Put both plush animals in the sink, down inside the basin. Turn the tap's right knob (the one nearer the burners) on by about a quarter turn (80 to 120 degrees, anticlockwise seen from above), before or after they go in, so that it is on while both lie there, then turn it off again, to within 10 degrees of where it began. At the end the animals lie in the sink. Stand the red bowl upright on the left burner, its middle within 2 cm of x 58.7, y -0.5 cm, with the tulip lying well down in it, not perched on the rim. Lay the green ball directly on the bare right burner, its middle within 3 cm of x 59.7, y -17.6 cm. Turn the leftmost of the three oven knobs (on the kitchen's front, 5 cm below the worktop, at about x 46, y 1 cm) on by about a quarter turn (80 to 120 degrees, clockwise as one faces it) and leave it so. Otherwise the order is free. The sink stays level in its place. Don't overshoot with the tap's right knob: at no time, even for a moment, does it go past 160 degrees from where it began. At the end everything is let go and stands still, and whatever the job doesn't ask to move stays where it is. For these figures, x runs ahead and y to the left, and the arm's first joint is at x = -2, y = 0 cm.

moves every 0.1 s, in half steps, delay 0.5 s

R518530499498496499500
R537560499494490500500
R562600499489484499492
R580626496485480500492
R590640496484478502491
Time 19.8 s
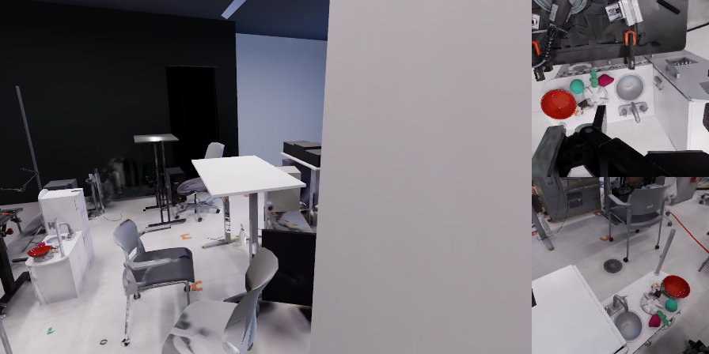C515 R000643793504599515473487595087e000578728

R596644494484478502500
R599644493484480504500
R601644491486480503500
R601644491486480503500
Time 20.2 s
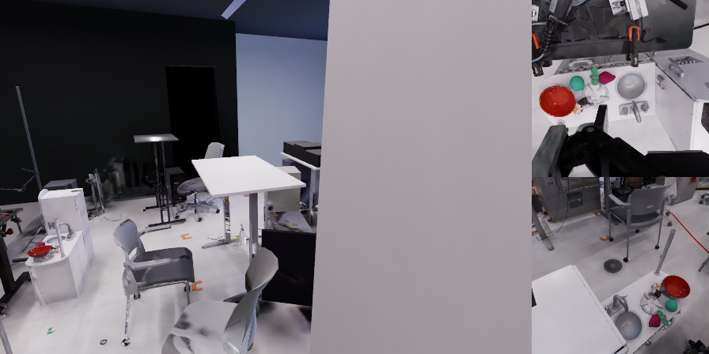C515 R000651793505599514469489594082e000575730

R603642492486480503500
R606640496487480505500
R609640499487480505500
R611644498489482505500
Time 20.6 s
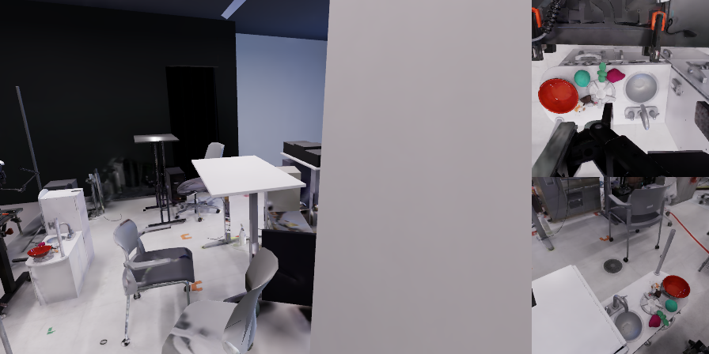C515 R000672793505600507461495592076e000564738

R613646498488482503500
R613648498488482503500
R613650498488482503500
R614650500490482502500
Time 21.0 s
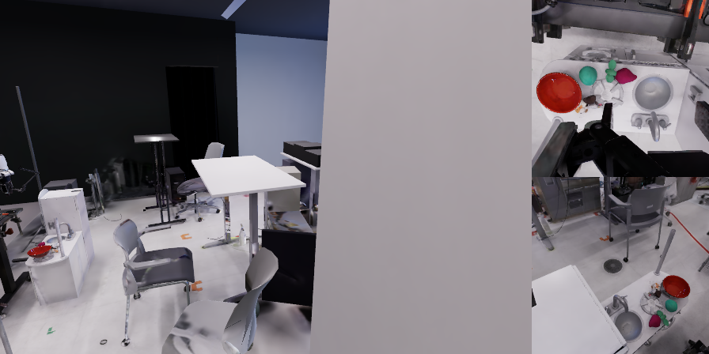C515 R000692792504600502453500588076e000560749

R615652499490482502500
R615652499490482501500
R615652497490482501500
R615652499488480501500
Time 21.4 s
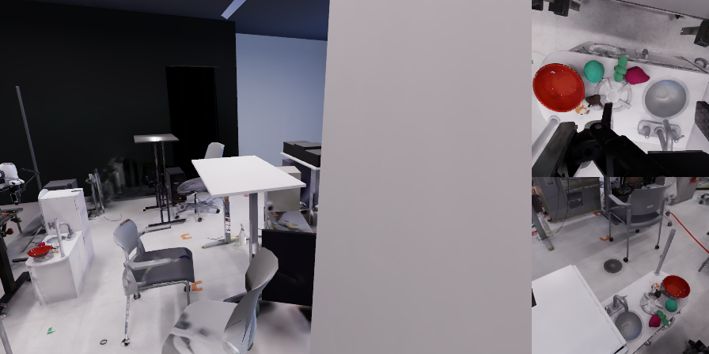C515 R000712791502600497447504584076e000564759

R615650499487480499500
R616650501487478499500
R616650503487478499500
R616652501487478499500
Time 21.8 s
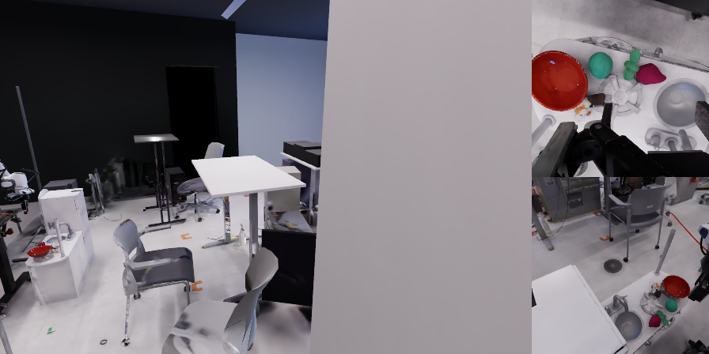C515 R000733791501600493441506580076e000578767

R615652499487480499500
R615650497486480502500
R615650497486480502500
R605632498486480502500
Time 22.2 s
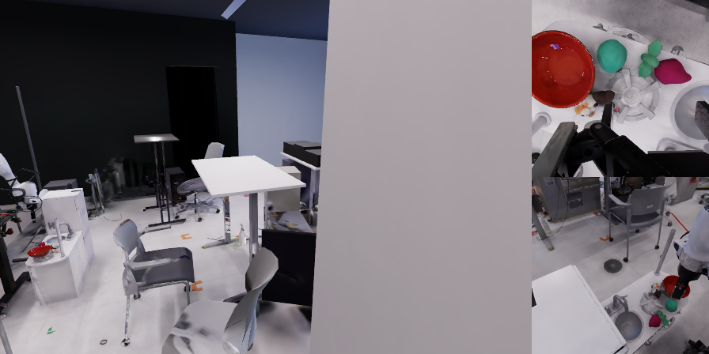C515 R005754791500599488435509575076e000597773

R595616499488482501500
R572576498492486500500
R553544497494490500500
R538518494496494499500
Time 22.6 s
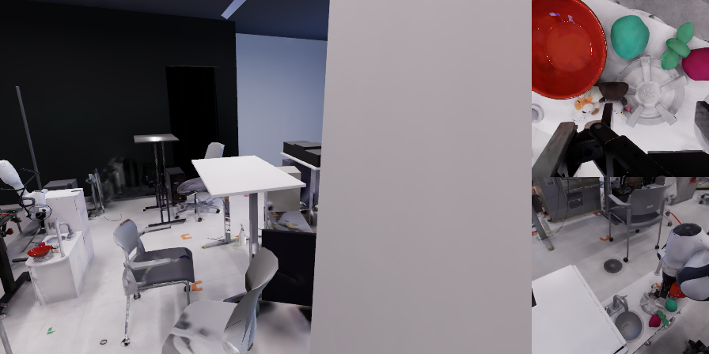C515 R018775791501599484429512569076e000618776

R530502495496496499500
R523496492
R518496491
R513498493
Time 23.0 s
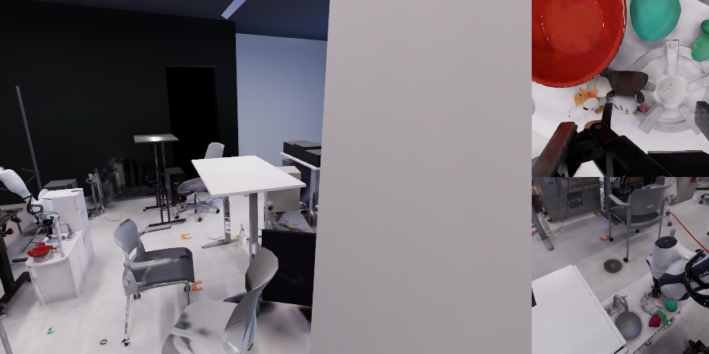C515 R027790791501598480425513564076e000638778

R507502494
R501504498
hold
hold
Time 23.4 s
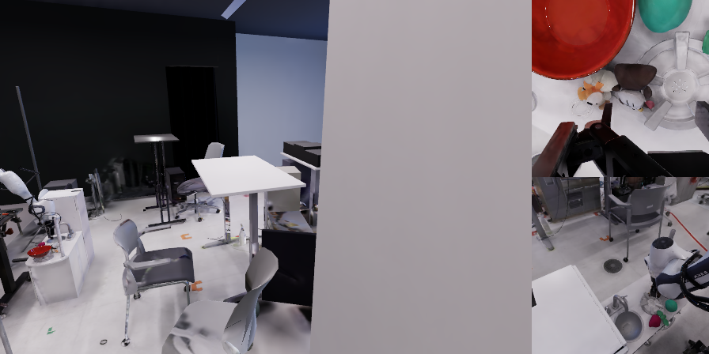C515 R030791791501598480424514563076e000642777

hold
hold
hold
R500508500499512488500
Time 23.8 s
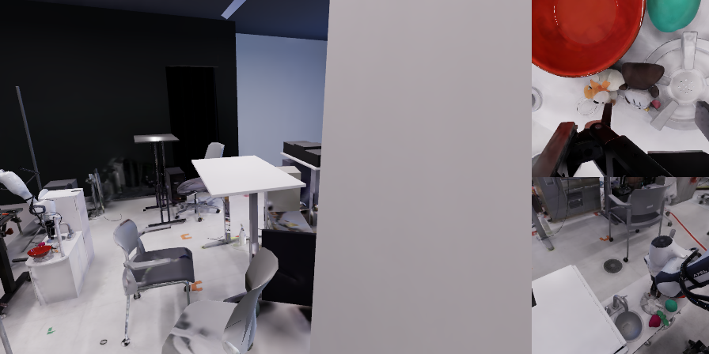C515 R031791790502598478423515562076e000643777

R501518498496524478500
R501528498496534468500
R496536499494538462500
R495550495496530470500
R498556490499520482500
R503556487503514489500
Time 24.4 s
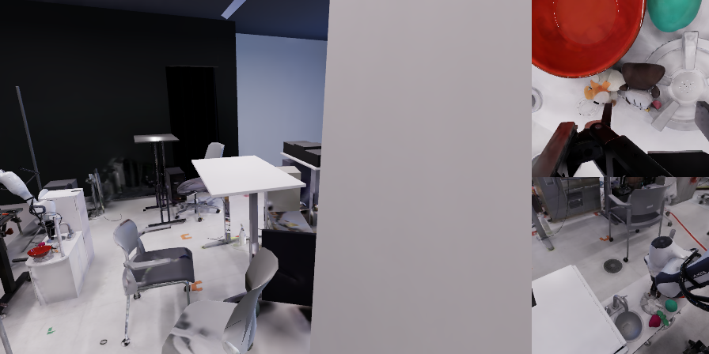C515 R032792790503598478425517564076e000644778

R515550486504512491500
R520542489506510492500
R519538493506508492500
R516532498507508494500
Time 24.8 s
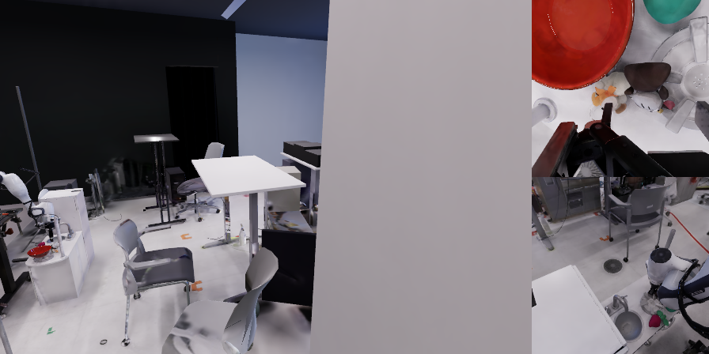C515 R032798789513595473437529572076e000648783

R515526500507508494500
R513522501507508494500
R510522499505508497500
R510522498505508497500
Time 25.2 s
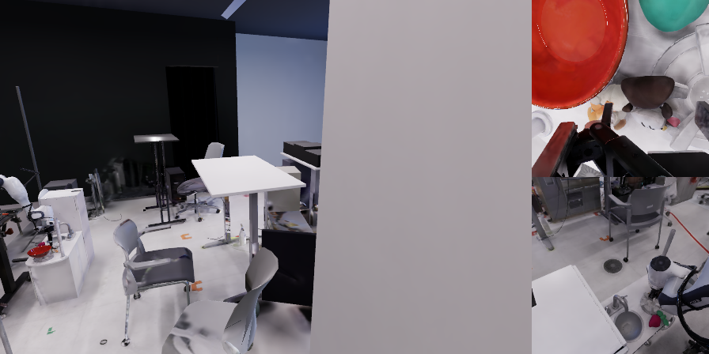C515 R032804787515595472439531573076e000655783

R508524498505508497500
R506518499505508497500
R506514499505508497500
R506508500503508497500
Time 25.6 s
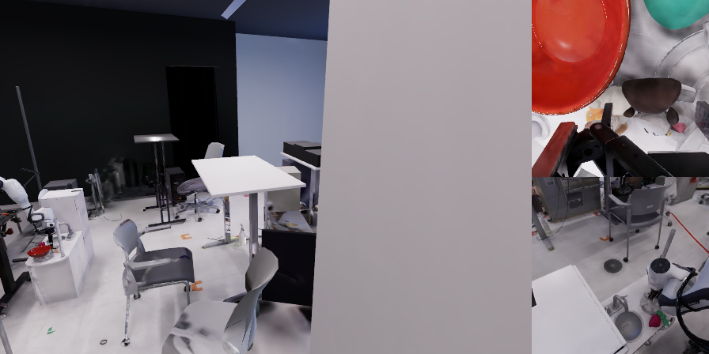C515 R033808786516595472439531573076e000659782

R506506500503508497500
R506506500503508497460
R506506500505508497460
R508506498505508497460
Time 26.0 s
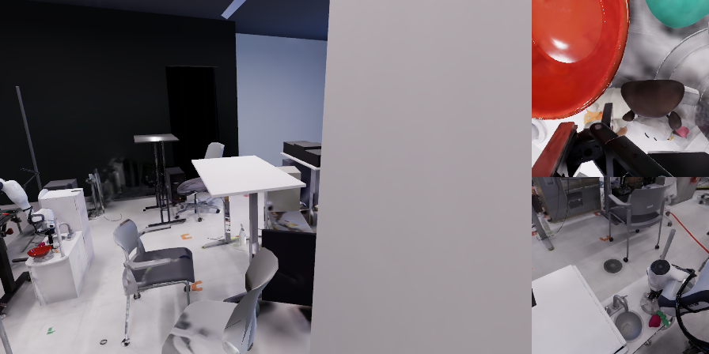C515 R033810786516595473439531573076e000662781

R512502489505508495460e503504489
R518504481506508492460
R524504473504506491460
R528500466503506489465e506506484
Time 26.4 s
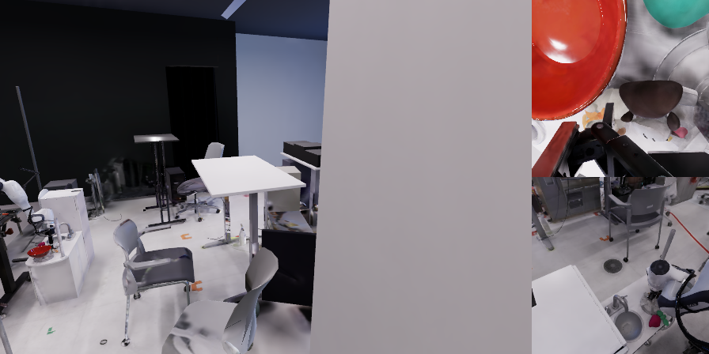C515 R032810787515595472439531573069e000662781

R532500463503506489470
R532500463503506489470
R532500463503506489470
R532500463503506489490
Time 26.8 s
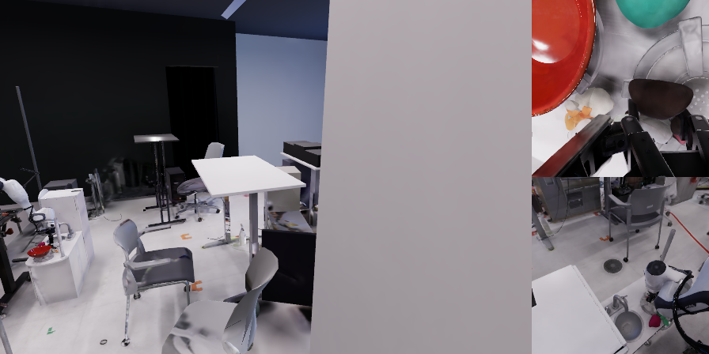C515 R029810790512595473438529573032e000661782

R532500463503506489490
R532500463503506489490
R532500463503506489490
R532500463503506489490
R532500463503506489490
R532500463503506489490
R532500463503506489490
R532500463503506489490
R532500463503506489490
R532500463503506489490
R532500463503506489490
R524500473502504491490e505504486
R508500490501502498490e501502496
R500500500500500500490e500500500
Re500500500
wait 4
R500470500
R499440502
R497406503
R495376505
R483356506
R462354506502504501490
R500500500500500500490
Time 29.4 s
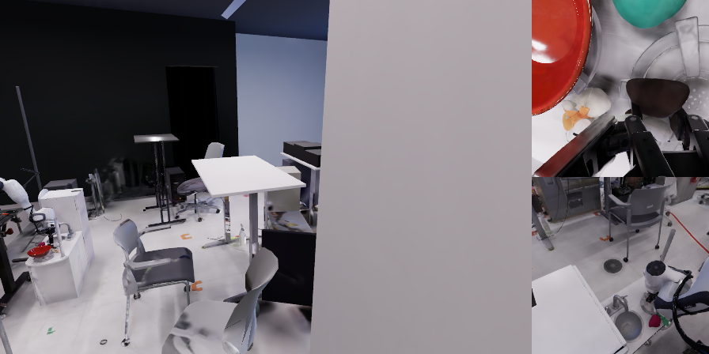C515 R029810791512595473438529573029e000660783

R500500500
R501528496
R500528494
R503516495
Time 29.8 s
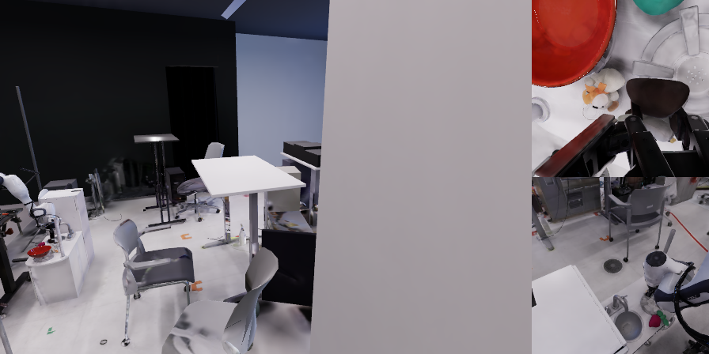C515 R032797793513595473439529573029e000650784

R506506499
R506500499
hold
hold
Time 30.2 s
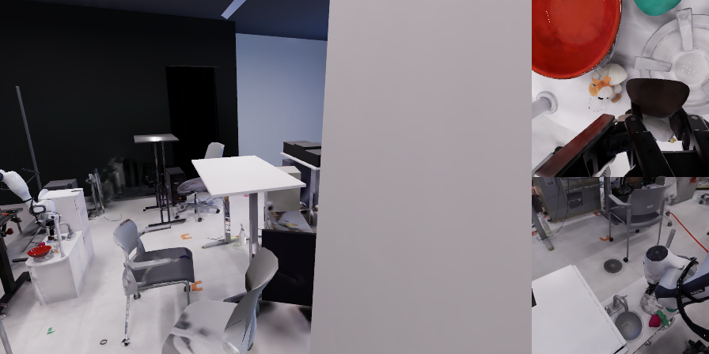C515 R032793793513595473438529573029e000644786

hold
R496500501
R496500501
R496478501
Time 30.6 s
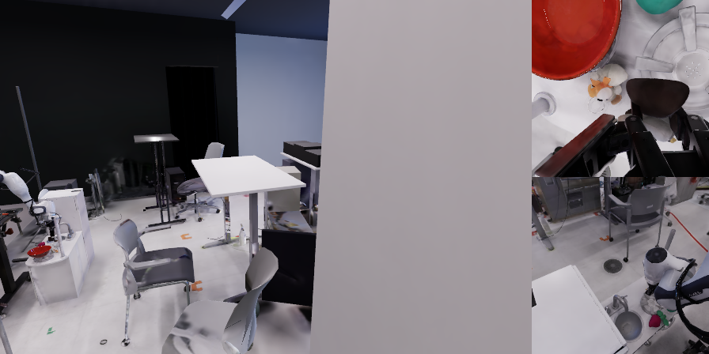C515 R033795793514595473438530573029e000647785

R494456501
R485434508502502501490
R474416513504504501490
R442398531509508504490
R414388551516510504490
R397396564517514504490
R390406563517516504490
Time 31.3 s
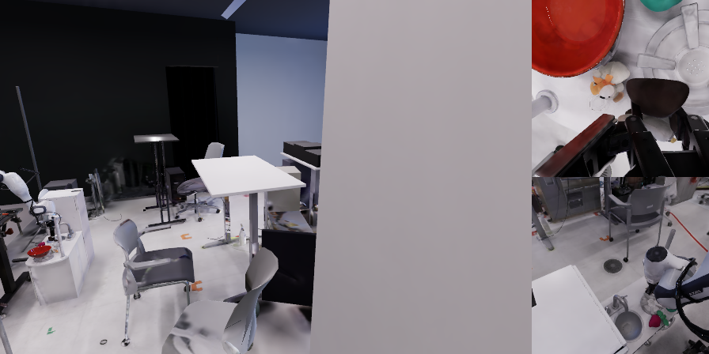C515 R034793793514595473439530573029e000645785

R389418559517516504490
R411440539513514503490
R413452539515516502490
R412462545519520501490
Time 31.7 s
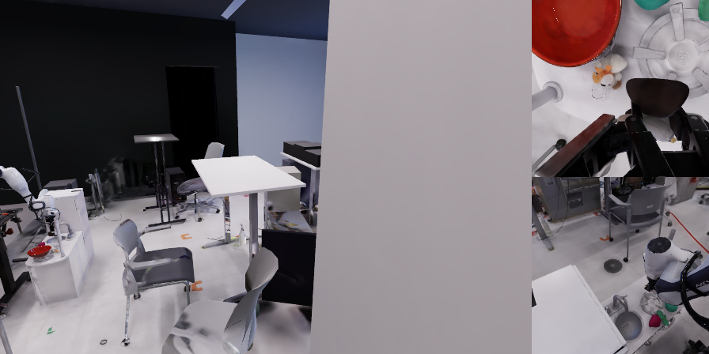C515 R031782798514596476439527575029e000634786

R407466557521522503490
R421470545517518502490
R422474549517518504490
R421478553517520504490
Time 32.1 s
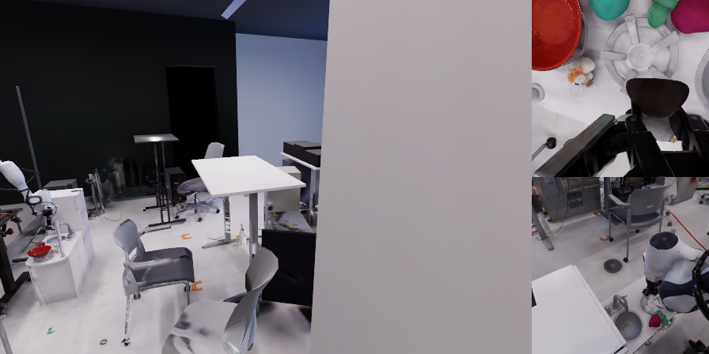C515 R021773807511598482442521578029e000621788

R413482562521522503490
R427482547517520502490
R431494546517520504490
R434506550519522503490
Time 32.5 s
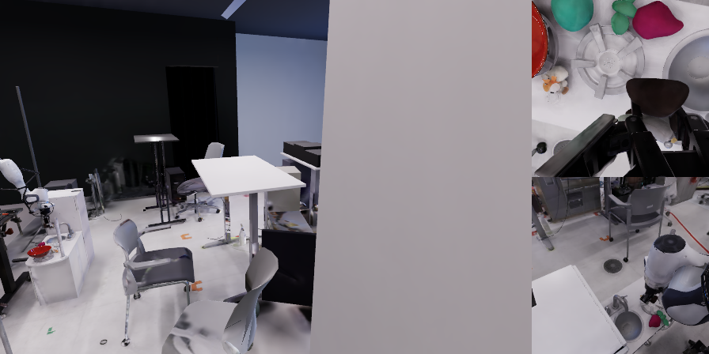C515 R011771814509599489446514583029e000616789

R433516560524524504490
R445514545519520503490
R464538536515518502490
R481558530511516501490
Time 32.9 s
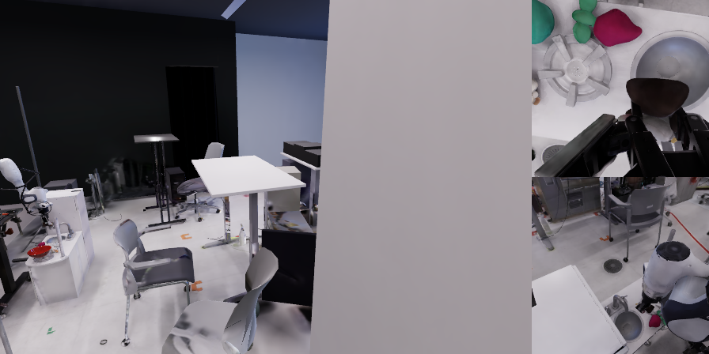C515 R002772823506600496451506587029e000614790

R490578535511514501490
R496564534508512500490
R508572531508512500490
R520578528508512500490
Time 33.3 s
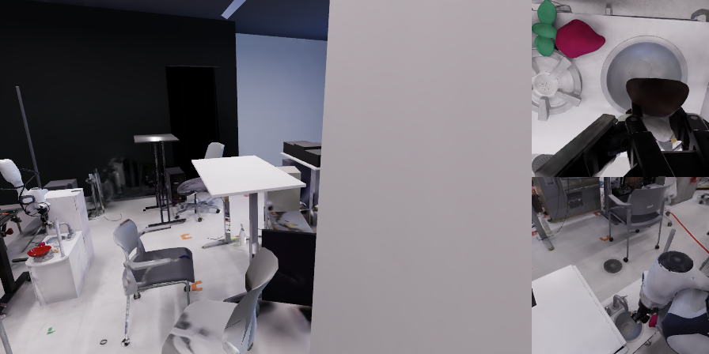C515 R000774831504600504456498590028e000616790

R528588528508512500490
R522572523508512500490
R520578522508510500490
R519584524506510500490
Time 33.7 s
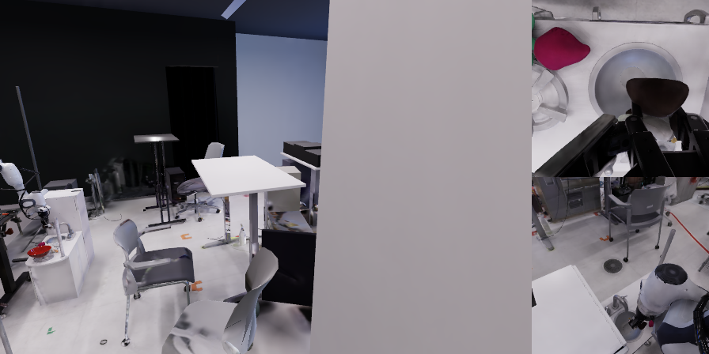C515 R000783833503600506459495591028e000624791

R517574525506508500490
R513582526506508500490
R510590524504506501490
R509568520504506501490
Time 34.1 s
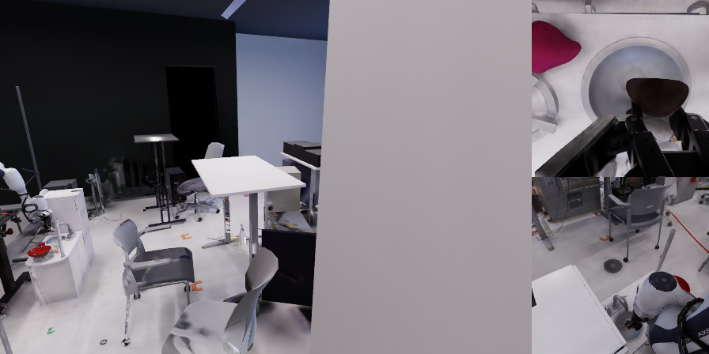C515 R000794835503600508461494592028e000635791

R507568521504506501490
R507564521
R505562521
R504546517
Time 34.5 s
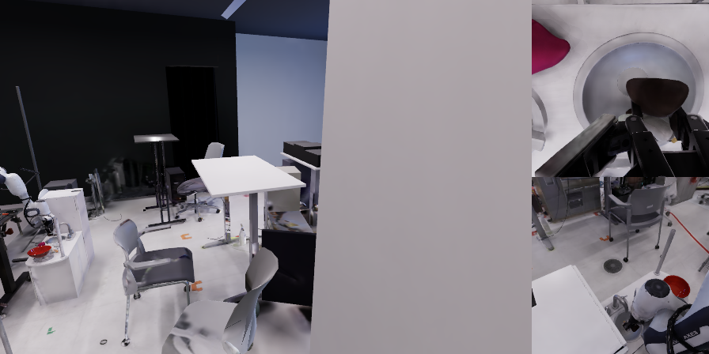C515 R000805837504599509462493592028e000646791

R504542517
R504536516
R503532518
R500530516
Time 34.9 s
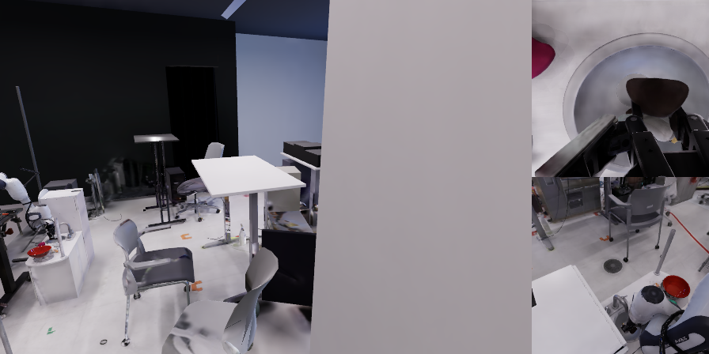C515 R000814838504599510463492593028e000657790

R500524516
R500522515
R498520515
R498522515
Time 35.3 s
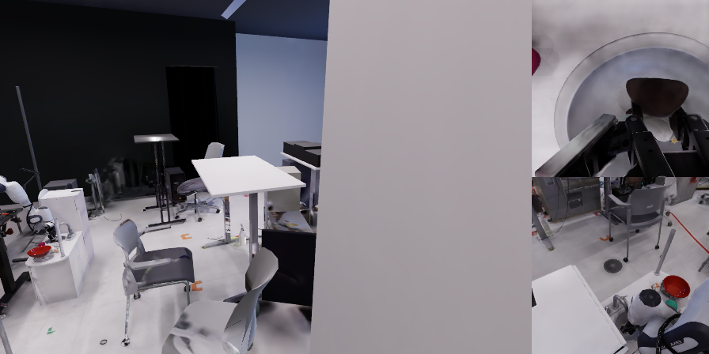C515 R000820838504599510464492593028e000665790

R498520515
R496516516
R496510516
R495506514500500500535
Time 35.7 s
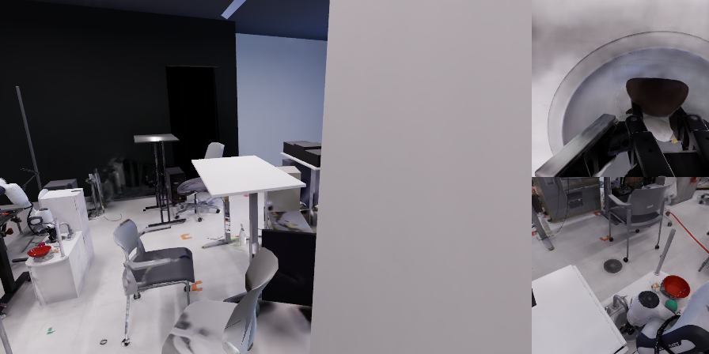C515 R000824839504599510464492593028e000669789

R495504514500500502535
R495502512500500502535
R496502509500500500527
R498502507500500500518
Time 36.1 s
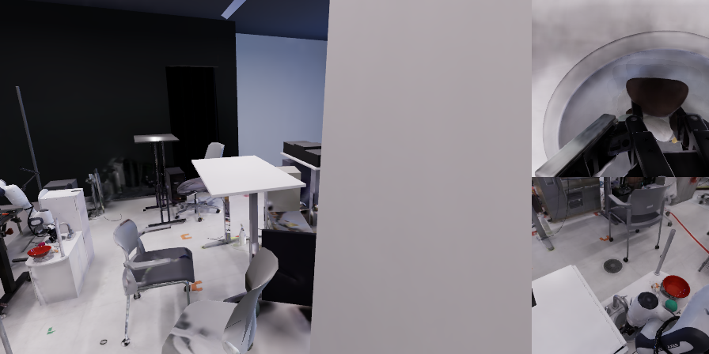C515 R000826839504599511464492593028e000672788

R499502502500500500509
hold
R501500496
R501500496
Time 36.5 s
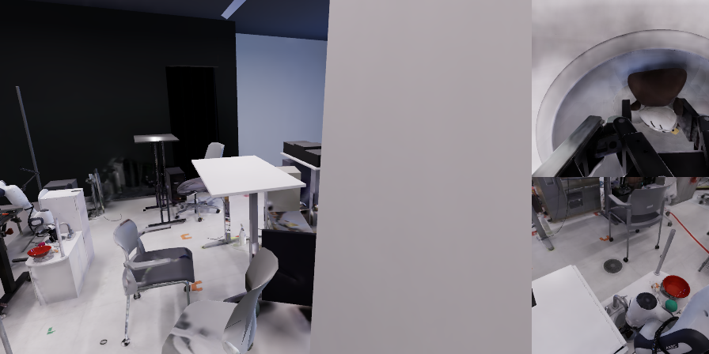C515 R000826840504599511464491593050e000673789

R501498496
R501498496
R501498496
hold
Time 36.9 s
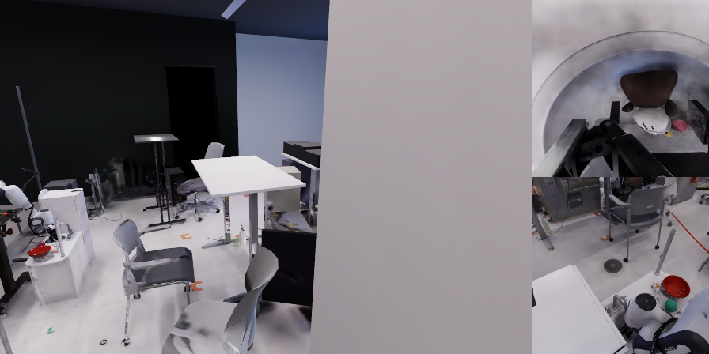C515 R000827841503599511464491593064e000674789

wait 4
R499468496
R498436492
R495404489
R490378484
R485366475
R479362466
R478362438492488502514
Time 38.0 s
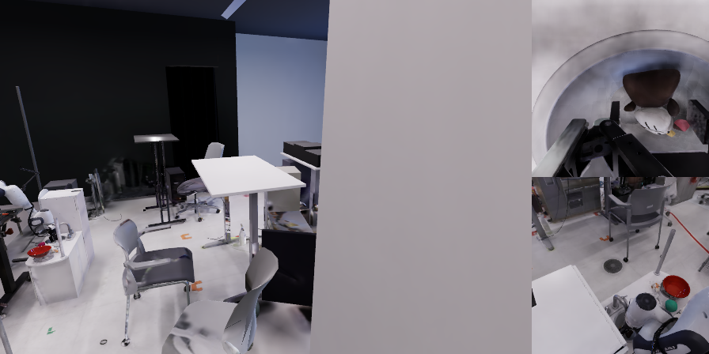C515 R000826841504599511464491593064e000672789

R478364415487474497514
R497384383483464496519
R512404363483460496509
R533428353484462496507
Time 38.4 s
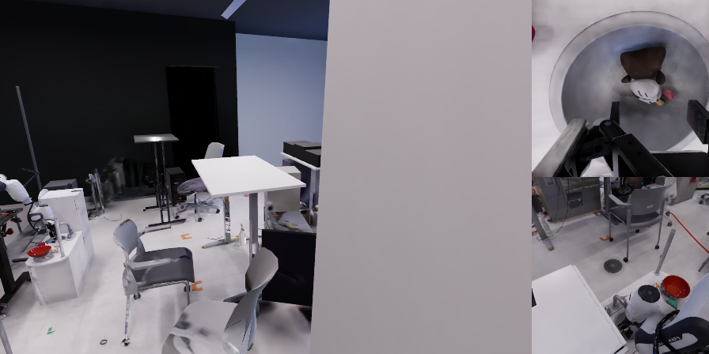C515 R001813841505599512464491593064e000658790

R544446350485464498500
R556464356487468499500
R563474366487468499500
R575486380487468499500
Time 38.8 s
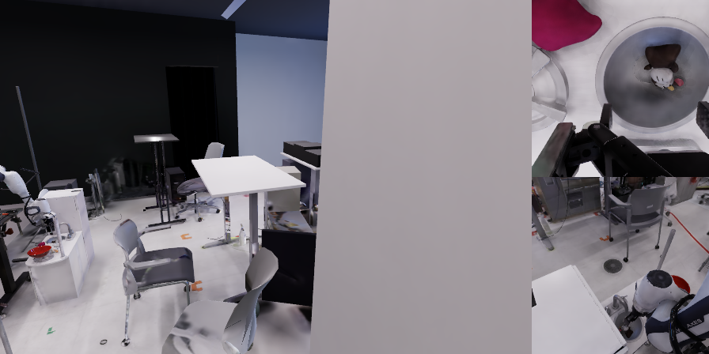C515 R003796830506600506453497588082e000640789

R587496389487468499500
R606512407487472499500
R622530419489474499500
R616546444491478498500
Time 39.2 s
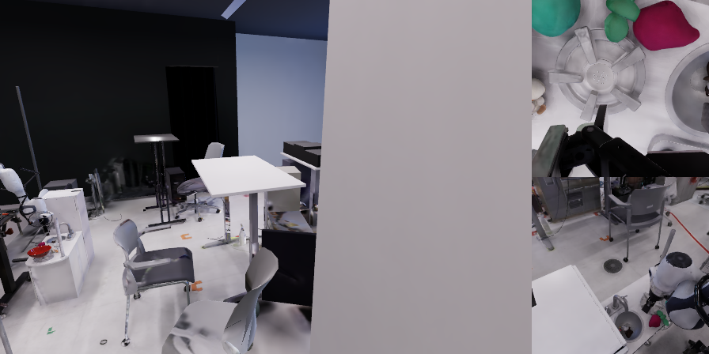C515 R013790806508600499440505580085e000632779

R605556465496480499500
R572550490498486499500
R547538505500492498500
R526526512
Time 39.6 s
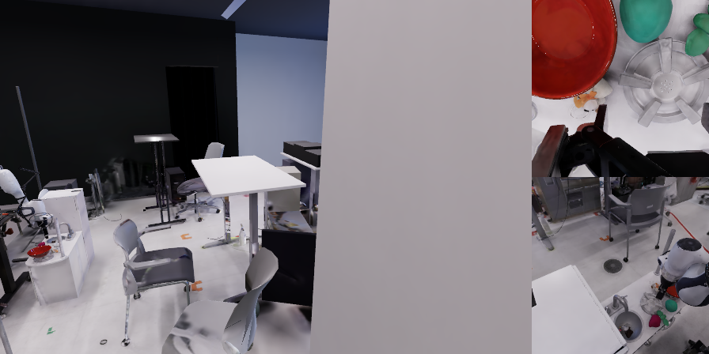C515 R026788787508599494430510570085e000633769

R516514514
R513508511
R511504510
R508504506
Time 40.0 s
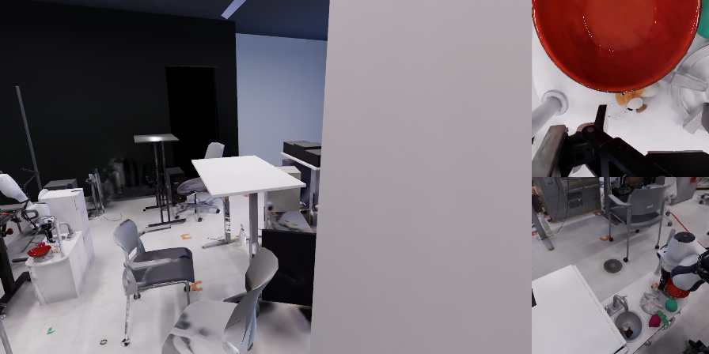C515 R038792779508599491424512564085e000643764

R505504503
R502504500
hold
hold
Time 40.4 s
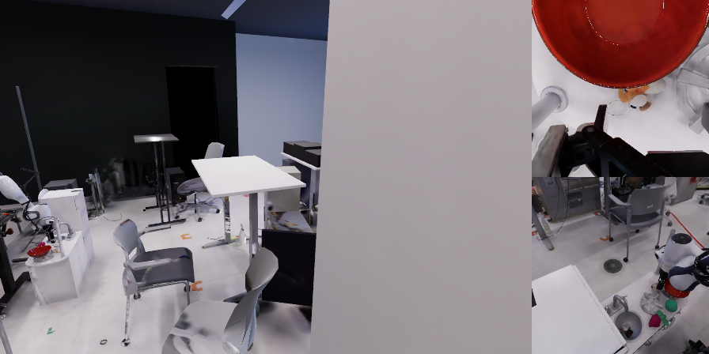C515 R040794780509599491423513563085e000646763

hold
hold
hold
hold
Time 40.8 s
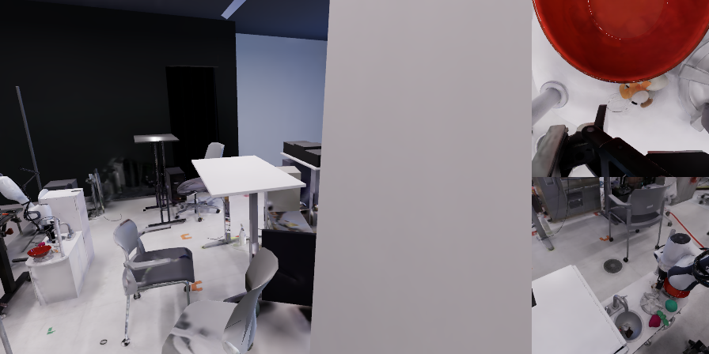C515 R041795781509599491423513562085e000648763

hold
hold
R502518500492502494490
R504536499487504489490
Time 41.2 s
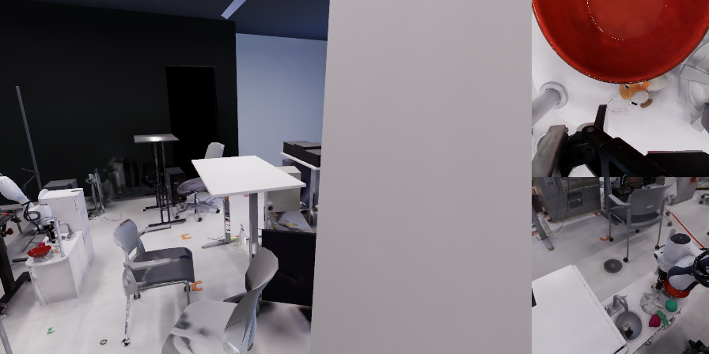C515 R041795781509599492423513562085e000648763

R509558496487504489492
R514568497491500490500
R519568495496498491500
R522552490498498492500
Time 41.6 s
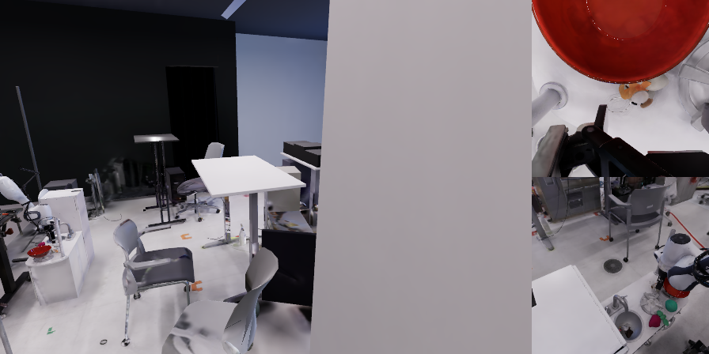C515 R041795781509599491423513563084e000649763

R524542490498500492500
R523534492499500494500
R521530493
R519528493
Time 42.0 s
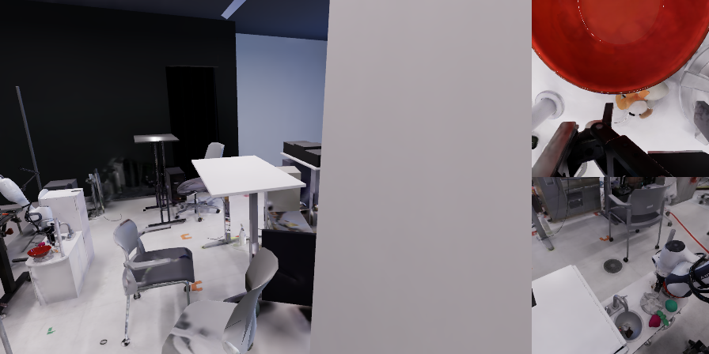C515 R040802781511598486425517564075e000654766

R515522494
R513522495
R511522493
R511524493
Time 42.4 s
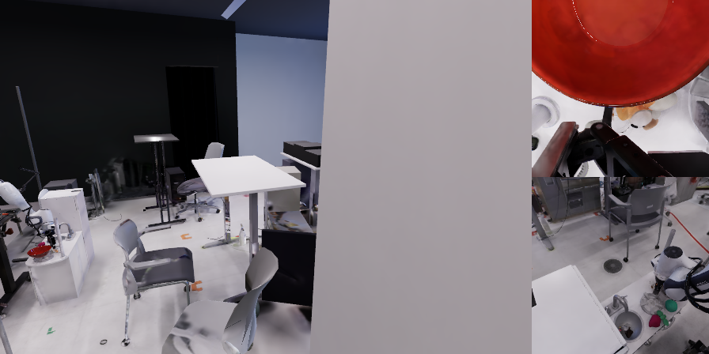C515 R042808780513598486425519564075e000662766

R509522496
R509518496
R508512498
R506508500
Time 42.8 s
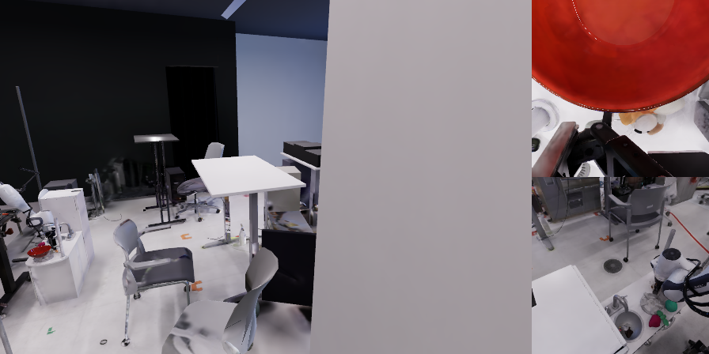C515 R043811779514598485426520564075e000667765

R506504500
R504504501502496500460
R502504500502496501460
R500504500502498501460
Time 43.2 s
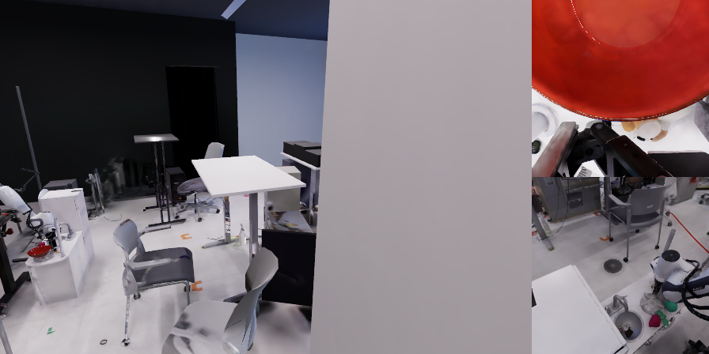C515 R043813778514598484426521564075e000671765

R500502500502498501460
R500500500500498500460
R498500500500500500460
R498500500500500500460
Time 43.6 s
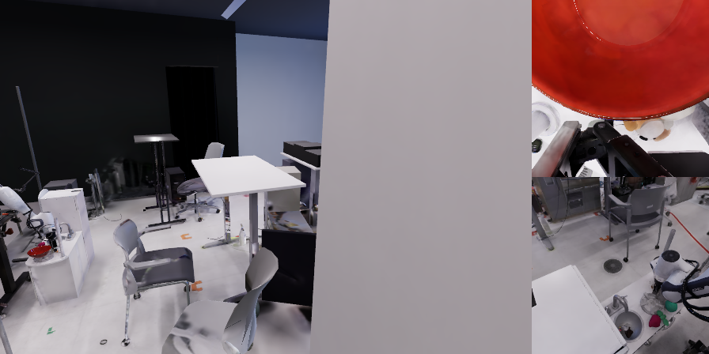C515 R044813778515598485426521564067e000672765

R498500500500500500460
hold
hold
hold
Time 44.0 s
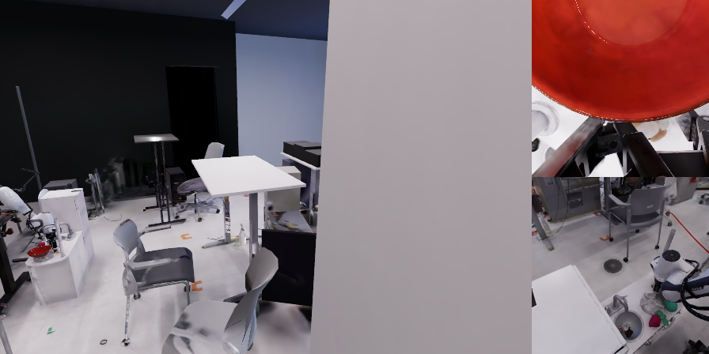C515 R044814778514598486425520563044e000673764

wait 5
R502476510
R504450517
R504426526
R503406528
R488394524
R470390520501502504490
R430388516505502505490
R392386515508500506490
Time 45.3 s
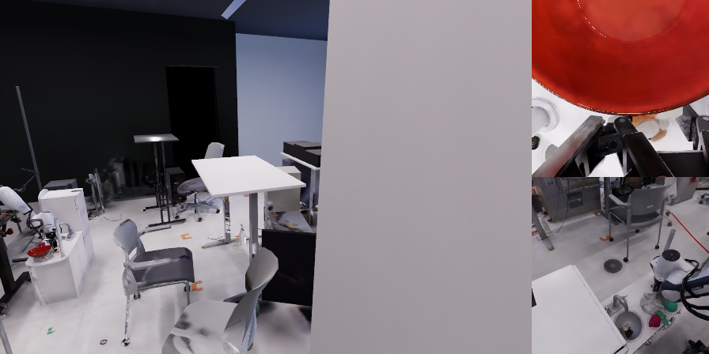C515 R045812780515598486425520563044e000671765

R378396525510498508490
R377404536510498508490
R384412546510496508490
R407428538508498506490
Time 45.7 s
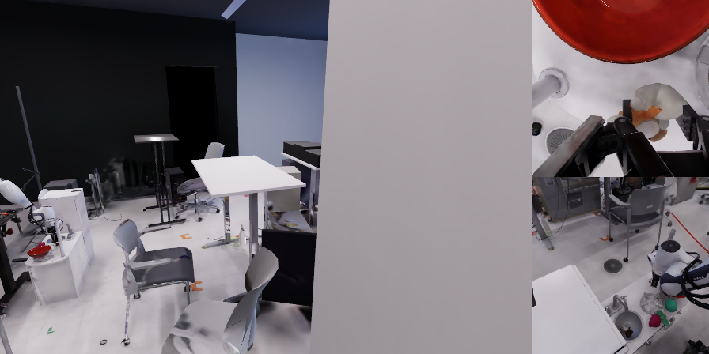C515 R046800785516598488424520562044e000657768

R416432544508496506490
R422434549509496504490
R422434557511496503490
R434442548509496502490
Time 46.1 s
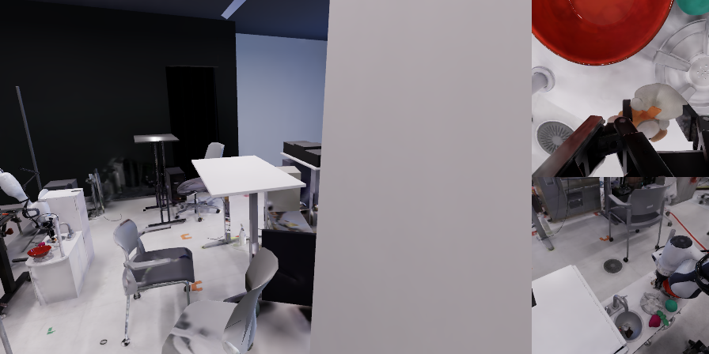C515 R035789789514599493422515561044e000639769

R433448552509496504490
R432454559511496503490
R429456570513494503490
R442462556511496503490
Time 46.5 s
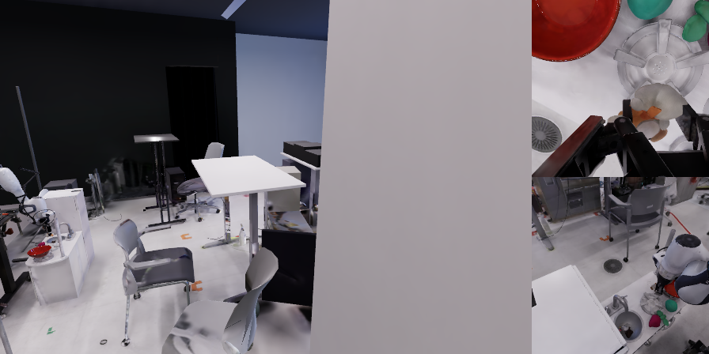C515 R025783796511599498420510560044e000628770

R448484557511498501490
R453504557509498502490
R453522566511498501490
R463522557508498500490
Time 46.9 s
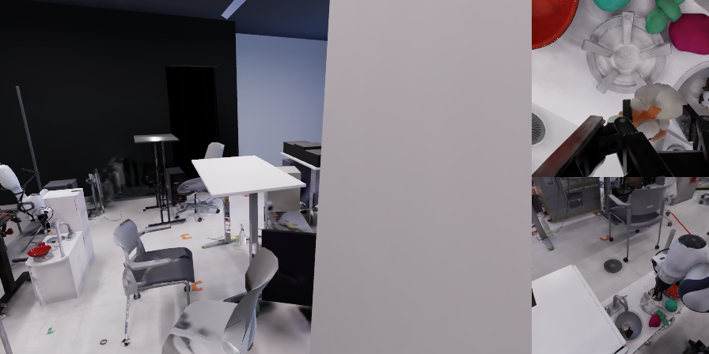C515 R016778805509600504418505558044e000622770

R473542554508498498490
R484558551508500498490
R493574555508500498490
R500566549506500499490
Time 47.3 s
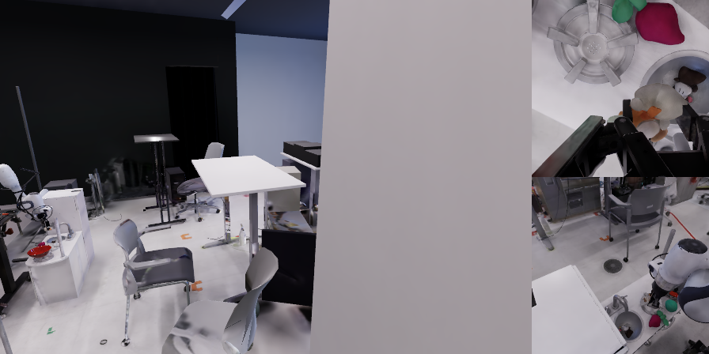C515 R009778813506599509417500556044e000621772

R507574550508500498490
R509578551507500496490
R511580551507500496490
R512588548507500496490
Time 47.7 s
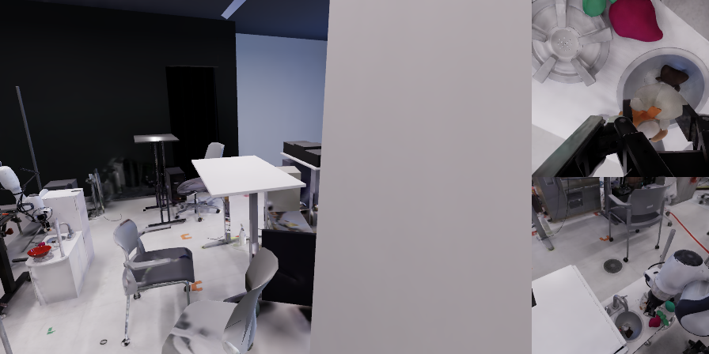C515 R003784820505599512416498554044e000626774

R514594548505500497490
R518572539505500495490
R519572534
R520568530
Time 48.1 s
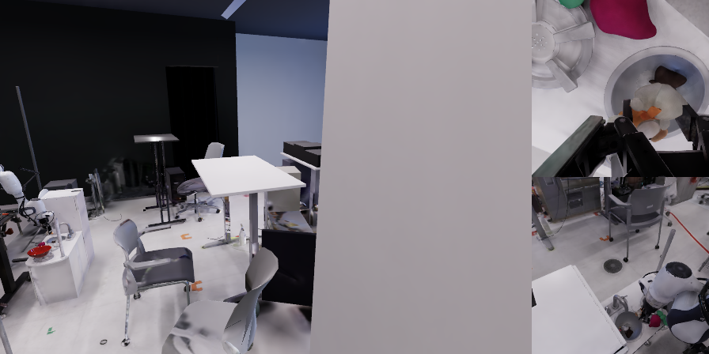C515 R002794824503599514416496554044e000637776

R520564528
R517546525
R516540523
R516534521
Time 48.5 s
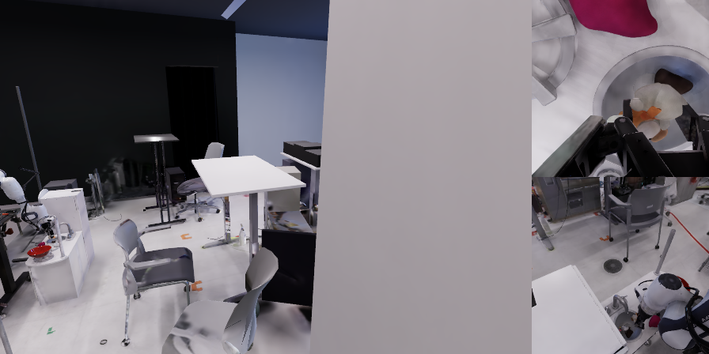C515 R001806828504599515416495554044e000649777

R516532521
R513530519
R511524520
R509522518
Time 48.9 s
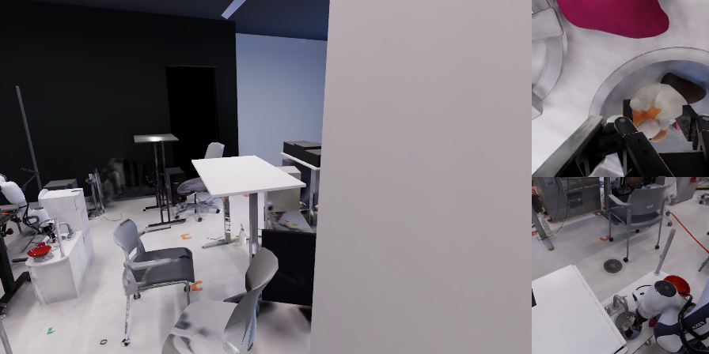C515 R002815830505599516416495555044e000659778

R509520518
R509520518
R510520516
R510514516
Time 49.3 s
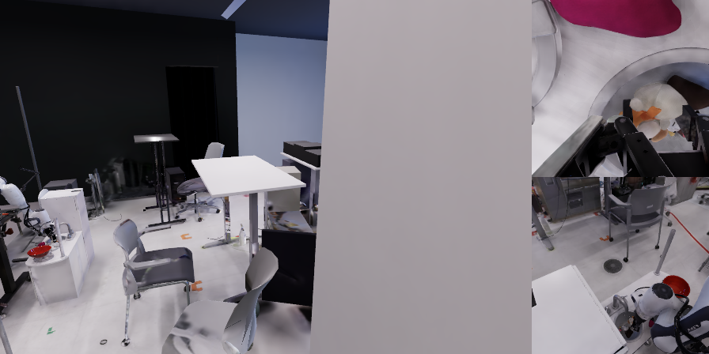C515 R003819831505599516416496554044e000665778

R510508514
R508504515500498500521
R507500513500498500521
R505498513500498500521
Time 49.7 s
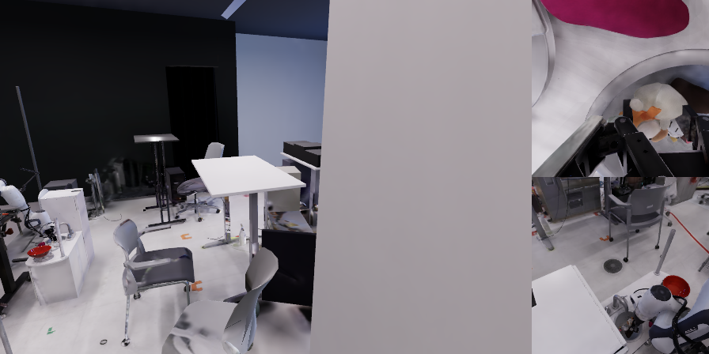C515 R003822831505599516416496554044e000668778

R505498513500498500514
R503500512500498500505
R501500506
R500502502
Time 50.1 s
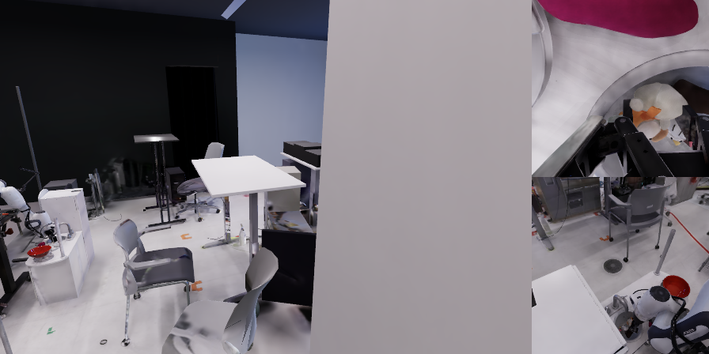C515 R004824832506599516416496554047e000671778

hold
hold
hold
hold
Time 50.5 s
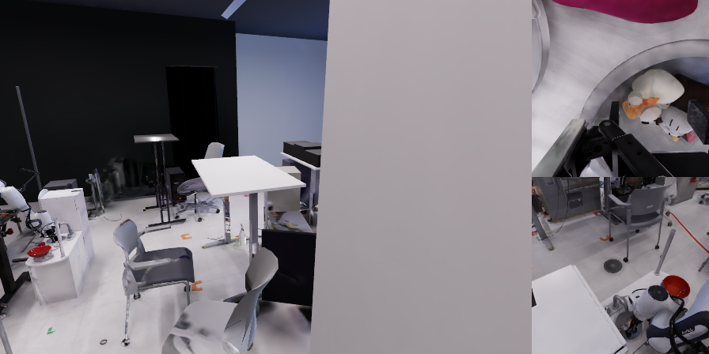C515 R004823833505599516416496554064e000671778

hold
hold
hold
hold
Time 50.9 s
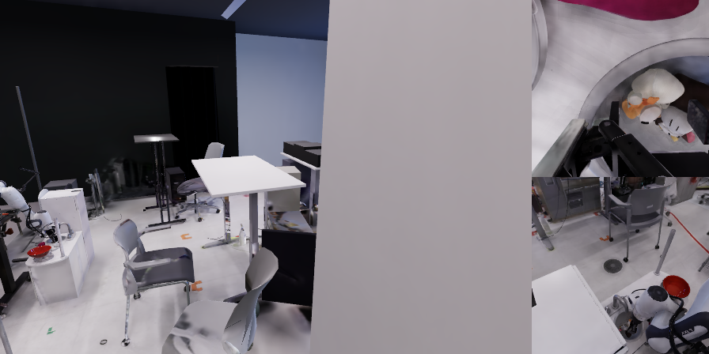C515 R004824833505599516416496554064e000672778

hold
R499468494
R497438488
R496404483
R490380476
R486366469499506502500
R482362463499510504500
R482374461502532508486
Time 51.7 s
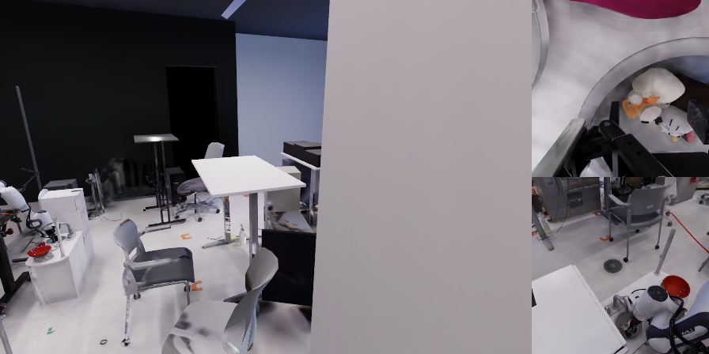C515 R004823833506598516415496553064e000670778

R484388461507552511486
R489406464511568512479
R494418469514576513488
R502430475516580514481
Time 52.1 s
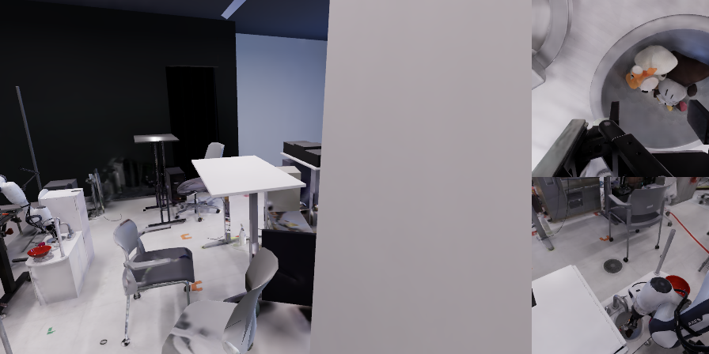C515 R007810834506598518415496553064e000658777

R509438479518580514491
R512448482519580518492
R512456482520580520500
R512464482520578522500
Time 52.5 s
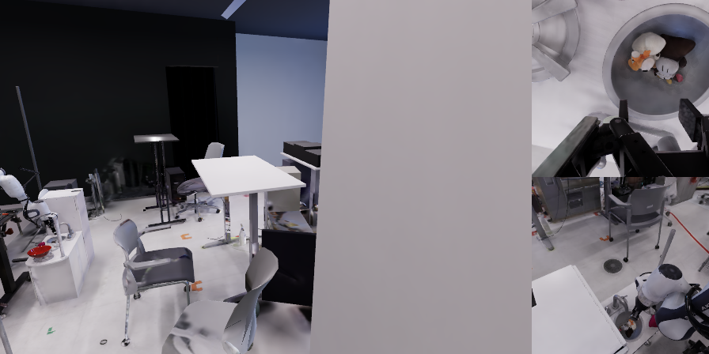C515 R009797831507598520430491571046e000644775

R514468482520578522500
R516470483520578522500
R519472485520578522500
R521476486520578522500
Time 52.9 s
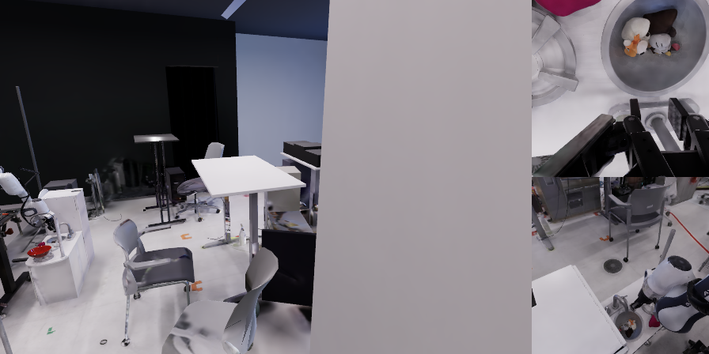C515 R013790829509596526463479591031e000638772

R523480486520580522500
R526484487520580522500
R526488489520580522500
R526494489520580520500
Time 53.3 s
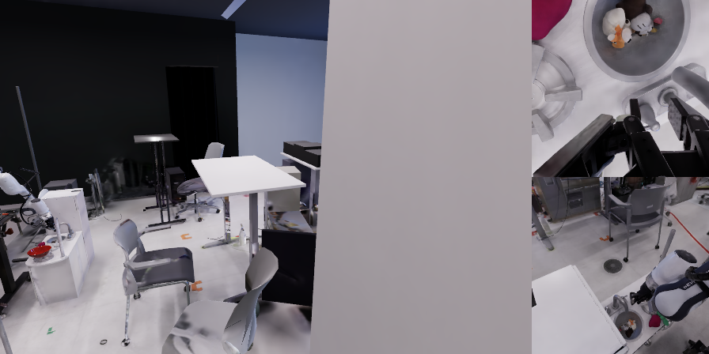C515 R017787828510594532501468595031e000638767

R527500491520580520500
R532512490520578524500
R538520488523578525500
R541536490523578527500
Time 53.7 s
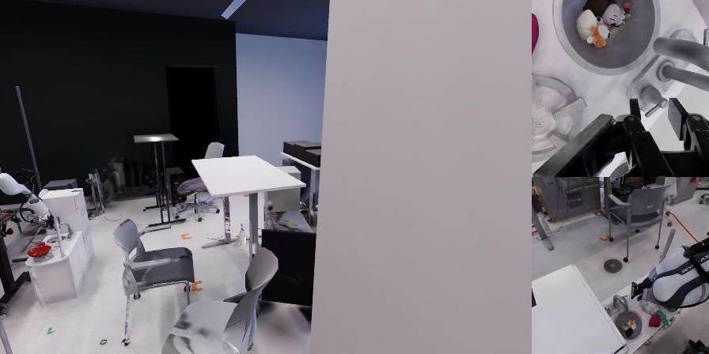C515 R021784827512592537539461583031e000637763

R537548491526576528500
R532564502521562526500
R526576514518550520500
R525580525512534514500
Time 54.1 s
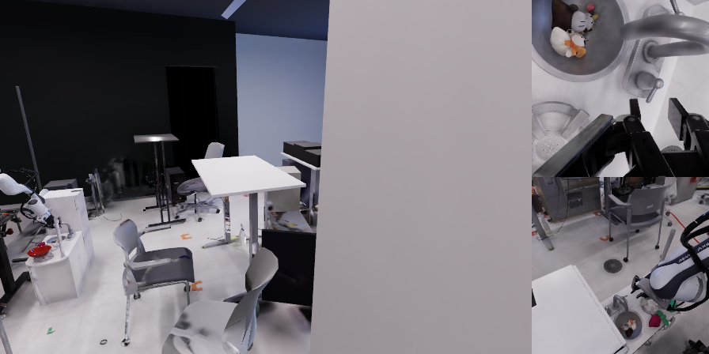C515 R025782826517590541571460559031e000639761

R523580533506522507500
R516560529503514503500
R511538520500510502500
R508522508499508502500
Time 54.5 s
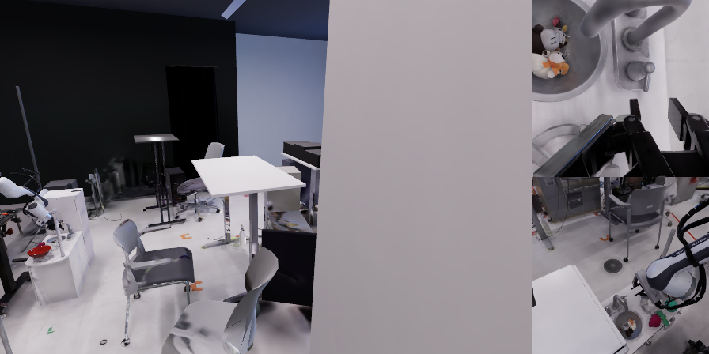C515 R031788825520587545590465528031e000647760

R506512500499508502500
R503508495499506502500
R499508494499506504500
R497508497
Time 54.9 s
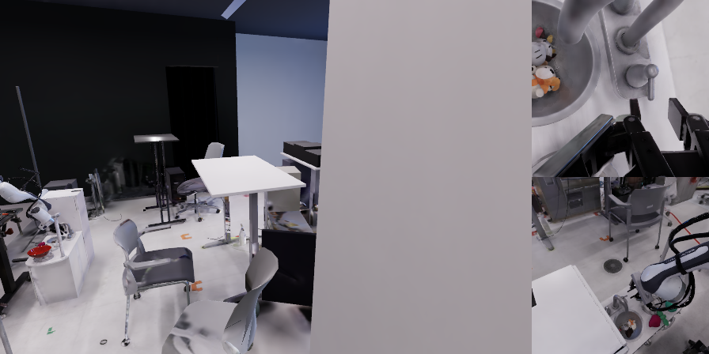C515 R033797829521586547593468519031e000658763

R496506499
R496502501
hold
hold
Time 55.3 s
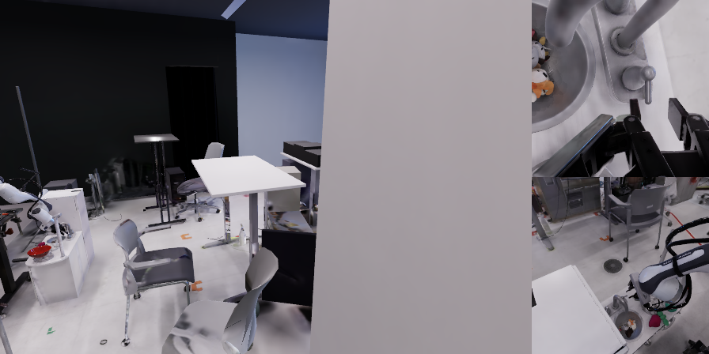C515 R034798830522586547593468517031e000660765

hold
hold
hold
R499504496e499500502
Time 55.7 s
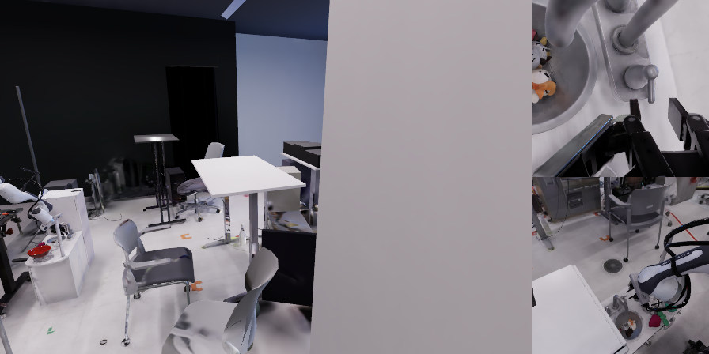C515 R034799830521586546594469515031e000661766

R495516489497500503500e495506514
R491532482495500503500e489514530
R491542482493498504500e481522546
R496542493494496501500e474530560
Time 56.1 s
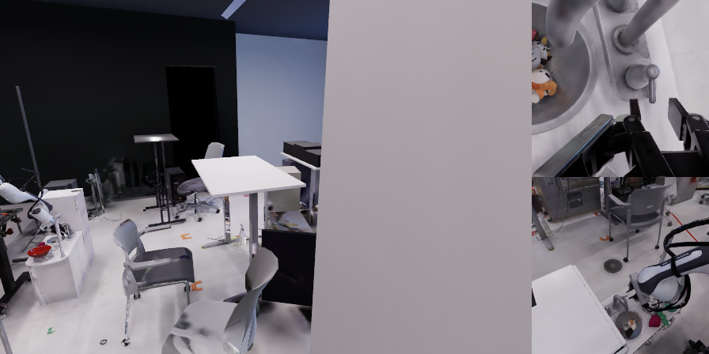C515 R034799830521586546594469515031e000661766

R506534509496494499500e469536566
R515522527500494494500e465540565
R521510540503492489500e463540559
R521504542505490488500e468538545
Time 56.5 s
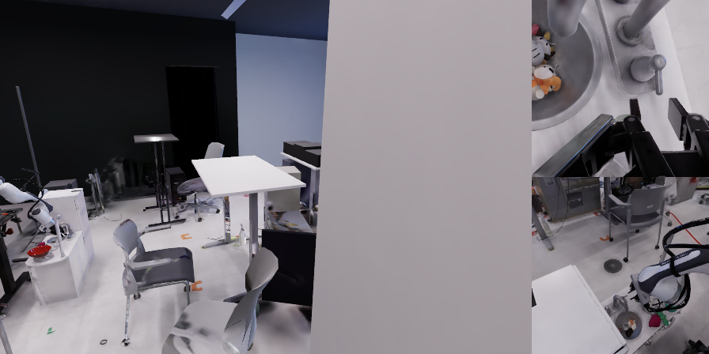C515 R033802827520588544595472513031e000661768

R517504533503490489500e474534529
R512510514502492493500e485528512
R505516497501494496500
R501518487
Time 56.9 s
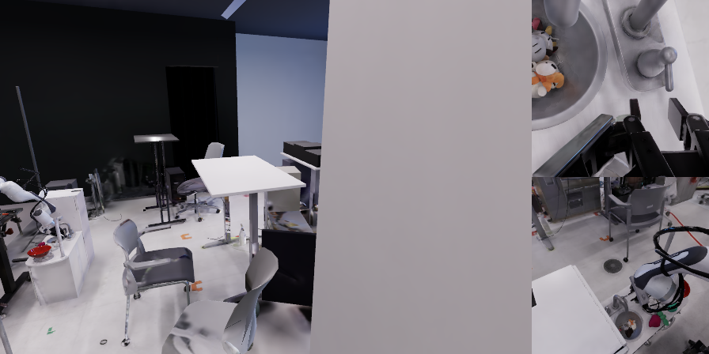C515 R033805828518588543596474512031e000663777

R500518484
R498518484
R497516486
R497514488
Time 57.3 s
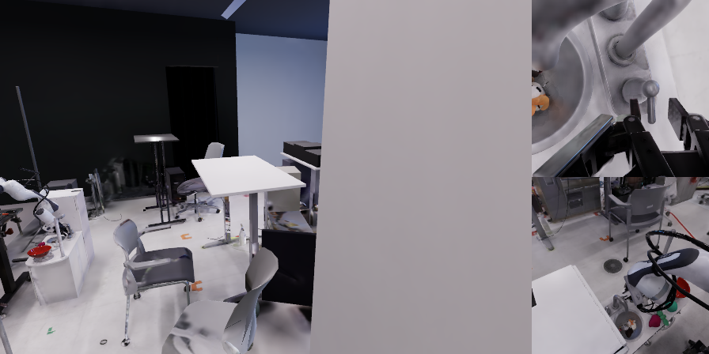C515 R036803835520587545594470514031e000666783

R498510492
R501504496
hold
hold
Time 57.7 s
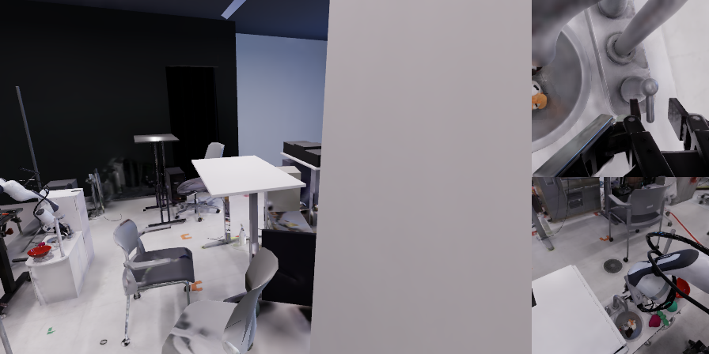C515 R036803834521587545594470515031e000667783

hold
hold
hold
hold
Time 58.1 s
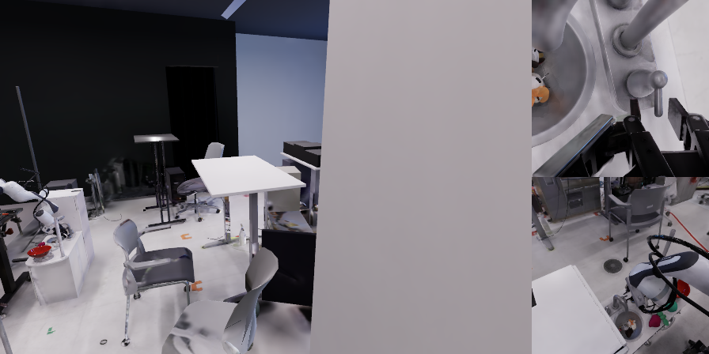C515 R035805833521587545594469516031e000668783

R500498502499494496481
R500498502496488493481
R504496501495478487484
R509496502492470484495
R511496501491464480500
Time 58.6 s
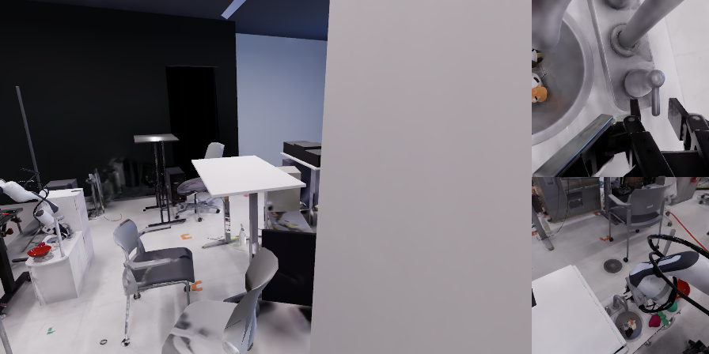C515 R036805833521587546594469516031e000668783

R511496501488462478500
R511500503488460478500
R511500503488460478500
R512502505488460478500
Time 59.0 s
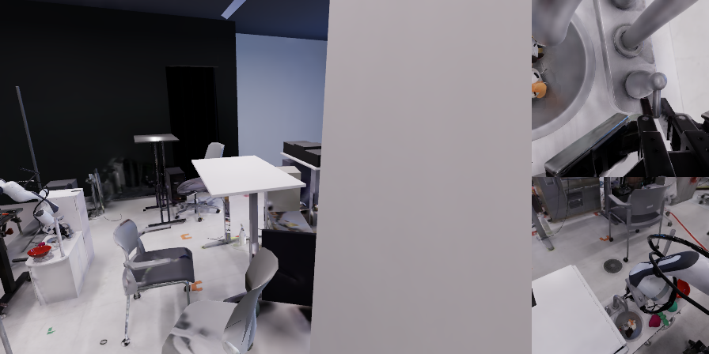C515 R036805833521586546591466523012e000668783

R512502505488460478500
R510502506489462480500
R510500508489462480500
R508500508489462480500
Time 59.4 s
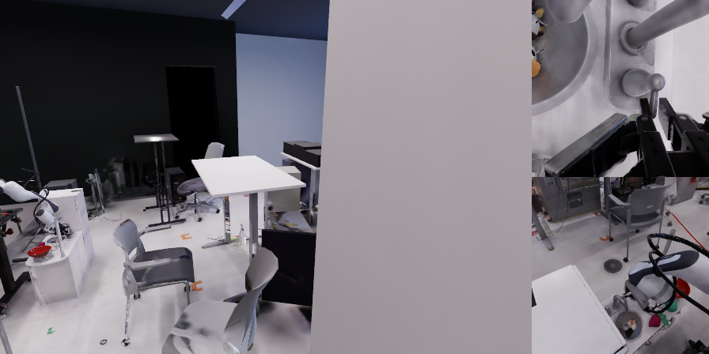C515 R037804834521586546581458541013e000669783

R509500510489462480500
R507500511489462480500
R507500511489460480500
R507502513488460478500
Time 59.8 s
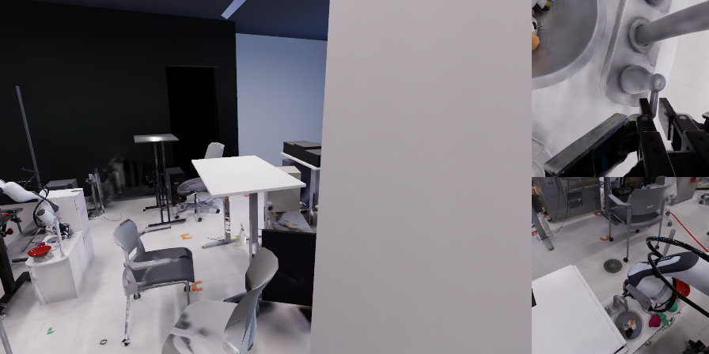C515 R038804835522586546567453557013e000670782

R505502513488460478500
R505502513488462478500
R503502514488462478500
R503500514486460479500
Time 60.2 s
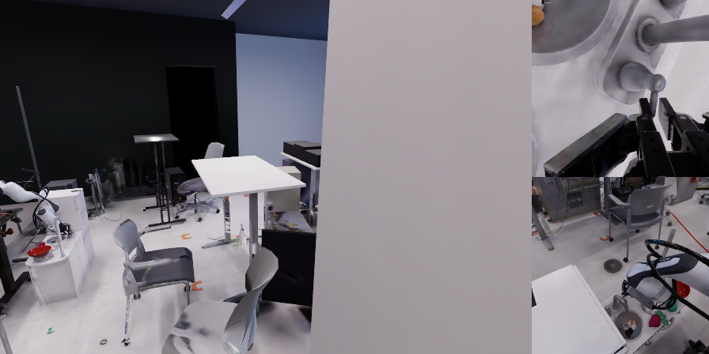C515 R039803836521586545551450570013e000671782

R504500516486460479500
R502500516486460479500
R501500518488460476500
R499502519488458476500
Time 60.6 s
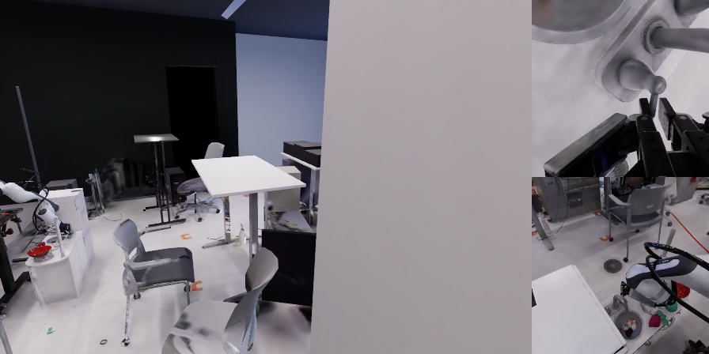C515 R040803837521586546531450581013e000672782

R498502517486458477500
R501502512486464479500
R501502510489468480500
R500502508490478486500
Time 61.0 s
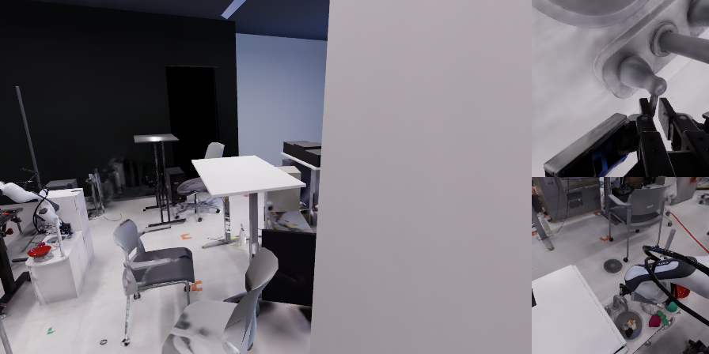C515 R040803838521587545510452587013e000673782

R501502506493486489500
R503502503494492493500
R505502503494496493500
R505502503495498495500
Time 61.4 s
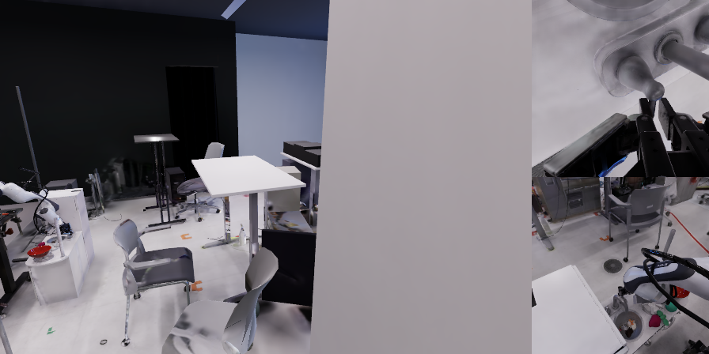C515 R040803840521587546489456589013e000674783

R505502503495498495500
R502502501
hold
R501502498500510502500
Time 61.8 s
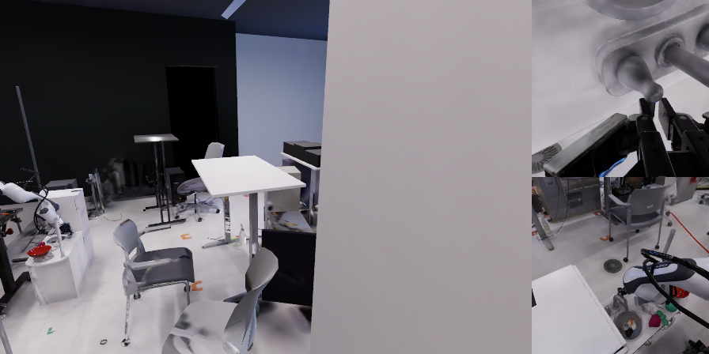C515 R039803841520587546482457589013e000674783

R501502496504516507500
R502502491505526513500
R503502487508534516500
R502502483509538520500
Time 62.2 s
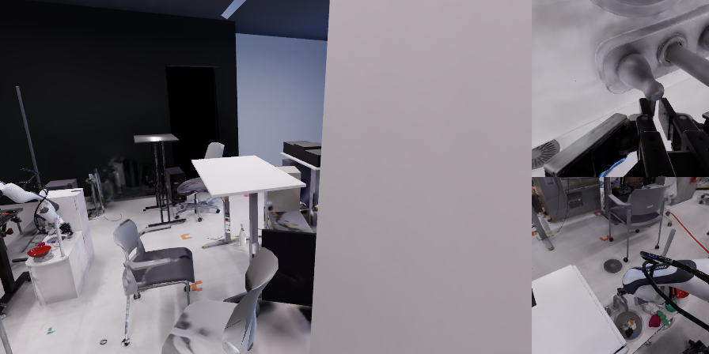C515 R040803841521587545479459589013e000674783

R501502479512540522500
R503502479512540522500
R502502477512540522500
R501502479512540522500
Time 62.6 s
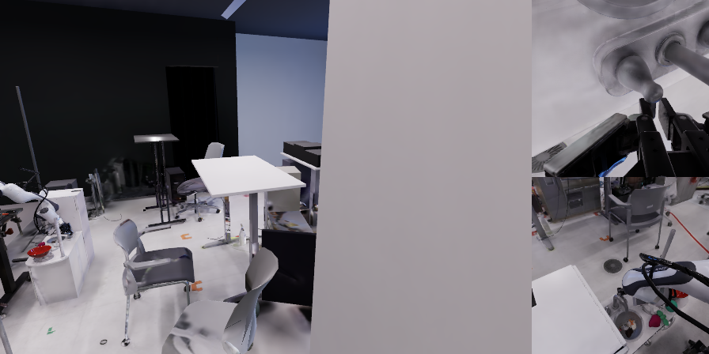C515 R040803841522587544487458590013e000675783

R496502478510540524500
R496502478510540524500
R495502479510538524500
R491502480510538524500
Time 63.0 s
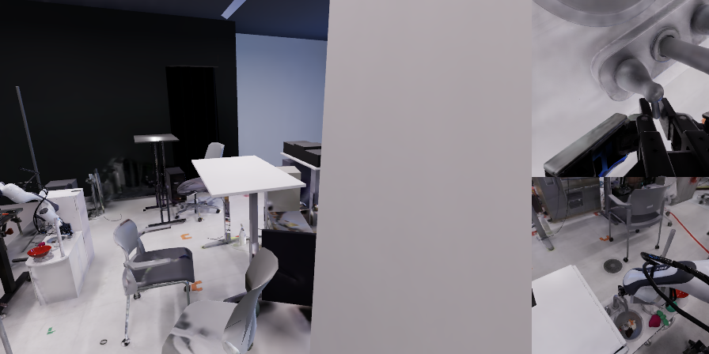C515 R040804840523587544508453588013e000675783

R489502480510538524500
R486502479511538526500
R486502477511538526500
R483502475511538526500
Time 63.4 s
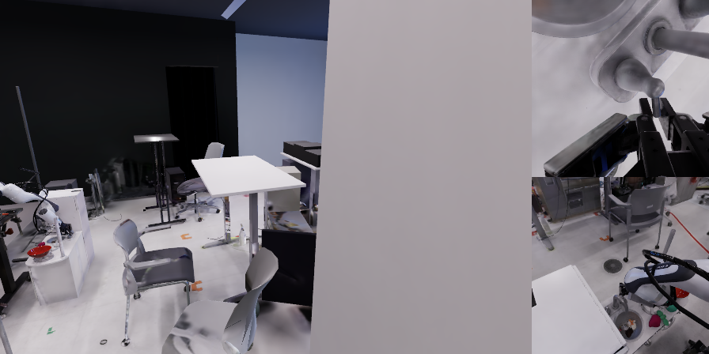C515 R041804838523586545529450582013e000675782

R481500476509538527500
R480500476509538527500
R480498478509538527500
R480496478509540529500
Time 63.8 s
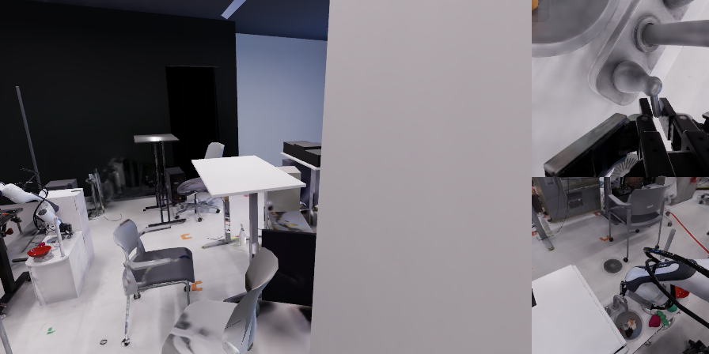C515 R041804837524586545547449572013e000675782

R480494476509540529500
R478492477509540529500
R478492477509540529500
R476492479509542529500
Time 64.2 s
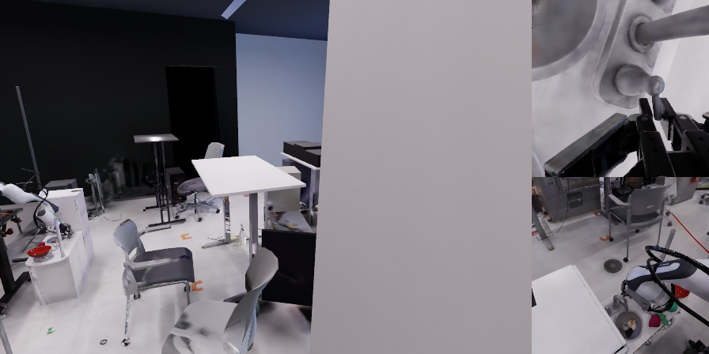C515 R040806836524586546564451559013e000675782

R476490479509542529500
R474490480509544529500
R473490482512544530500
R475488484509538527500
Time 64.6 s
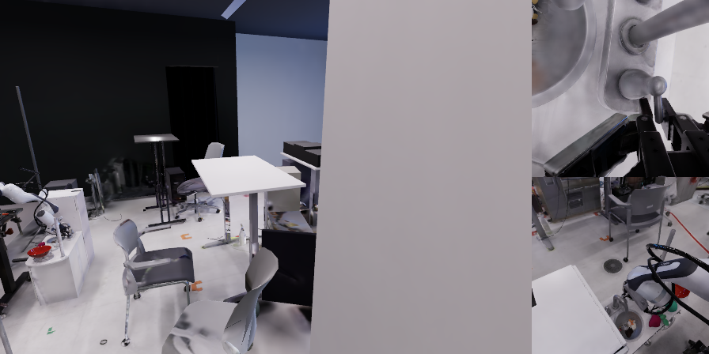C515 R038806835523586546579455543013e000674782

R476488486508534525500
R480486487504524517500
R482486486503516514500
R482488486502510510518
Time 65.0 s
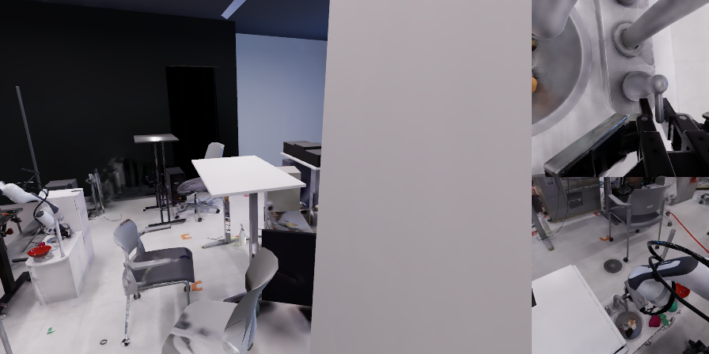C515 R037807834523586546590463524013e000673782

R482488488501506510518
R482488488500506508515
R485486489502506508506
R485488489500504508500
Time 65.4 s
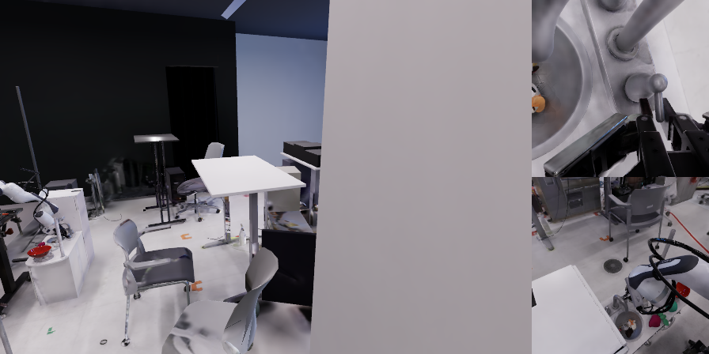C515 R036807834523586546595469510013e000671782

R482496488500500506500
R478506487498498507500
R475514490500498506500
R480516493
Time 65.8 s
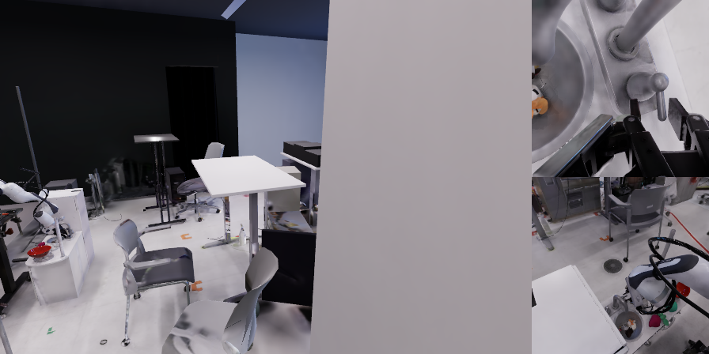C515 R036807834523586546595471507031e000670782

R487512499
R497504503
R503500505
R505500505
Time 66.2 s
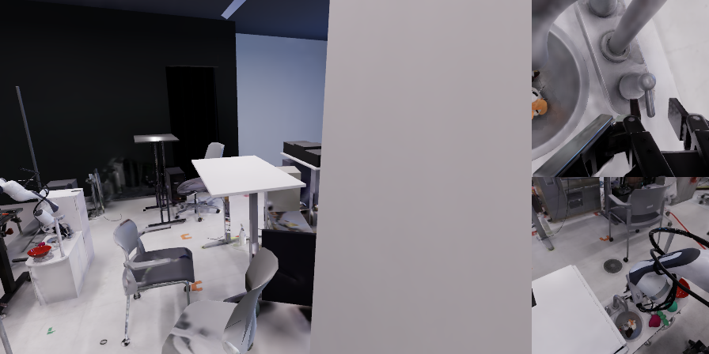C515 R036804833523586546596472505031e000666783

R505500505
R505500505
R505500505
R505500505
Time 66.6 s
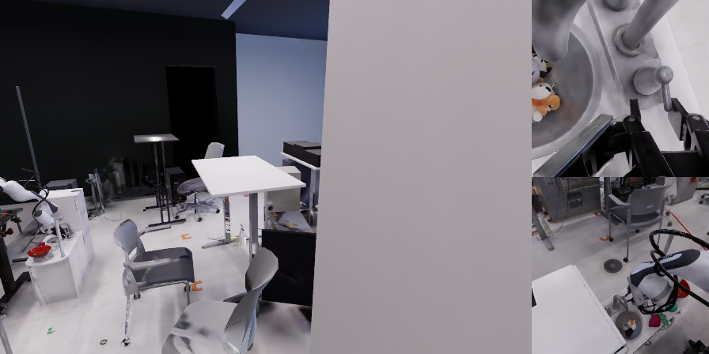C515 R033806832520587545597474505031e000666782

R505500503
R504502501
hold
hold
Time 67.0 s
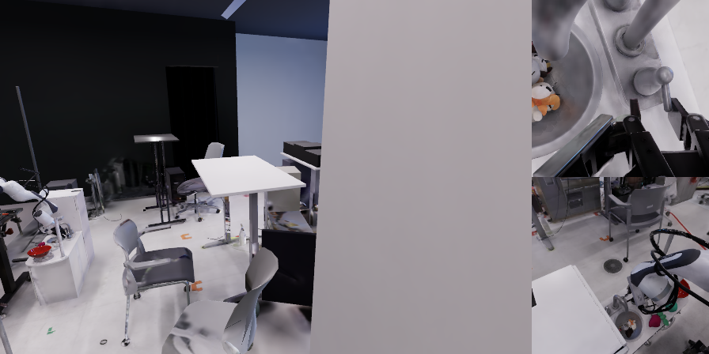C515 R033805832520587546596474506031e000666782

R502504500
R500504500
R500504500
R500504500
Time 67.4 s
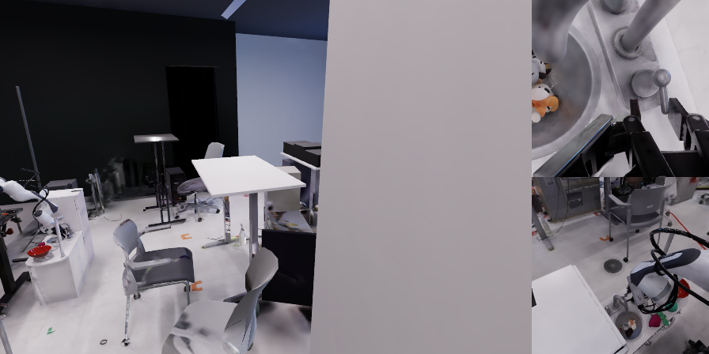C515 R034805832520586546596474507031e000666782

hold
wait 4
R495478489
R490456476
R476440463492494500517
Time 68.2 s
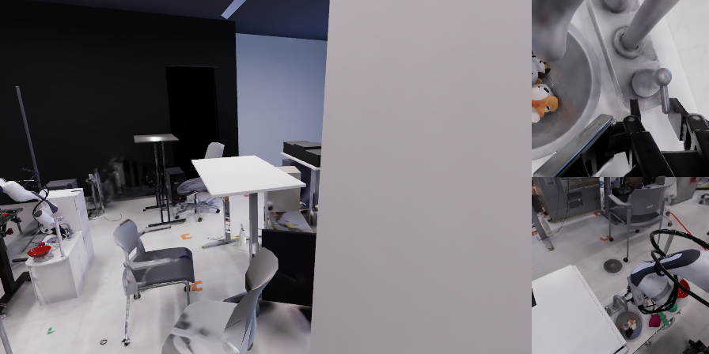C515 R034806832520586546596474506031e000667782

R459426451484488504517
R425434439467474506540
R391448431453464510532
R360464414444454514524
R342474400438450516515
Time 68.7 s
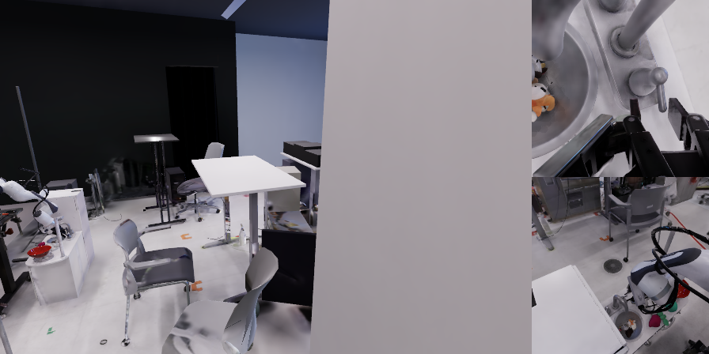C515 R034804831522586546596472506033e000665782

R339476386437454518506
R341472378438456518500
R361466383450468515500
R382460392462478514500
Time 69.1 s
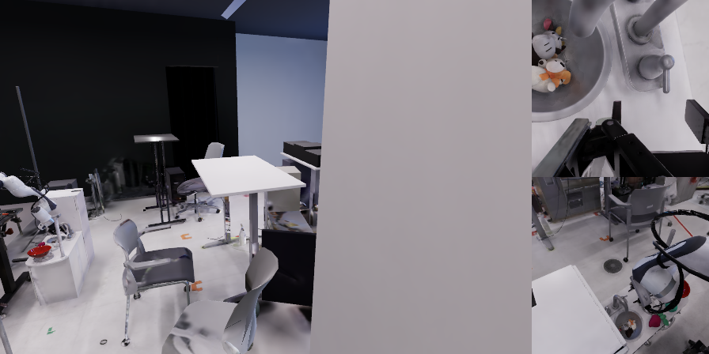C515 R028799826517591538594473521065e000653784

R421458419476490510500
R454460440485496506500
R475462459491500504500
R484466469493500504500
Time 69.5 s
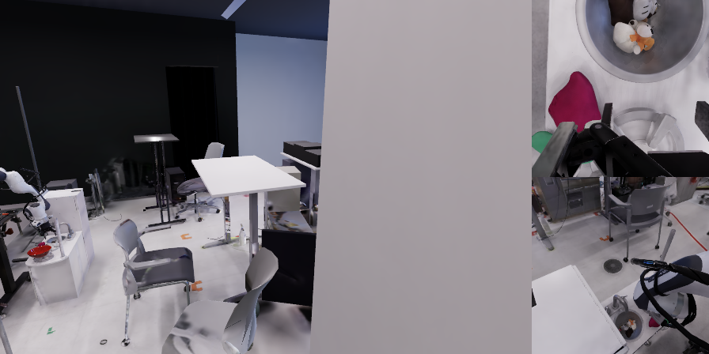C515 R008800814505599515585488551076e000643796

R487468472495500503500
R487472474495500503500
R486476477
R485486481
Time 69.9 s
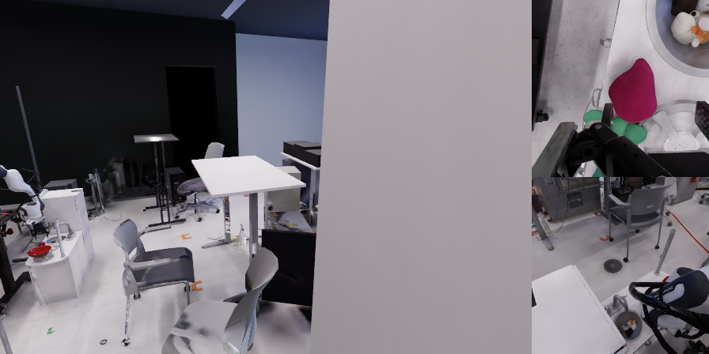C515 R000799806501600504582497558076e000638801

R486494487
R490502492
R495504497
R500506500
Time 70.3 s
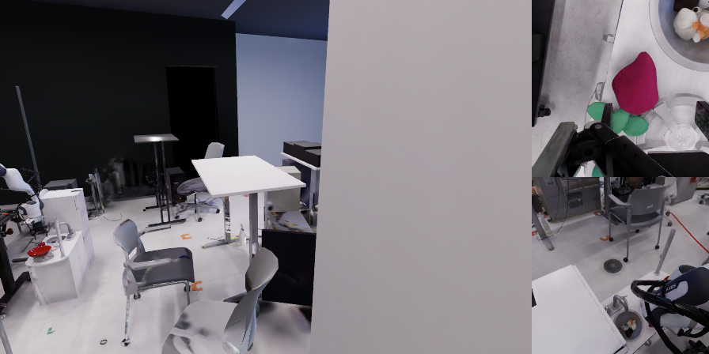C515 R000796804501600503581498559076e000635800

R503504503
R503504505
R503504503
R503504503
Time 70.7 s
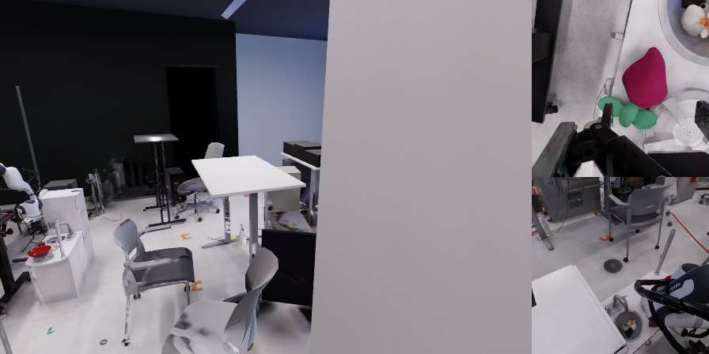C515 R000794802499600501582500558076e000632800

R503504505
R503504503
R503504505
R503504503
R503504503
R500506502
R500506502
R500506500
R500506500
hold
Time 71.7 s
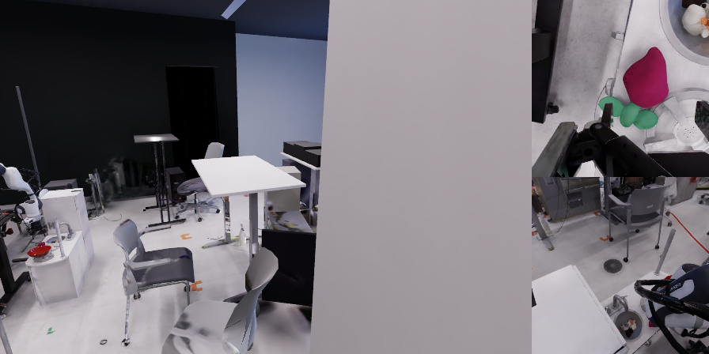C515 R000794802499600501582500558076e000632800

hold
hold
hold
hold
hold
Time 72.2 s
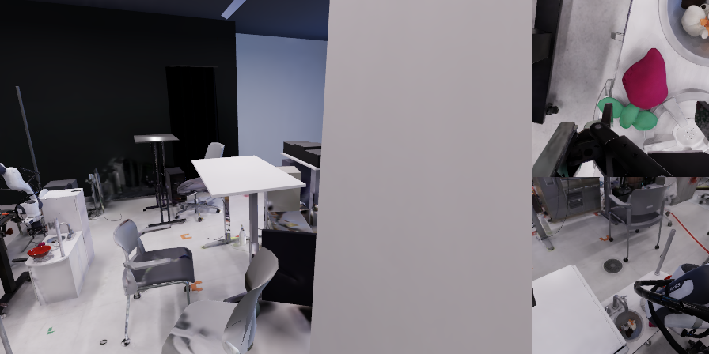C515 R000795803499600502582500558076e000633800

R502522500500498500506
R502548501498496500506
R502566501498496500505
R502572501
R504568501
R505550503
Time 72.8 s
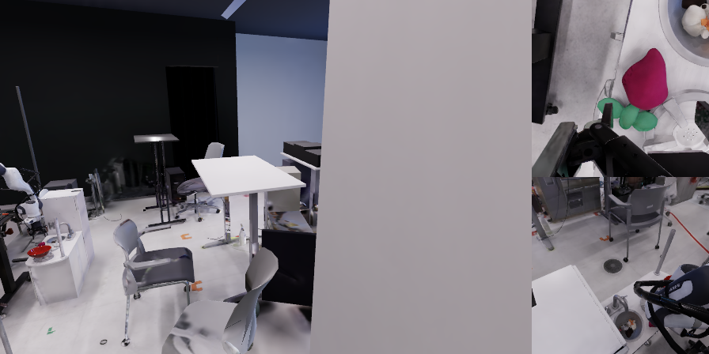C515 R000795803499600502582500558077e000634800

R507540504
R510532506
R509526504
R507522502
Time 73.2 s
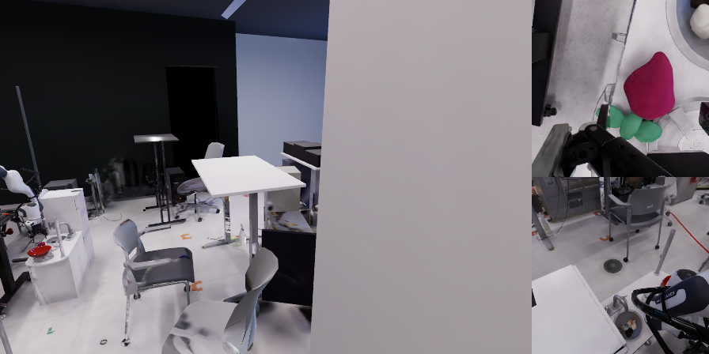C515 R000803802499600501581501559082e000640800

R504522501
R504522501
R504522501
R506518500
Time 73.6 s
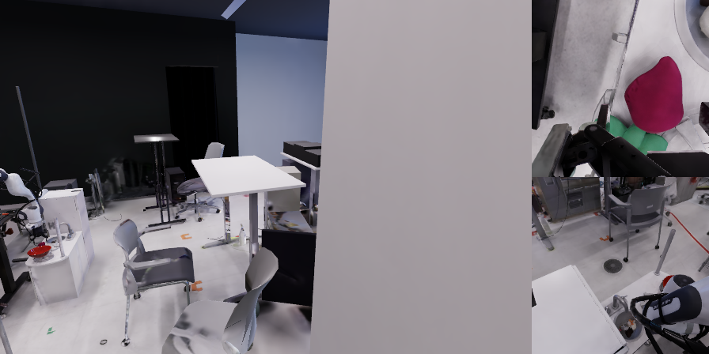C515 R000809803499600501580501559082e000646800

R506512500
R506508500
R506504499
R504502499
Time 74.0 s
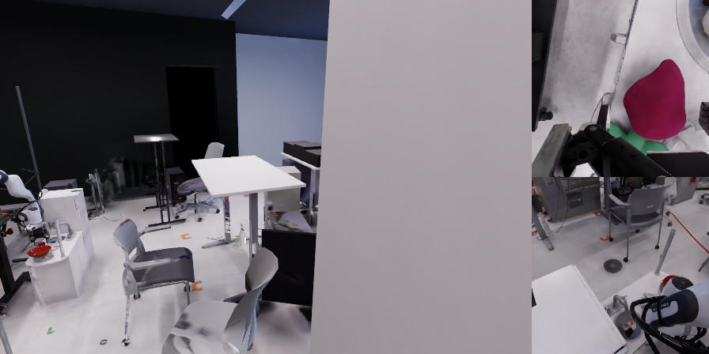C515 R000812803499600500580501559082e000649800

R504502499502500500460
R502502500502500500460
R500500500500500500460
R500500500500500498460
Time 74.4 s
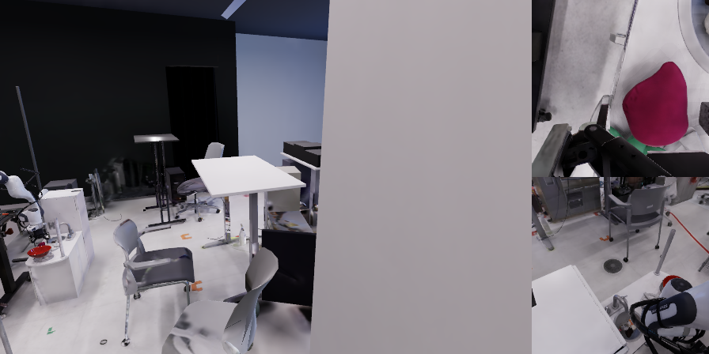C515 R000813803499600501580500559082e000651800

R498500500500500498460
R498500500500500498460
R500500500500500498460
R500500498500500498460
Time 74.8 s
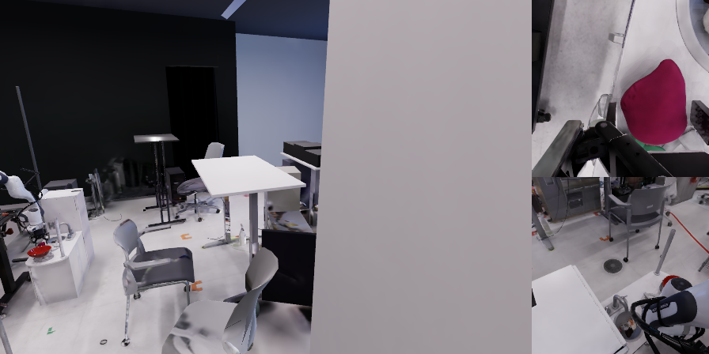C515 R000814803499600501581500559064e000652799

R500500498500500498460
hold
hold
hold
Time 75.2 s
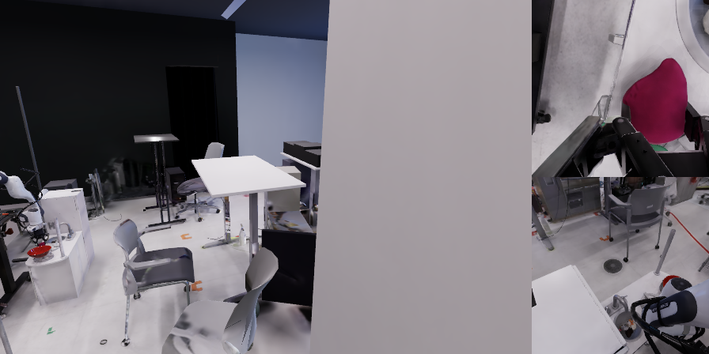C515 R000814803499600501581500559047e000652799

hold
hold
hold
hold
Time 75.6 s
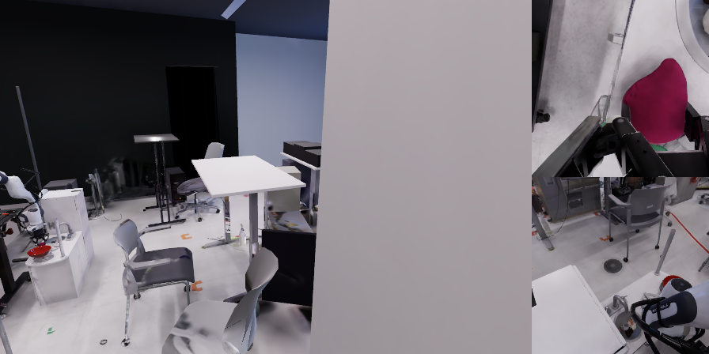C515 R000814803500600501581500559047e000652799

hold
R500466498
R500436498
R499402496
R499376496
R504374484499484502490
R505382472496470501490
R512402449492456500490
R520422433490450501490
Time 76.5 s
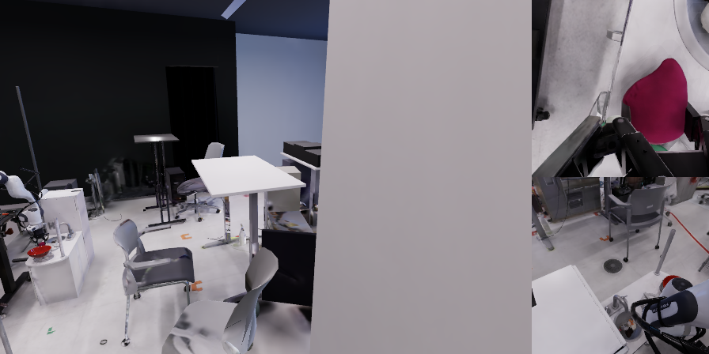C515 R000812803501600501581499559047e000649799

R513446445490462501490
R519460444490460501490
R523466443490454501490
R533470436488448501490
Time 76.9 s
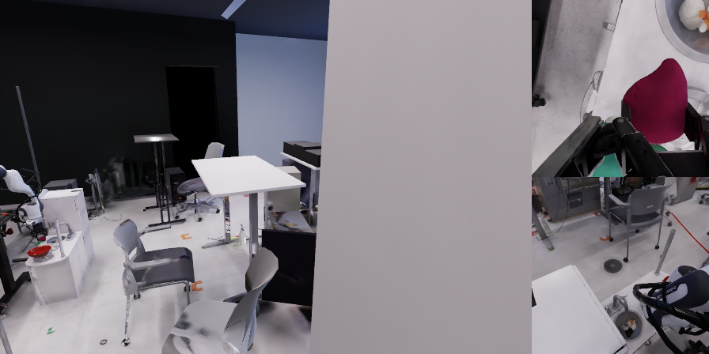C515 R000797801503600501576497565046e000637799

R540468430488444501490
R547468424488444501490
R551468423488444501490
R550472427488444501490
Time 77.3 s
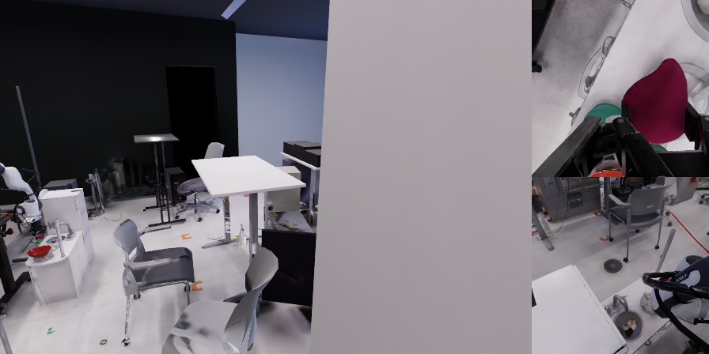C515 R004791793504600497561500579046e000631797

R549474432489442499490
R553480431490444501490
R556484430488444501490
R545488449492458500490
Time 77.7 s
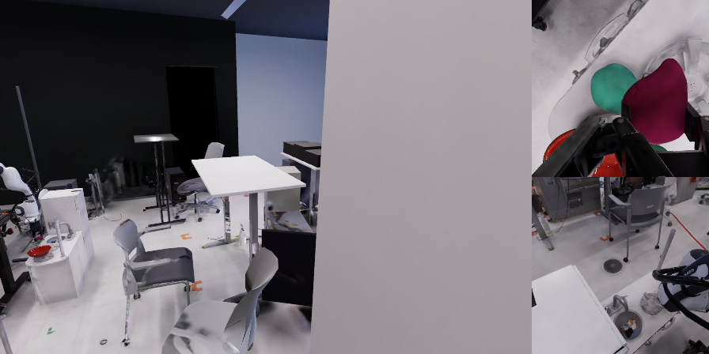C515 R010789783507599492539505592046e000630793

R546502453490458501490
R546516453488454501490
R543540460490462501490
R541556465492474500490
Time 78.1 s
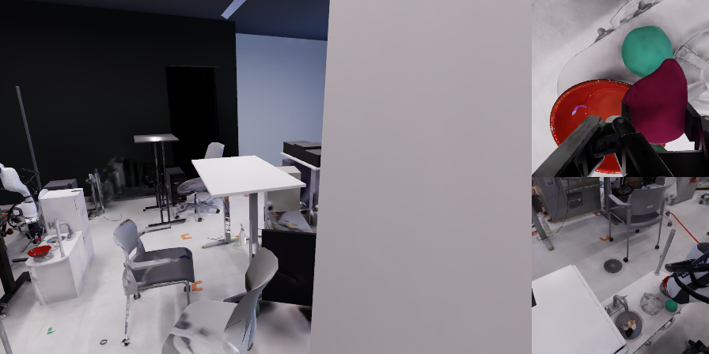C515 R017787771510599488512511599046e000630787

R534562473494482500490
R531560484496488499490
R529552491498490499490
R528542495498492499490
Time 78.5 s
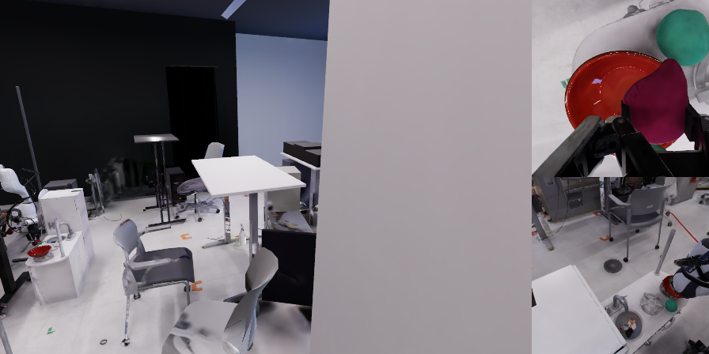C515 R022786763512598486492515599046e000631782

R526534497498494499490
R524524498500494498490
R522522496
R519520495
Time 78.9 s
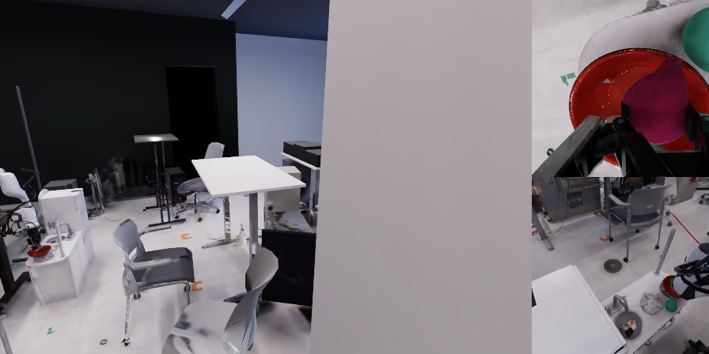C515 R024794759512598485485517597046e000639779

R518522497
R516522498
R516518500
R515512502
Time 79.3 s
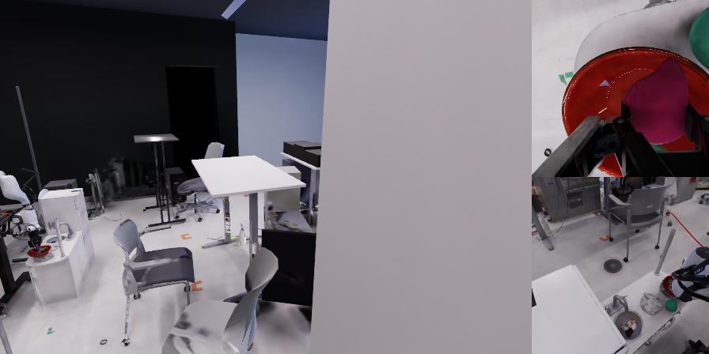C515 R026799758513598485484517597046e000644779

R515508502498496500523
R513506503498496500523
R513504503498496500523
R511504501498496500516
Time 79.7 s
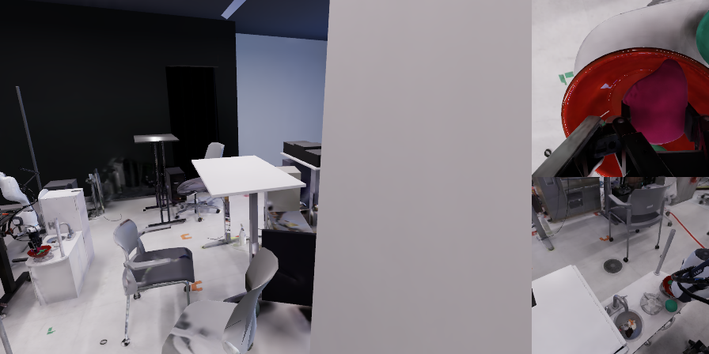C515 R026801758513598485484517597046e000647778

R510502499498498500507
R505502497
R503502495
hold
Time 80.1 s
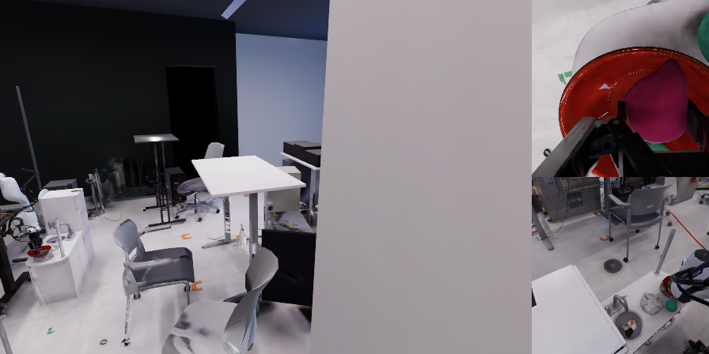C515 R027802758513598485484517597057e000648778

hold
hold
hold
hold
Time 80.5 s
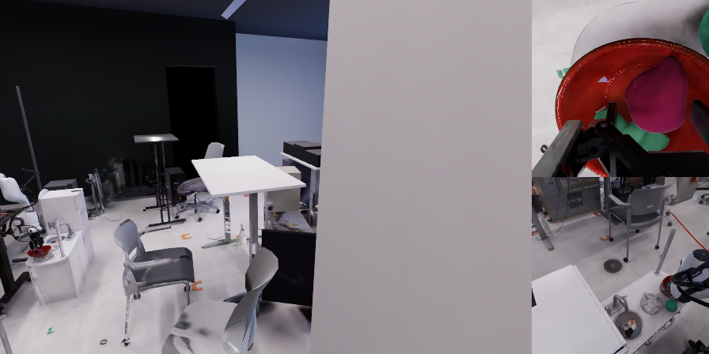C515 R028802758514598485482518597069e000649777

hold
hold
hold
hold
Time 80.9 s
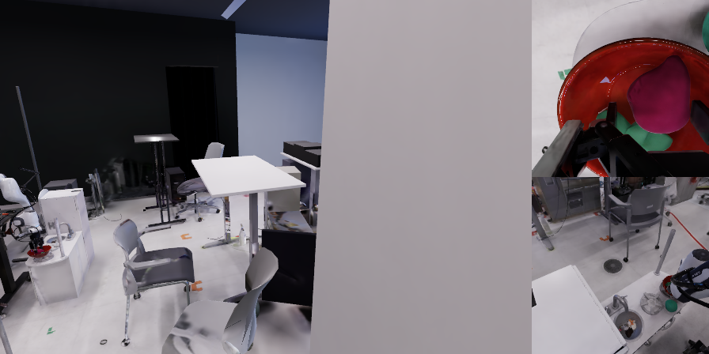C515 R028802758513598484483518597069e000649777

R497478505
R494458508
R490436511500498500483
R483416513500500502483
R476412512500500502472
R471414509500500502482
R469436506501500504486
R469456502499498504492
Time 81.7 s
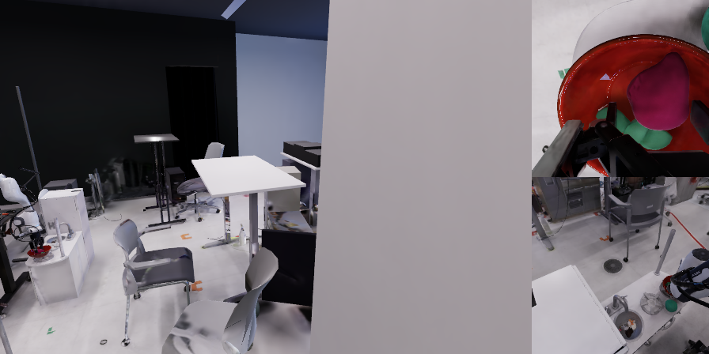C515 R029801758514598484483518597067e000648778

R471472499
R475482498
R477484498
R481484499
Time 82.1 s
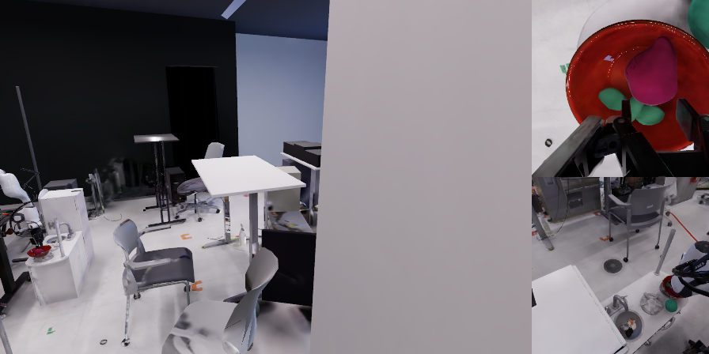C515 R030792760515598485483518597042e000640779

R485484500
R492486500
R496490501
R500496500
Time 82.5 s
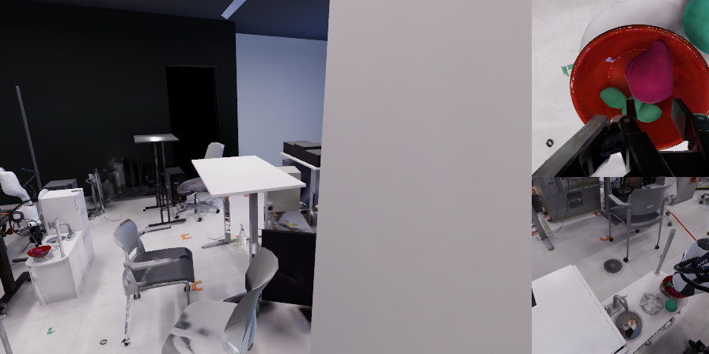C515 R028790760514598484483518597038e000637780

hold
R502504500
R502504501
R502504501
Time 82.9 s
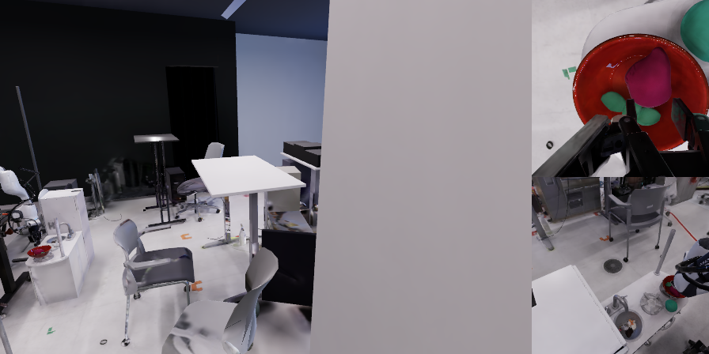C515 R026788760513598484482518597038e000634781

R502504501
R502504501
R502504501
R502504501
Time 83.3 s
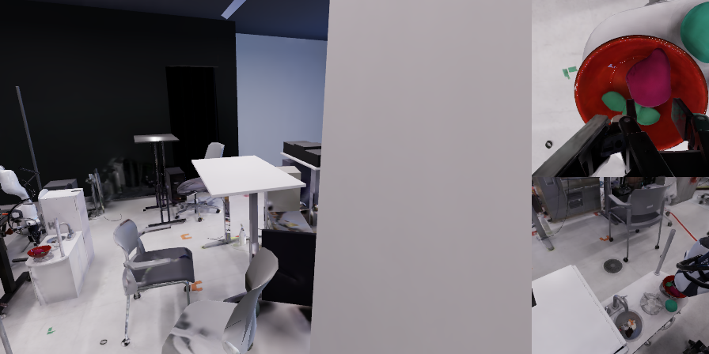C515 R026787760512598484482518597038e000633781

R502504501
R502504501
R502504501
R502504501
R502504501
R504504501
R504504501
R504504507e501506498
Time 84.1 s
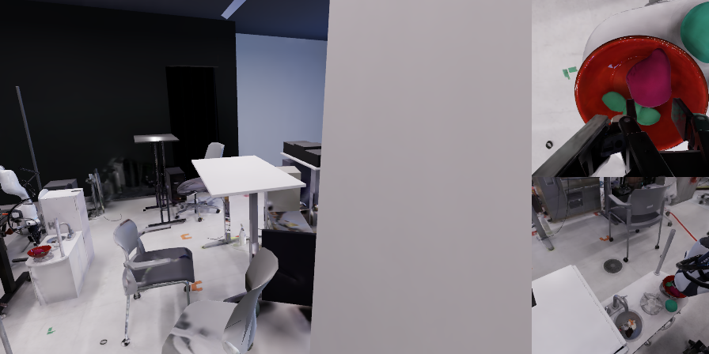C515 R026787760512598484482518597038e000633781

R506508523502502501500e502506500
R503512545504502507500e500510502
R503516567503504512500e500514502
R498518581501506518500e499516504
R495518586495508520500e500520506
R496514580487510520500e498524507
R496508567478514518500e498528509
R502502547470516514500e498530507
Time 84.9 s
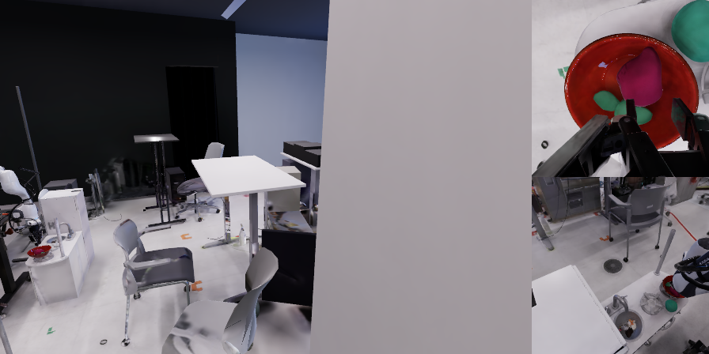C515 R026788764512598486481516597038e000634781

R509494529465518507500e498532507
R519484510459518500500e498532507
R530476495457518494500e497532505
R537470482456518489500e499530504
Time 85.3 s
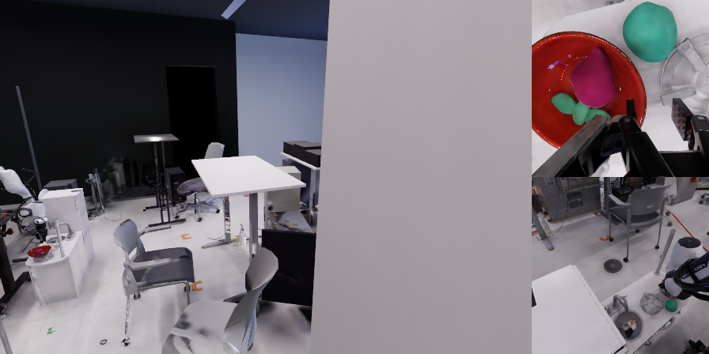C515 R024790778502599485481515597038e000636782

R542468477459516484500e499528502
R539470474464514482500e499524502
R533478475471512485500e500520500
R523484476479508489500e500516500
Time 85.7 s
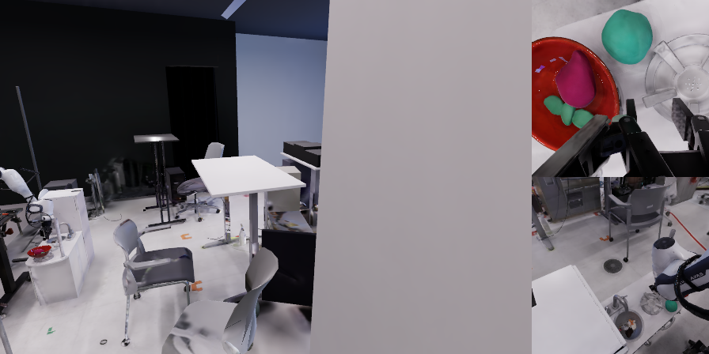C515 R024789786496596471486528595038e000639784

R517488479486506493500
R513490480488506495500
R511490479488506495500
R509490479488506495500
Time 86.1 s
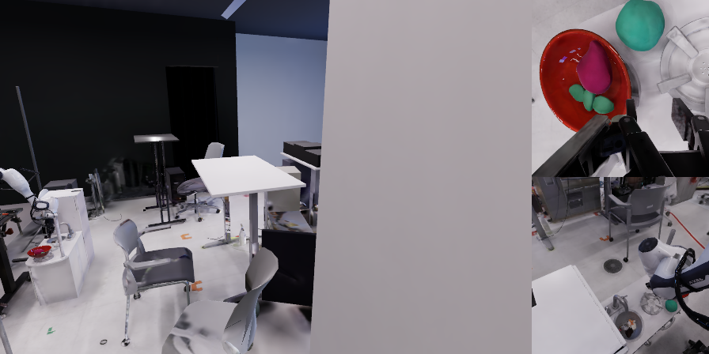C515 R028785785499590457493543590038e000641785

R509490479489504497500
R508492483491504496500
R508496490
R505498495
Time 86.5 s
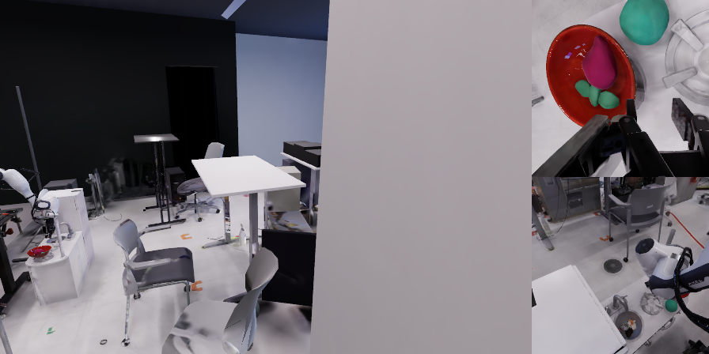C515 R029785785500589454495546589038e000642785

hold
hold
hold
hold
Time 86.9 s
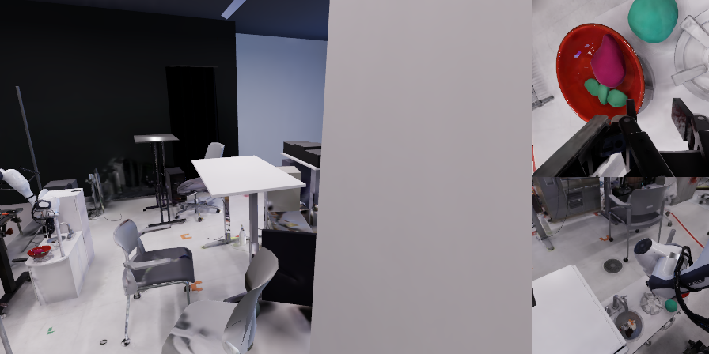C515 R030784783501587450497550587038e000643785

hold
hold
hold
hold
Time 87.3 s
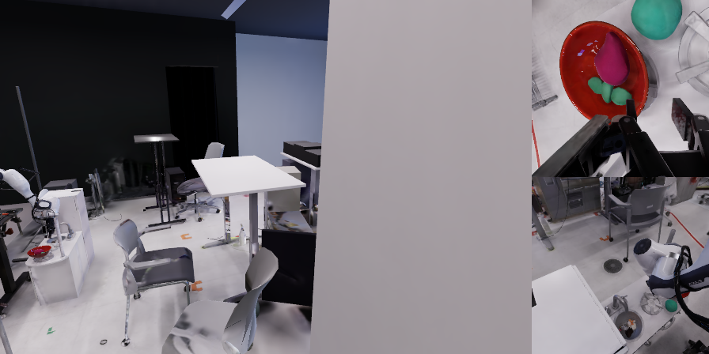C515 R031784782501586449498551586038e000644785

hold
R499520488502498500500
R498542476502496500500
R498558468
R502564468504496499500
R508560473503496497500
R513544484503494497500
R514534490503494497500
R515528494503494497500
R515524494503494497500
R515522494503494497500
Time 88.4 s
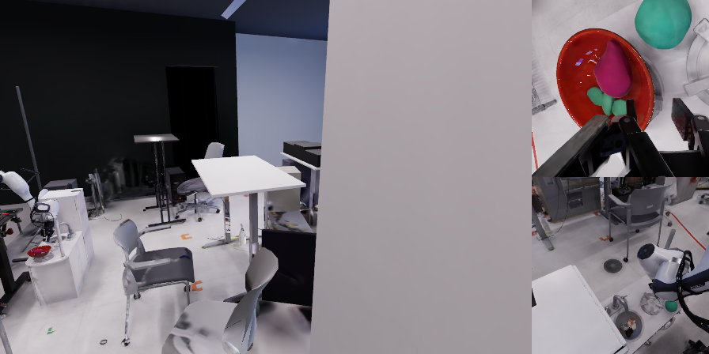C515 R029790778500586449498551586038e000647783

R513522495503494497500
R513522493503494497500
R513522493501494498500
R513520493501494498500
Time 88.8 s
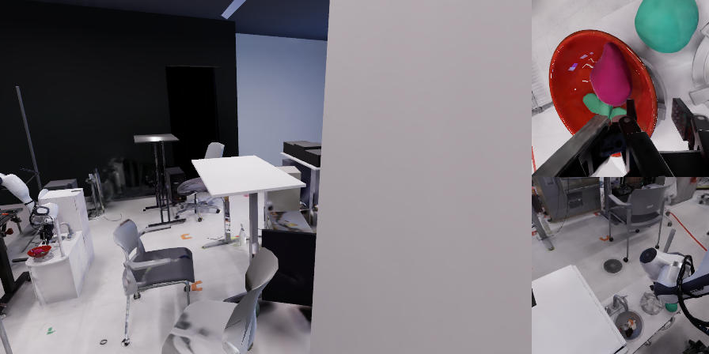C515 R029795775500586450498550586038e000652781

R514514497501494498500
R514510498501494498500
R512506499501492498500
R512504499501494498500
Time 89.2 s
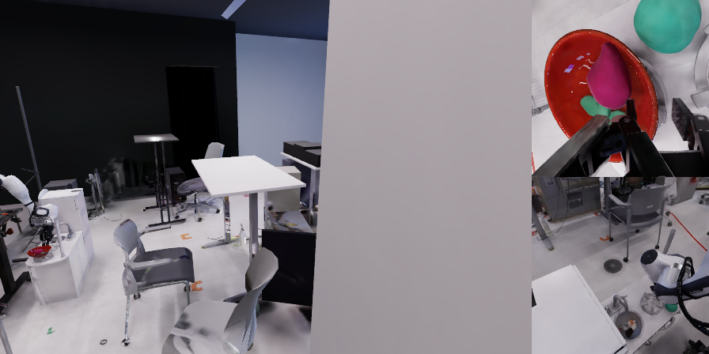C515 R029797774500587450498550587038e000654780

R510504499502494500462
R510504498502494500462
R506504499502494500465
R504502499500496500475
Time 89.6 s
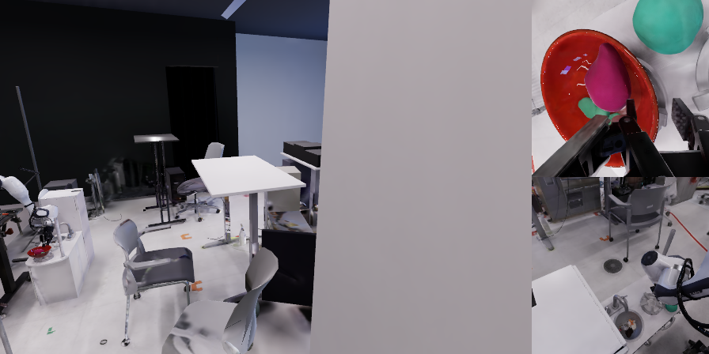C515 R029799774500587450499550587038e000656780

R500502500500498500485
R499500502500500500492
R499498502500500500492
R499498502500500500492
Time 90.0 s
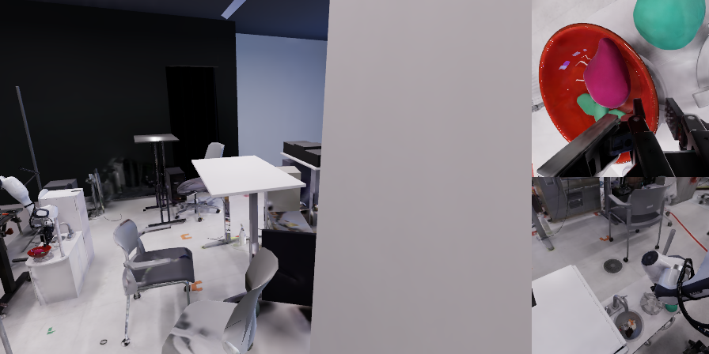C515 R030799774502587451497549587020e000656780

hold
hold
hold
hold
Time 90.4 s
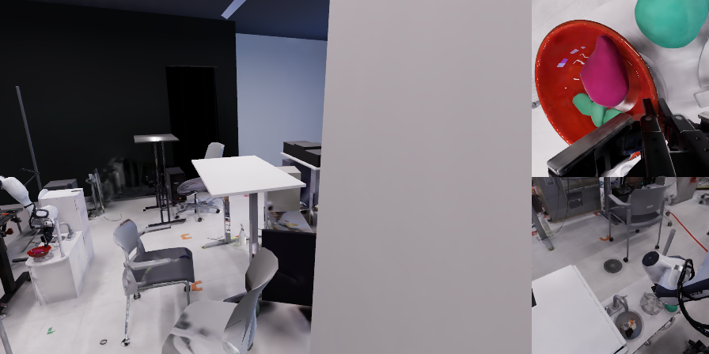C515 R031800773503587451496549587007e000657779

hold
hold
hold
hold
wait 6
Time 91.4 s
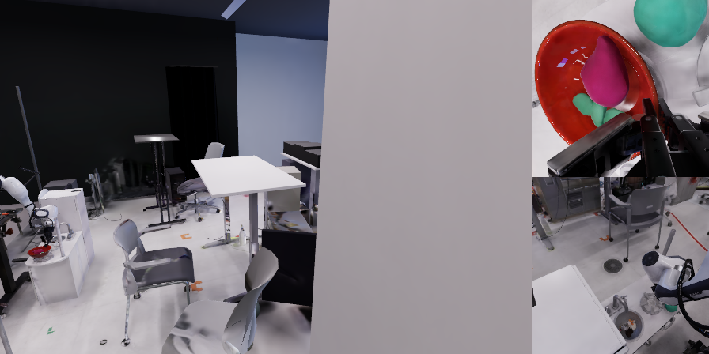C515 R031800774503587451496549587007e000656780

hold
R500468500
R498440500
R490414517500492500492
R482396534502484501492
R462408561502474501492
R444426578502466501492
R432452590500460502492
R427470595500458502492
R431482594500456500492
R437486594500456498492
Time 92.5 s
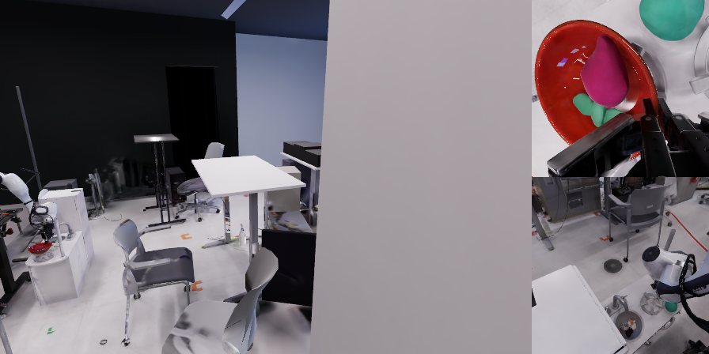C515 R031791777505588452493548587007e000648783

R443498591499460496492
R447508592499464496492
R463524571499472496492
R476538552500478494492
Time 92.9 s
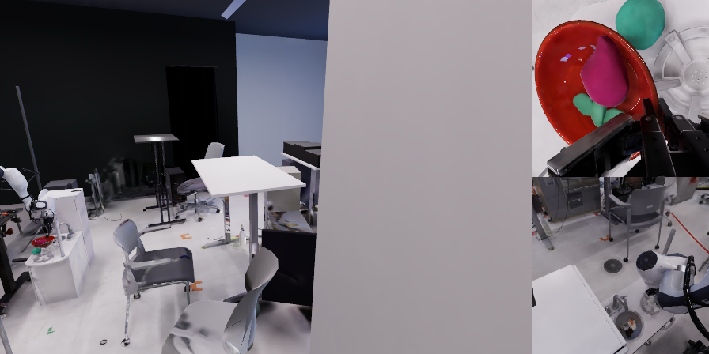C515 R023786792513588455476547585007e000637791

R492552527500486494492
R505562511500492494492
R514550507502496493492
R519534512502498493492
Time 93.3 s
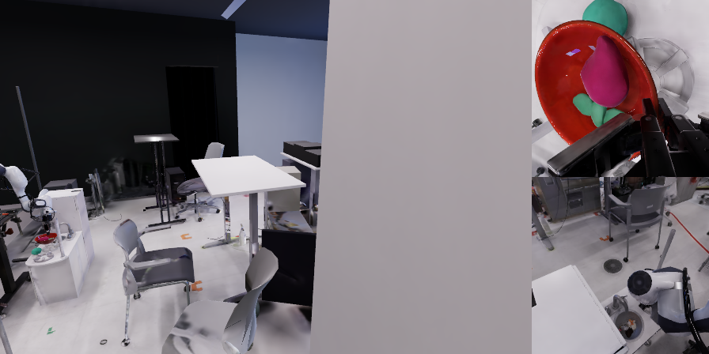C515 R014787806521588458458547578007e000635799

R520518513502498493492
R520510515502498493492
R518506514502498493492
R516506513502498493492
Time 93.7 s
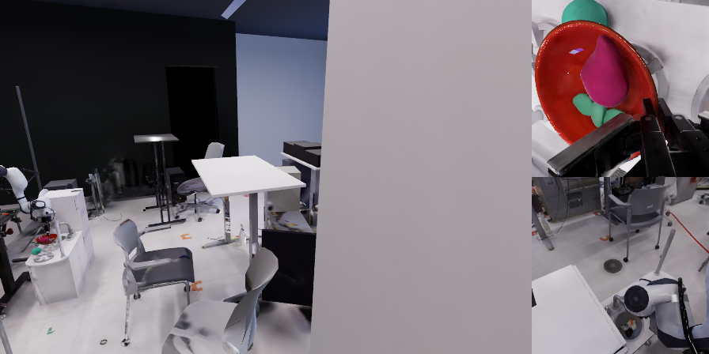C515 R009793810523588459453547574007e000638802

R513508509
R508508506
R503506503
R500504502
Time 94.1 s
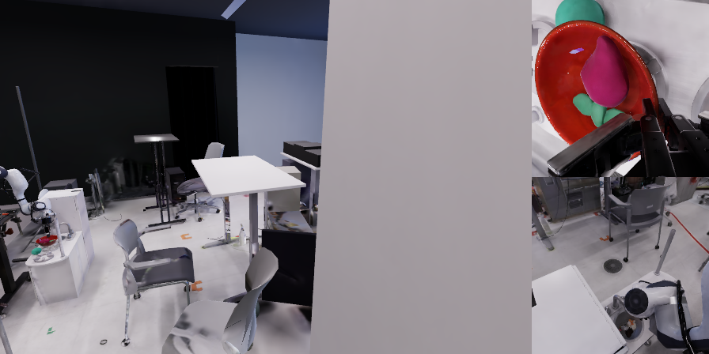C515 R010795810524588459452548574007e000642802

hold
hold
hold
R497498503
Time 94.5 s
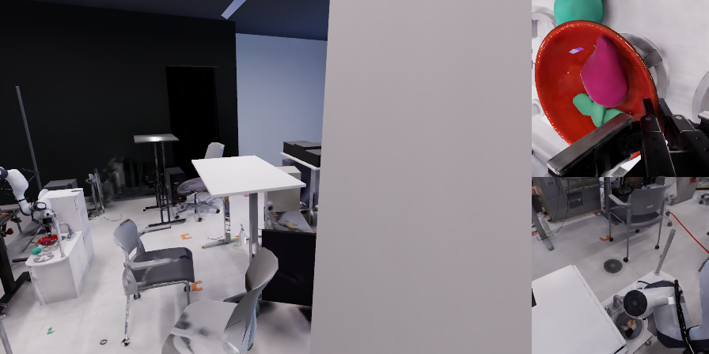C515 R012796811527587460453549574007e000643802

R496498501
hold
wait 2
R504502499
R508506498
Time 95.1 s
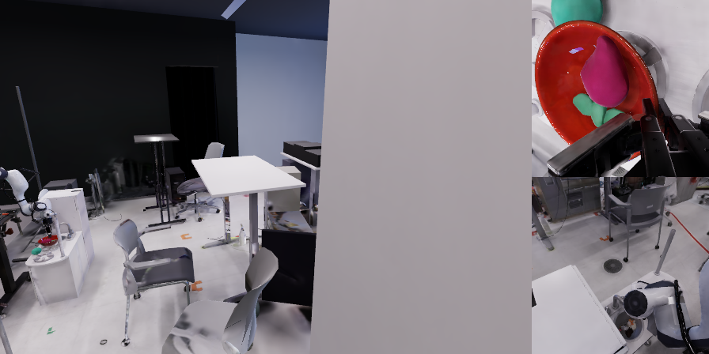C515 R012796811527588460453548574007e000643801

R508506498
R508512498
R508516498
R506520499
R504522499
R504518499
R502514500
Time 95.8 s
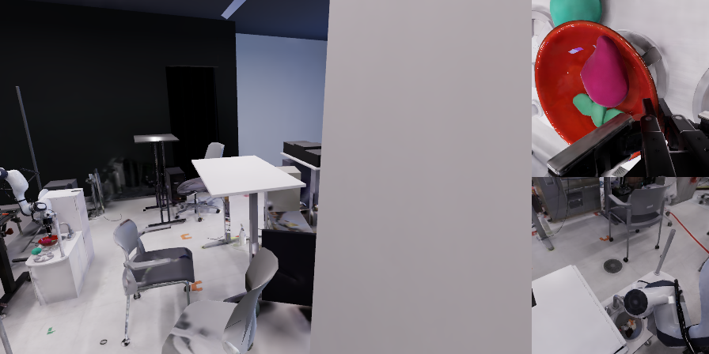C515 R013796811527588461454548575007e000644801

R504510499498498500530
R502506500498500500530
R502506500498500500529
R502506500498500500520
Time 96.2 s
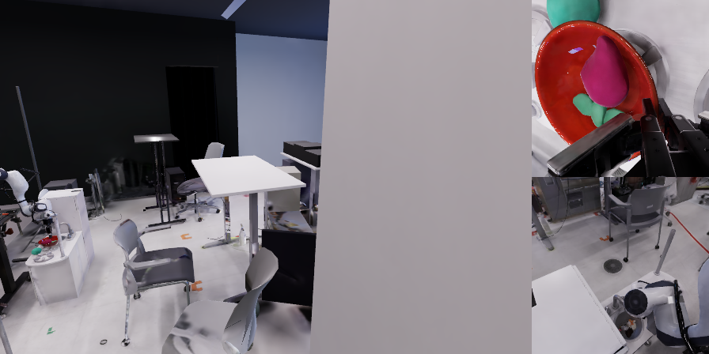C515 R013798811527588461454548575007e000645800

R501506498496500501511
R499506496
R500504498
hold
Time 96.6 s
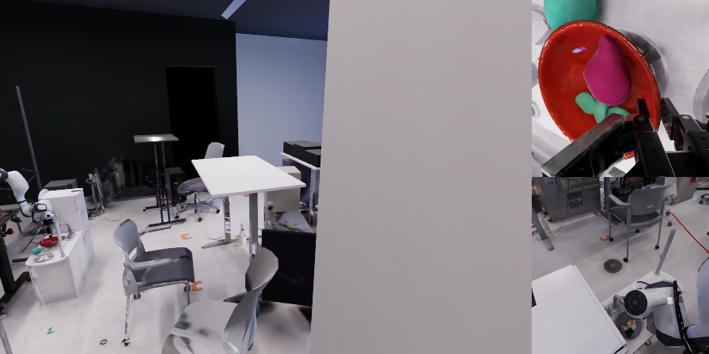C515 R013799811527588461454548575022e000646800

hold
hold
hold
hold
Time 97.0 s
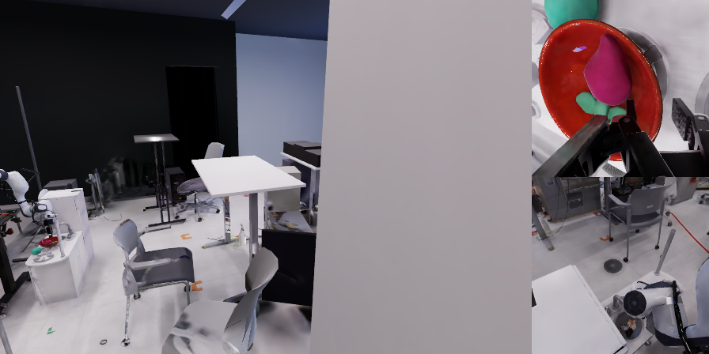C515 R014799811527588460454548575038e000647800

hold
hold
hold
hold
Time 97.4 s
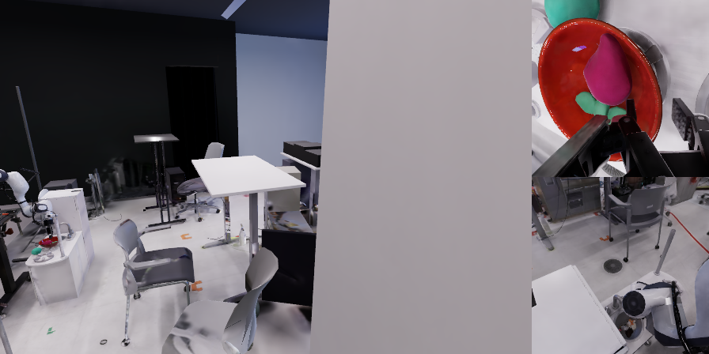C515 R014800811527587460454549574038e000648800

hold
R495470503
R494442508
R501412504503496503514
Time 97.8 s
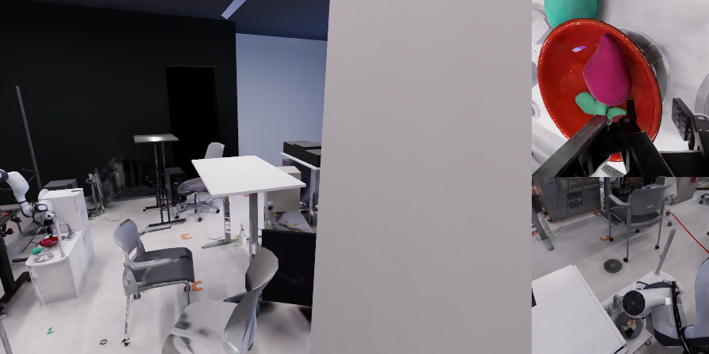C515 R014800811527587460454549574038e000647800

R507388496506494507514
R523388461515488517540
R534400429523482527532
R522438391534476535530
R507470366541472539522
R477504361543472539514
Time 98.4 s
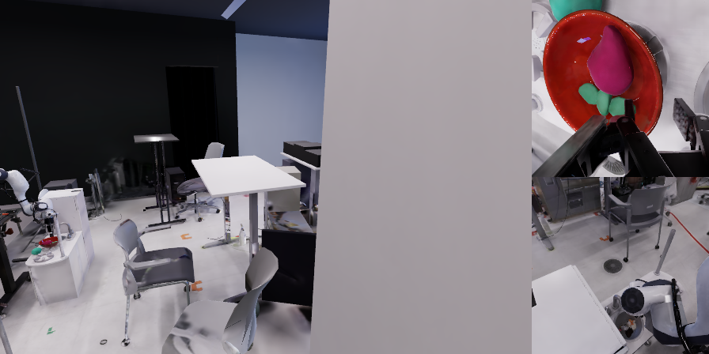C515 R015795813528588461453548574045e000643800

R457524371542472535500
R438540394538474527500
R428552413534476520500
R431554441528480513500
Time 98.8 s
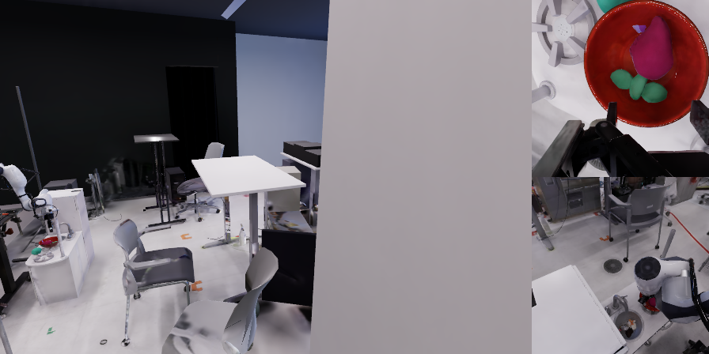C515 R022783803520593470441536572073e000631787

R437554462523484509500
R458534490515490502500
R477516506510494498500
R492500517507494496500
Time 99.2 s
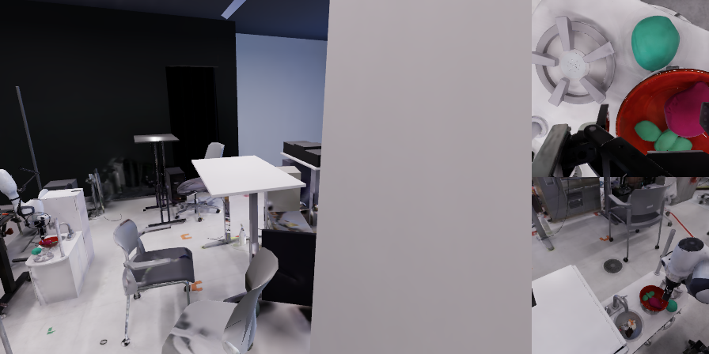C515 R019787780504599489428511569083e000630759

R496492517505496495500
R497492513505496495500
R498492507503496495500
R494494501
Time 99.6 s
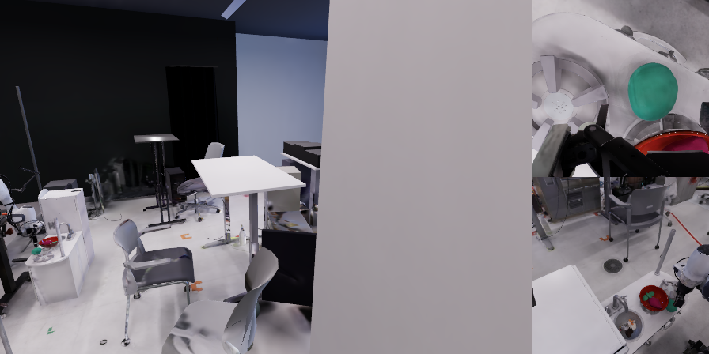C515 R010796771497600498424499565083e000634746

R494494500
R497494495
R499494494
R500494494
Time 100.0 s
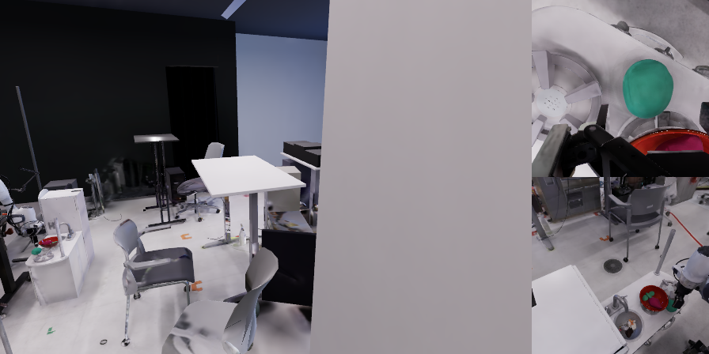C515 R010796773498600500423499563083e000635746

R500494498
hold
hold
hold
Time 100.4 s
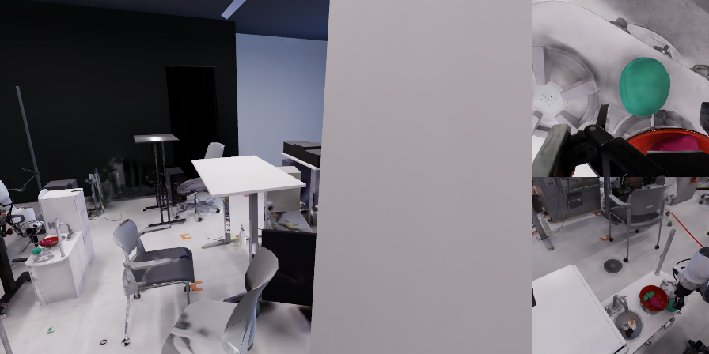C515 R010796773499600501422499562083e000635745

hold
hold
R502528500500494500500
R501552498498488500500
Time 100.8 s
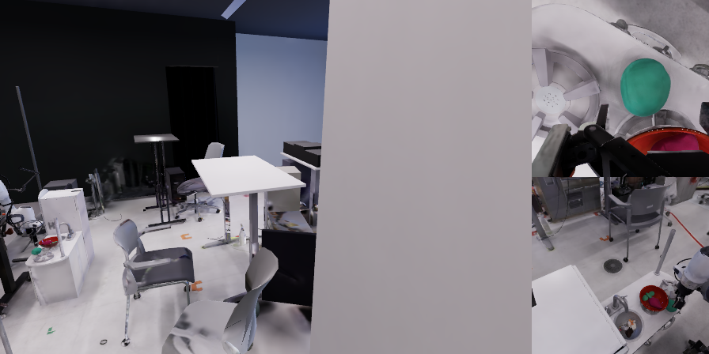C515 R010795773499600501422499563083e000634745

R502572500500488500500
R506582500500488500500
R513582503500490498500
R517568504501490498500
R519560503501492498500
R521552503501494496500
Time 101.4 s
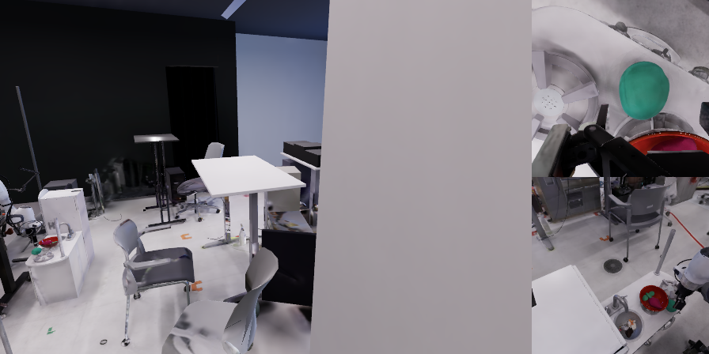C515 R008796772499600500421499562083e000635745

R519548503501494498500
R517542504501494498500
R516542504501494498500
R516542504501494498500
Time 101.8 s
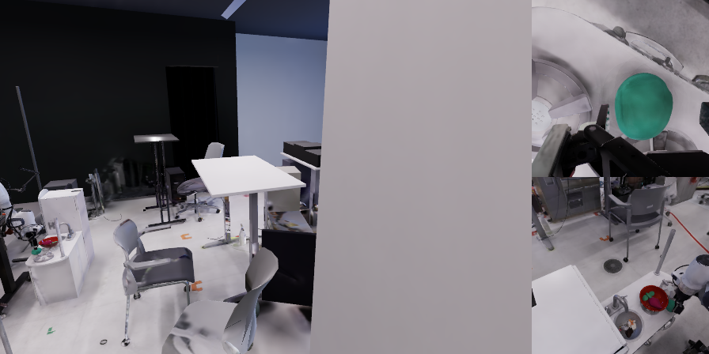C515 R007804772498600500420498560083e000642746

R514542505501494498500
R514538505501494498500
R513534503
R513528503
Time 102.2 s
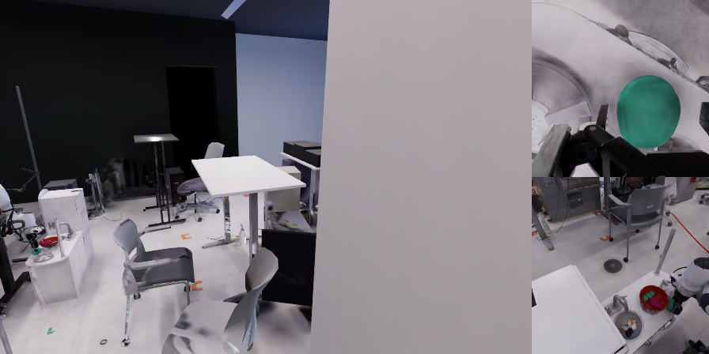C515 R008808772498600500420499560083e000646746

R513524503
R513522503
R513520503501494498460
R511520503501496498460
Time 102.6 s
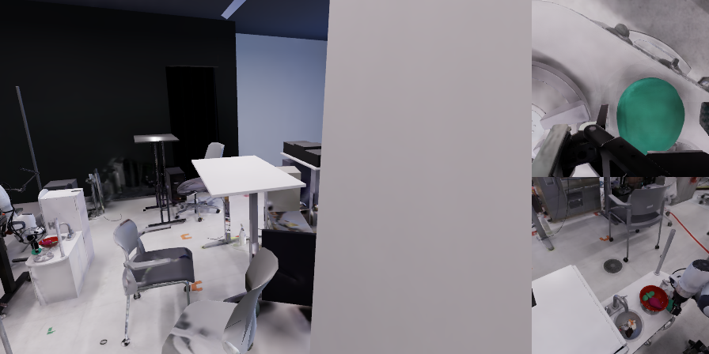C515 R008811772499600500420499560083e000649746

R507514502502498500460
R505508503500500500460
R503502503500500500460
R501500504500502500460
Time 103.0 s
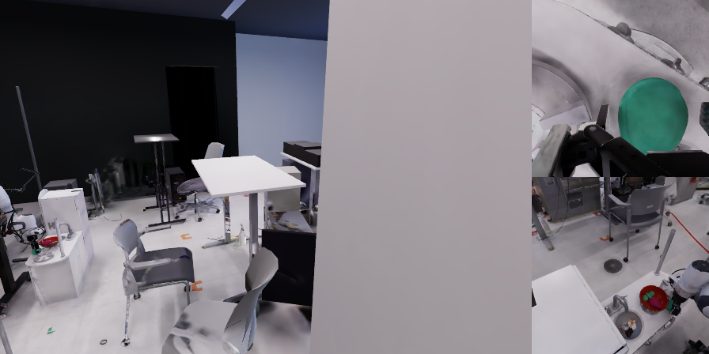C515 R009812772499600500419499559081e000650746

R499500502500502502460
R496500501500502502460
hold
hold
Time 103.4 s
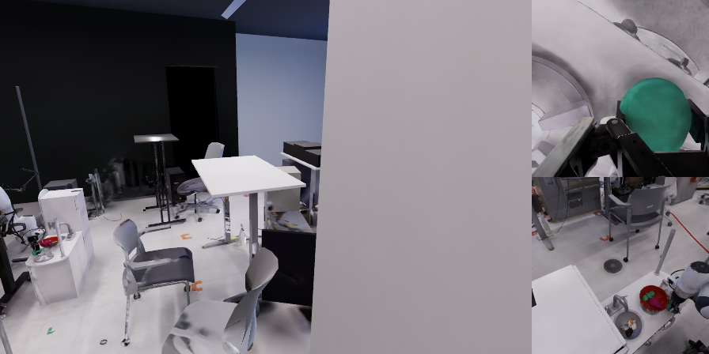C515 R010814772500600500418500557055e000652746

hold
hold
R496500501
R496500501
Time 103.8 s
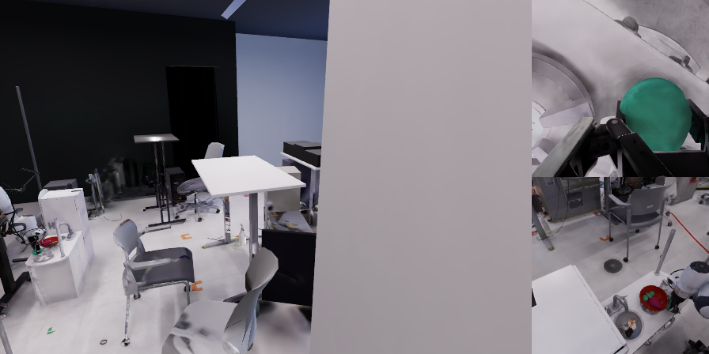C515 R010814773500600500418500557055e000653747

R496500501
hold
hold
hold
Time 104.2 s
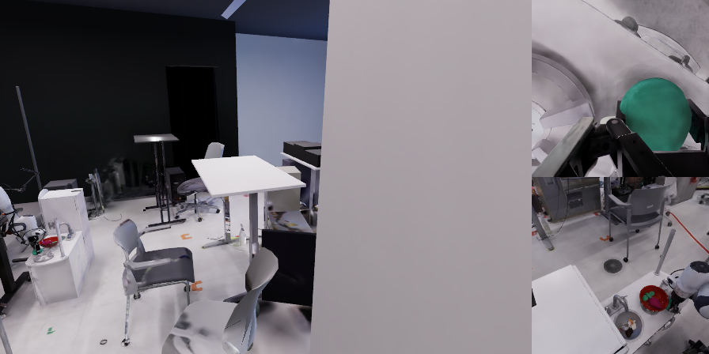C515 R010814773500600500418500558055e000652747

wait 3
R497486495
R496470491
R495456487
R493442481
R494432477
R494424475
R492420475
R490418478
R489418482
R488418486502500500490
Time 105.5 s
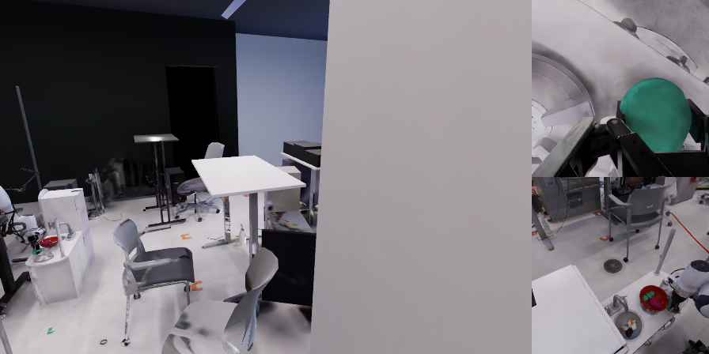C515 R010812772499600500418499558054e000650746

R492404502502514500490
R497392513501528498490
R524398504500532498490
R547410492500530498490
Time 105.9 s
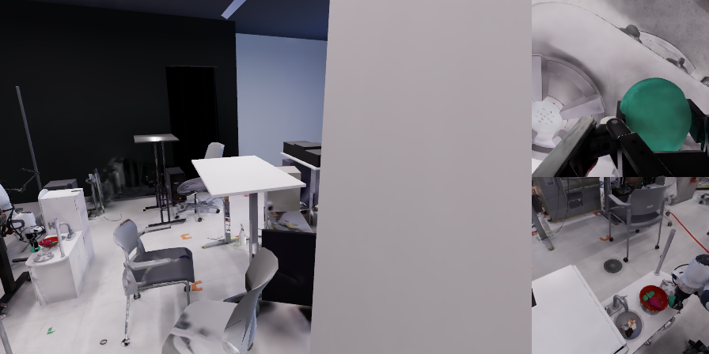C515 R010805770499600500419499558054e000643744

R566424477498526500490
R575452462498524500490
R585478452500520498490
R589498446500516498490
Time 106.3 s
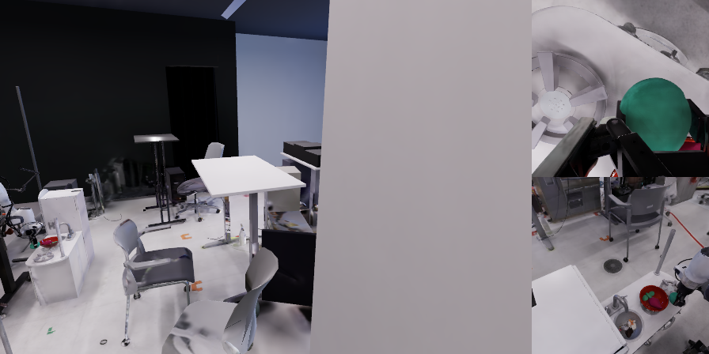C515 R011796771500600501422499563054e000635743

R568508460501510498490
R563532463501510498490
R559550464501510498490
R560558462501510498490
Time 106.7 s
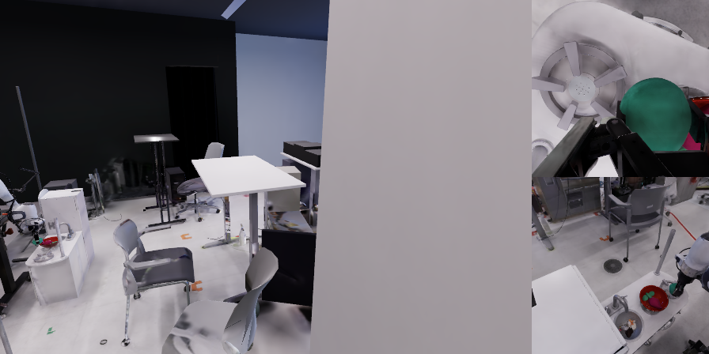C515 R020787769499600501430499572054e000630742

R554568470501508496490
R545568476501504496490
R537564484
R532544490
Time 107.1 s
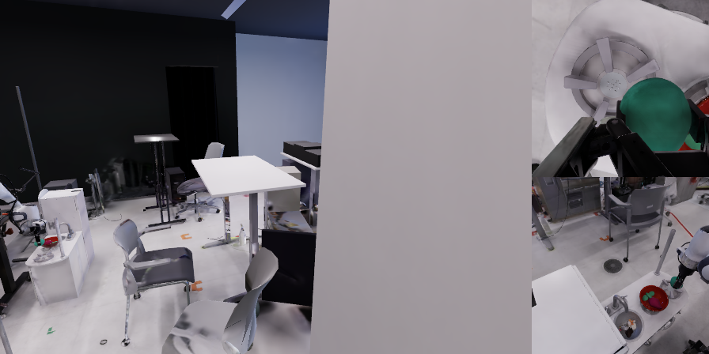C515 R029788762499600500435499576054e000635738

R531534492
R529526493
R525522494
R523520494
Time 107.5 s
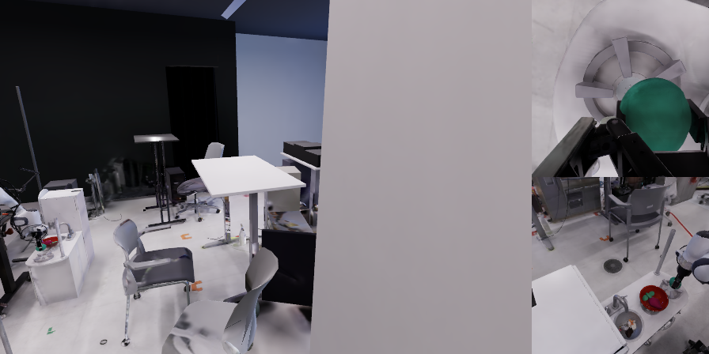C515 R033797758499600501437499578054e000646738

R521514495
R521512495
R521510495
R521510495
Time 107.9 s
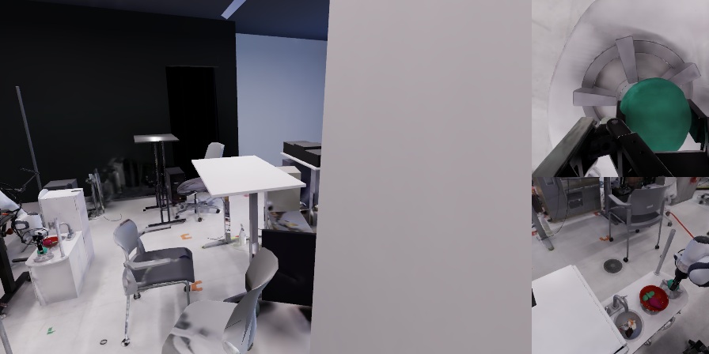C515 R034804758499600502437498578054e000654738

R519512495e497520521
R517508496e499516519
R516506496
R513504495495500497520
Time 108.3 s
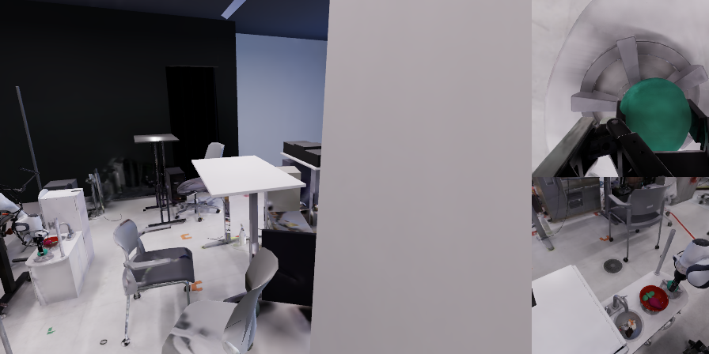C515 R034807758499600502438498578054e000658739

R513504493495500497520
R510502491495500497520
R512502491495498497514
R514498490495498497505
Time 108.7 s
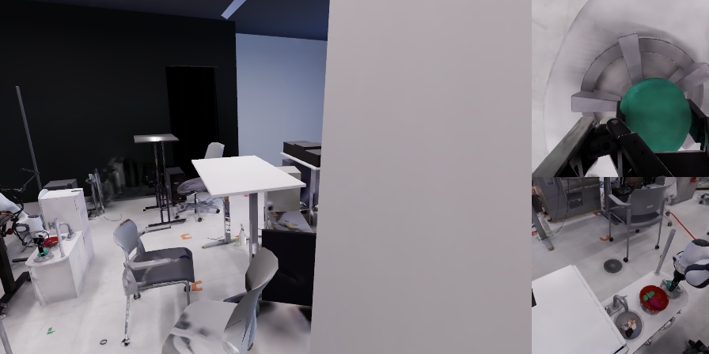C515 R035808758499600503438497578054e000660739

R513494493
R509494496
R503496497
hold
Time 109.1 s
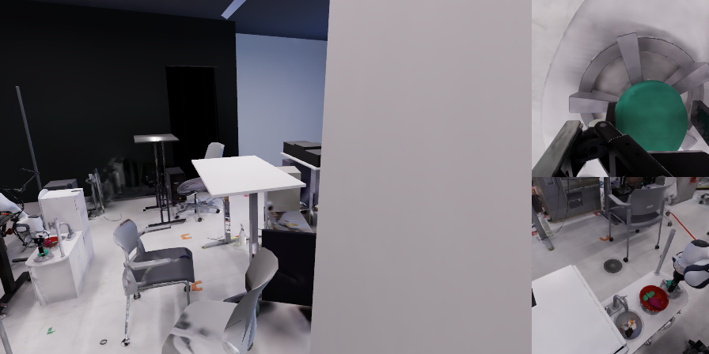C515 R035809758499600503438497578072e000661740

hold
hold
hold
hold
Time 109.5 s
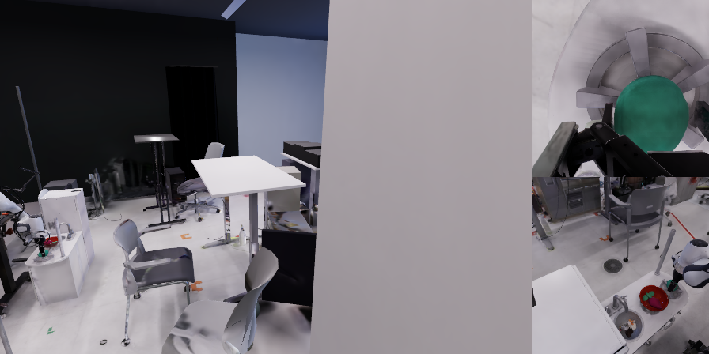C515 R037809758500600501437500578075e000661741

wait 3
R498476500
R498452500
R496422501
R494400500
R489396497
R483402496
R476432496
R472458497
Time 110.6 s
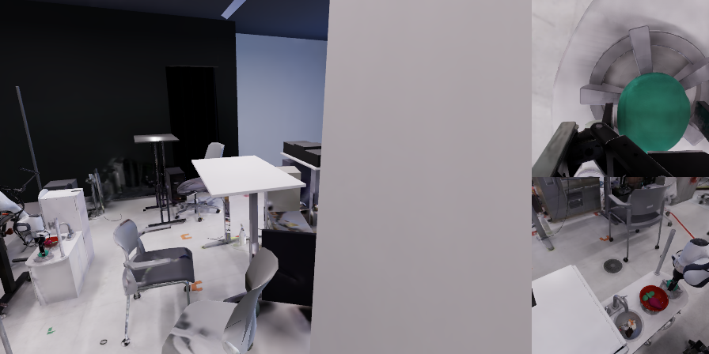C515 R038807757501600500437500578075e000659741

R473478499
R480488501
R486492502
R490490501
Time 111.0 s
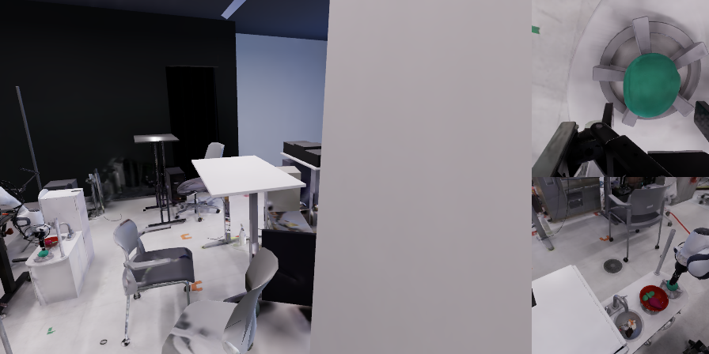C515 R040795757501600500437501577075e000649740

R494488500
R498490499
R500492500
hold
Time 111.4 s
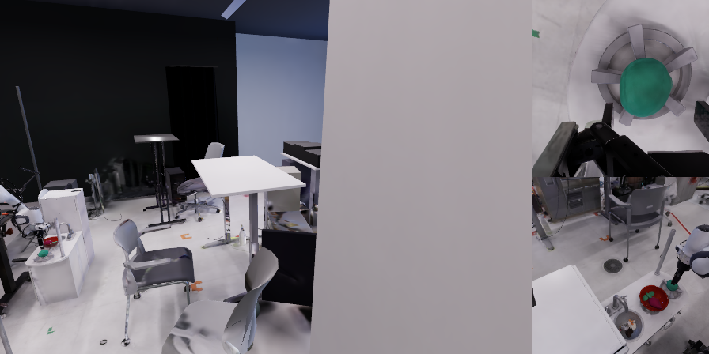C515 R038792757500600500437500578075e000644739

hold
R501504504
R500504502
R502504501
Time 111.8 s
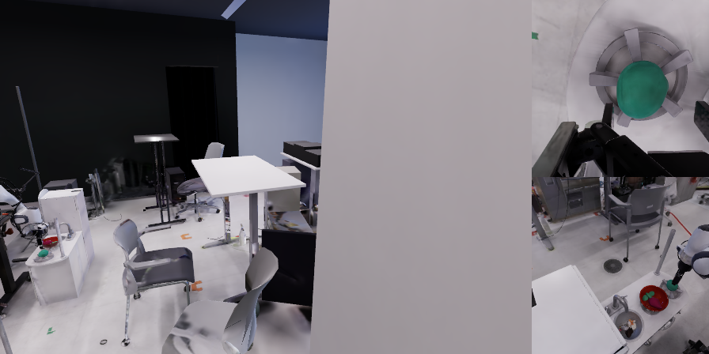C515 R037791757500600501438499578075e000642739

R502504501
R502504501
R502504501
R502504500
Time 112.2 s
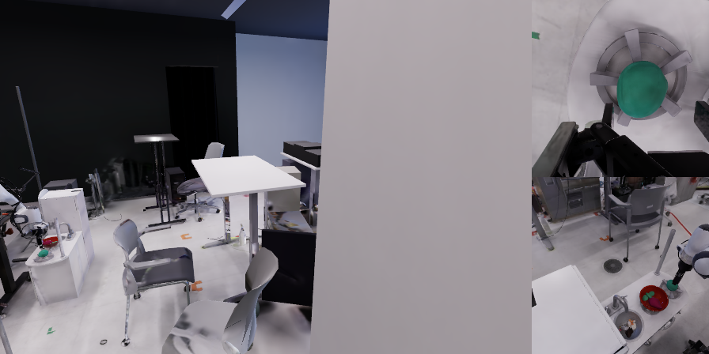C515 R037790757500600500437500578075e000641738

R502504500
R502504500
R502504501
R502504501
R502504501
R504504499
R504502499
R506502499
R506500499
R504500499
hold
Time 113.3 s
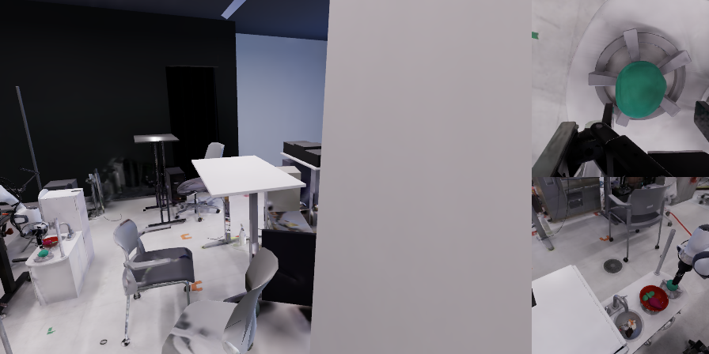C515 R036791757500600501438499578075e000641738

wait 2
R500500502e500500502
R500500506502500500500e500498502
R502498514504500499500e501498506
R502496522506500499500e500496508
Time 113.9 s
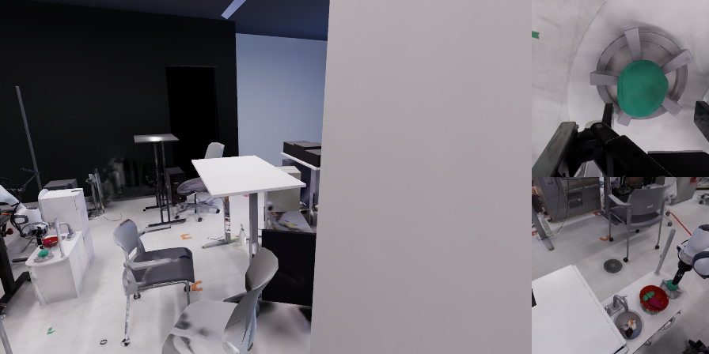C515 R037791757500600501438500578075e000642738

R502496531510500499500e501496512
R500494539513500501500e503494518
R499492546515500500500e504490522
R499490552516500500500e503488526
R500488556518500497500e503486528
R500486556518498497500e504484530
R498486556517498496500e502482532
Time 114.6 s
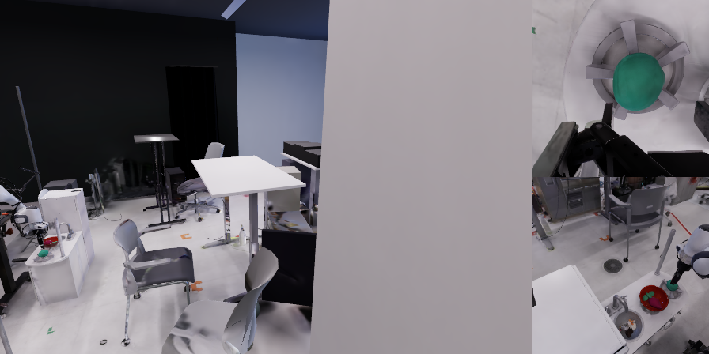C515 R038791760501600503438498579075e000642739

R495484555517500496500e503480534
R495484553517502494500e501476537
R494482549516502492500e502474539
R492480543515502492500e500470539
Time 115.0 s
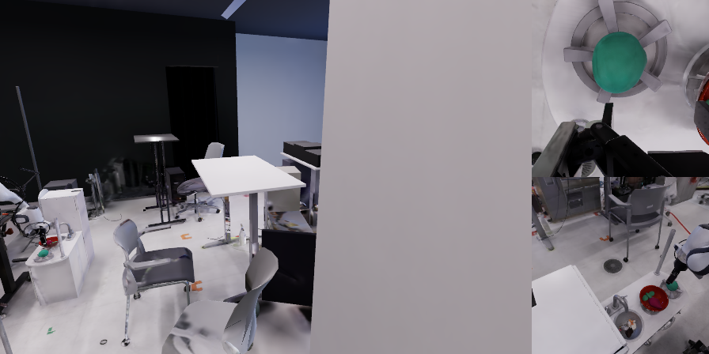C515 R039790767503599512439492579075e000642741

R490478535510502491500e500468541
R487478530508504492500e498464542
R484476525506504490500e499460544
R480476520504506491500e497458546
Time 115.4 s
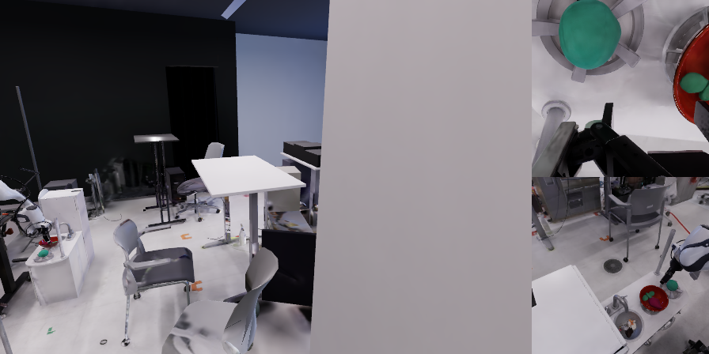C515 R041788777506597523440485579075e000642745

R474478513501506489500e497456546
R469478508498508490500e495456547
R464480503496508491500e495456547
R456482499494508493500e493456547
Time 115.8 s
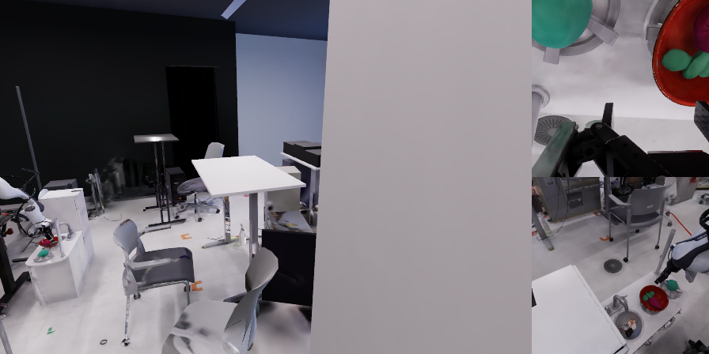C515 R042788785512594531442481579075e000642750

R451484494490508494500e493456545
R444486490489508497500e491456546
R437486489487510497500e491456544
R433486486485510500500e489456544
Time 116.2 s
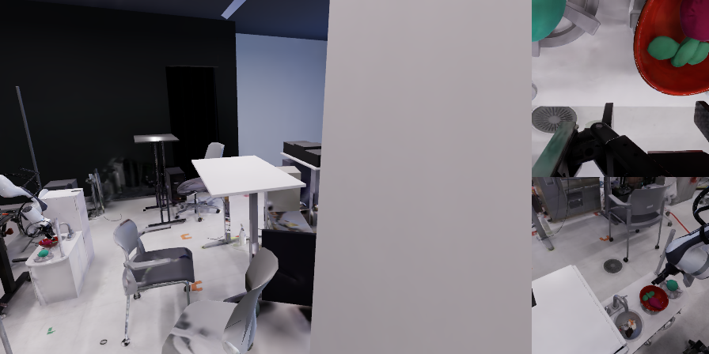C515 R041787789519592534445481581075e000640755

R426486486486508502500e489456544
R422486485484508502500e488456542
R417484484483506504500e488458540
R414484487483506504500e487458538
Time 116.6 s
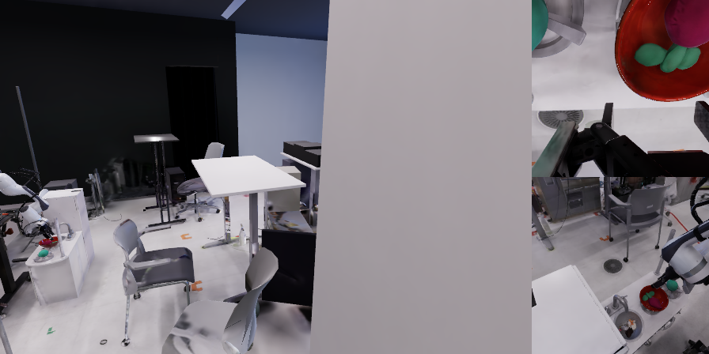C515 R036788791525591532449484585075e000639761

R412482487483506506500e487458538
R411482490484506508500e487458536
R413480489484504508500e486460535
R415478491486504510500e486460533
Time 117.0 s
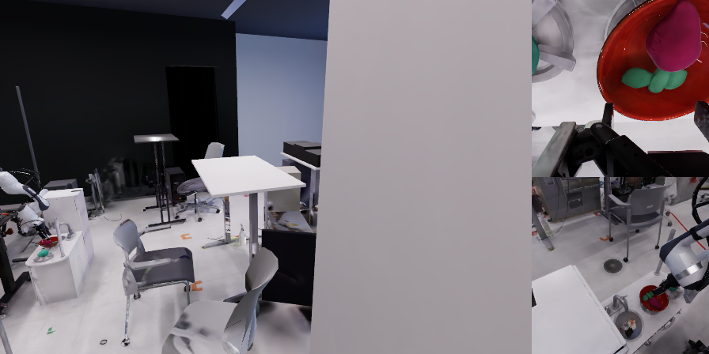C515 R028789792526593527455488588075e000637766

R417476490486502510500e487460530
R421476491486502510500e487462528
R426474492488502509500e487462528
R432474493489502507500e488464526
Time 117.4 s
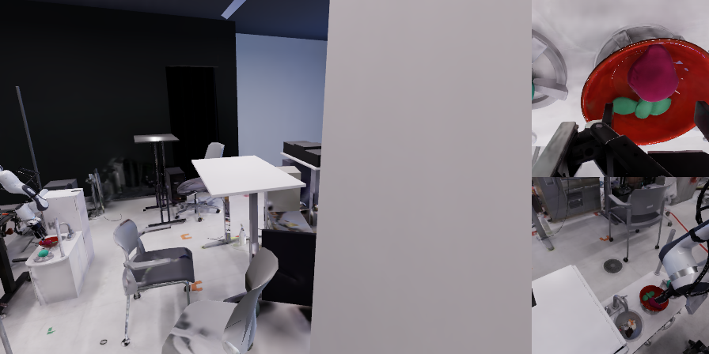C515 R016790793524595520459491591075e000636771

R440474491489502507500e487466522
R449474488489500507500e490466519
R459474486491500504500e491468515
R466474488493500504500e491468513
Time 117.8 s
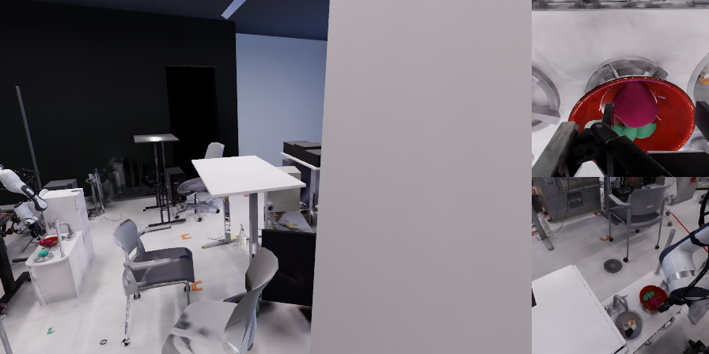C515 R006791795520597516462493592075e000634774

R474474486495500503500e492470510
R483474484494500501500
R483474484494500501500
R484474486494500501500
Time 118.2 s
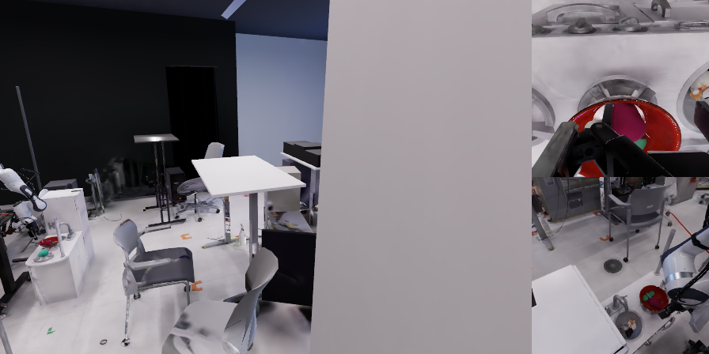C515 R000791796517598513463494593075e000633776

R484474486
R486478487
R489484490
R492492494
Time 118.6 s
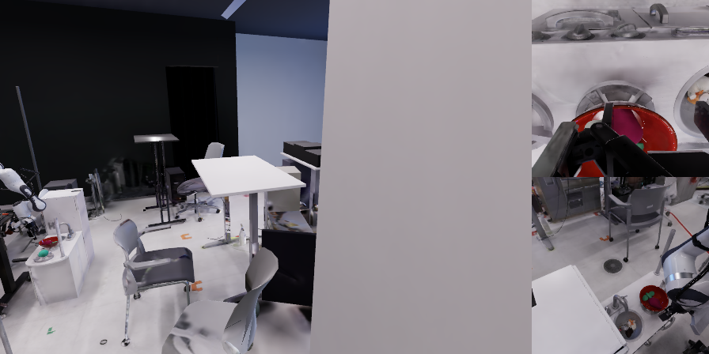C515 R000790796516598513463494593075e000633777

R495498495
R497504497
R500506498
R502506501
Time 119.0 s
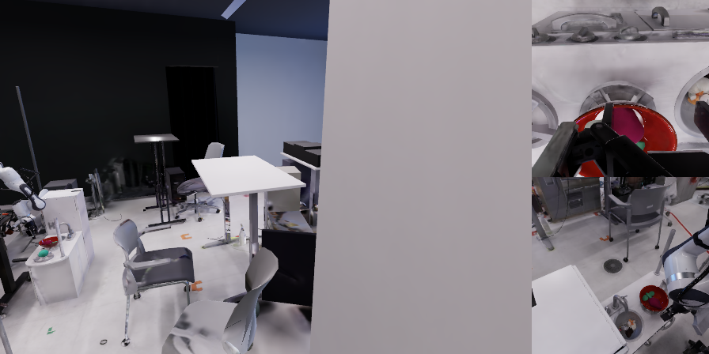C515 R000788795516598511463496593075e000630778

R503506503
R503504503
R503504503
R503506503
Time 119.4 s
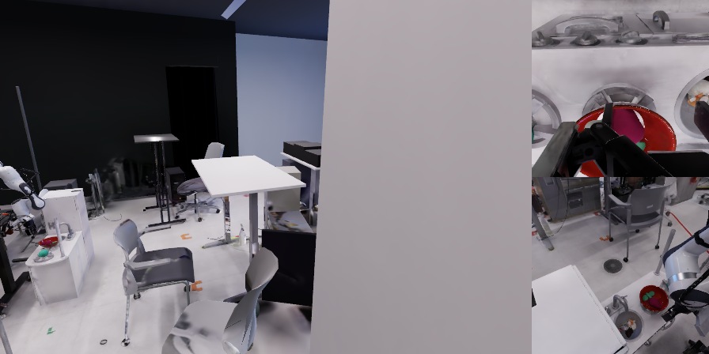C515 R000787794516598510463497593075e000628779

R503504503
R503504503
R503504503
R503504503
R503504503
R503504503
R503504503
R502504501
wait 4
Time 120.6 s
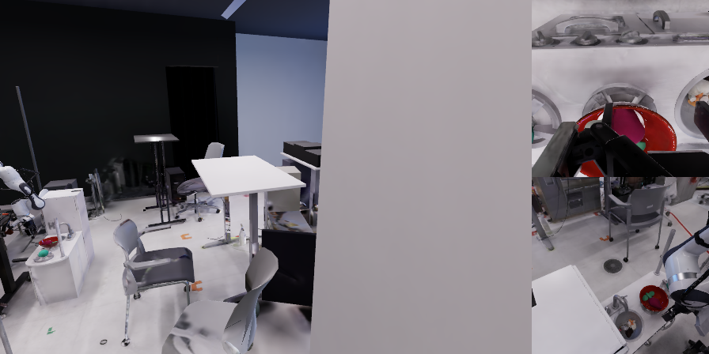C515 R000787794516598510463497593075e000629779

R485526498
R470552495
R455580493
R446596491
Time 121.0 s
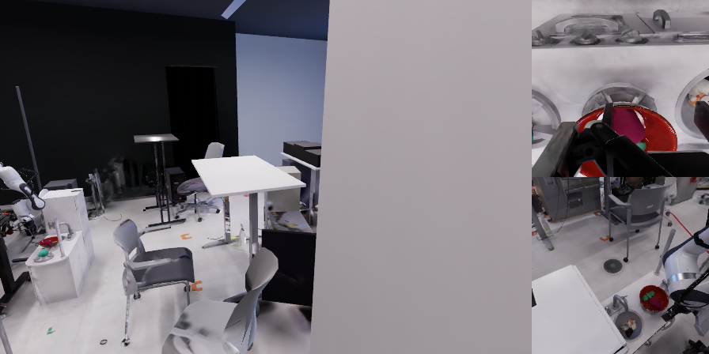C515 R000787794516598510463496593075e000630779

R452596492
R466590494
R484578494497504497500
R498572492497506497500
R508568492499506496500
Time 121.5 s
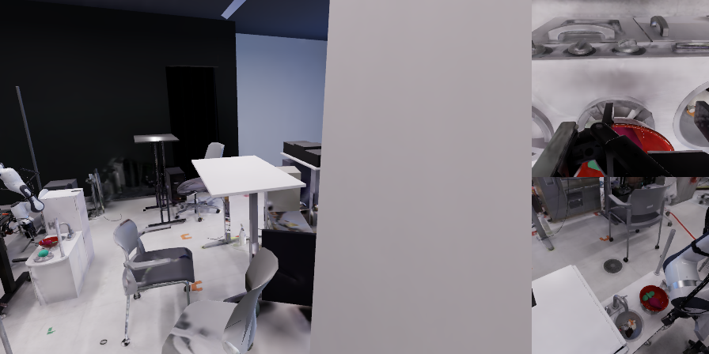C515 R000794794515598512462495592075e000634782

R513568493499506496500
R515568492499504496500
R515568492499504496500
R515566494
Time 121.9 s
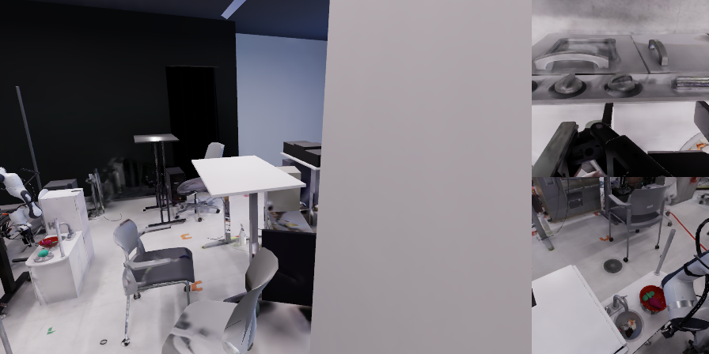C515 R000808794514598511461495592075e000644789

R517564494
R517562494
R517560494
R515542492496504499500
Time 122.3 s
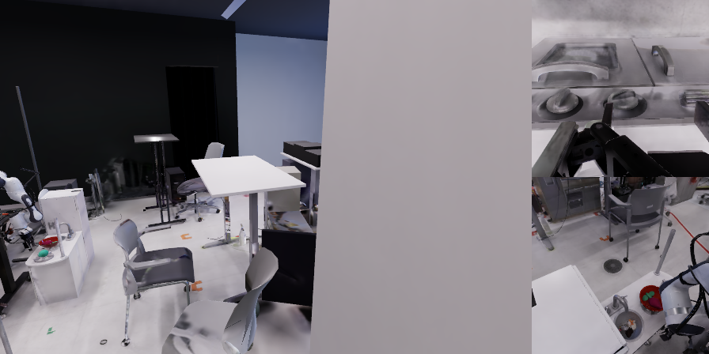C515 R000817794514598511461495592075e000654789

R513526493496506499500
R513512493498506499500
R511502495
R507498494
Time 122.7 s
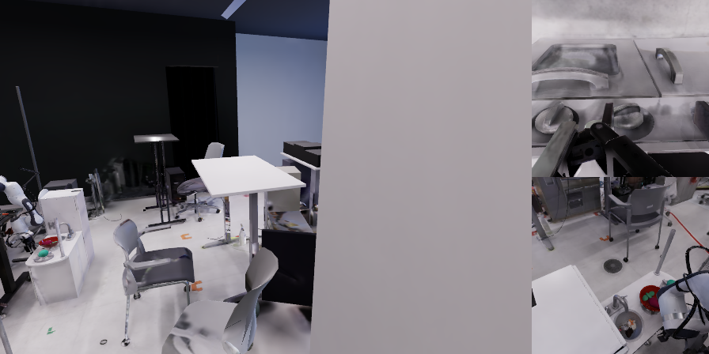C515 R000826794515598512461495592075e000663788

R505498495
R503498495
R501500496
hold
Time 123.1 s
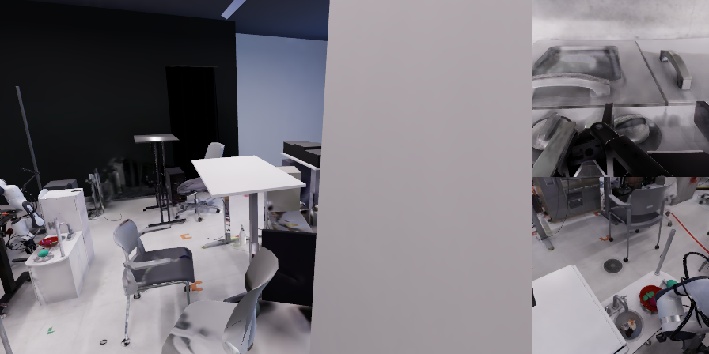C515 R000831794515598512462495592075e000669786

R498504499500500500495
R498506499500500500495
R498506500500498500490
R498506500500498500494
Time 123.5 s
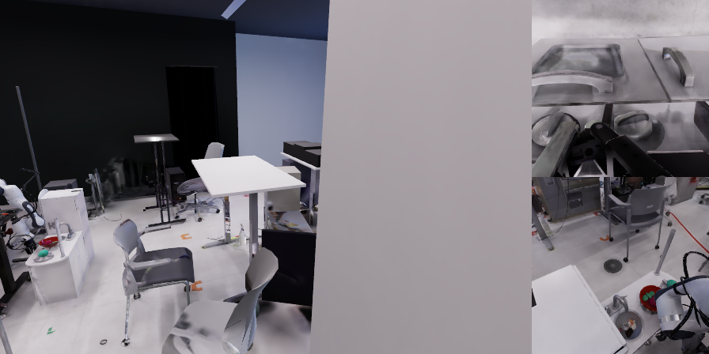C515 R000831794516598511463496593075e000669785

R500506500500498500489
R500506502500498500493
R500504502500498500485
R501502504500498500491e495500512
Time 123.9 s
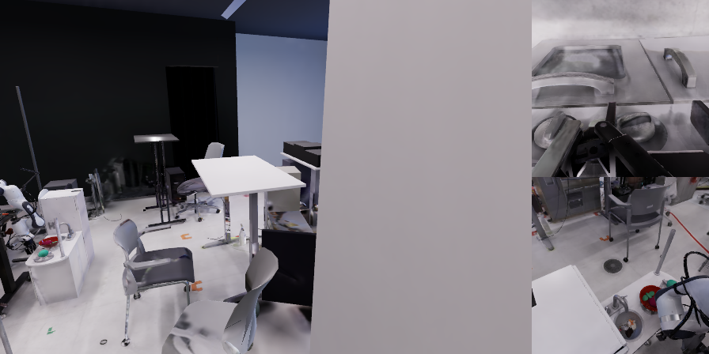C515 R000831793516598510463496593069e000670785

R501498504500498500483e493494514
R501494506500498500491
R500492508500496500484
R498488509500496498492
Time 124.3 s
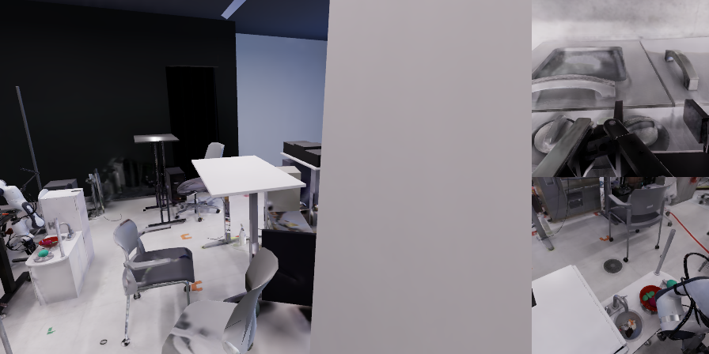C515 R000832793516598510464496593057e000670785

R500486508501496498487
R500484508502496500494
R500484506502498500492
R500482506
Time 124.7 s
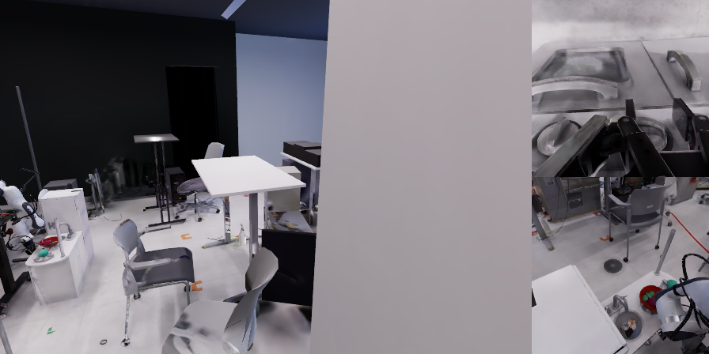C515 R000832792515598510465497593039e000671785

R499482504
R497482505
R497484505
R497484503
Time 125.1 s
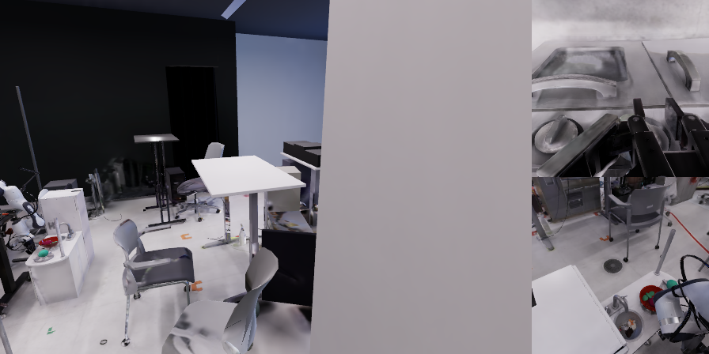C515 R000832793516598509463497593025e000671786

R497484503
R497484503
R495486503
R494488501
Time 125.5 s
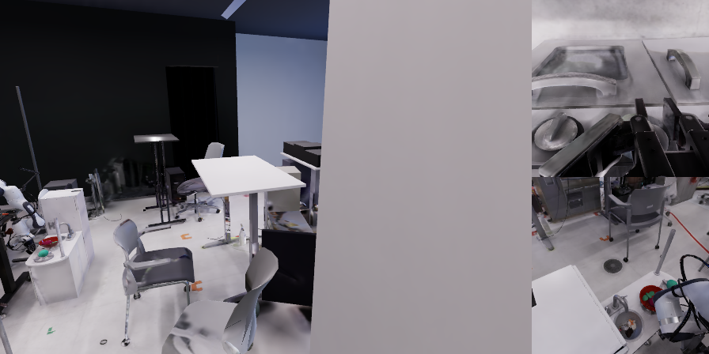C515 R000832793516598509463498593022e000671786

R494492500
R494496501
R494500501
R496504501
R496504501
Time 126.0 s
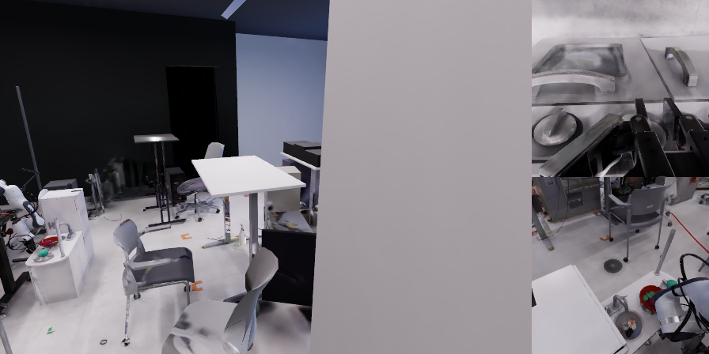C515 R000831793516598510463497593022e000669787

R498504500
R498504500
R498504500
R498504500
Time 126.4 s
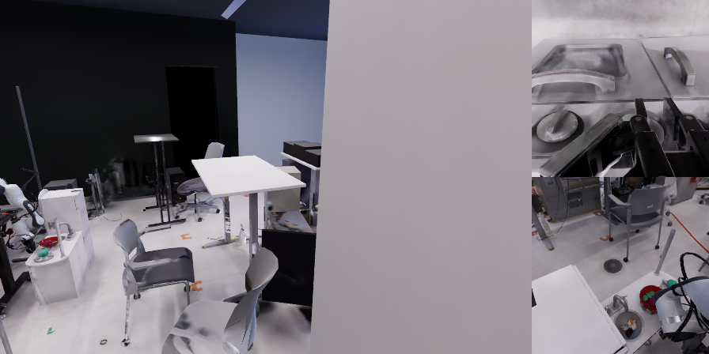C515 R000829793516598510463497593022e000667788

R498504500
R498504500
R498504500
R498504500
R498504500
R498504500
R498504500
R498504500
R494504500
R489504499
R489504499500500500514
R491502498500498500514
R495498497500498498521
R504494493498498499512
R512476489497498497521
R515458488497498497513
R515444488497498497521
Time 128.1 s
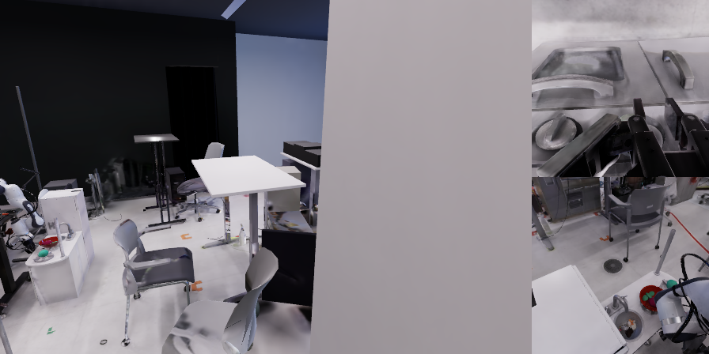C515 R000830793515598511464496593029e000668788

R516430490498496499515
R515422492500496498522
R512420491500496498515e513414517
R512418489500498498516
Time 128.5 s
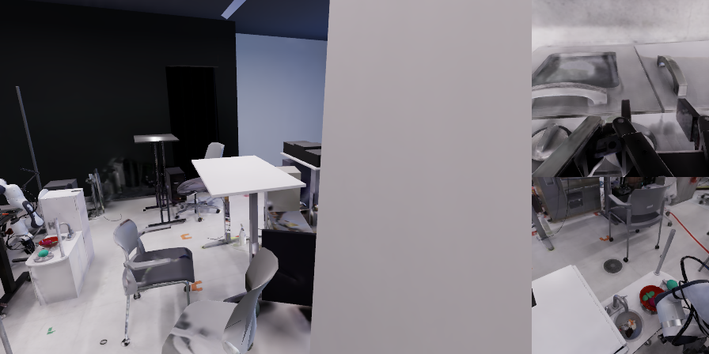C515 R000831794515598511464495593050e000667789

R510420489498498499508
R512416491498498499507
R515414492
R516412490
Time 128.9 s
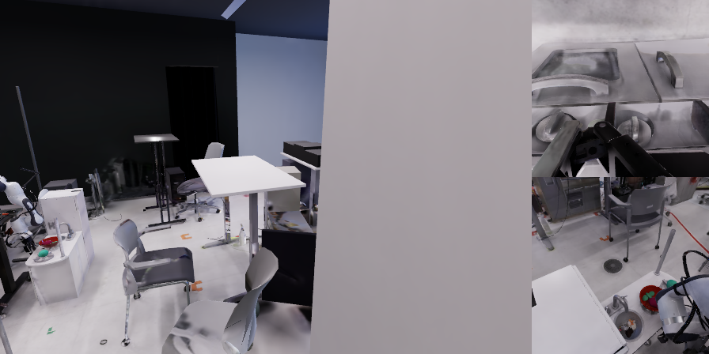C515 R000825794515598511464496593075e000662791

R516412490
R514430488
R509448487
R506466484
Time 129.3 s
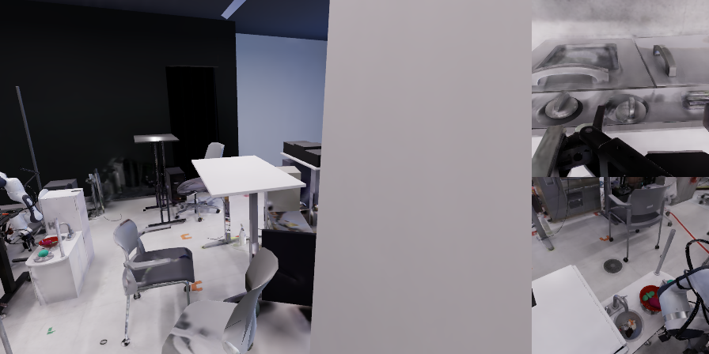C515 R000817794515598510464496593087e000653792

R506476484
R507480486
R511480487
R512480489
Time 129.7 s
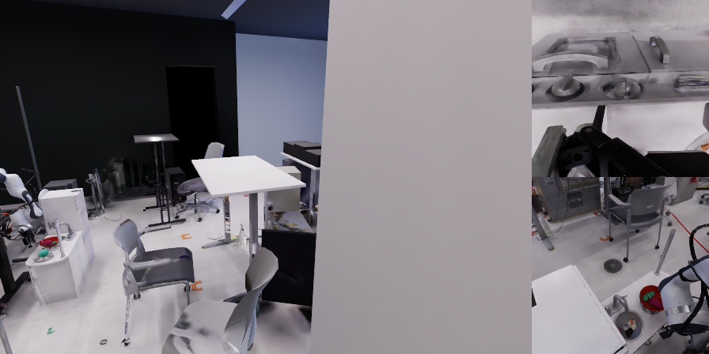C515 R000809795515598511464496593087e000645793

R512484491
R506490492
R501496496
hold
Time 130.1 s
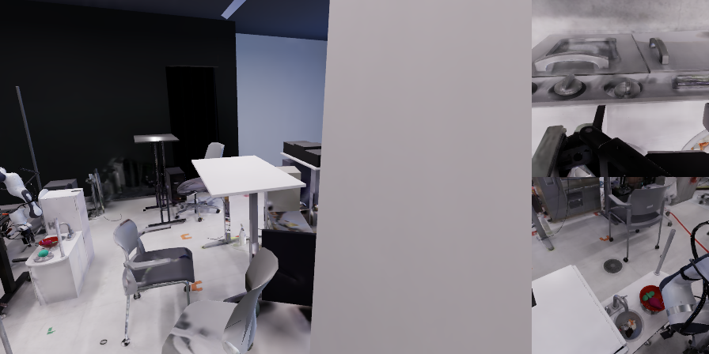C515 R000807795515598510463496593087e000643792

R496504501
R499504502
R499504502
R499504502
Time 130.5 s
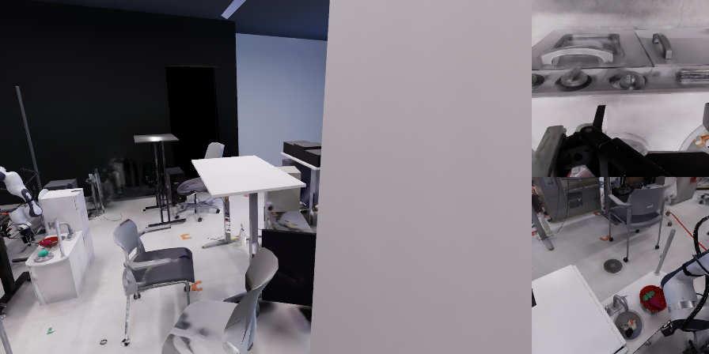C515 R000805793516598510463496593087e000641792

R499504502
R500504502
R500504502
R500504502
R500504502
R500504502
R500504502
R502504500
R502504500
R502504500
R502504500
R504502499
hold
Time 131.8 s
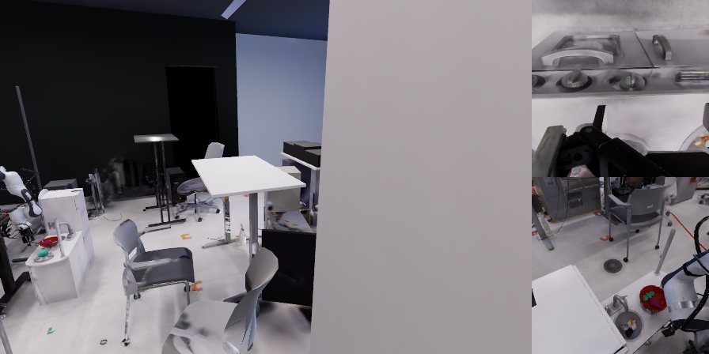C515 R000804793516598510463497593087e000641792

hold
hold
hold
hold
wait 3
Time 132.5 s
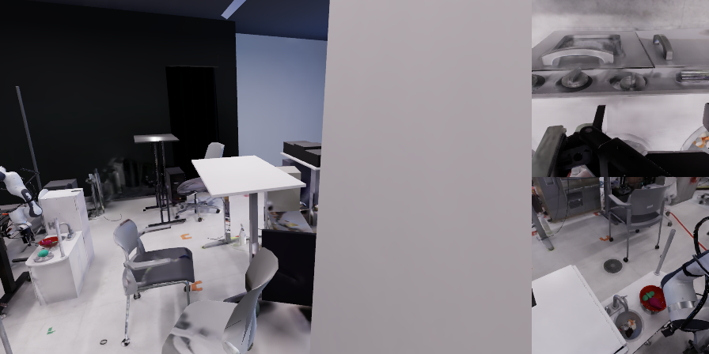C515 R000805793516598510463497593087e000641792

done
